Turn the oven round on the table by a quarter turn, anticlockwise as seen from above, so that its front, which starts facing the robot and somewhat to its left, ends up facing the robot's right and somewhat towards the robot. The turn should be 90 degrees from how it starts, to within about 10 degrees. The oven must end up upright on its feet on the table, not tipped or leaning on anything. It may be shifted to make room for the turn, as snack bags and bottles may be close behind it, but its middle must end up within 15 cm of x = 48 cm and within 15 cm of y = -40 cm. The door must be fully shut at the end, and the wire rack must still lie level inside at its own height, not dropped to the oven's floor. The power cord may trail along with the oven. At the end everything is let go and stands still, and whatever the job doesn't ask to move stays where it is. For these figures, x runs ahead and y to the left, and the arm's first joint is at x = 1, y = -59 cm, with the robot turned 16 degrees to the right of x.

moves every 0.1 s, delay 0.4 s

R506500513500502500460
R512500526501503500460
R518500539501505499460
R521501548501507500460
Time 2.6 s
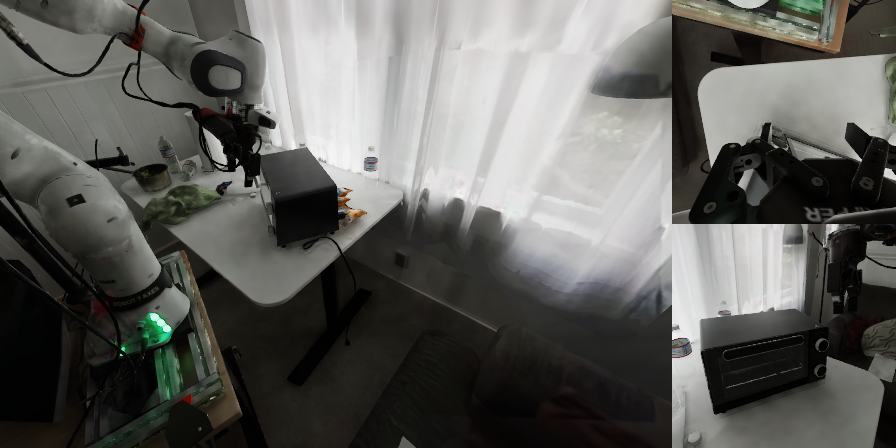C537 R424591425471596494433484573087e369481346

R520502550501507500460
R521502551501507501460
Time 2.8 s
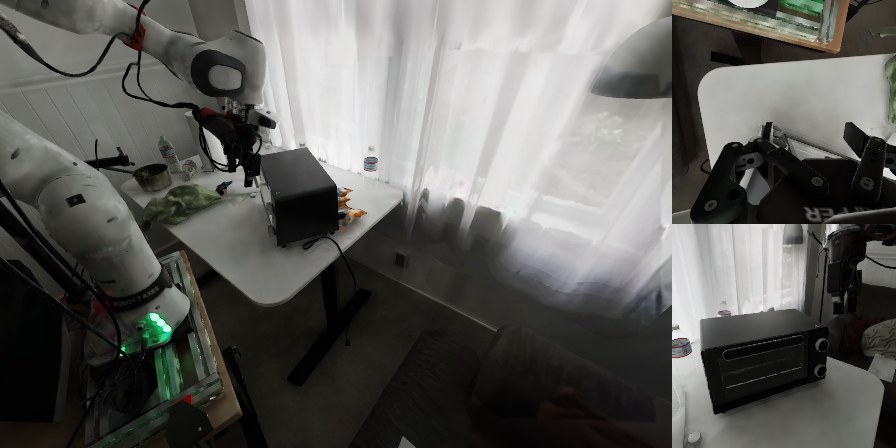C537 R425591426472596495433484573074e370480347

R521502552501508501460
R522502554501508501465
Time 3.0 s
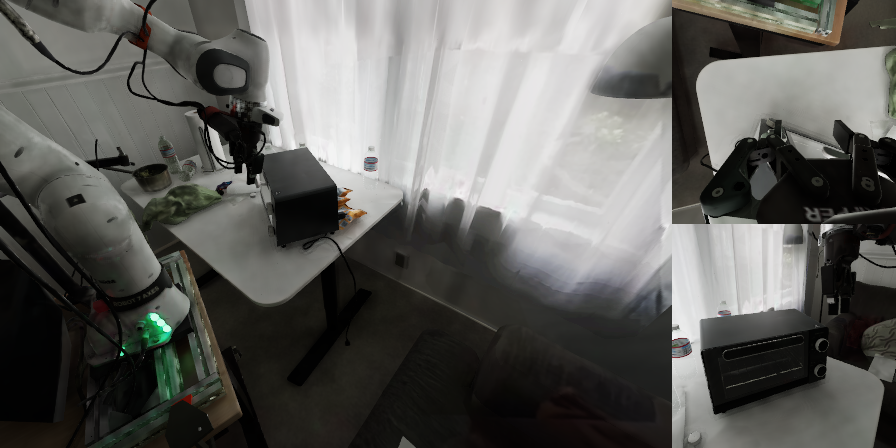C537 R428591431473596496434484574054e373480350

R516502542500507501475
R516502543500507501485
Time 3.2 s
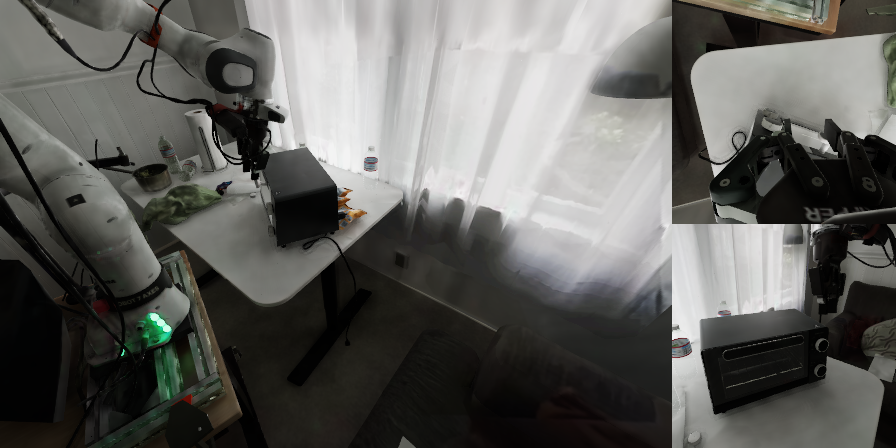C537 R431591438473596497436484575034e378480355

R517502545501507500495
R520501550501507500500
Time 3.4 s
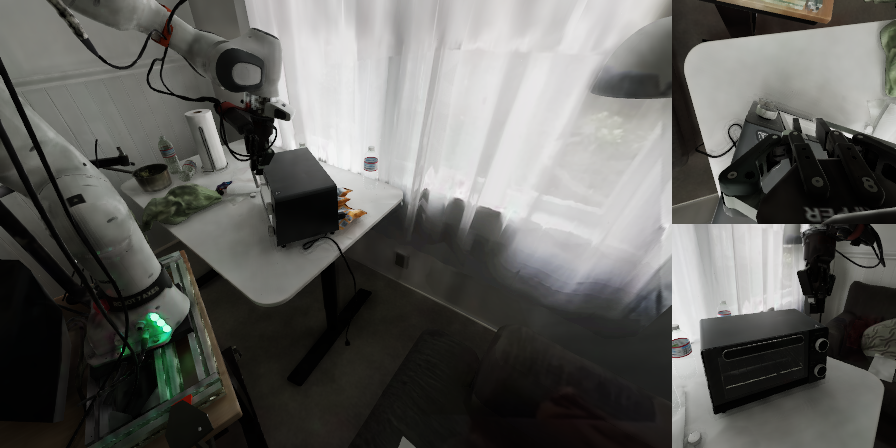C537 R435591444473596499439484577014e382480359

R516501540501506500500
R517502541501506500500
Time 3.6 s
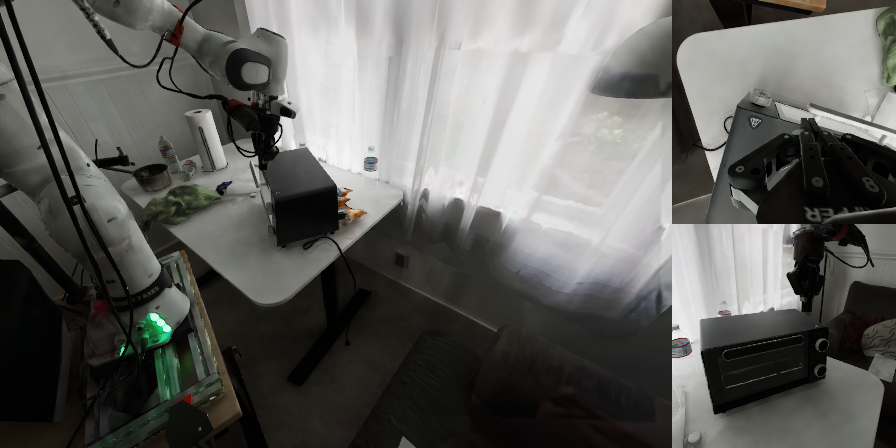C537 R437592449473596499441484579000e386480363

R518503543501507500500
R520503549501507500500
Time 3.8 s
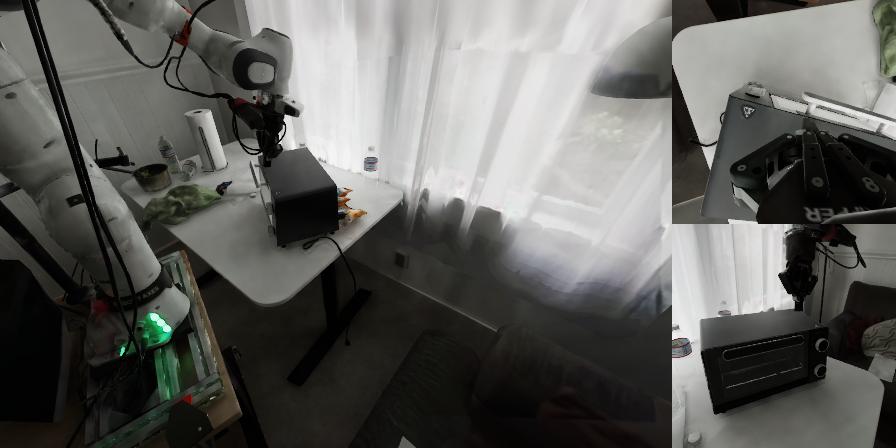C537 R440592455474596501443484580000e389481366

R516503540500506500500
R517504542500506500500
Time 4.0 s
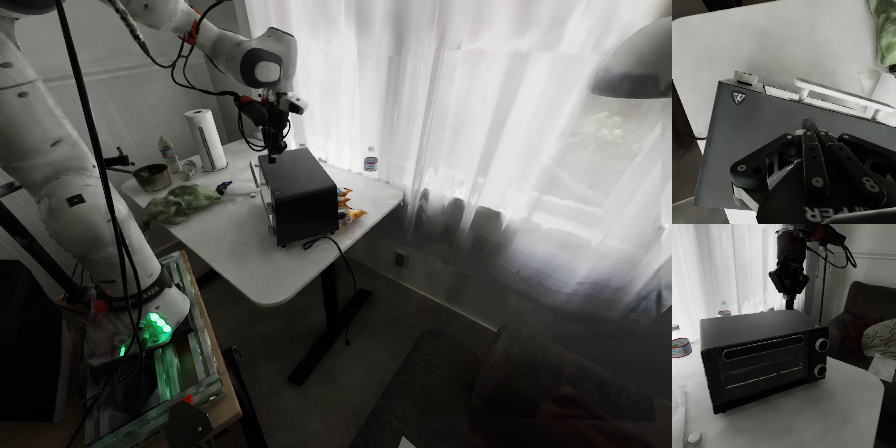C537 R442592460474596502444483581000e392482370

R519504543500506500500
R522504548500507499500
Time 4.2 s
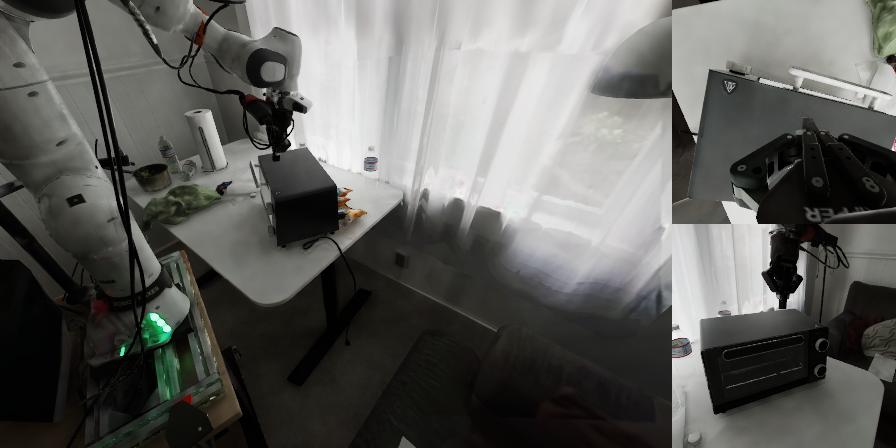C537 R445592465474597504447482583000e395483373

R519503539500506499500
R520505540500506499500
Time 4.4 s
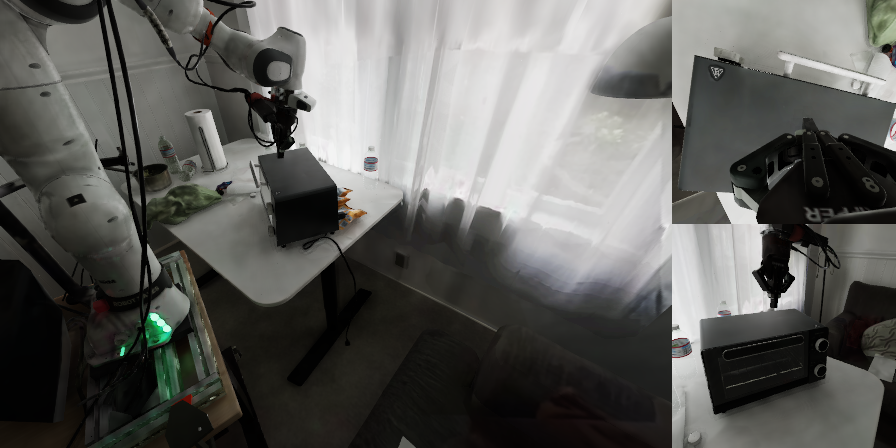C537 R447592470474596505449482584000e398484376

R522505541500506498500
R524505546500506498500
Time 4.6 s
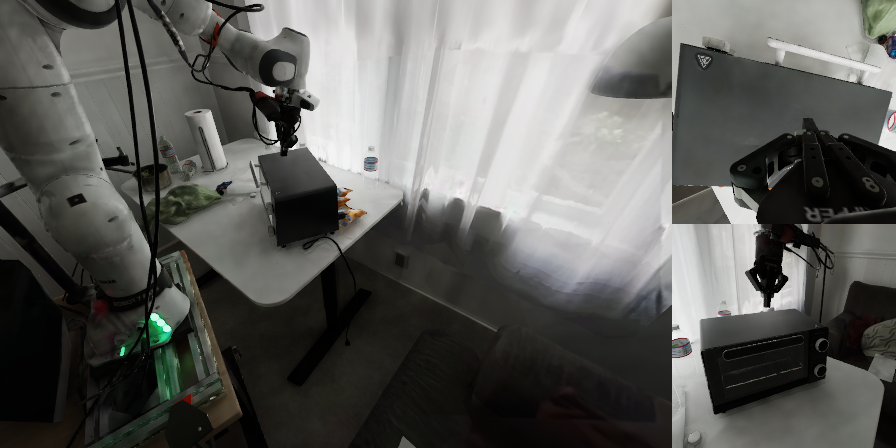C537 R450592476474596507451481585000e401486380

R520505538499505498500
R520506540499505498500
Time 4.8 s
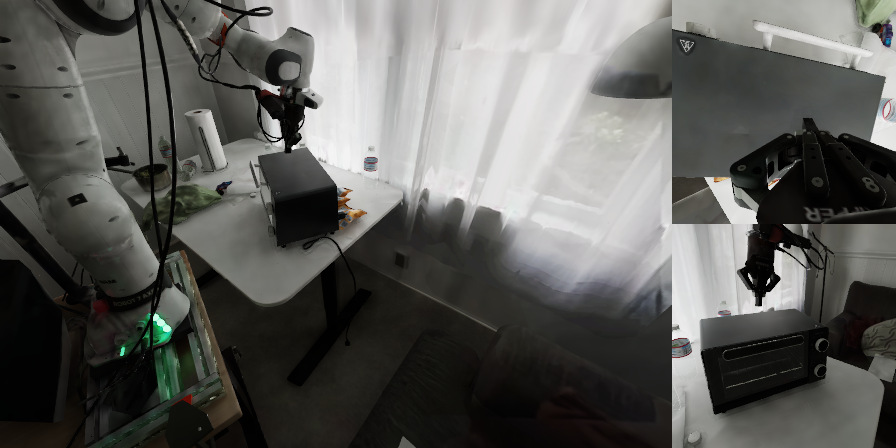C537 R452593481474596508453480586000e404488383

R522506541499506498500
R524506545499507498500
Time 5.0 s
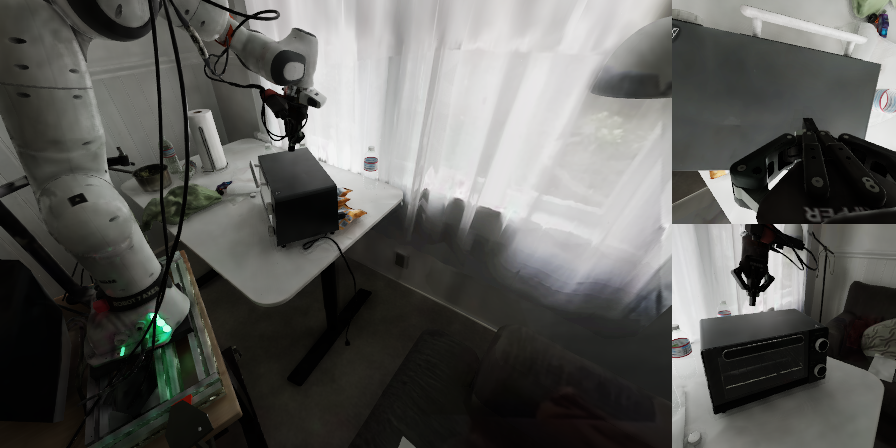C537 R455593486475596510456479587000e407490386

R520505536498505499500
R520506537498505499500
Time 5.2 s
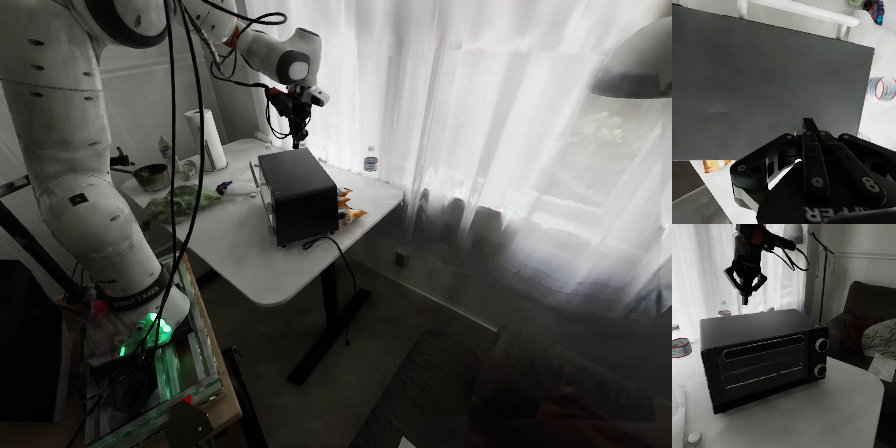C537 R458593491475596511457479588000e409493389

R520506536498505499500
R521505536497506499500
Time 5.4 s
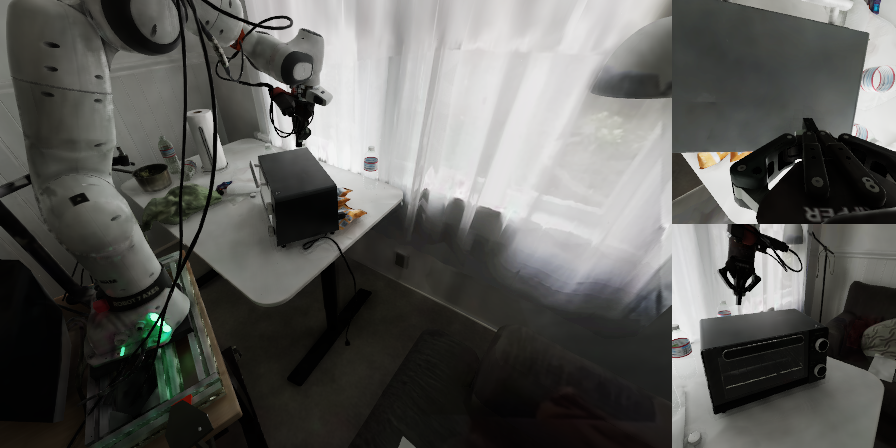C537 R461594497477596513460478589000e412496393

R519505532497505499500
R518505528497504499500
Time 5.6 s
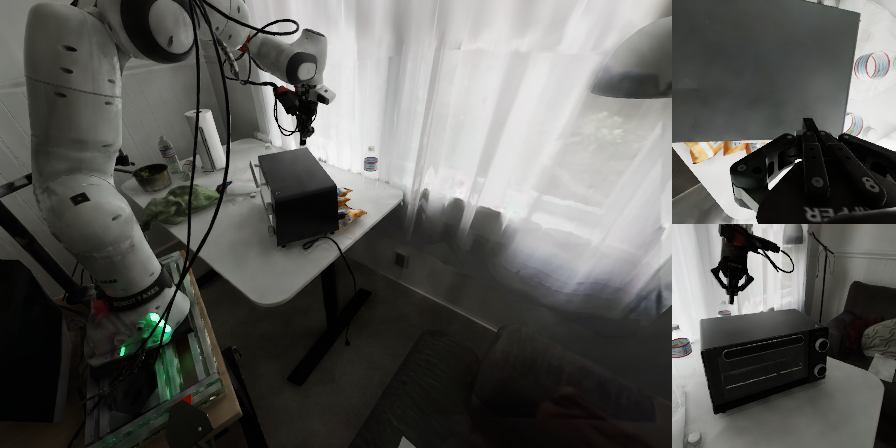C537 R463594503477596514462478590000e414499396

R516505523497504499500
R514505518497503499500
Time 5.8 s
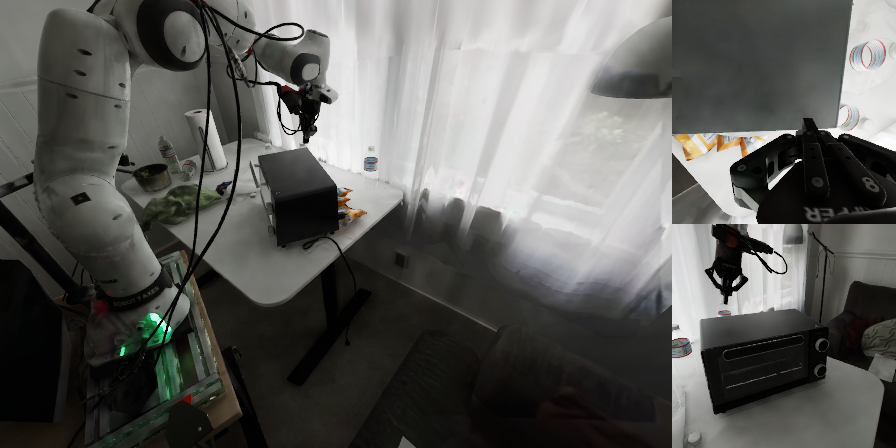C537 R466595508478596516464477590000e416503399

R511504514496503499500
R510504511496503499500
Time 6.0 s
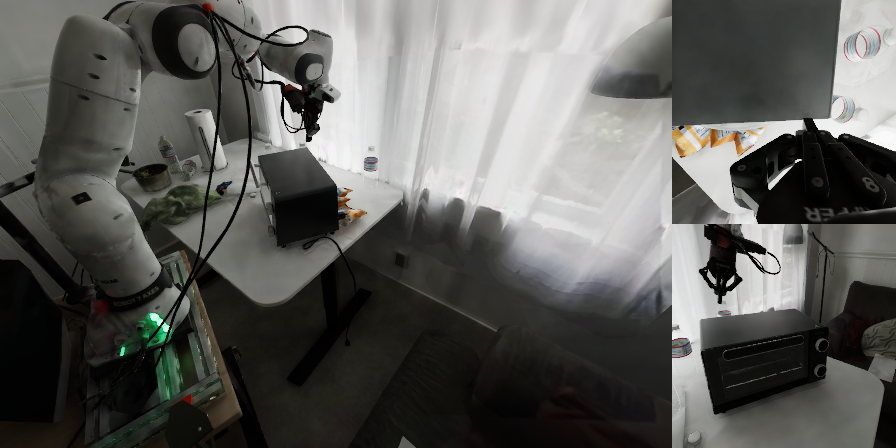C537 R468595512478596516465477591000e418507402

R509503509496503499500
R508503508496502499500
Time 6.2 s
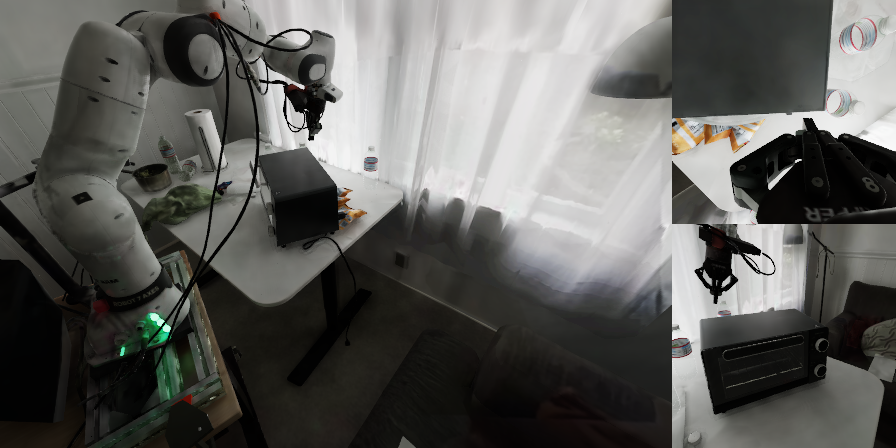C537 R470596516478596517467476591000e420510404

R508503507496502499500
R507503505496502498500
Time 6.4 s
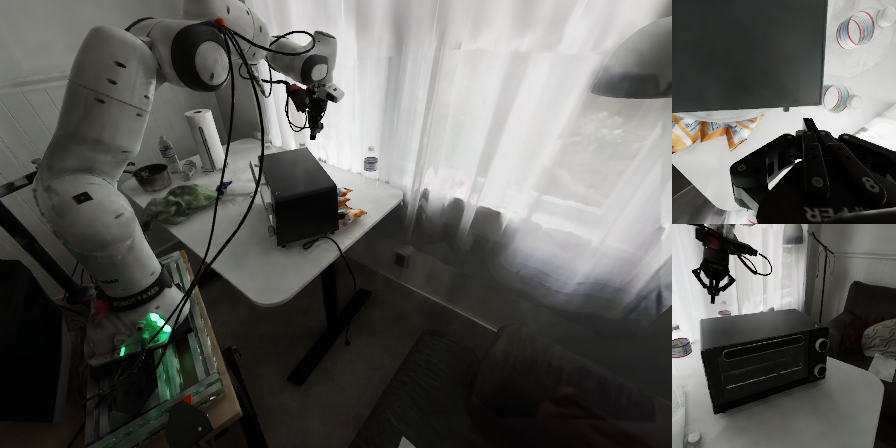C537 R471596518478596517468476592000e421512406

R506504503496502498500
R505503500496501498500
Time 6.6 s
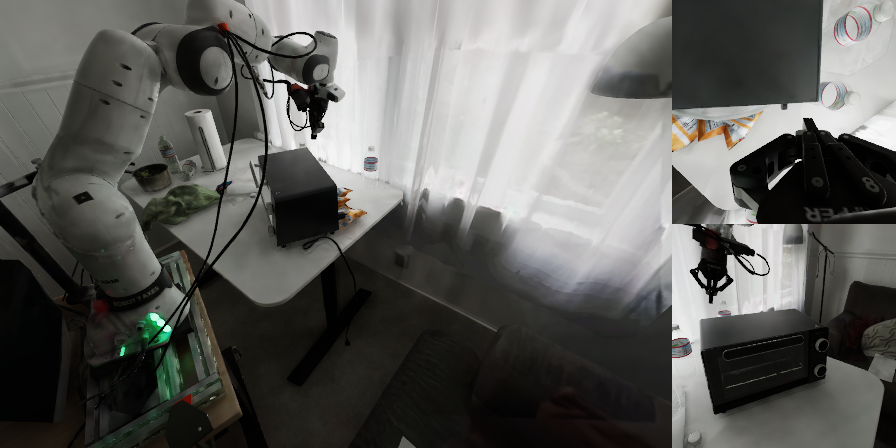C537 R472596519478596517468476592000e421514407

R504503498496501499500
R504502497496501499500
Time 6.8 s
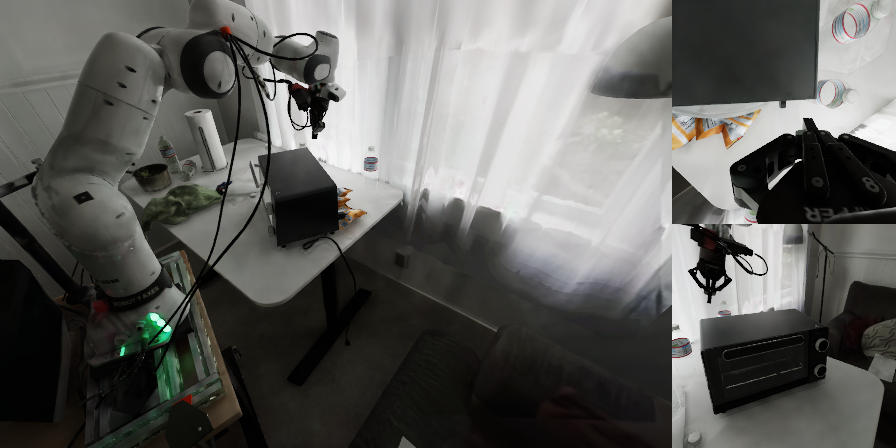C537 R472596520478596518469476592000e422515408

R503502496496501499500
R502502497497501499500
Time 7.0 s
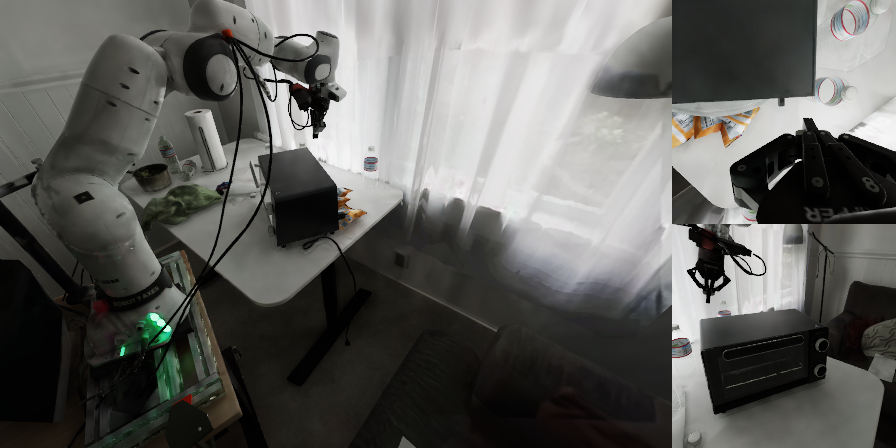C537 R473596521479596518469476592000e422516409

R501502499
hold
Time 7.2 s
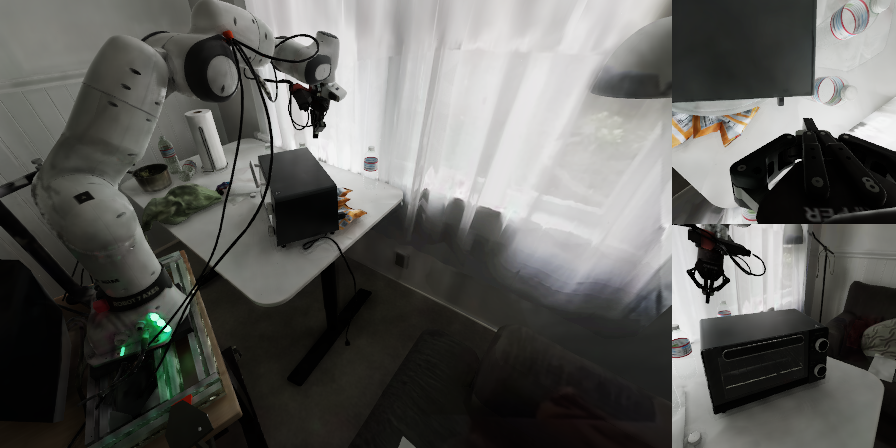C537 R473596521479596517469477592000e422517409

hold
hold
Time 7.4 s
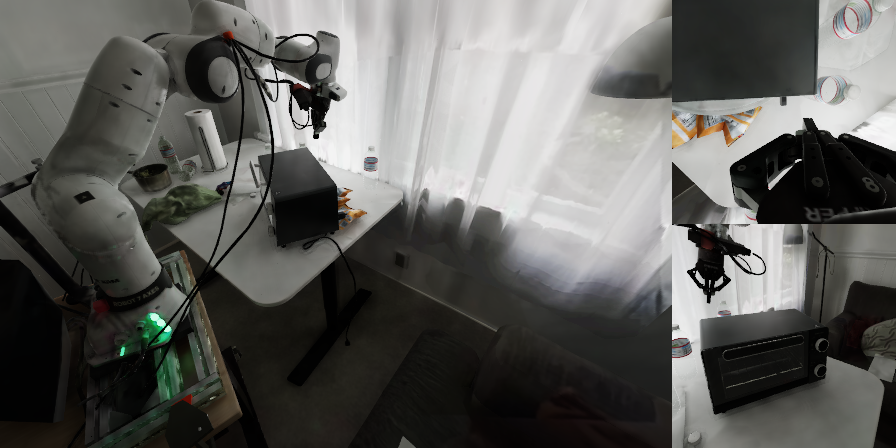C537 R474596521479597515469479593000e422517410

hold
hold
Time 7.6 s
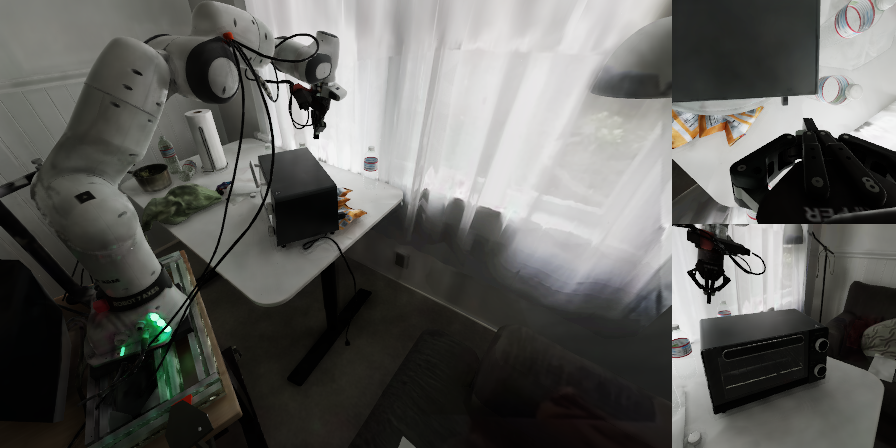C537 R473597521480597515470480593000e422518410

hold
R499510500
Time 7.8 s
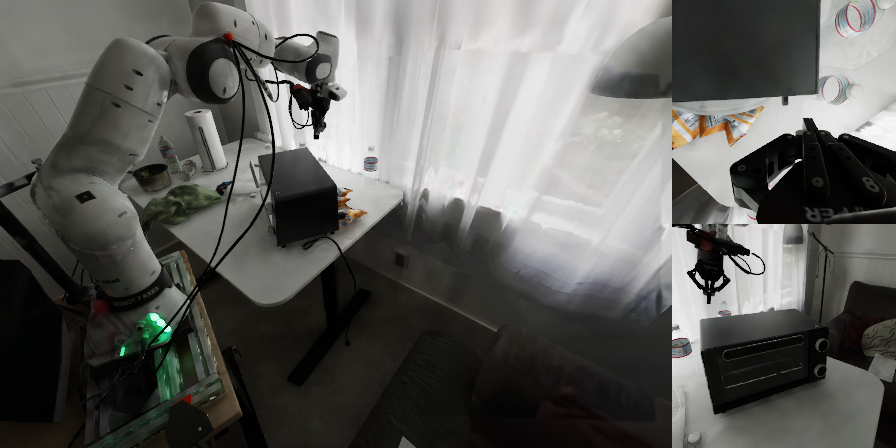C537 R474597521480597514470480593000e422518410

R498521502500499502500
R497537503499499503500
R497548504499498504500
R495551505500498504500
R494549507502497504500
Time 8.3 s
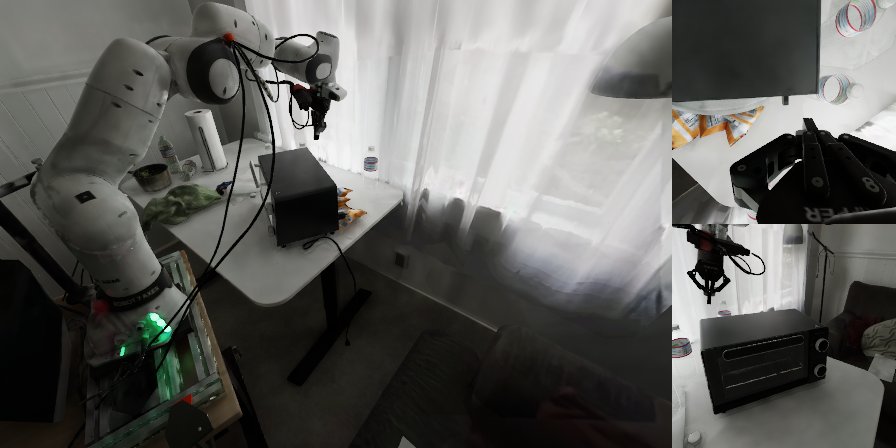C537 R474598520480597514470480593000e422519411

R491538507503497503500
R486527506504497503500
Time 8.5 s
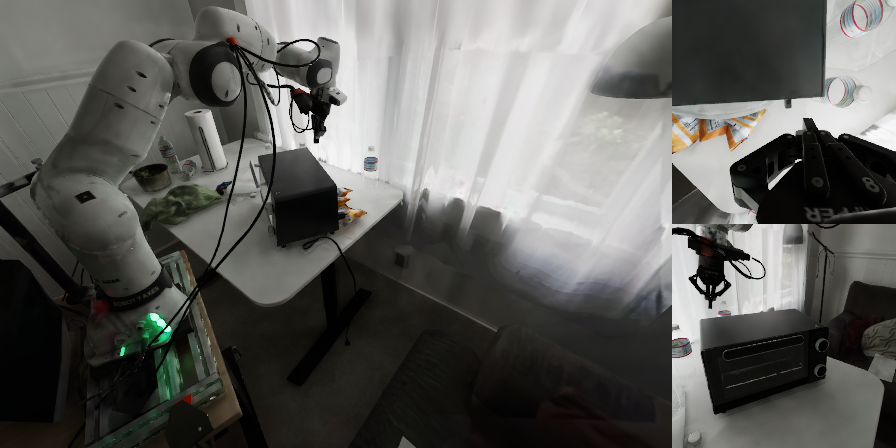C537 R473604519478597511470482594000e423521412

R478514504505497502500
R470507501505498502500
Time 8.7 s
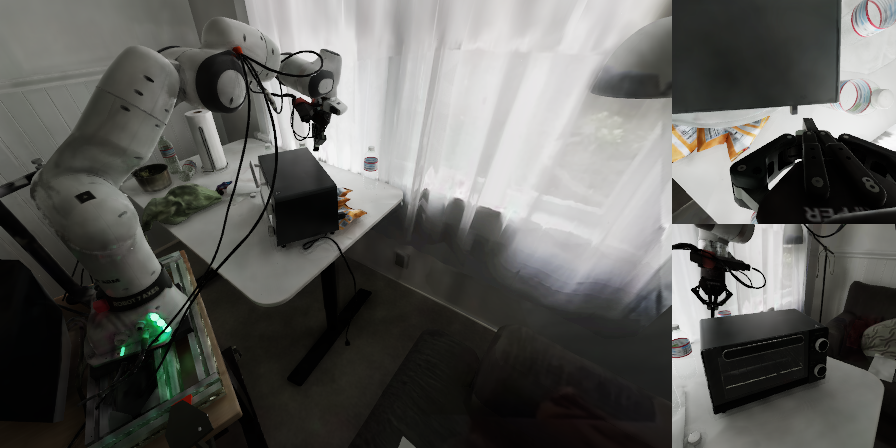C537 R472613519476597509470484594000e424524413

R466502497505498502500
R463499494504497502500
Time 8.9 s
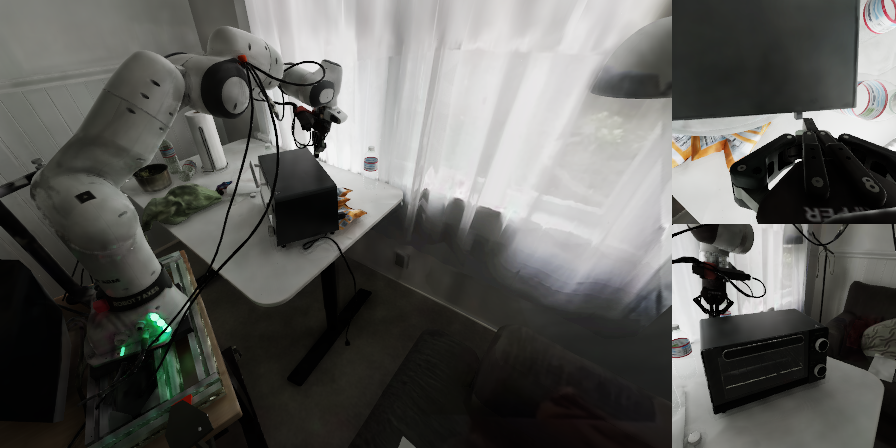C537 R471618519475596508470484594000e425527414

R457497490503496502500
R448497488502494503500
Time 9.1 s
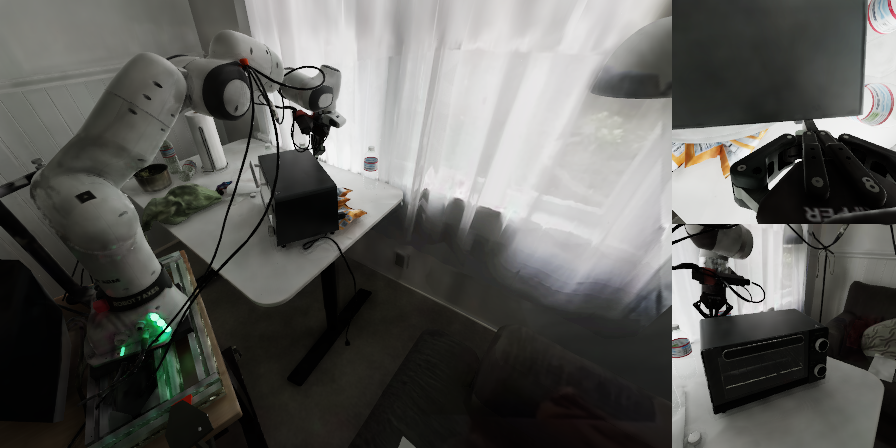C537 R469621520474596509469483594000e424527415

R435498486501490504500
R423500484500487505500
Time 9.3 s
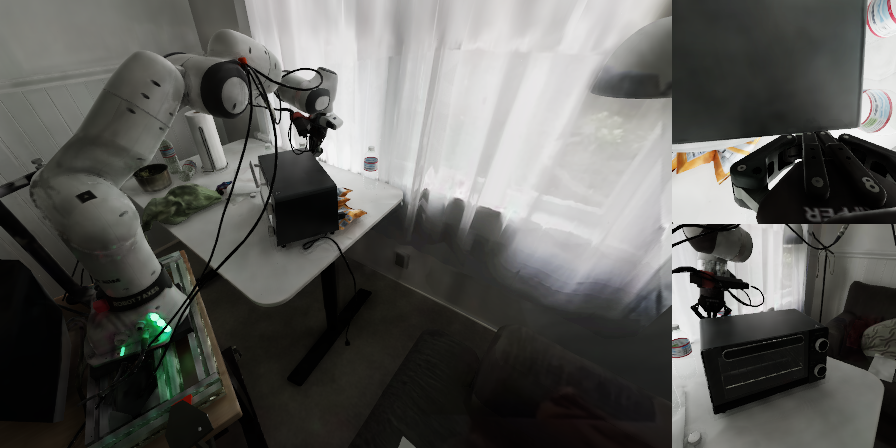C537 R468622521476597511469482593000e423525414

R430501483499488506500
R431501481498487506500
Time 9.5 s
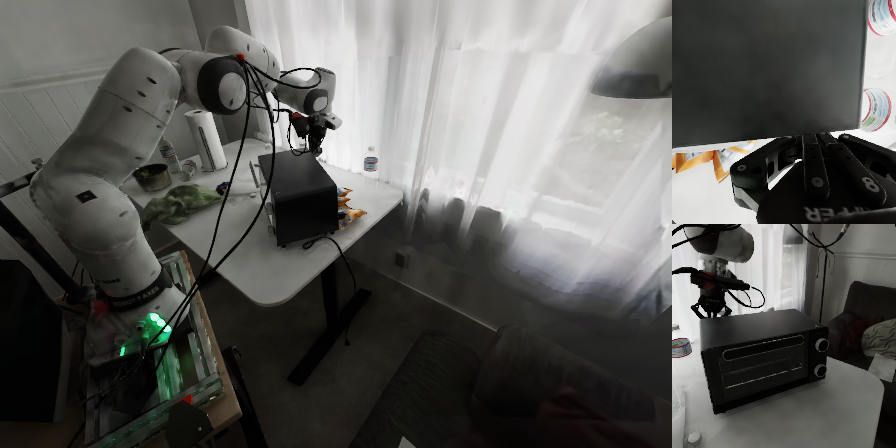C537 R467621521478597512469481593000e422523414

R433500479498486506500
R432502477498485506500
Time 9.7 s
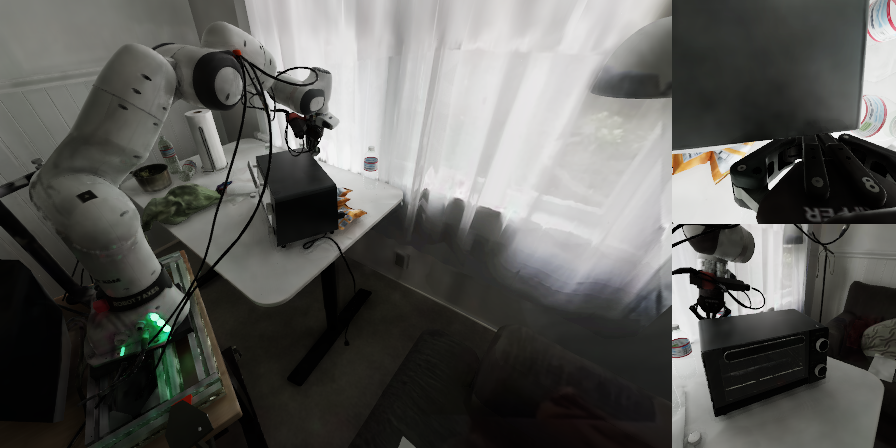C537 R463621521478597512465481592000e421520413

R429504475498484506500
R428504472498483506500
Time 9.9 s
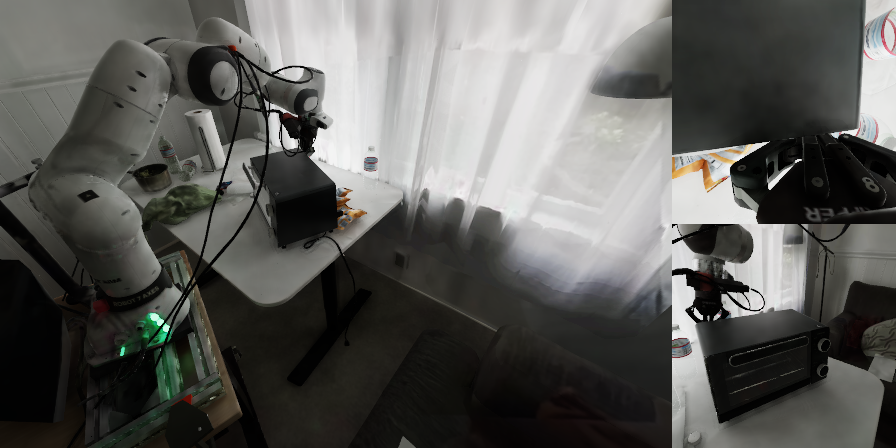C537 R457621521478597511462481590000e419518413

R428505470497483506500
R428502467497482505500e483472485
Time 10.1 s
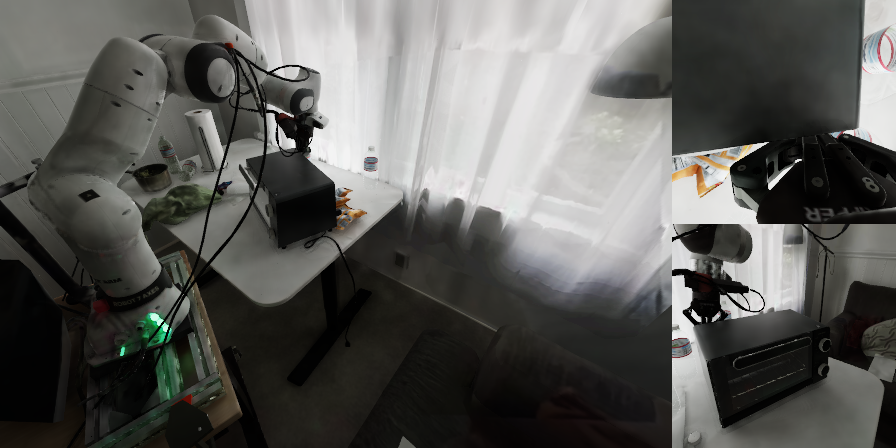C537 R453621521477597510457480588000e418517413

R430502466497483506500e483472484
R438500467496487505500
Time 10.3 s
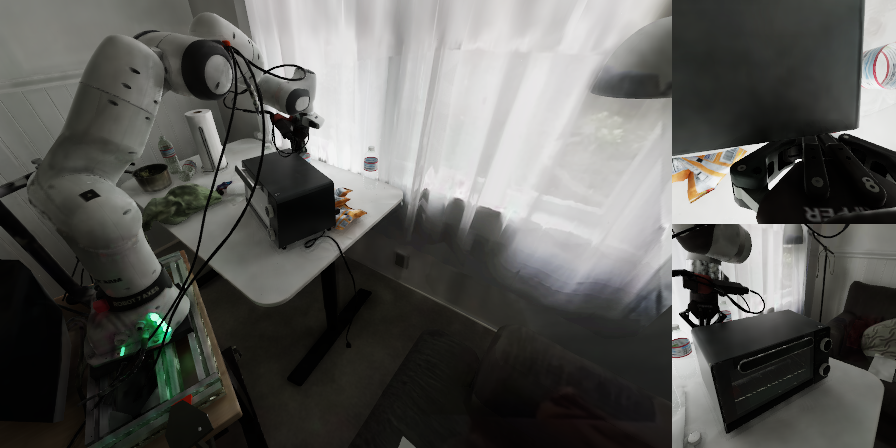C537 R448621521476597509452480586000e417516412

R440502466496487505500e485475485
R432502462496484506500
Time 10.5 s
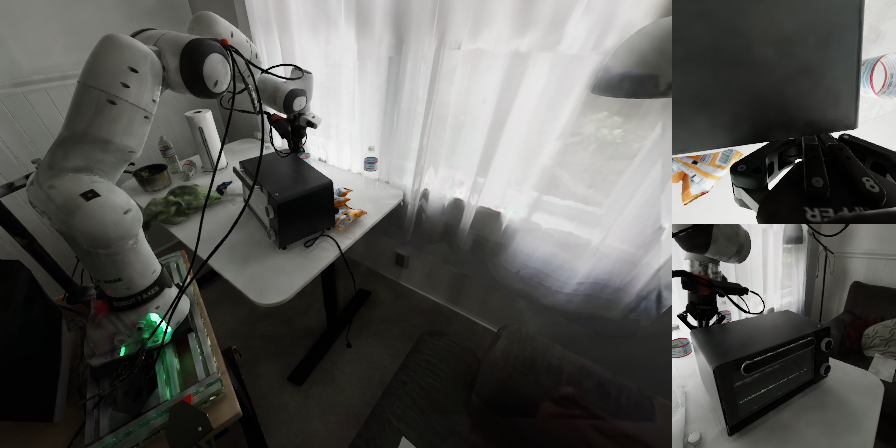C537 R446621521476597509449480584000e416515412

R437502463496487505500
R438501462496486505500e484473483
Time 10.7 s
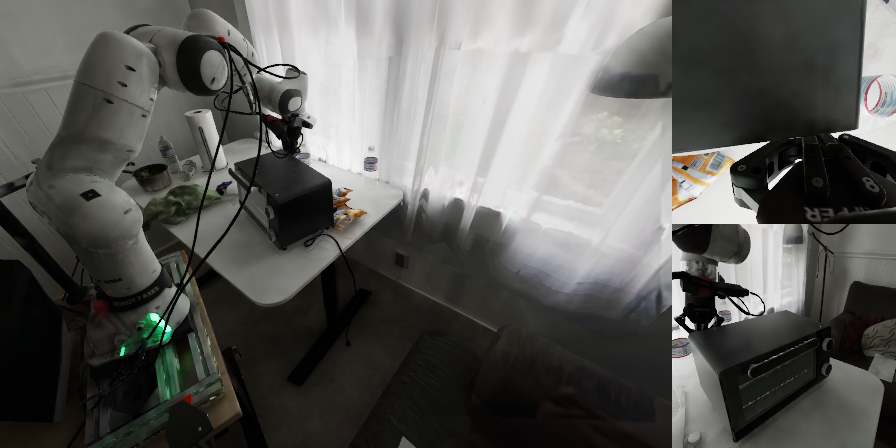C537 R443621520476597508446480582000e415514412

R439501461496486505500
R436500457496485505500
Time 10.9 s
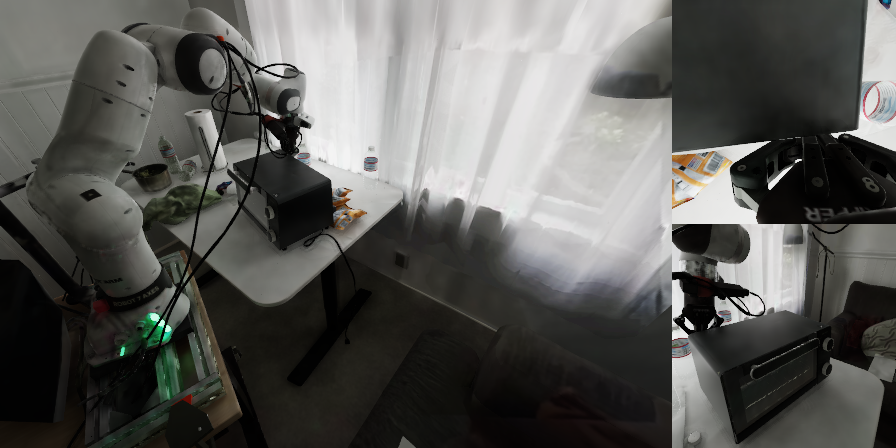C537 R438621520475597507442480579000e414513412

R441501458496486505500e485473482
R442501458496487505500e485473481
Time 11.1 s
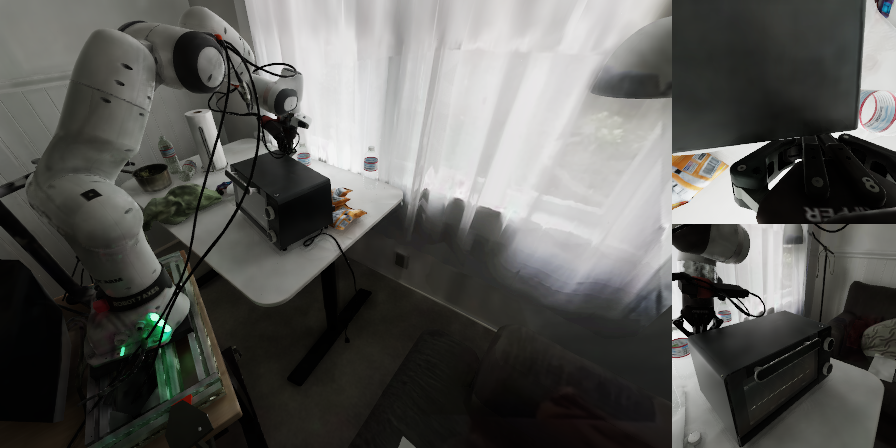C537 R437621519475597506440480577000e413512411

R438501455495486505500
R439503453495485504500e483473480
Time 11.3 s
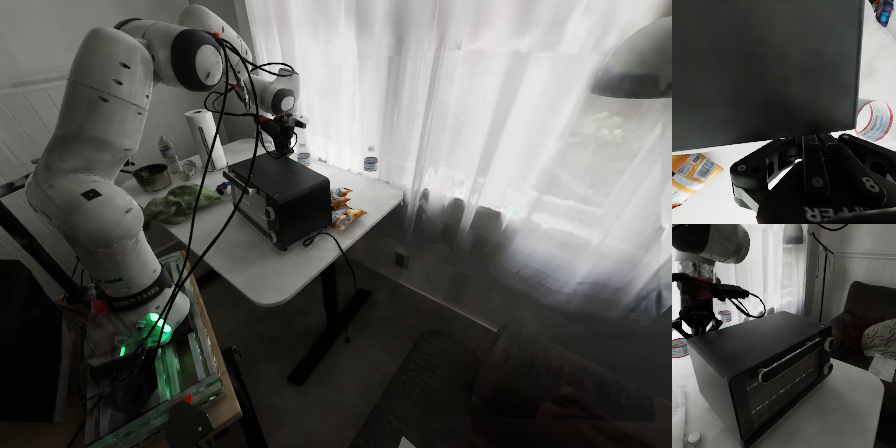C537 R435621519475597506439480577000e413511411

R441504453495486505500e484473480
R438504449495486504500
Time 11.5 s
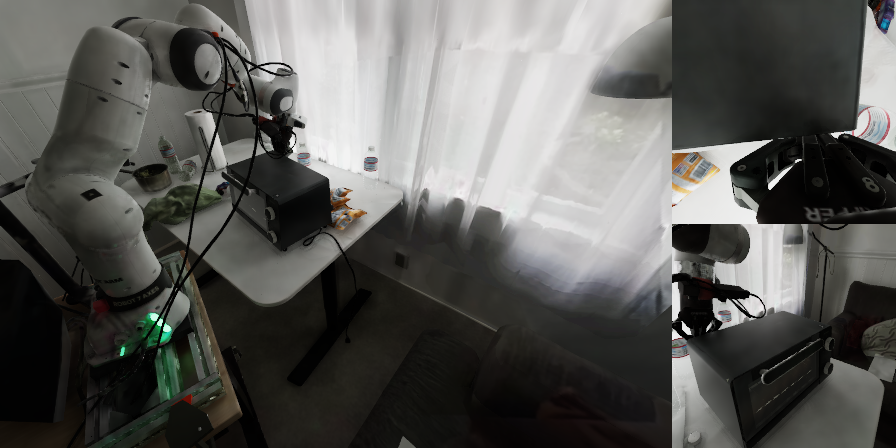C537 R431621518475597505435479573000e412510411

R442505448495485504500
R442507447495484504500
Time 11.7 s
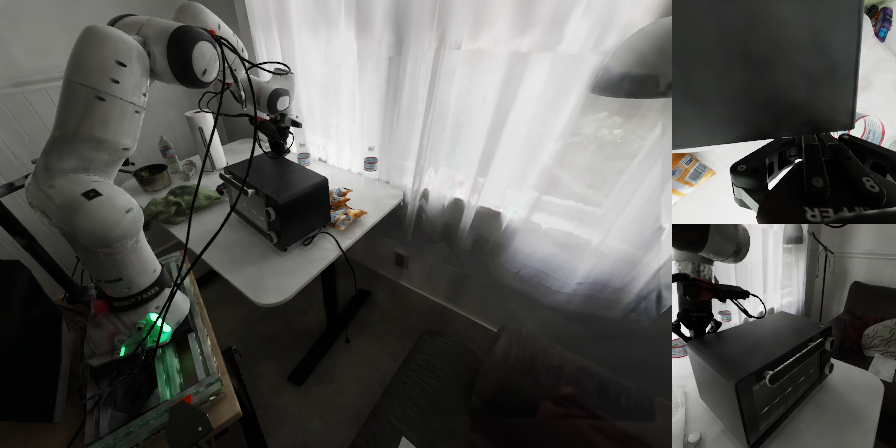C537 R429621518475597504433479571000e411509410

R444507445495483504500
R445507443495483503500
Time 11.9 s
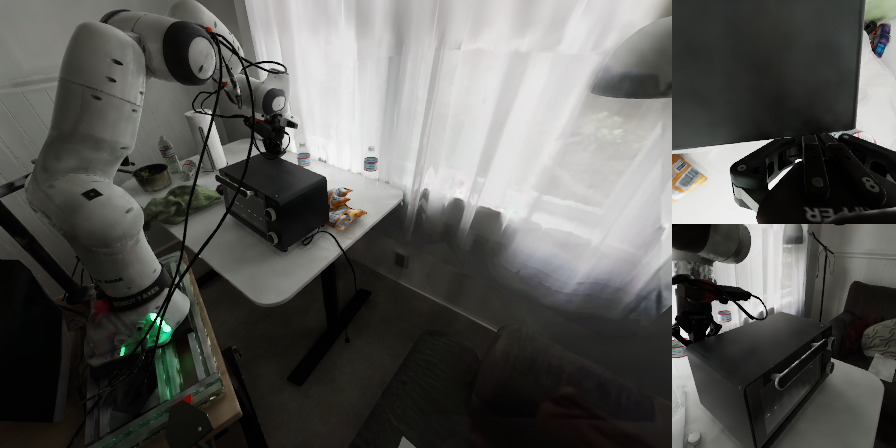C537 R424621516474597502429479568000e410507409

R447505441495483503500
R448506440495483502500
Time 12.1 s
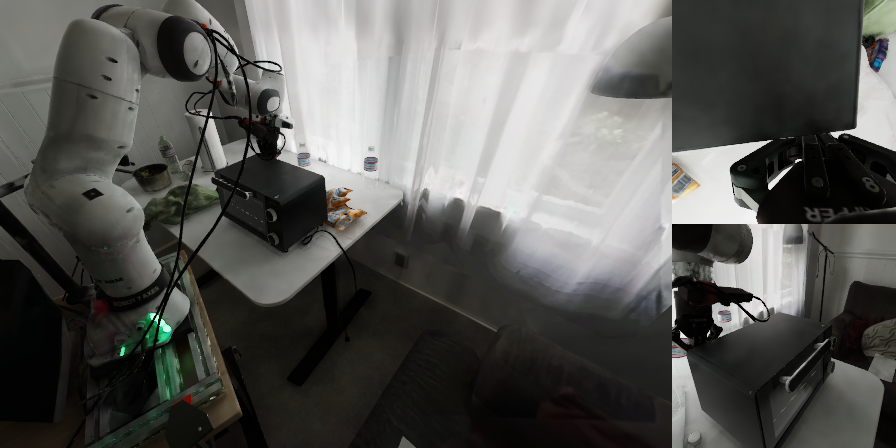C537 R419621513474597501426479564000e408506408

R451505441495483503500e484474476
R452505442496484502500e484474475
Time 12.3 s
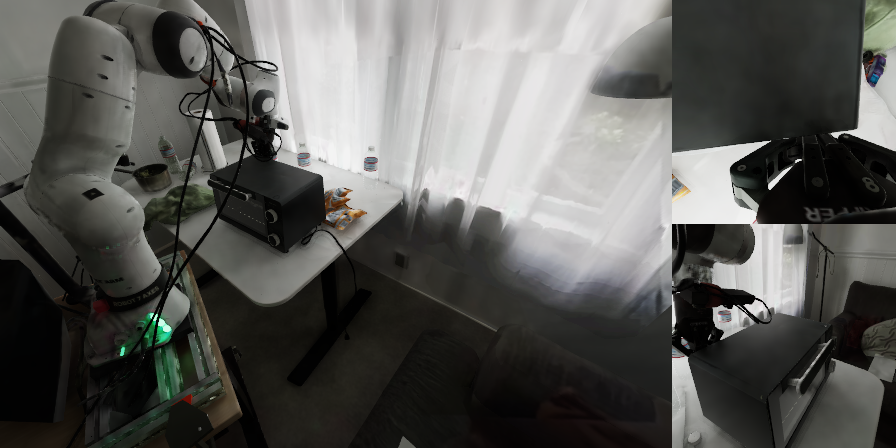C537 R414621511473596499422479559000e407504407

R450504437495485502500
R453502436495484502500e482472472
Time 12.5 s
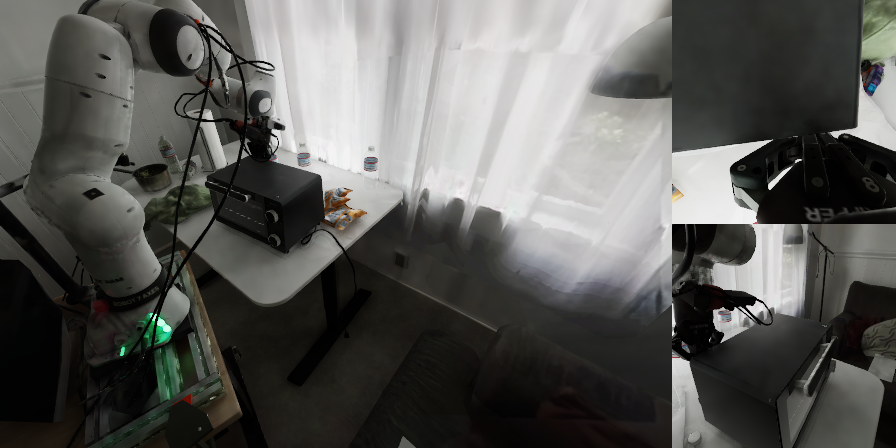C537 R413622510473596498422479559000e406504407

R454503435495485502500e482472472
R459503438494488502500
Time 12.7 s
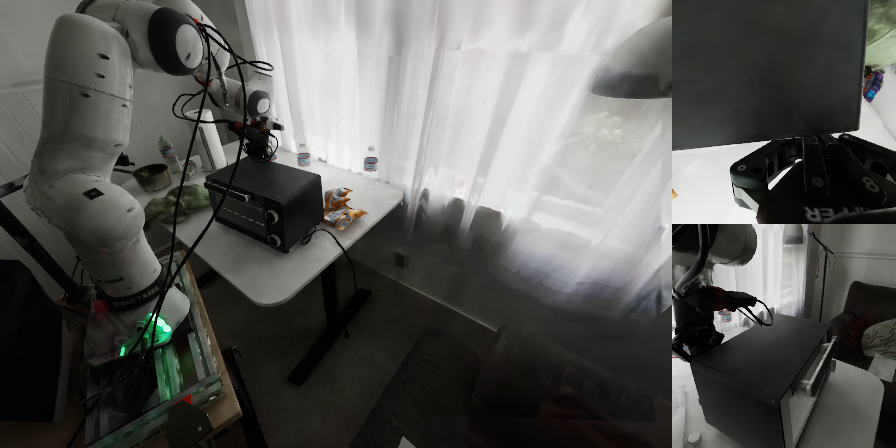C537 R409622508473596497418479553000e406503406

R463505439494488502500
R466505440495487502500
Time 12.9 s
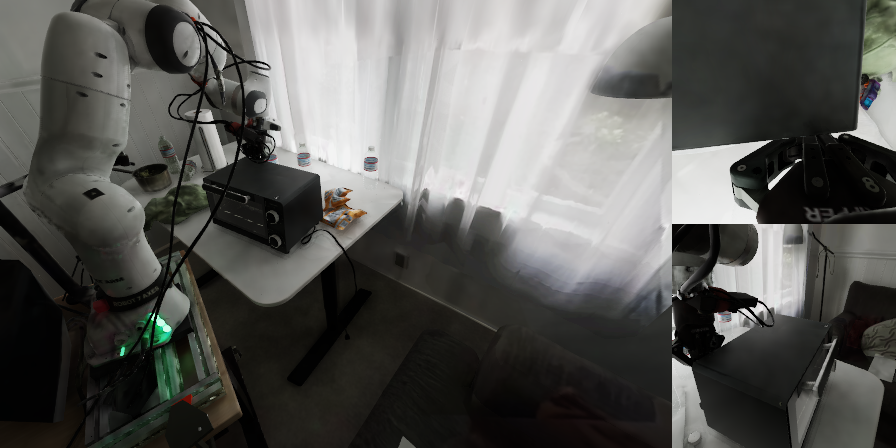C537 R408622508474596497416479550000e405501405

R463506435495484502500e484477473
R464506435495485502500
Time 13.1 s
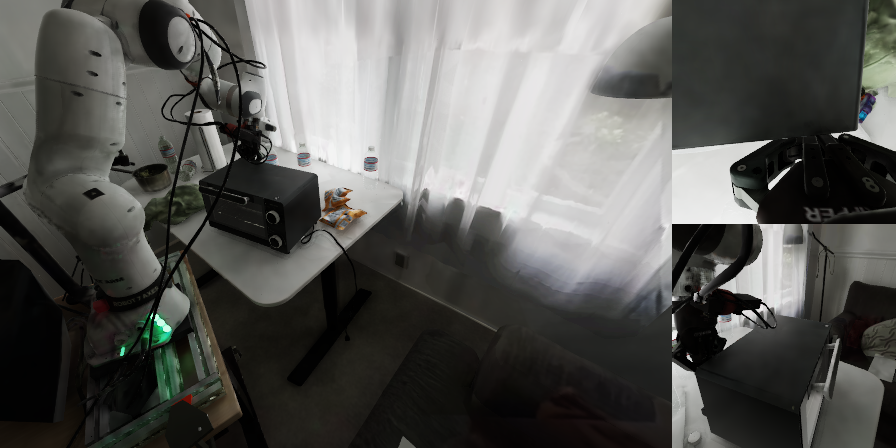C537 R403621504474596495414479546000e403500404

R462506430494485501500
R465505430494485501500
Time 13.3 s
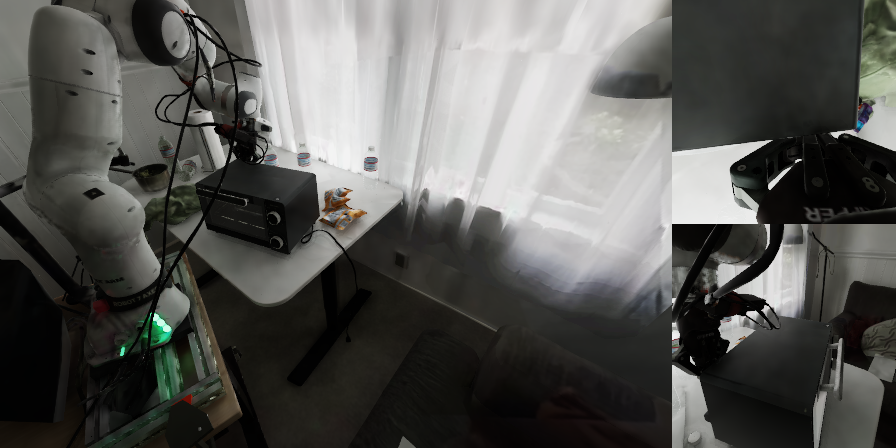C537 R402621503474596494413479545000e402499403

R467507430495484501500
R469508430495485501500
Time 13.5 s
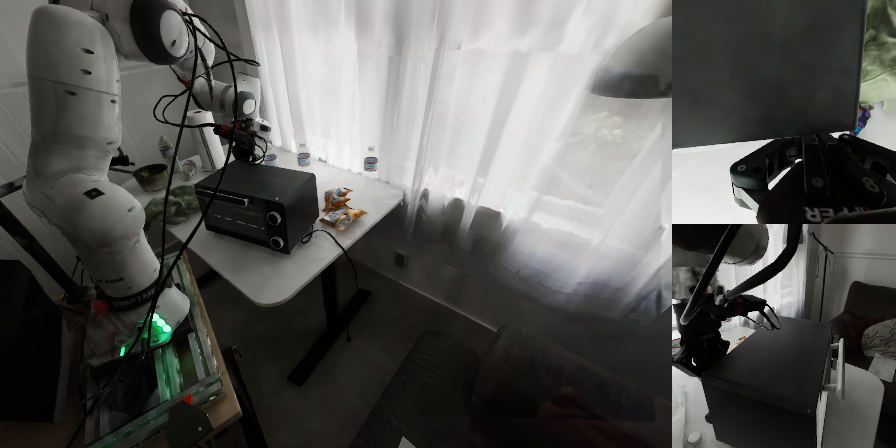C537 R398621500474596493410479539000e401497402

R473507432495486501500e483479471
R474508433495486501500e483480472
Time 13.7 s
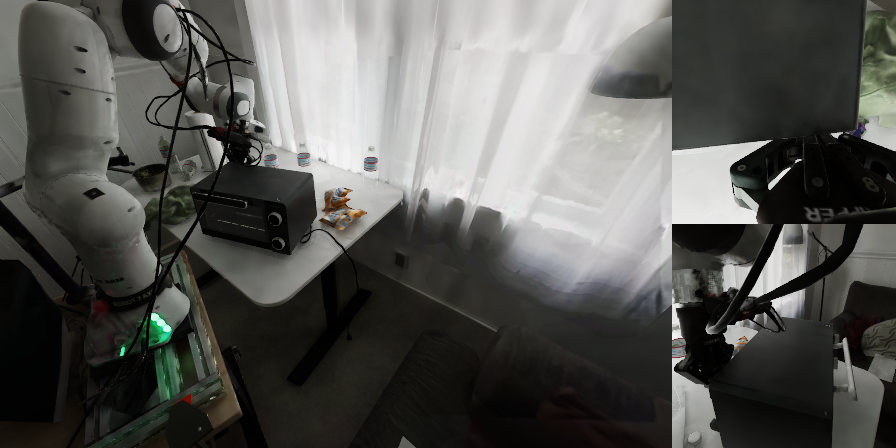C537 R395621496475596492409479535000e400496400

R475507432494488501500
R480506438494491501500
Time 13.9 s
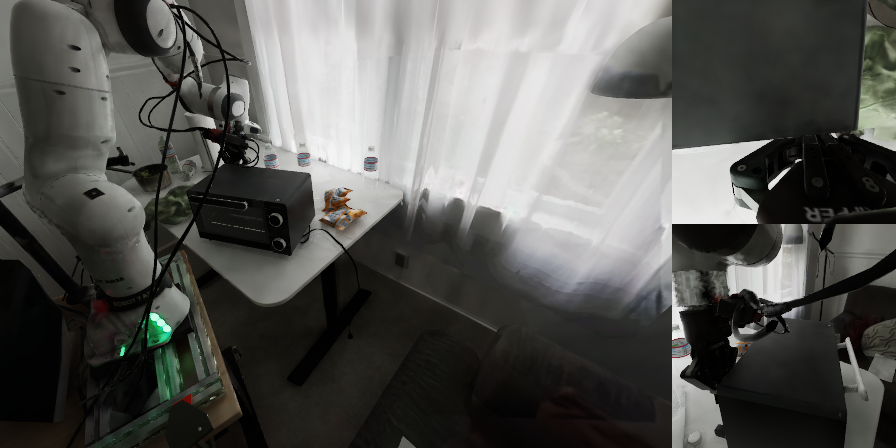C537 R392621494475596491407479531000e399495399

R485505456495491501500e491489484
R488503472496492501500
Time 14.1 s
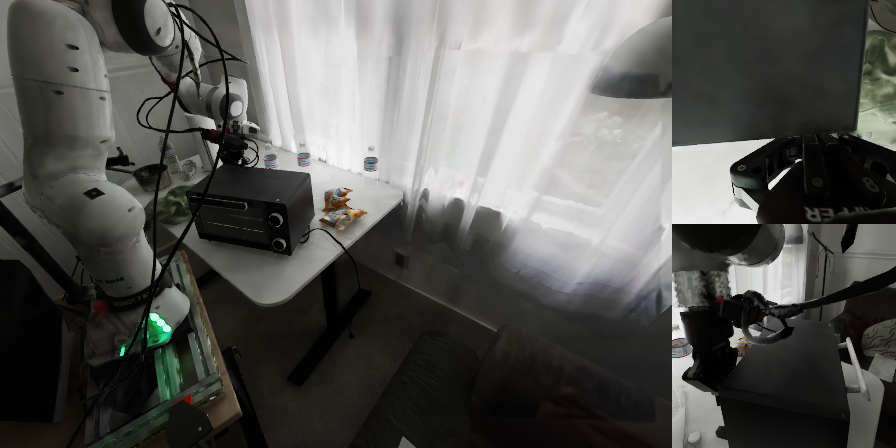C537 R390622491476596490406479526000e398494398

R491502486496494500500
R495490503497494500500
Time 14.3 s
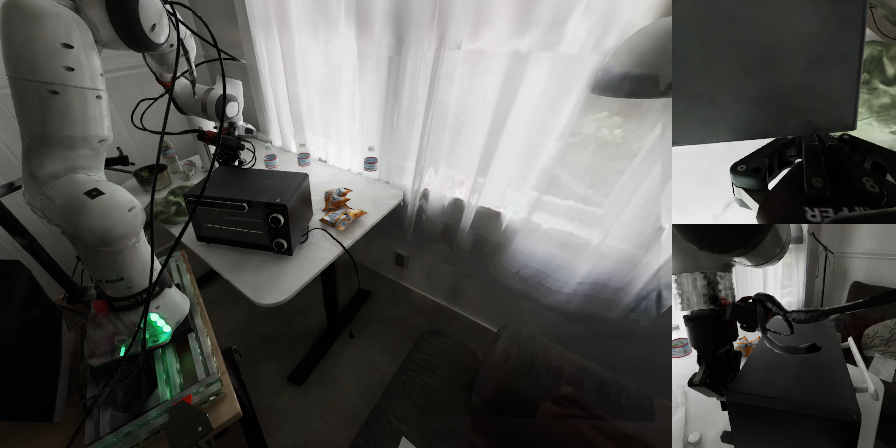C537 R389622490476596489405479525000e397493397

R497477520498495500500
R501458523500496500500
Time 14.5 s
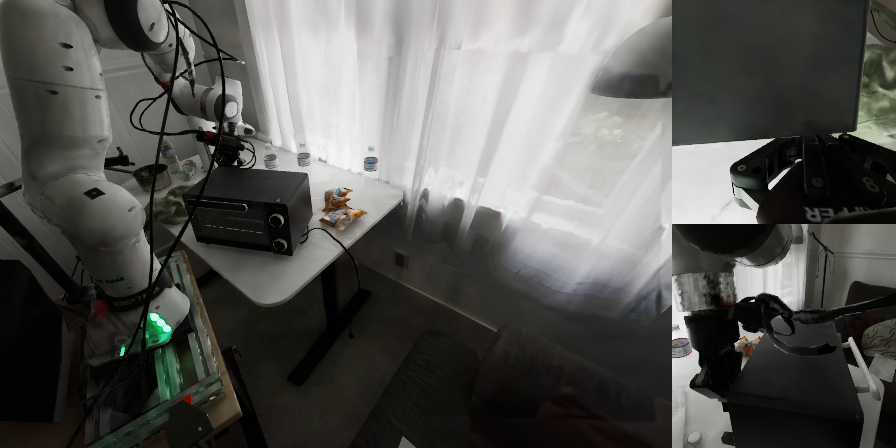C537 R388622489476597489405479523000e397493397

R505443521502498500500
R511438502503499499500
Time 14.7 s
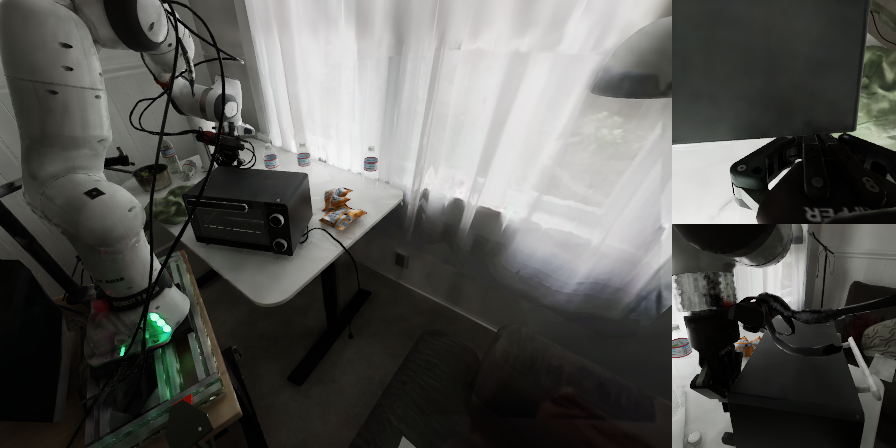C537 R388621489477596488404480522000e397493397

R515435483504499499500
R521442460504499499500
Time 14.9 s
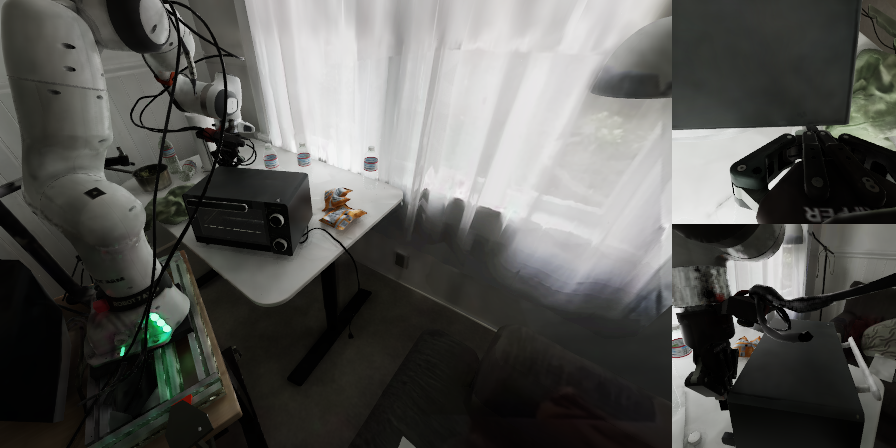C537 R388617493477596486404480520000e397493397

R523450444504499500500
R523467437504498500500
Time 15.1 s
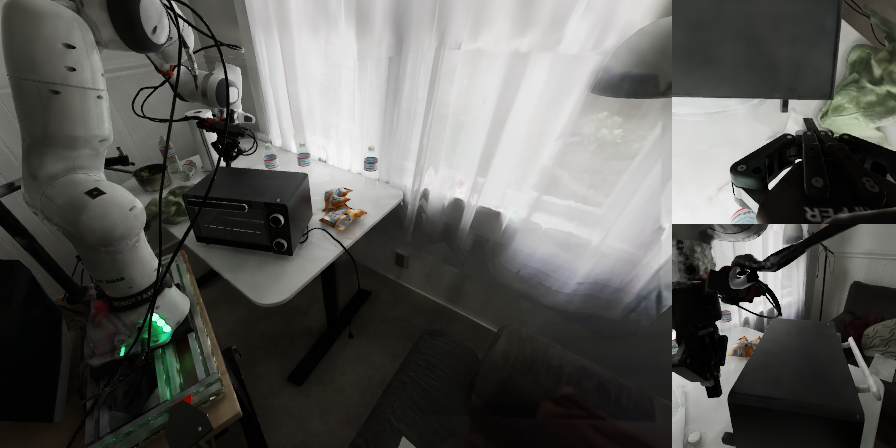C537 R390609496477597487404480519000e396492396

R522481436504498500500
R519491439505498500500
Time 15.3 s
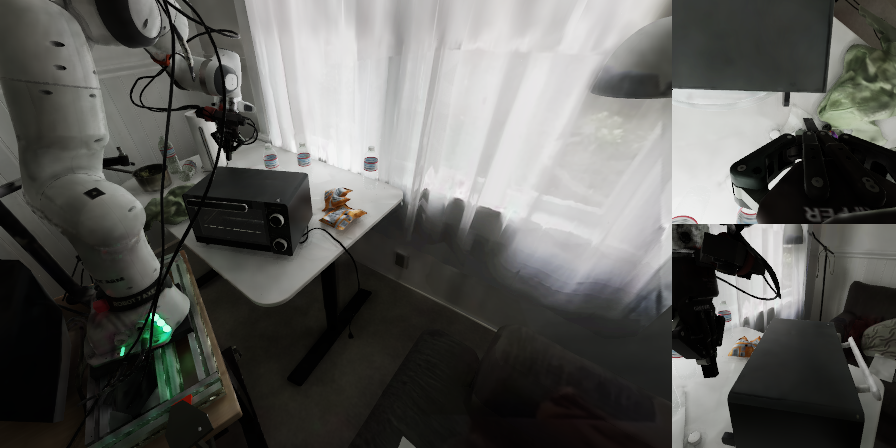C537 R393600494479597488404481520000e394489391

R511498453504498501500
R511501455505498501500
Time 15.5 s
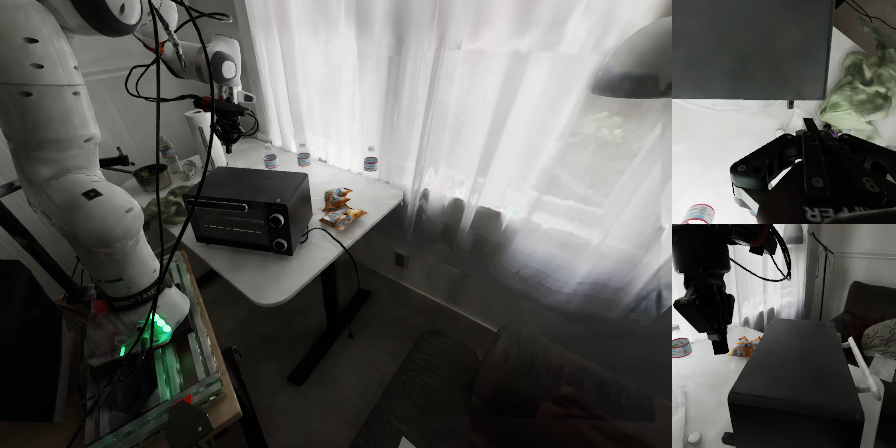C537 R398593488479597489404482520000e391486384

R513503456505498500500
R518504453506499500500
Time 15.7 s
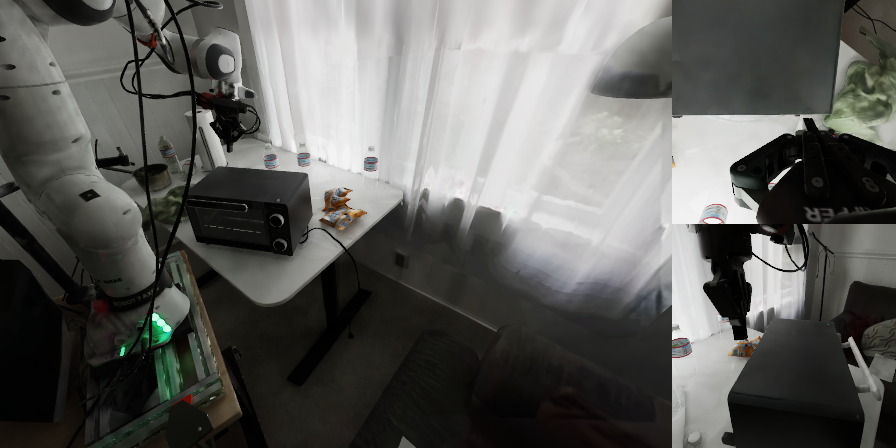C537 R401591480480597490404482520000e388483377

R514503463506499500500
R515504463507499500500
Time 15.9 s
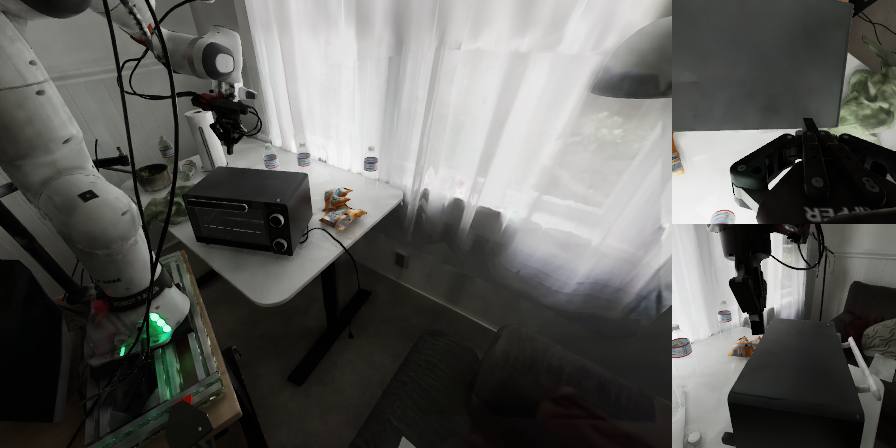C537 R403590474480597490404482520000e386482373

R516505462507499499500
R520507457508499499500
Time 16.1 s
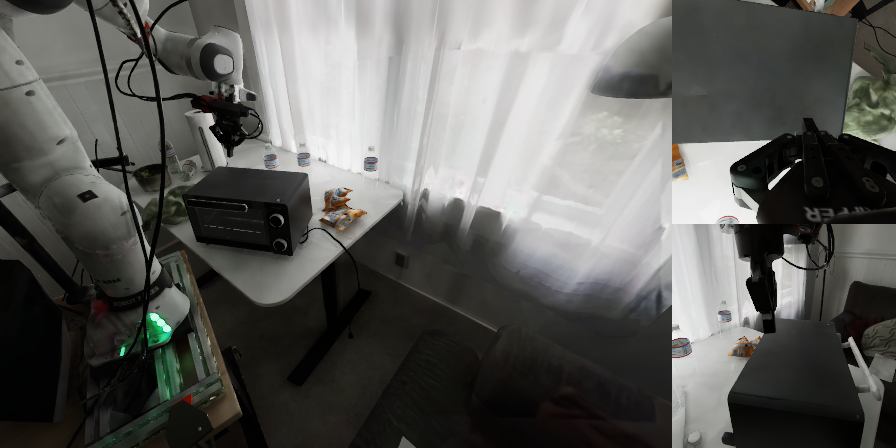C537 R406591468480597489404482519000e384481369

R515507466507499499500
R516508464508499499500
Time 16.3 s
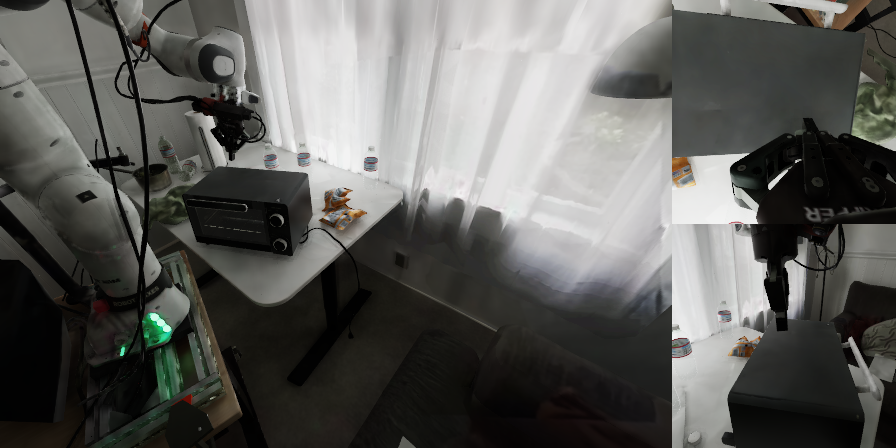C537 R408591463479597490404482520000e382480366

R516508463508499499500
R520509458508499499500
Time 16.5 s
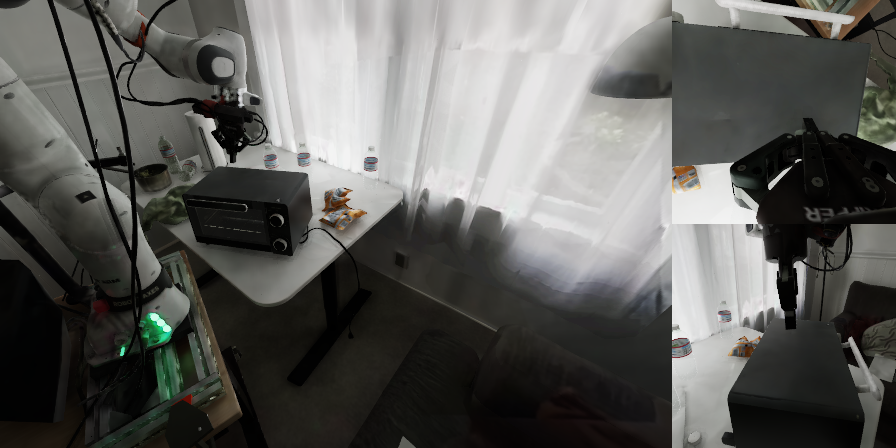C537 R411592458480597491404482519000e380480362

R515509466507499499500
R516509465507499499500
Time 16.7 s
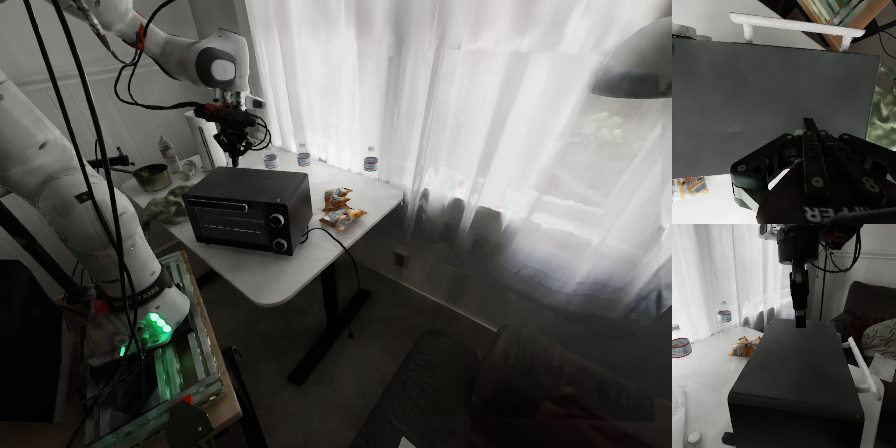C537 R414592453480598492404482520000e378480359

R517509464507498498500
R520510460508498498500
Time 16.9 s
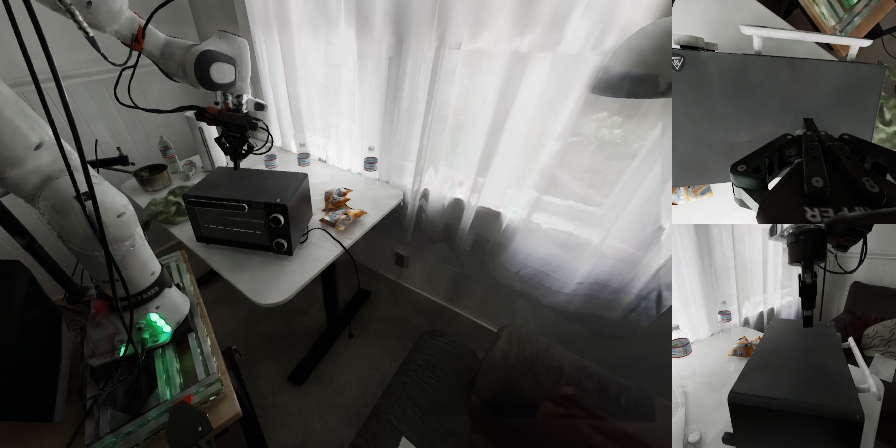C537 R416593447480598493404481519000e376480356

R516510468507498498500
R518508466507499497500
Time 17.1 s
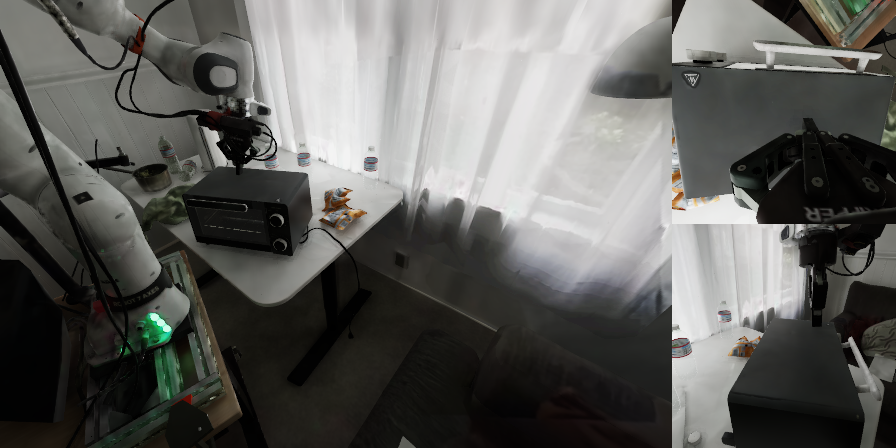C537 R419594442480598494404481520000e375480353

R519508466506498497500
R520507465506498496500
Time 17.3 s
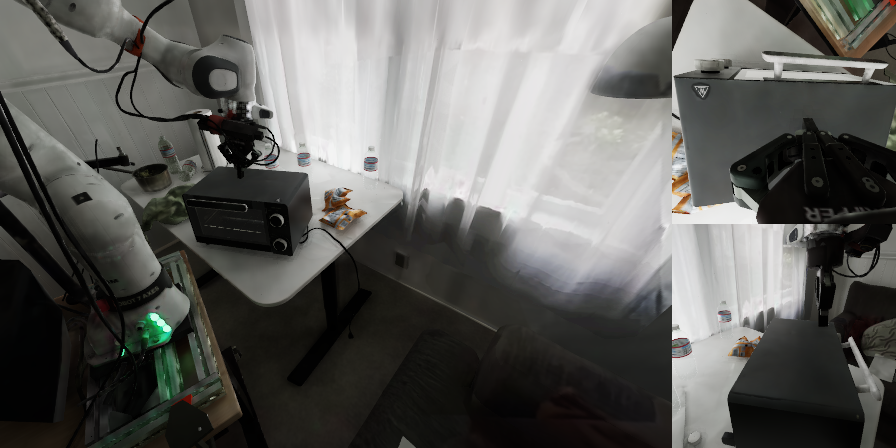C537 R421595438479598495404481519000e373480351

R520508466506498496500
R517509470505498496500
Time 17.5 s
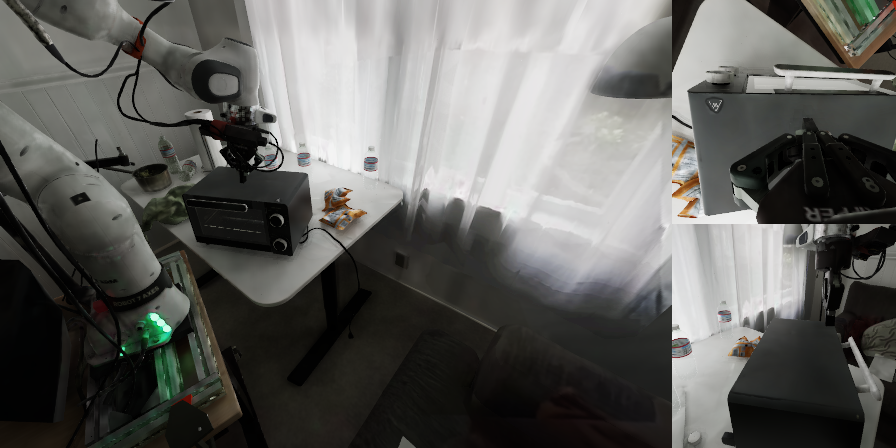C537 R424596433479598497404480519000e372480349

R514508474505498496500
R512507479504497495500
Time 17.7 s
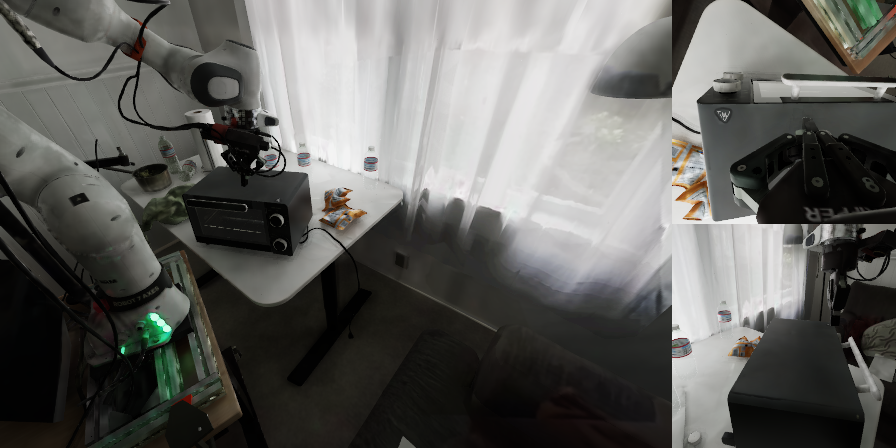C537 R426597429478598498404479519000e371480347

R510507482504497495500
R509507484504497495500
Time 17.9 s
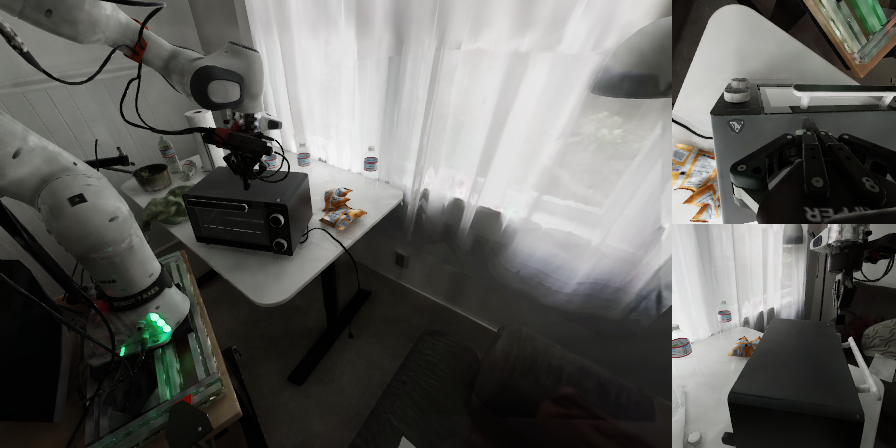C537 R429597425478598499404479520000e369481345

R508508485504498496500
R508509486504498496500
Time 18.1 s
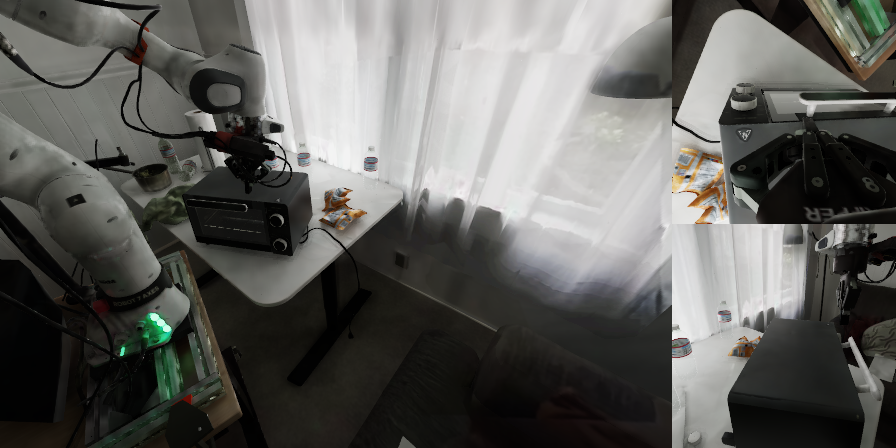C537 R430598422479598500404479520000e369481344

R508508486504498496500
R507508487503497496500
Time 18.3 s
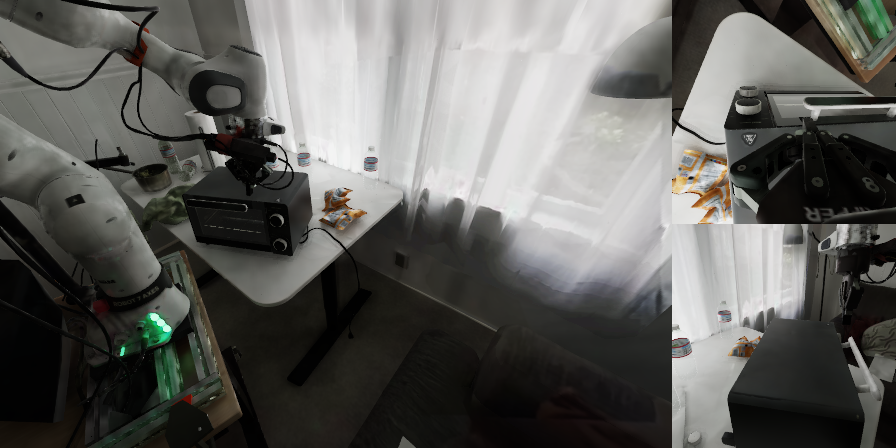C537 R431598420479598500404480519000e368481344

R506507490503497496500
R504506492503497496500
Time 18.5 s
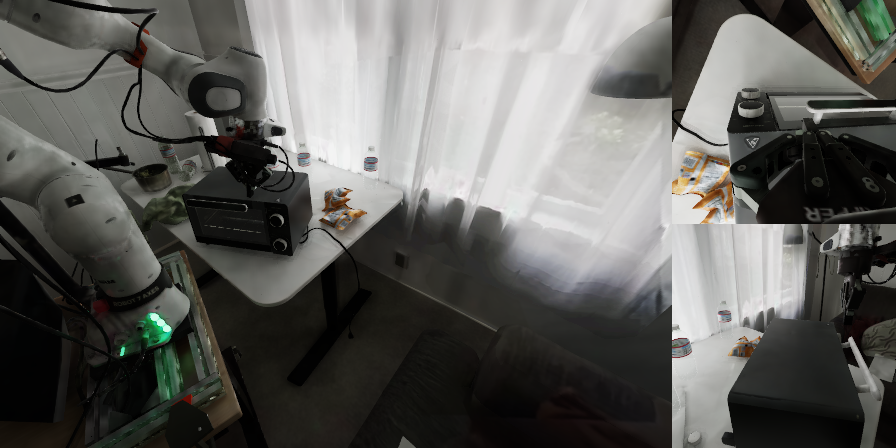C537 R432599419479598501404479520000e368481343

R504505494503497496500
R504504494503498496500
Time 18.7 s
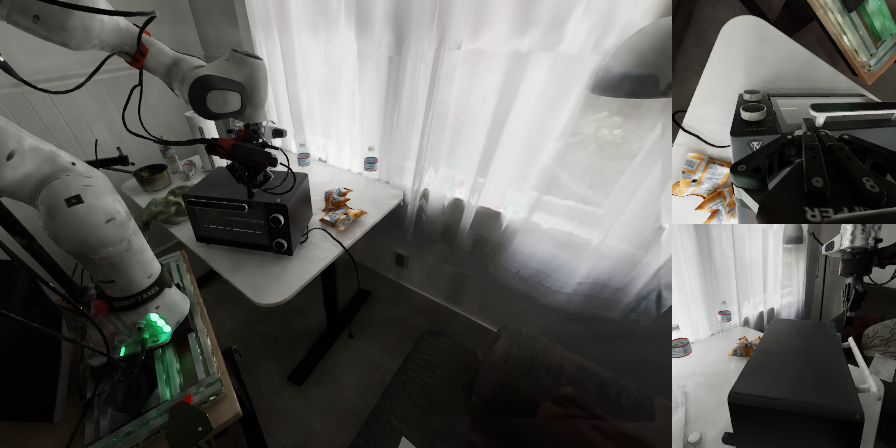C537 R432600418479598501404479520000e368481343

R500500500500500500500
hold
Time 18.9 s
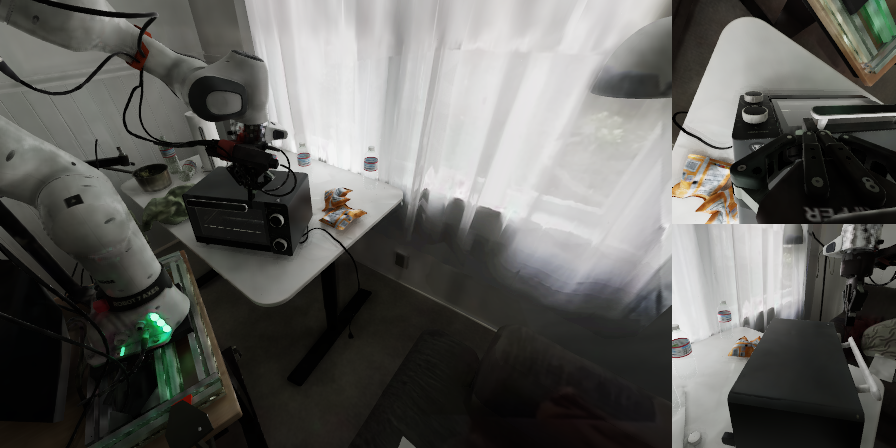C537 R432600417479598501404479519000e368481343

hold
hold
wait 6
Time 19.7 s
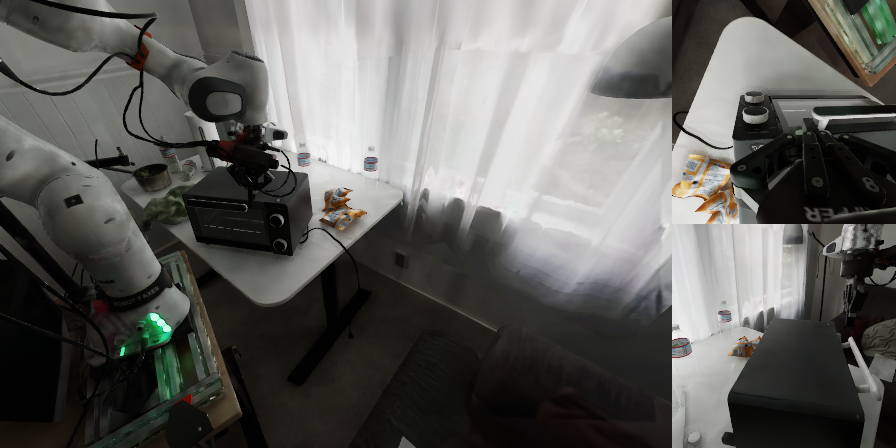C537 R433600417479598501404480519000e368481343

hold
hold
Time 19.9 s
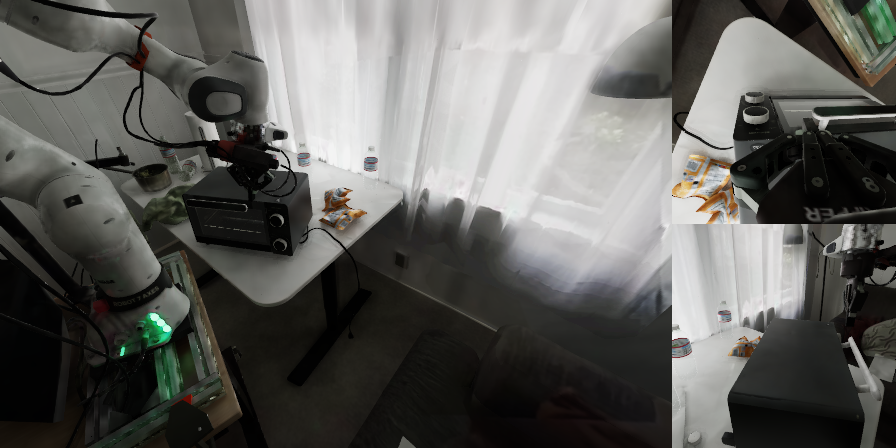C537 R433600417480598500404480519000e368481344

R504503495
R508509489501501500500
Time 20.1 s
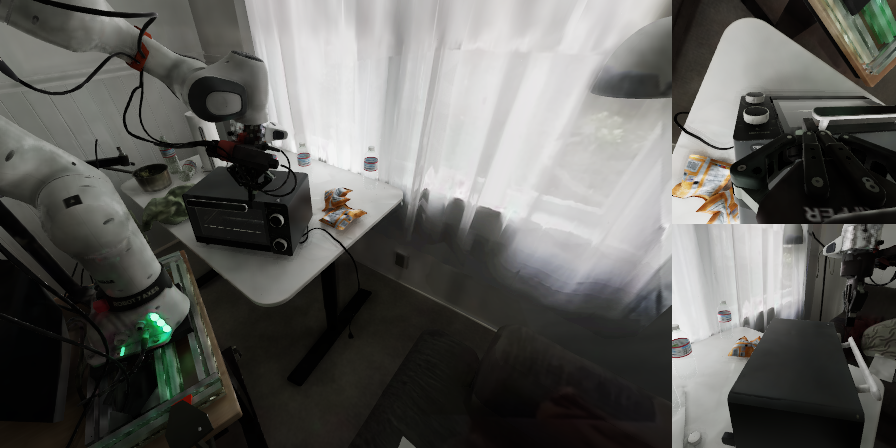C537 R433600417480598500404480519000e368481344

R508524490502502499500
R507538493502502498500
R505548500503502498500
R503551506503502498500
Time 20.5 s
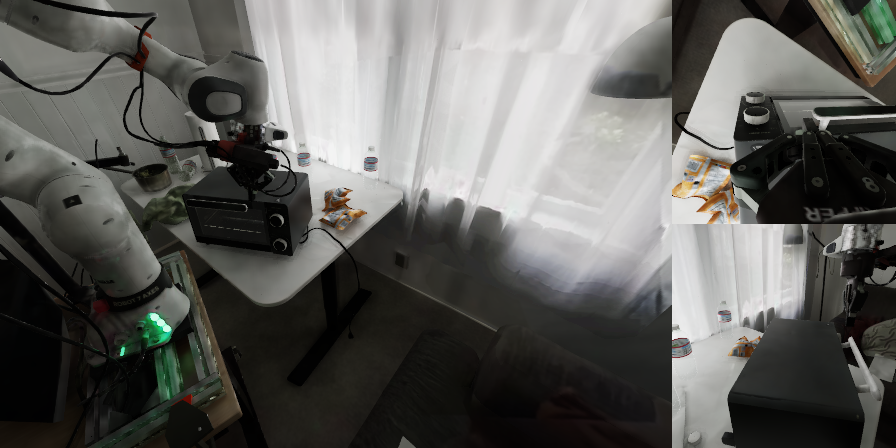C537 R433601416480598500404480520000e368481344

R503543511503502498500
R503534515502502498500
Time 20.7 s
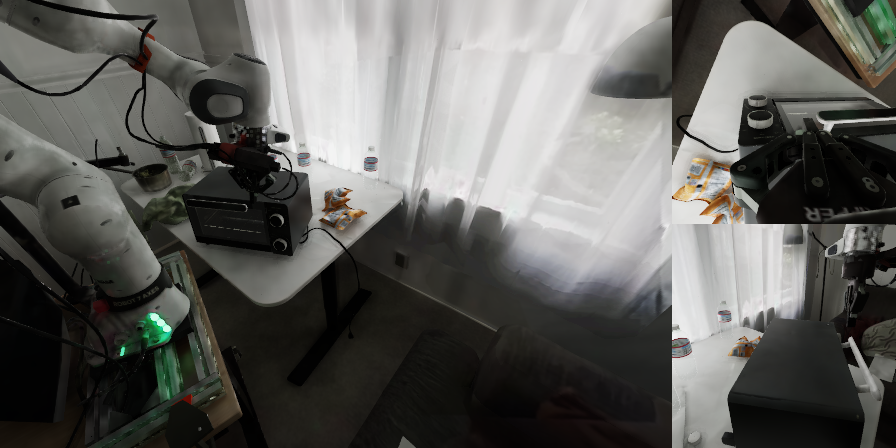C537 R434604415480598501404480521000e369481345

R504521525
R505513534
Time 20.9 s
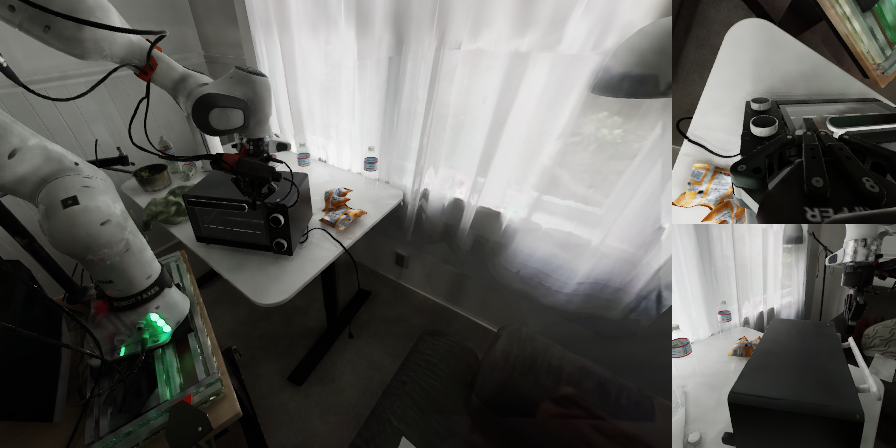C537 R435610415481598502404481522000e372480348

R506507539
R507505540501500498500
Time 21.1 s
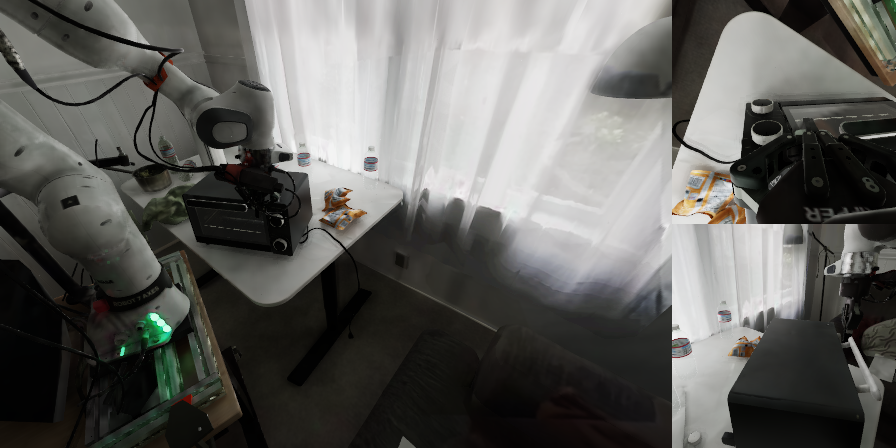C537 R435616416481598503405481523000e376480351

R510502545502500498500
R513499553503499497500e524502527
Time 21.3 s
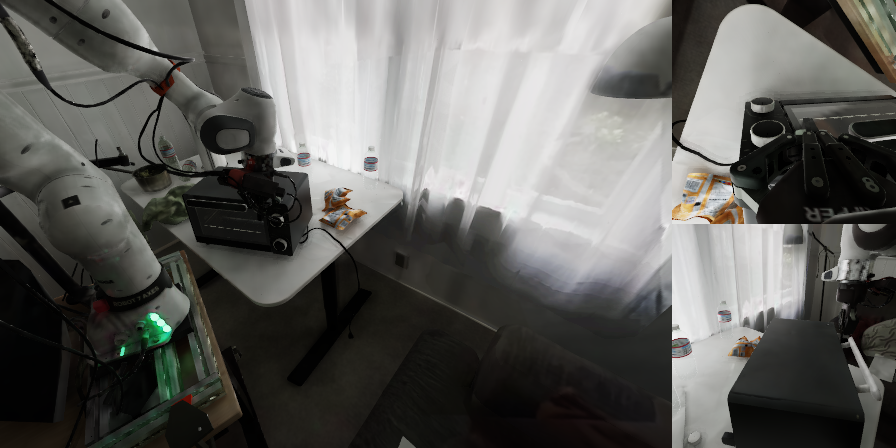C537 R436618418481598503404481523000e379480354

R515499560503497497500
R518498567504496496500
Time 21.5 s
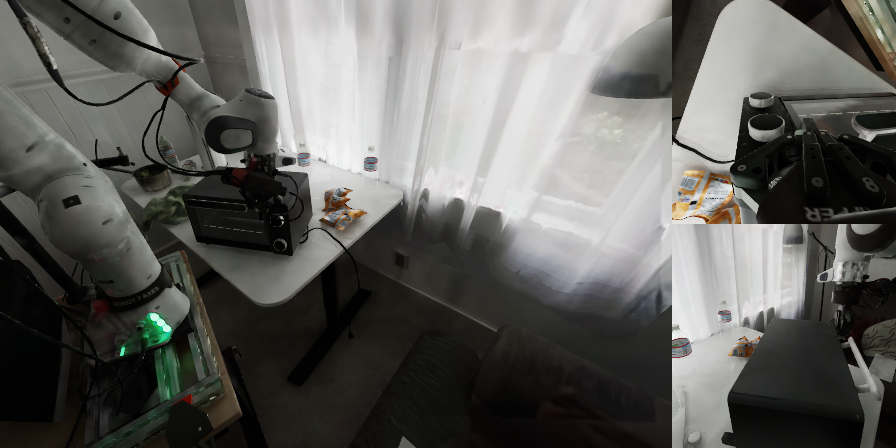C537 R436619419480598502405480523000e381479356

R517499567504495495500
R518499569505494495500e528506534
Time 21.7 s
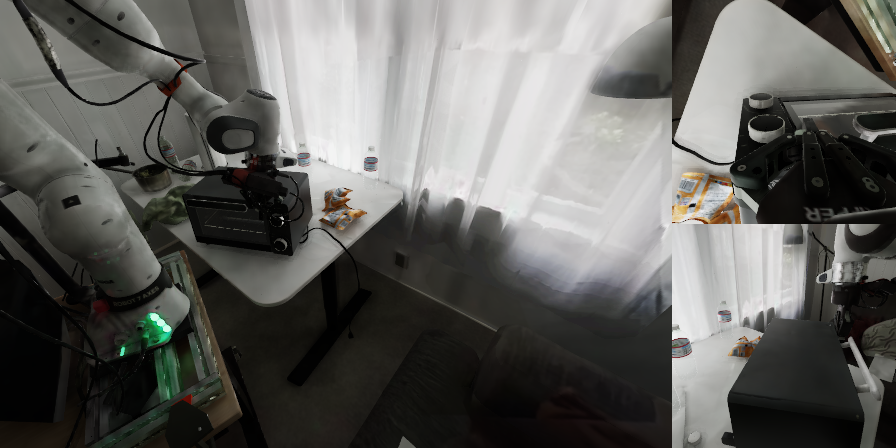C537 R436619419479598501405479523000e382480357

R519500572505492495500
R516501567505493496500
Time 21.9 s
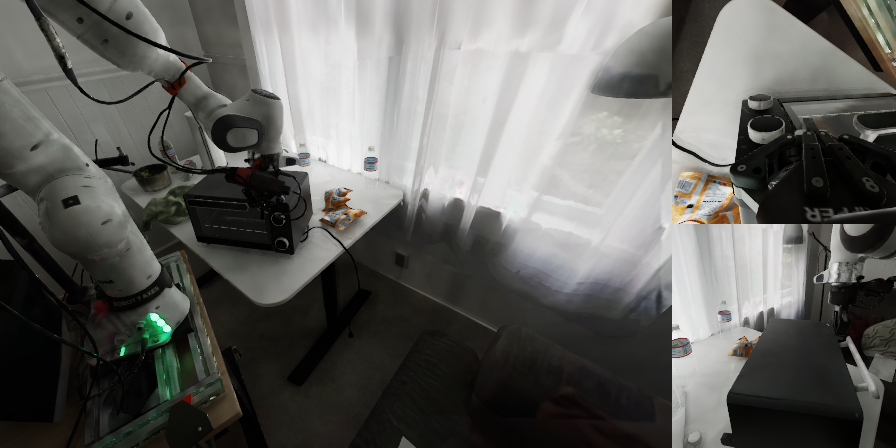C537 R437619421478597500405478522000e383480358

R516501570505491496500e529508535
R517502573505490496500
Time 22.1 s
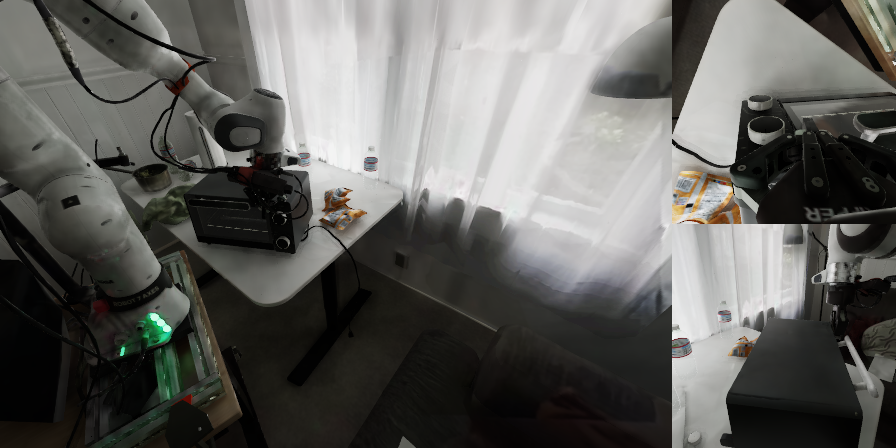C537 R439619424479598500404479520000e385480360

R516500572506491495500e529508535
R514503570506491496500e529508535
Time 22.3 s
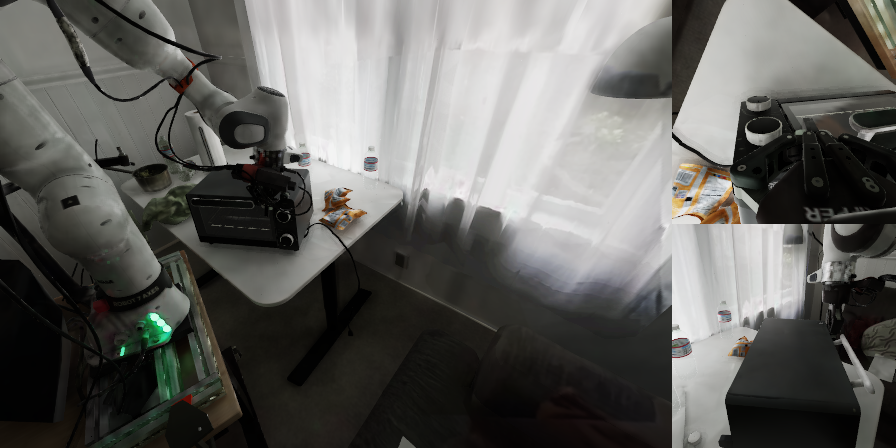C537 R439619424479598499404479519000e386480361

R512505566506493496500
R509507561506493497500
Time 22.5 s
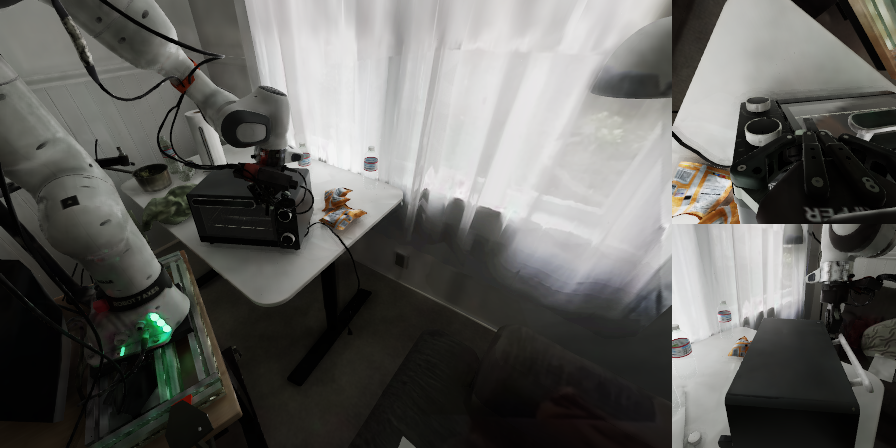C537 R440619425478598499404479518000e387480362

R509505561506493496500e522509529
R510504565506492496500
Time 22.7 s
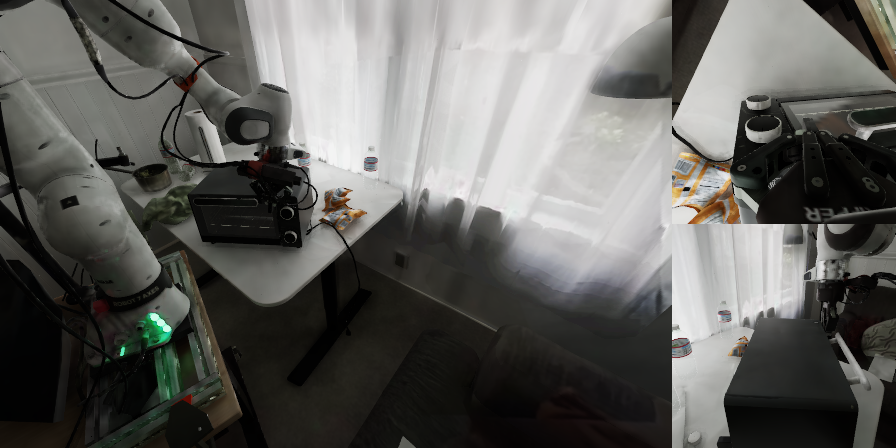C537 R442618429479598498403480514000e389480364

R509506565506492496500e524510532
R510506569506492496500
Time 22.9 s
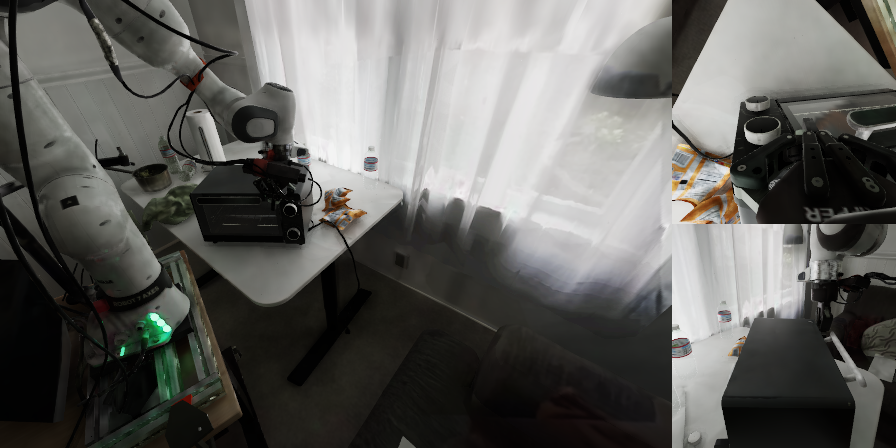C537 R443618430478598497403479512000e391481366

R509508570506491496500e525512536
R509511573506490496500
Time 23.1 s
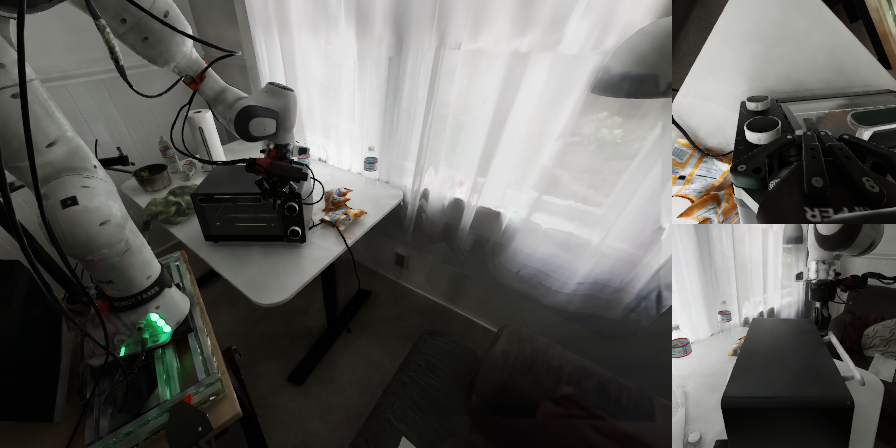C537 R444618432478598496403479510000e392481367

R506512570506491497500e526514537
R506512570507491496500e524514536
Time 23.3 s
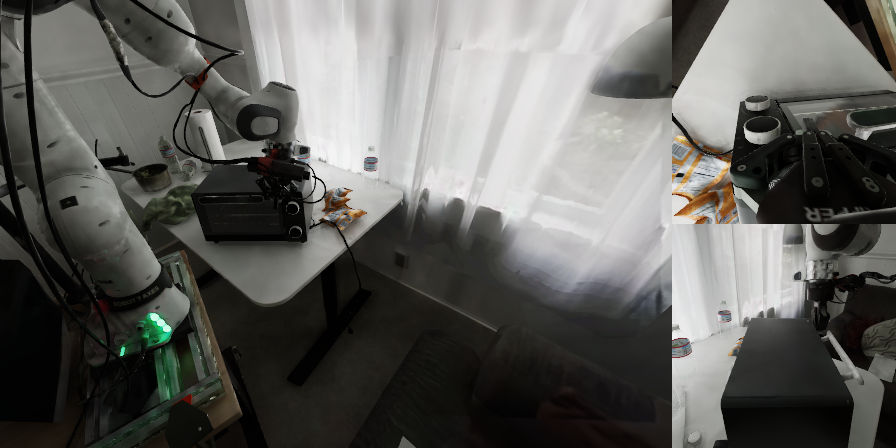C537 R444618433478598496403479508000e393482368

R504514572506491496500
R503514568506492497500e523515536
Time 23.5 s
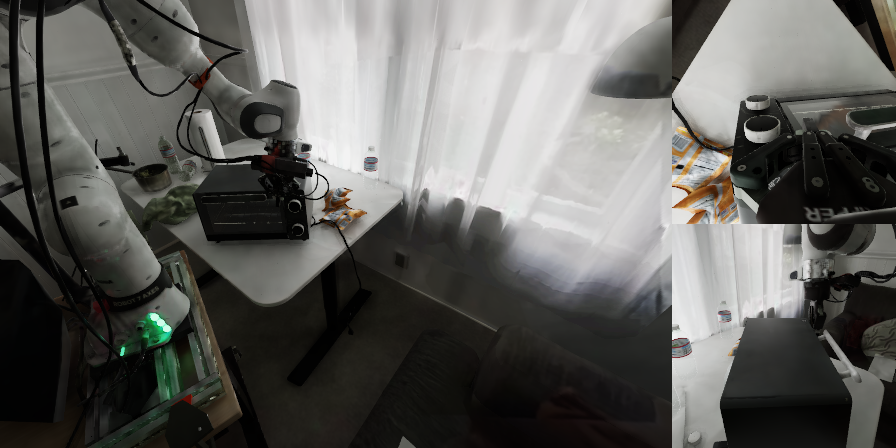C537 R446618435478598495402479506000e394482369

R504512572507491496500
R503513576508491495500e522516538
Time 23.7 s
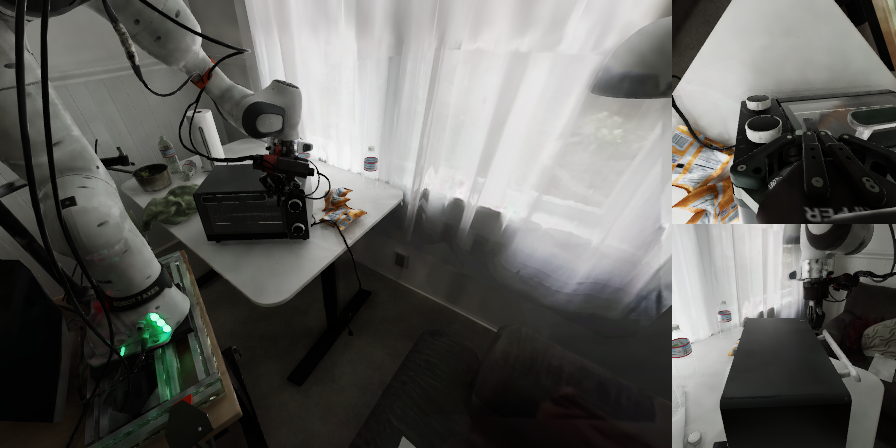C537 R447618437479598495402479502000e395482370

R500514573507492496500e522515537
R500516573507492496500e521516538
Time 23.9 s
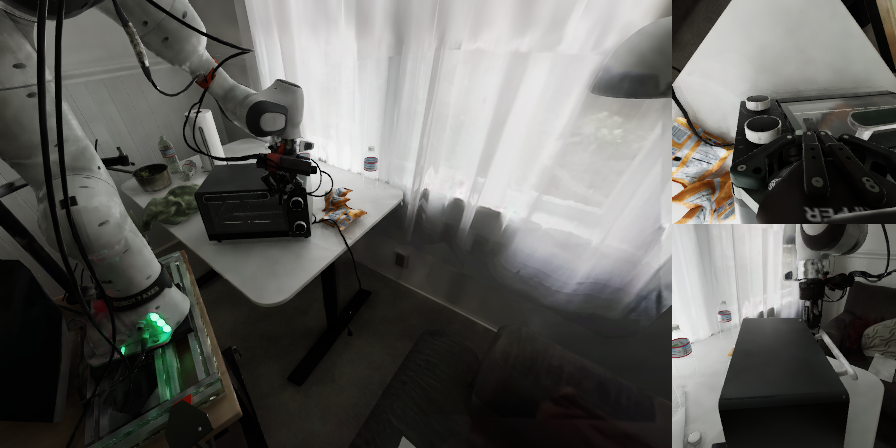C537 R447618437478597494403478502000e396483371

R498516571507492497500
R496518566506493497500
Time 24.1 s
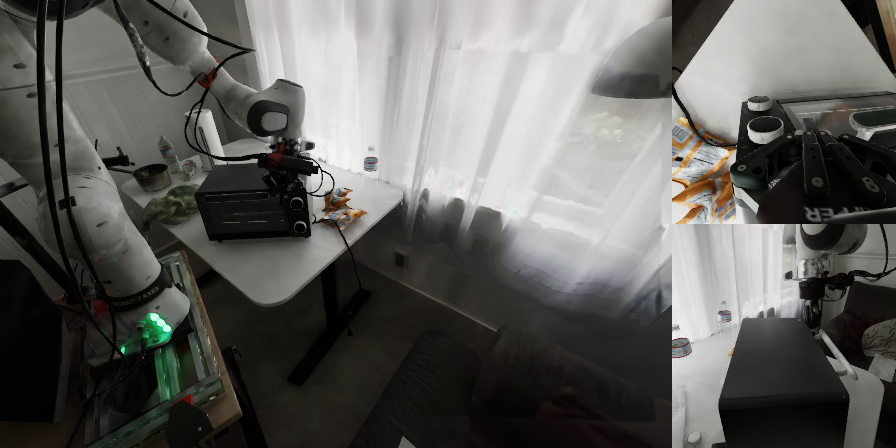C537 R448618439479597494402478499000e397483371

R496516566507493497500e517515534
R496515570507492497500
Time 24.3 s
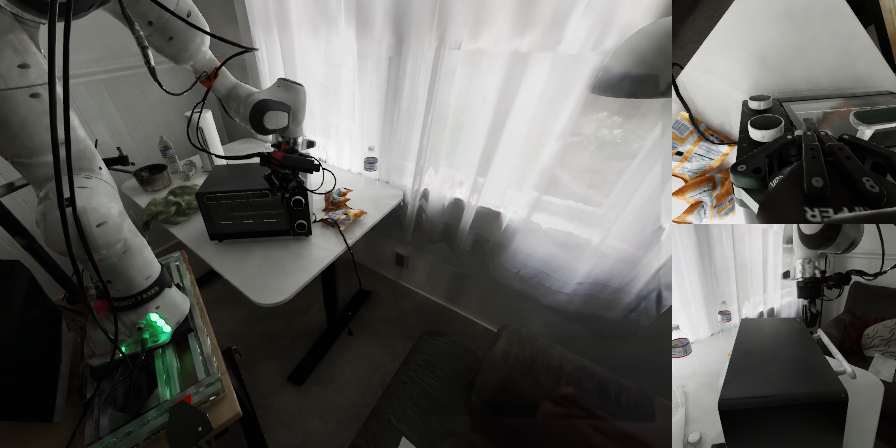C537 R450618441480598494402479497000e398484373

R495513569507493497500e516516534
R496513572507492497500
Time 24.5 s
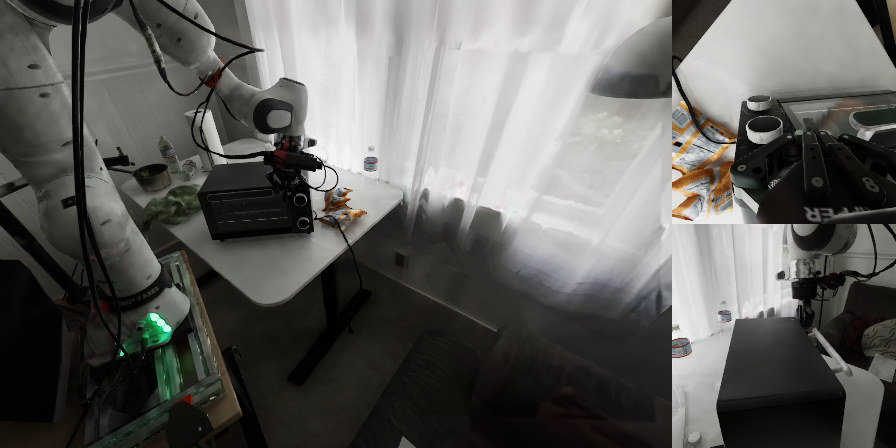C537 R450619443479598493402479495000e400484374

R494512569507493497500e515515534
R494511573507492497500e515516536
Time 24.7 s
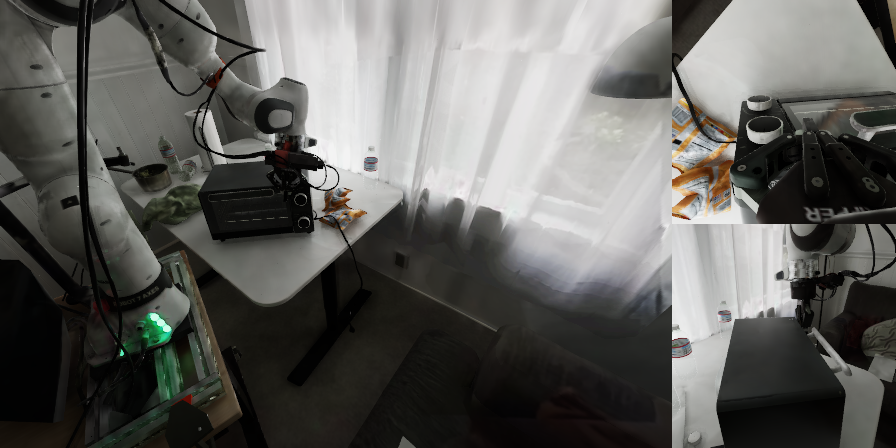C537 R450618443480598493402479493000e400484375

R494511572507492497500
R493512570507493497500e513515534
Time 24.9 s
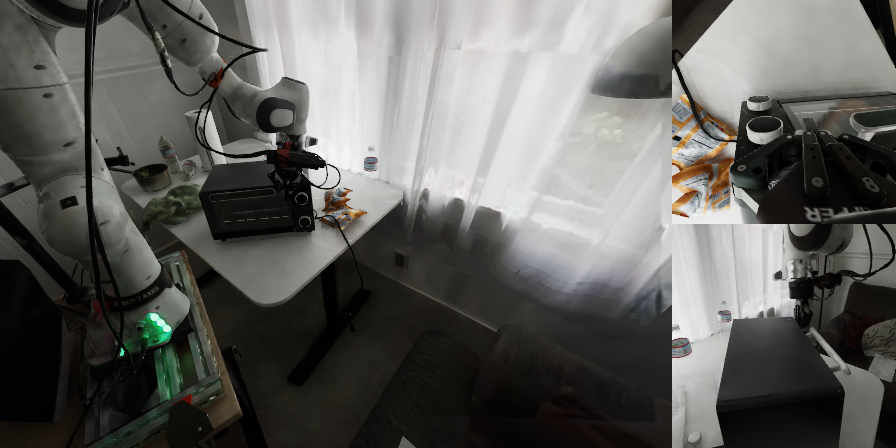C537 R451618444480598493403479492000e401485375

R492513572507492497500e514517536
R491512570507492498500e512516535
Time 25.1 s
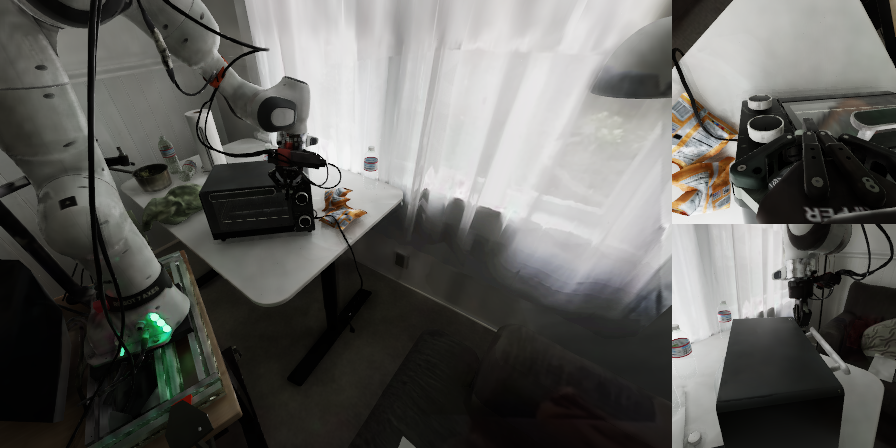C537 R451618445479597492403478491000e401485375

R491512570507493497500e512516534
R490512570507493498500
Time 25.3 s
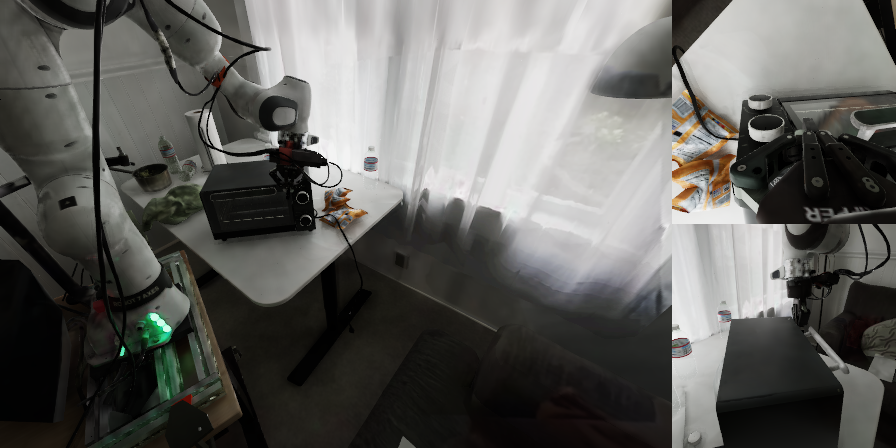C537 R452618447480598492403479489000e402485376

R500500500500500500500
hold
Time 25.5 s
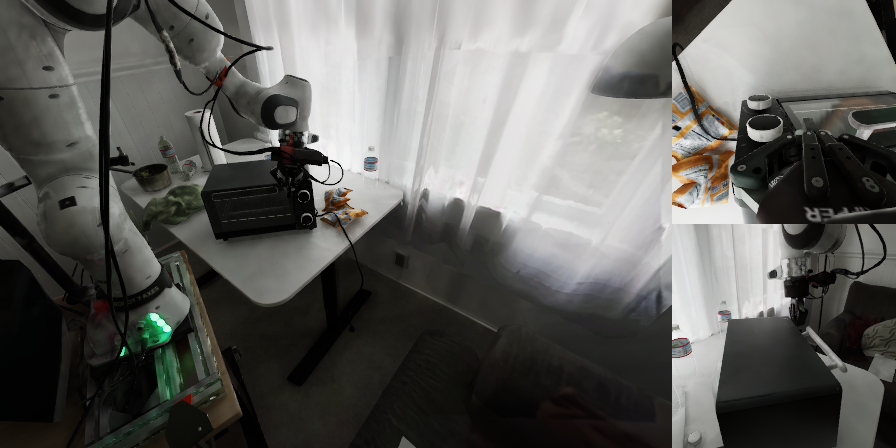C537 R453618448480598492403479487000e403486378

R499500498
R499500498
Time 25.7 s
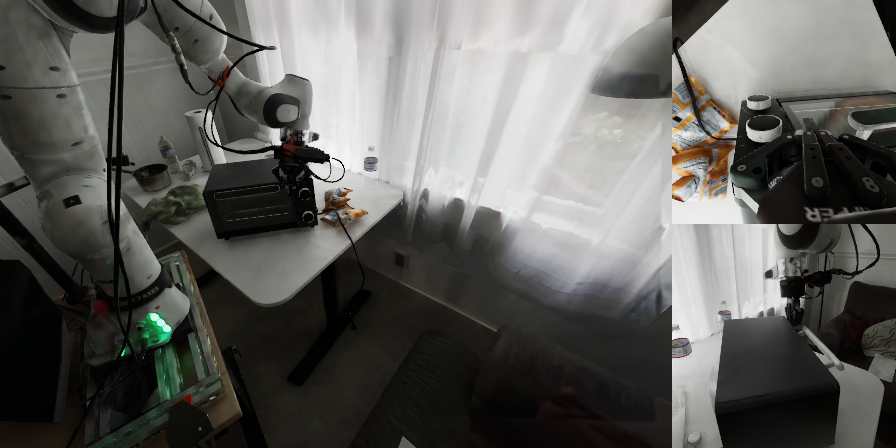C537 R453618450480598491403479485000e404487379

R499500498e498499498
R499500498
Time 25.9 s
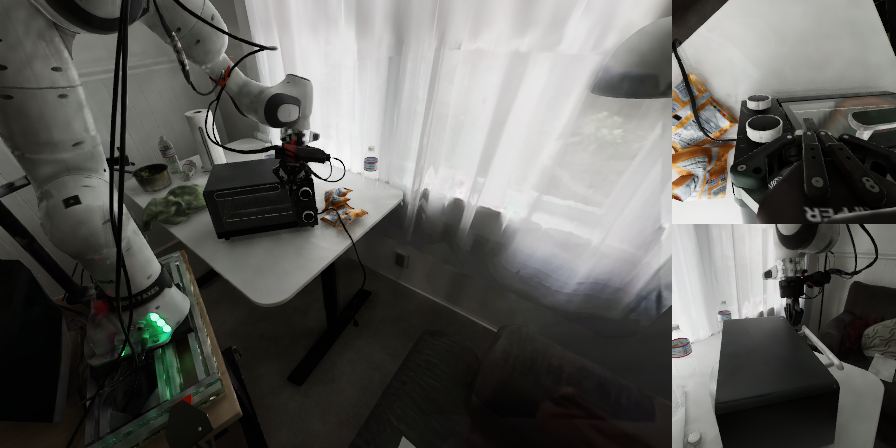C537 R453618451480598491404479484000e404487379

R498500498
R498500499
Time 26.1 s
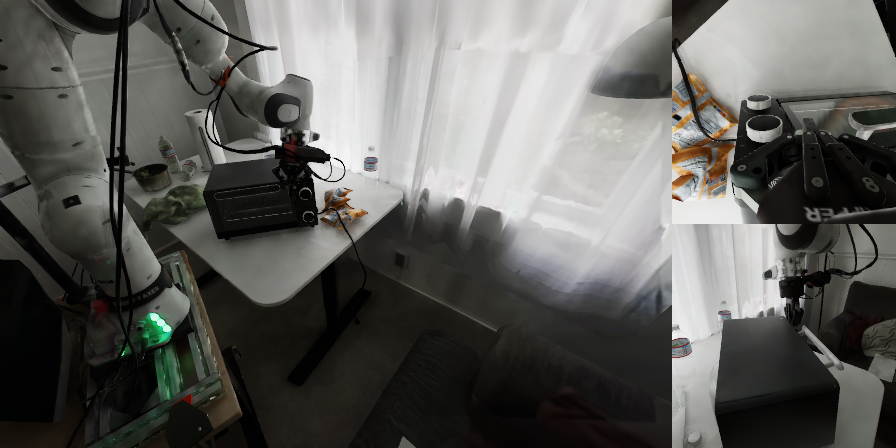C537 R453618450480598491404479484000e404487379

R497500499
R497500499
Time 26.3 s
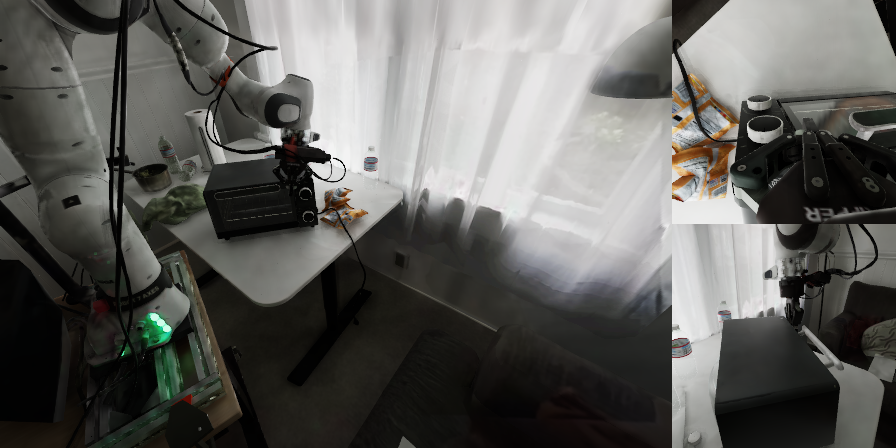C537 R454618450480598491404479485000e404487379

R498500499
R498500498
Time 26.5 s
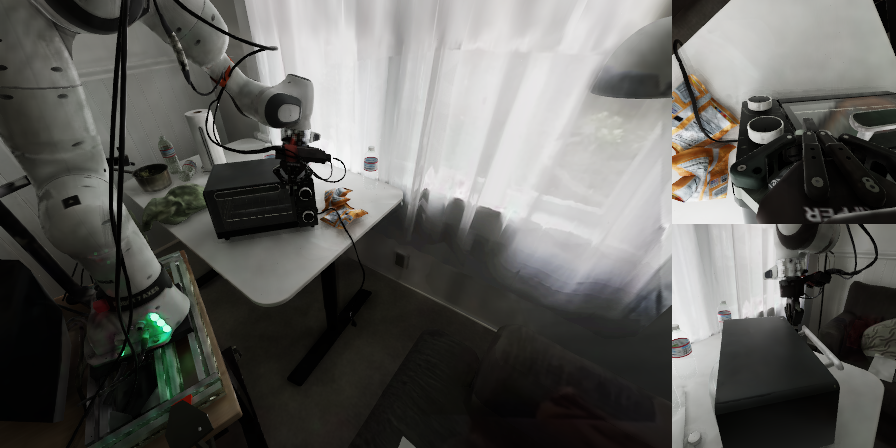C537 R454618450480598491404479485000e404487379

R498500498
hold
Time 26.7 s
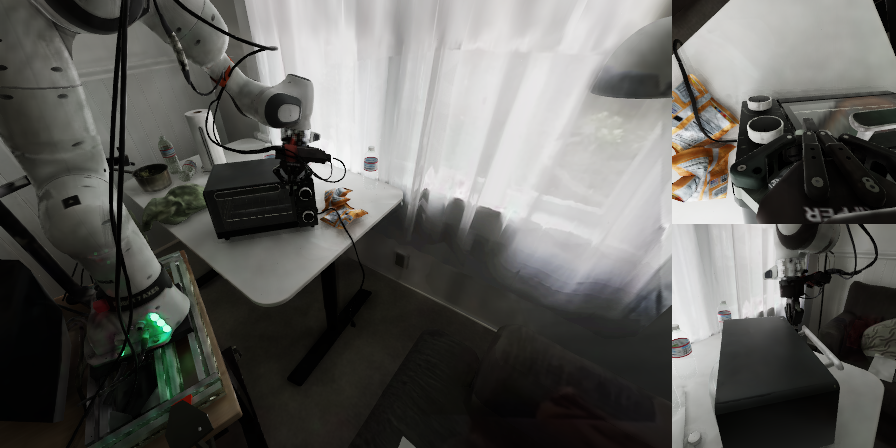C537 R454618450480598491404479485000e404487379

R499497511504499498500
R499496523507498496500
R497498532506498497500
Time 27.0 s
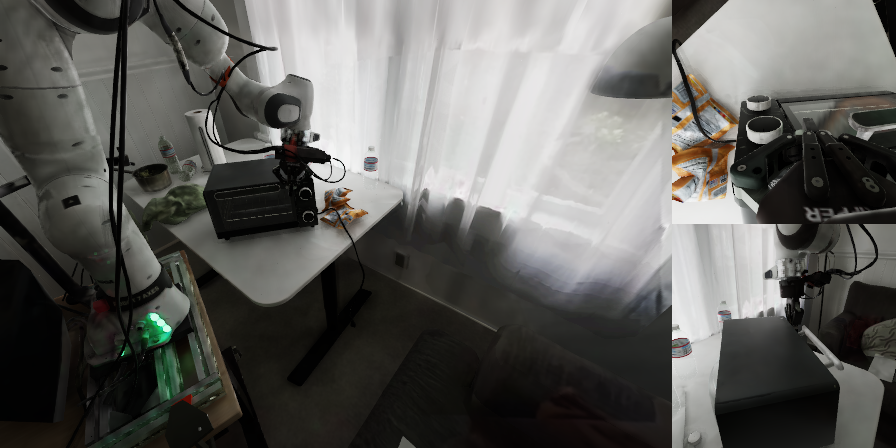C537 R453618450479597491404478485000e404487379

R494501539506498497500
R492502547505497498500
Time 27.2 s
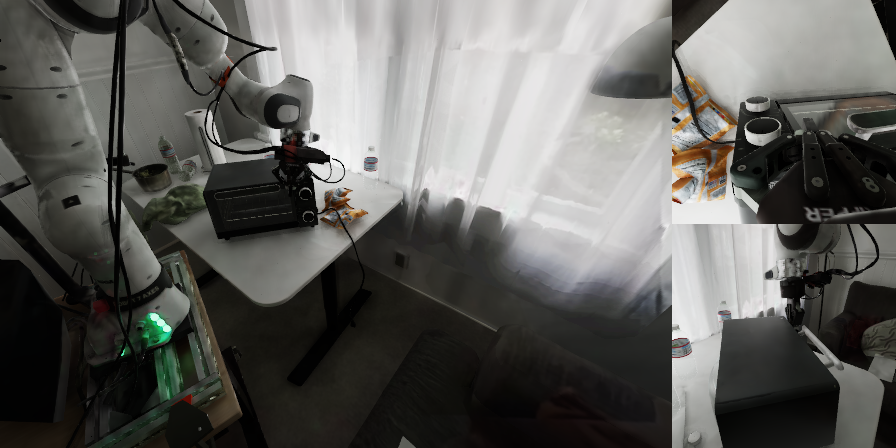C537 R453618450480598492404479485000e404487379

R490504556505496498500
R489504564505495498500
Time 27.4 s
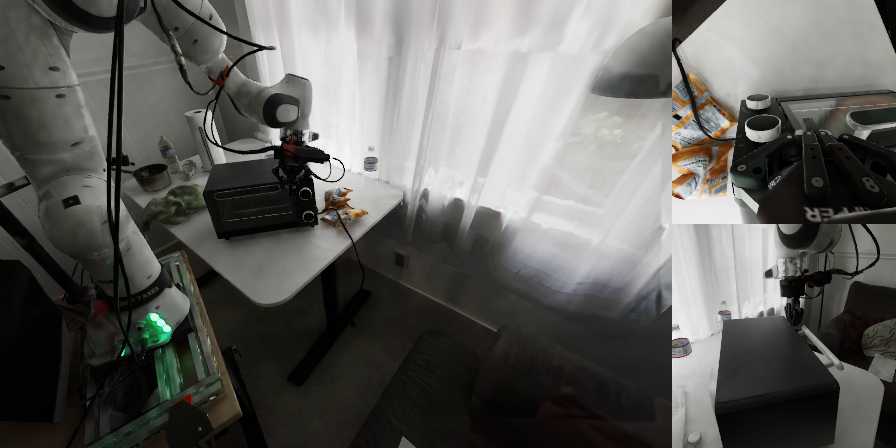C537 R453618451481598493403480485000e403486378

R489505571505494498500
R488506573505493499500e516518533
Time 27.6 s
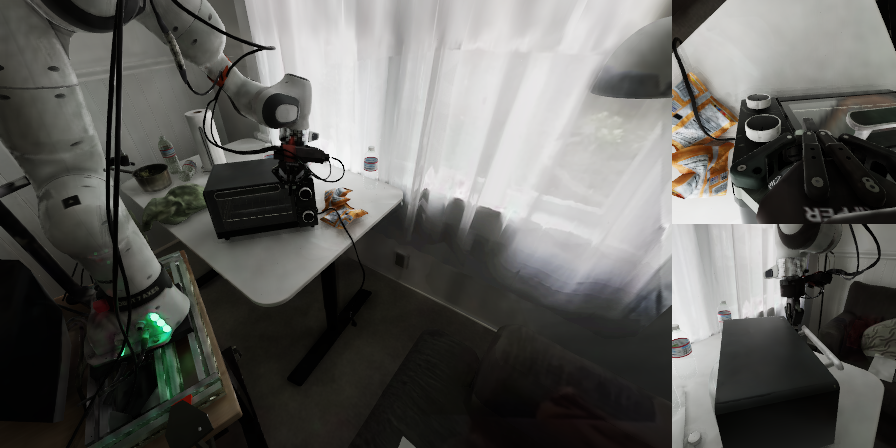C537 R453618451481598493403480485000e403486378

R489506573506494499500
R488506572506494500500e516518533
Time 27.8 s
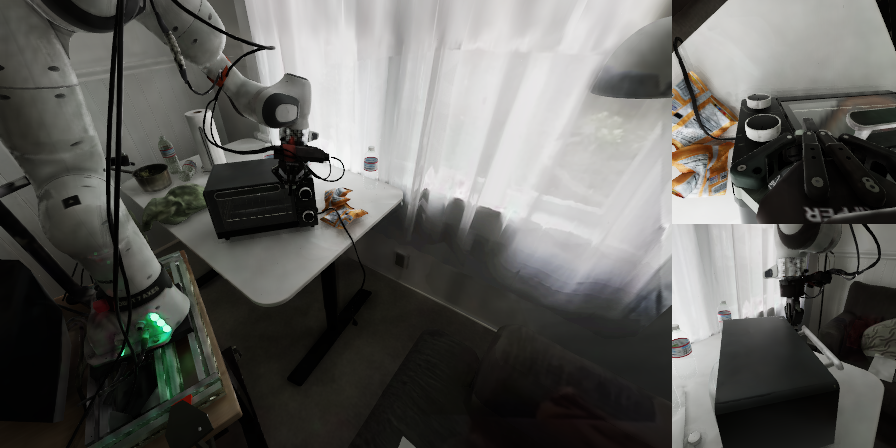C537 R453618451482598492403480483000e403486378

R489506572506494500500
R488507571506494500500
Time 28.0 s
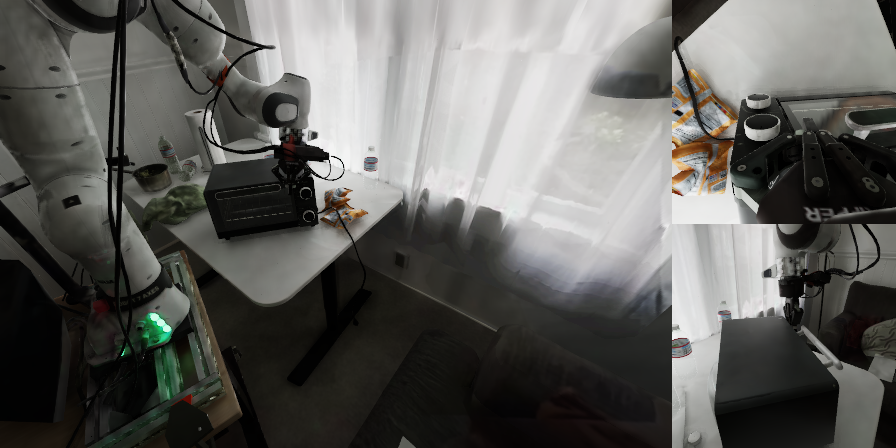C537 R453617452482598491404481481000e404487379

R487509566505494501500
R487509567505493501500e516520532
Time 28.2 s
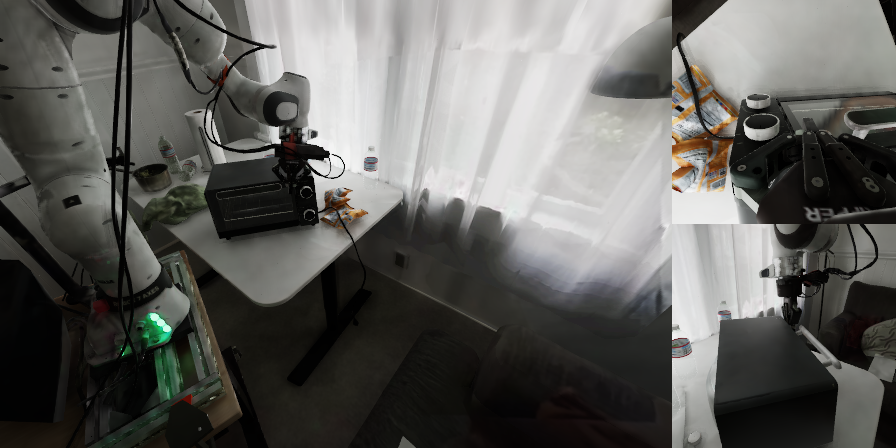C537 R454617454483598491404481480000e404487380

R488509569506493501500
R492511551506495501500
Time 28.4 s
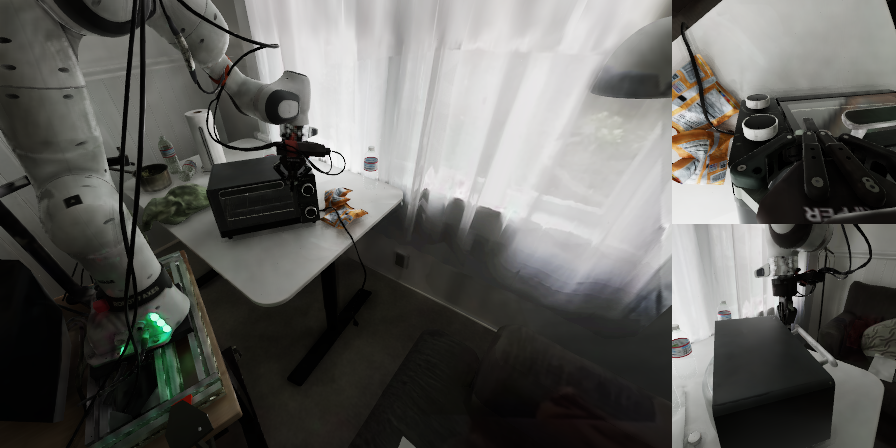C537 R454617456483598491404482479000e405488381

R496510530506496501500
R498511518506496501500
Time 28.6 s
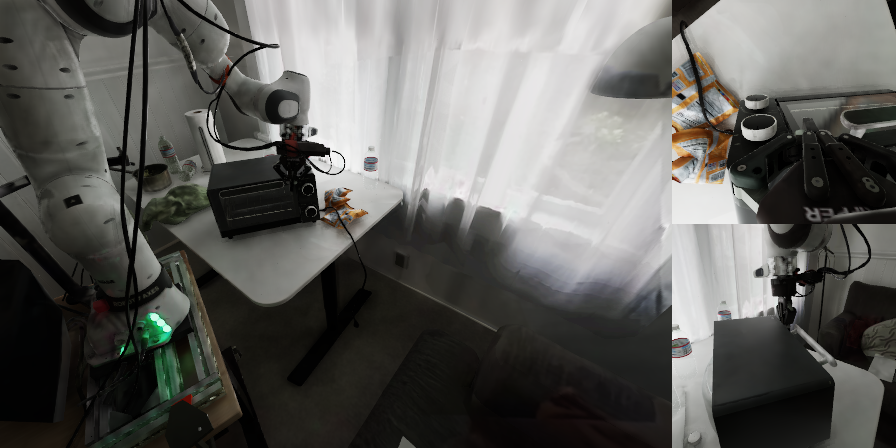C537 R454617457483598490404482477000e406488382

R502505505506497501500
R507499492506497501500
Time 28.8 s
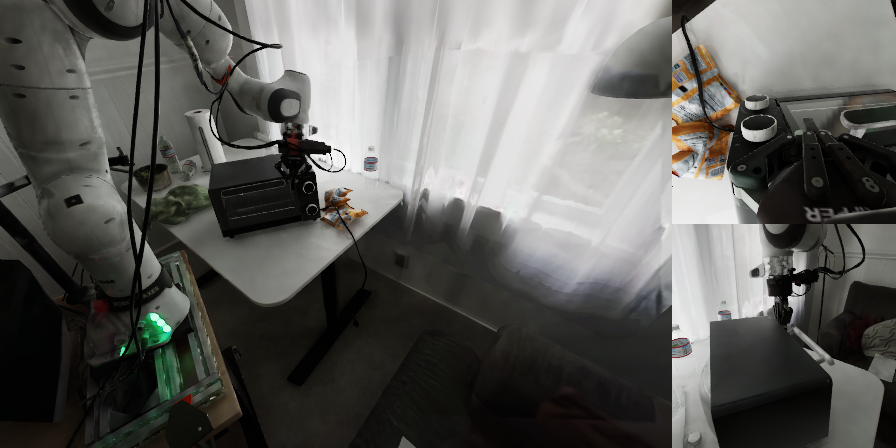C537 R454617460484598490405482475000e406489383

R511494483505498501500
R515475476503498500500
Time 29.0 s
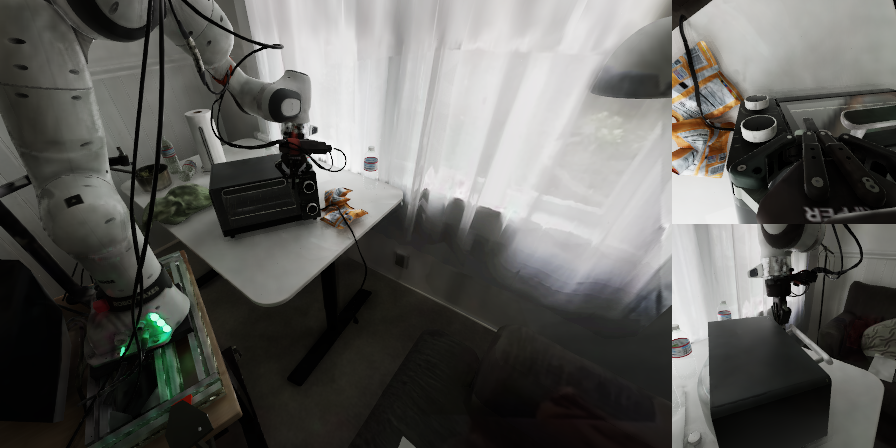C537 R455617460484598490405482475000e407489383

R517458472502498499500
R514443478
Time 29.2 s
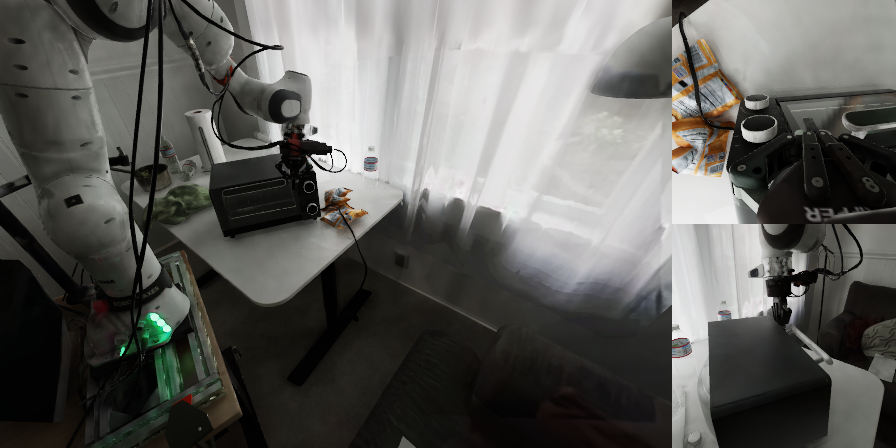C537 R455618460483598492405481474000e407489383

R509435483501497500500
R505432491500497501500
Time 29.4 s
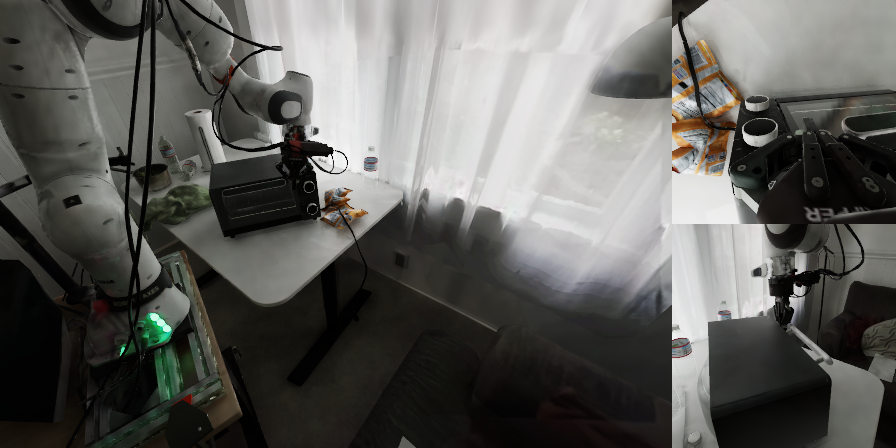C537 R456616458483598494405482474000e406488381

R505433497500497501500
R506441501500497502540
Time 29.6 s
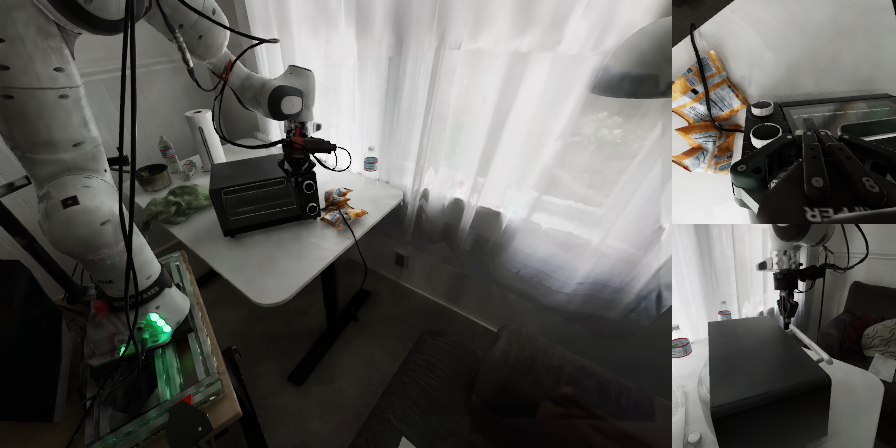C537 R459610454484599495405483474000e403486377

R507449503500497502540
R507468502500497502540
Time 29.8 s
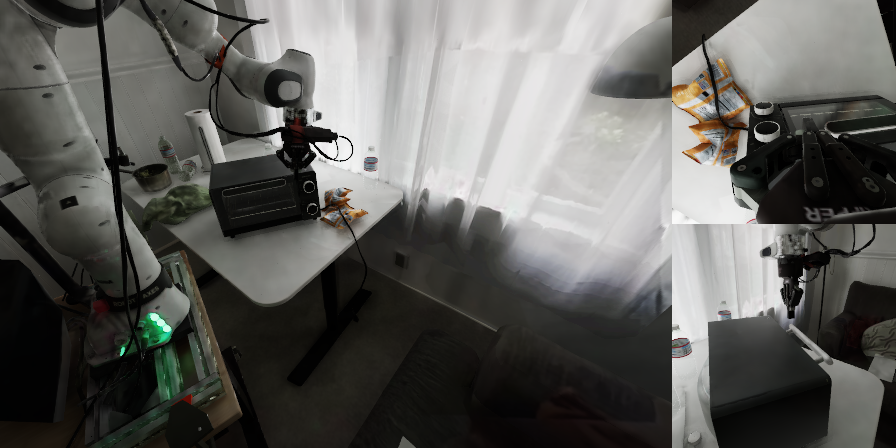C537 R459599452485599495405484474000e398484373

R507484501500498502540
R507495500499498502540
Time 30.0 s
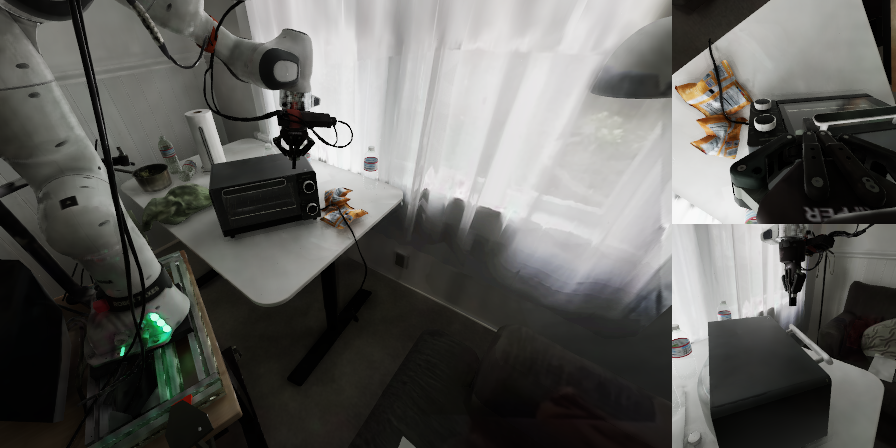C537 R459589452485599495405484474002e395482371

R506500500499498503540
R500500500500500500540
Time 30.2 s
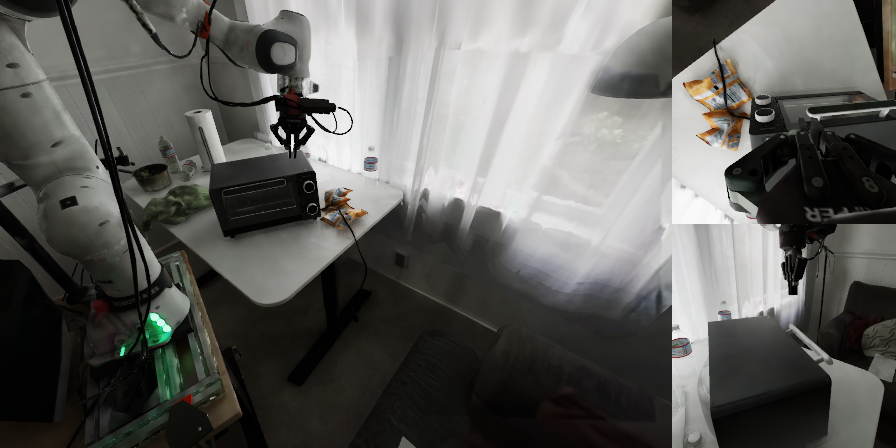C537 R459583453485599496405485473021e394482369

R500500500500500500538
R500500500500500500529
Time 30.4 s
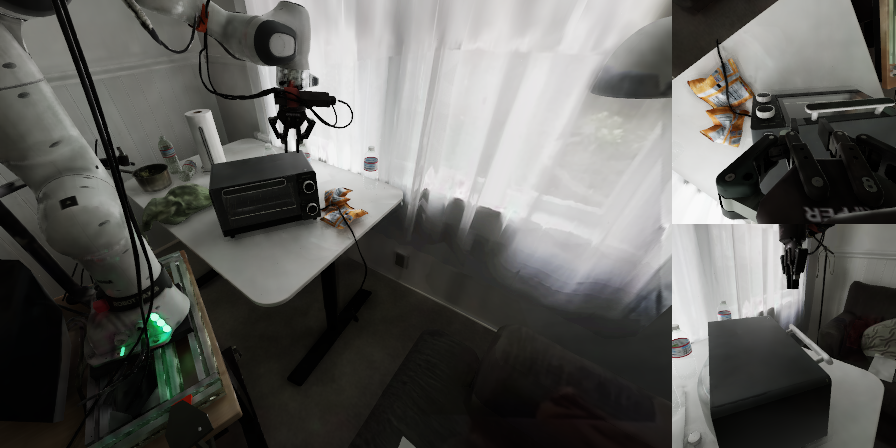C537 R460581453485599496405485473040e393482369

R500500500500500500519
R500500500500500500510
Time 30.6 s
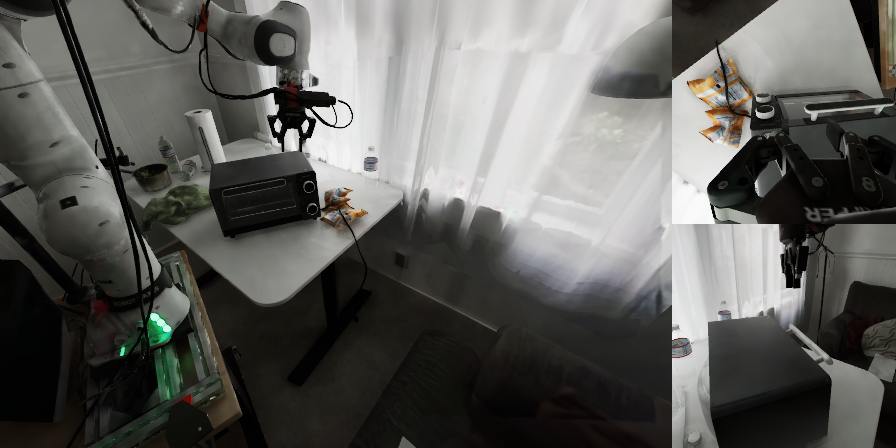C537 R459581453485599496405485473059e393482369

hold
hold
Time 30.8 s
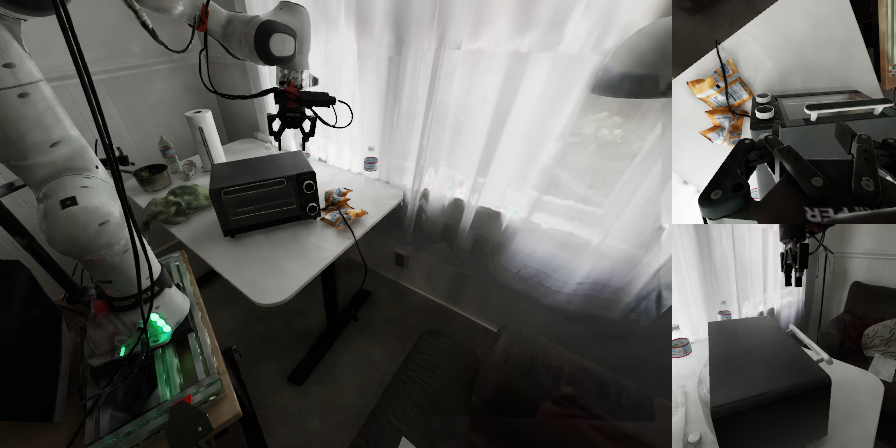C537 R459581453485599496405485473077e393482369

hold
hold
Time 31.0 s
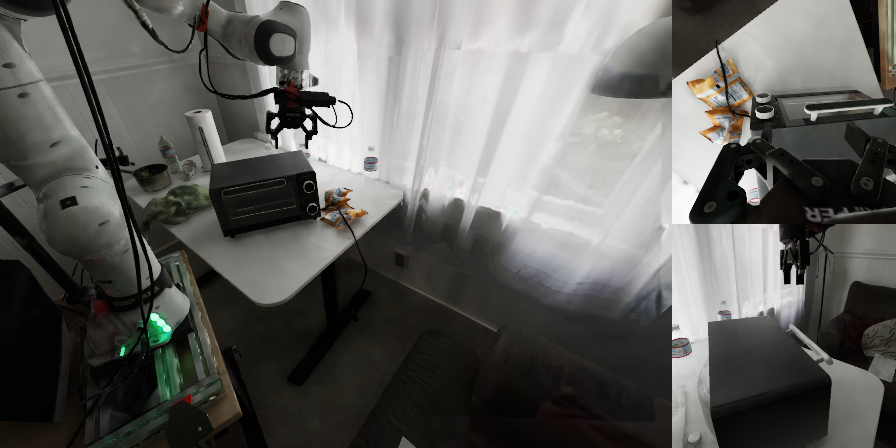C537 R459581453485599496405485473087e393482369

hold
hold
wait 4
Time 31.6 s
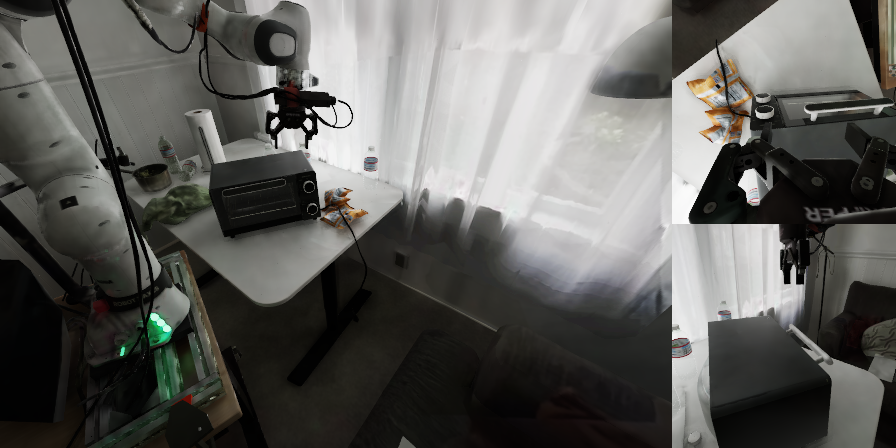C537 R459581453485599496405485473087e393482369

hold
hold
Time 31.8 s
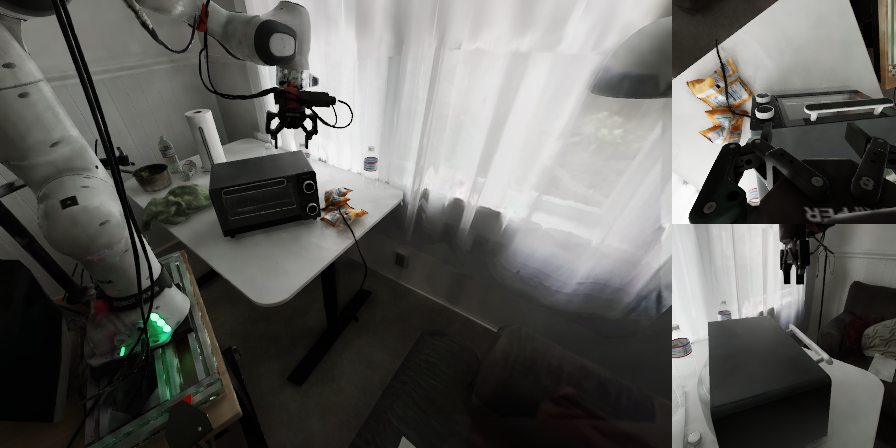C537 R459581453485599496405484473087e393482369

hold
hold
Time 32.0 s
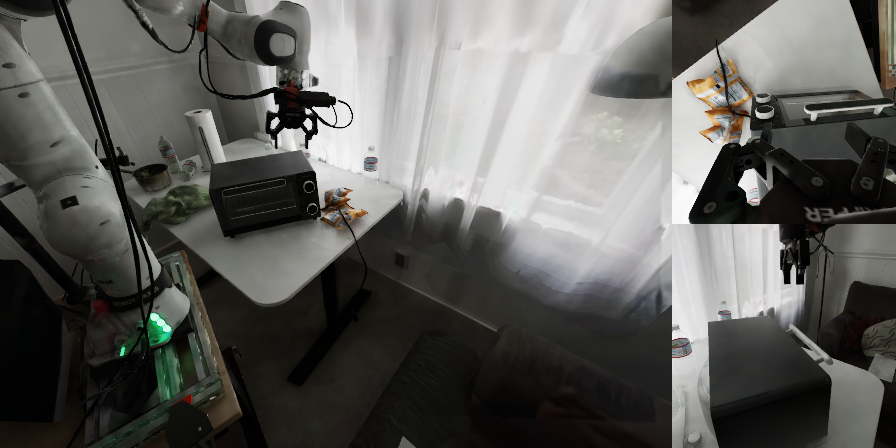C537 R459581453485599496405484473087e393482369

done
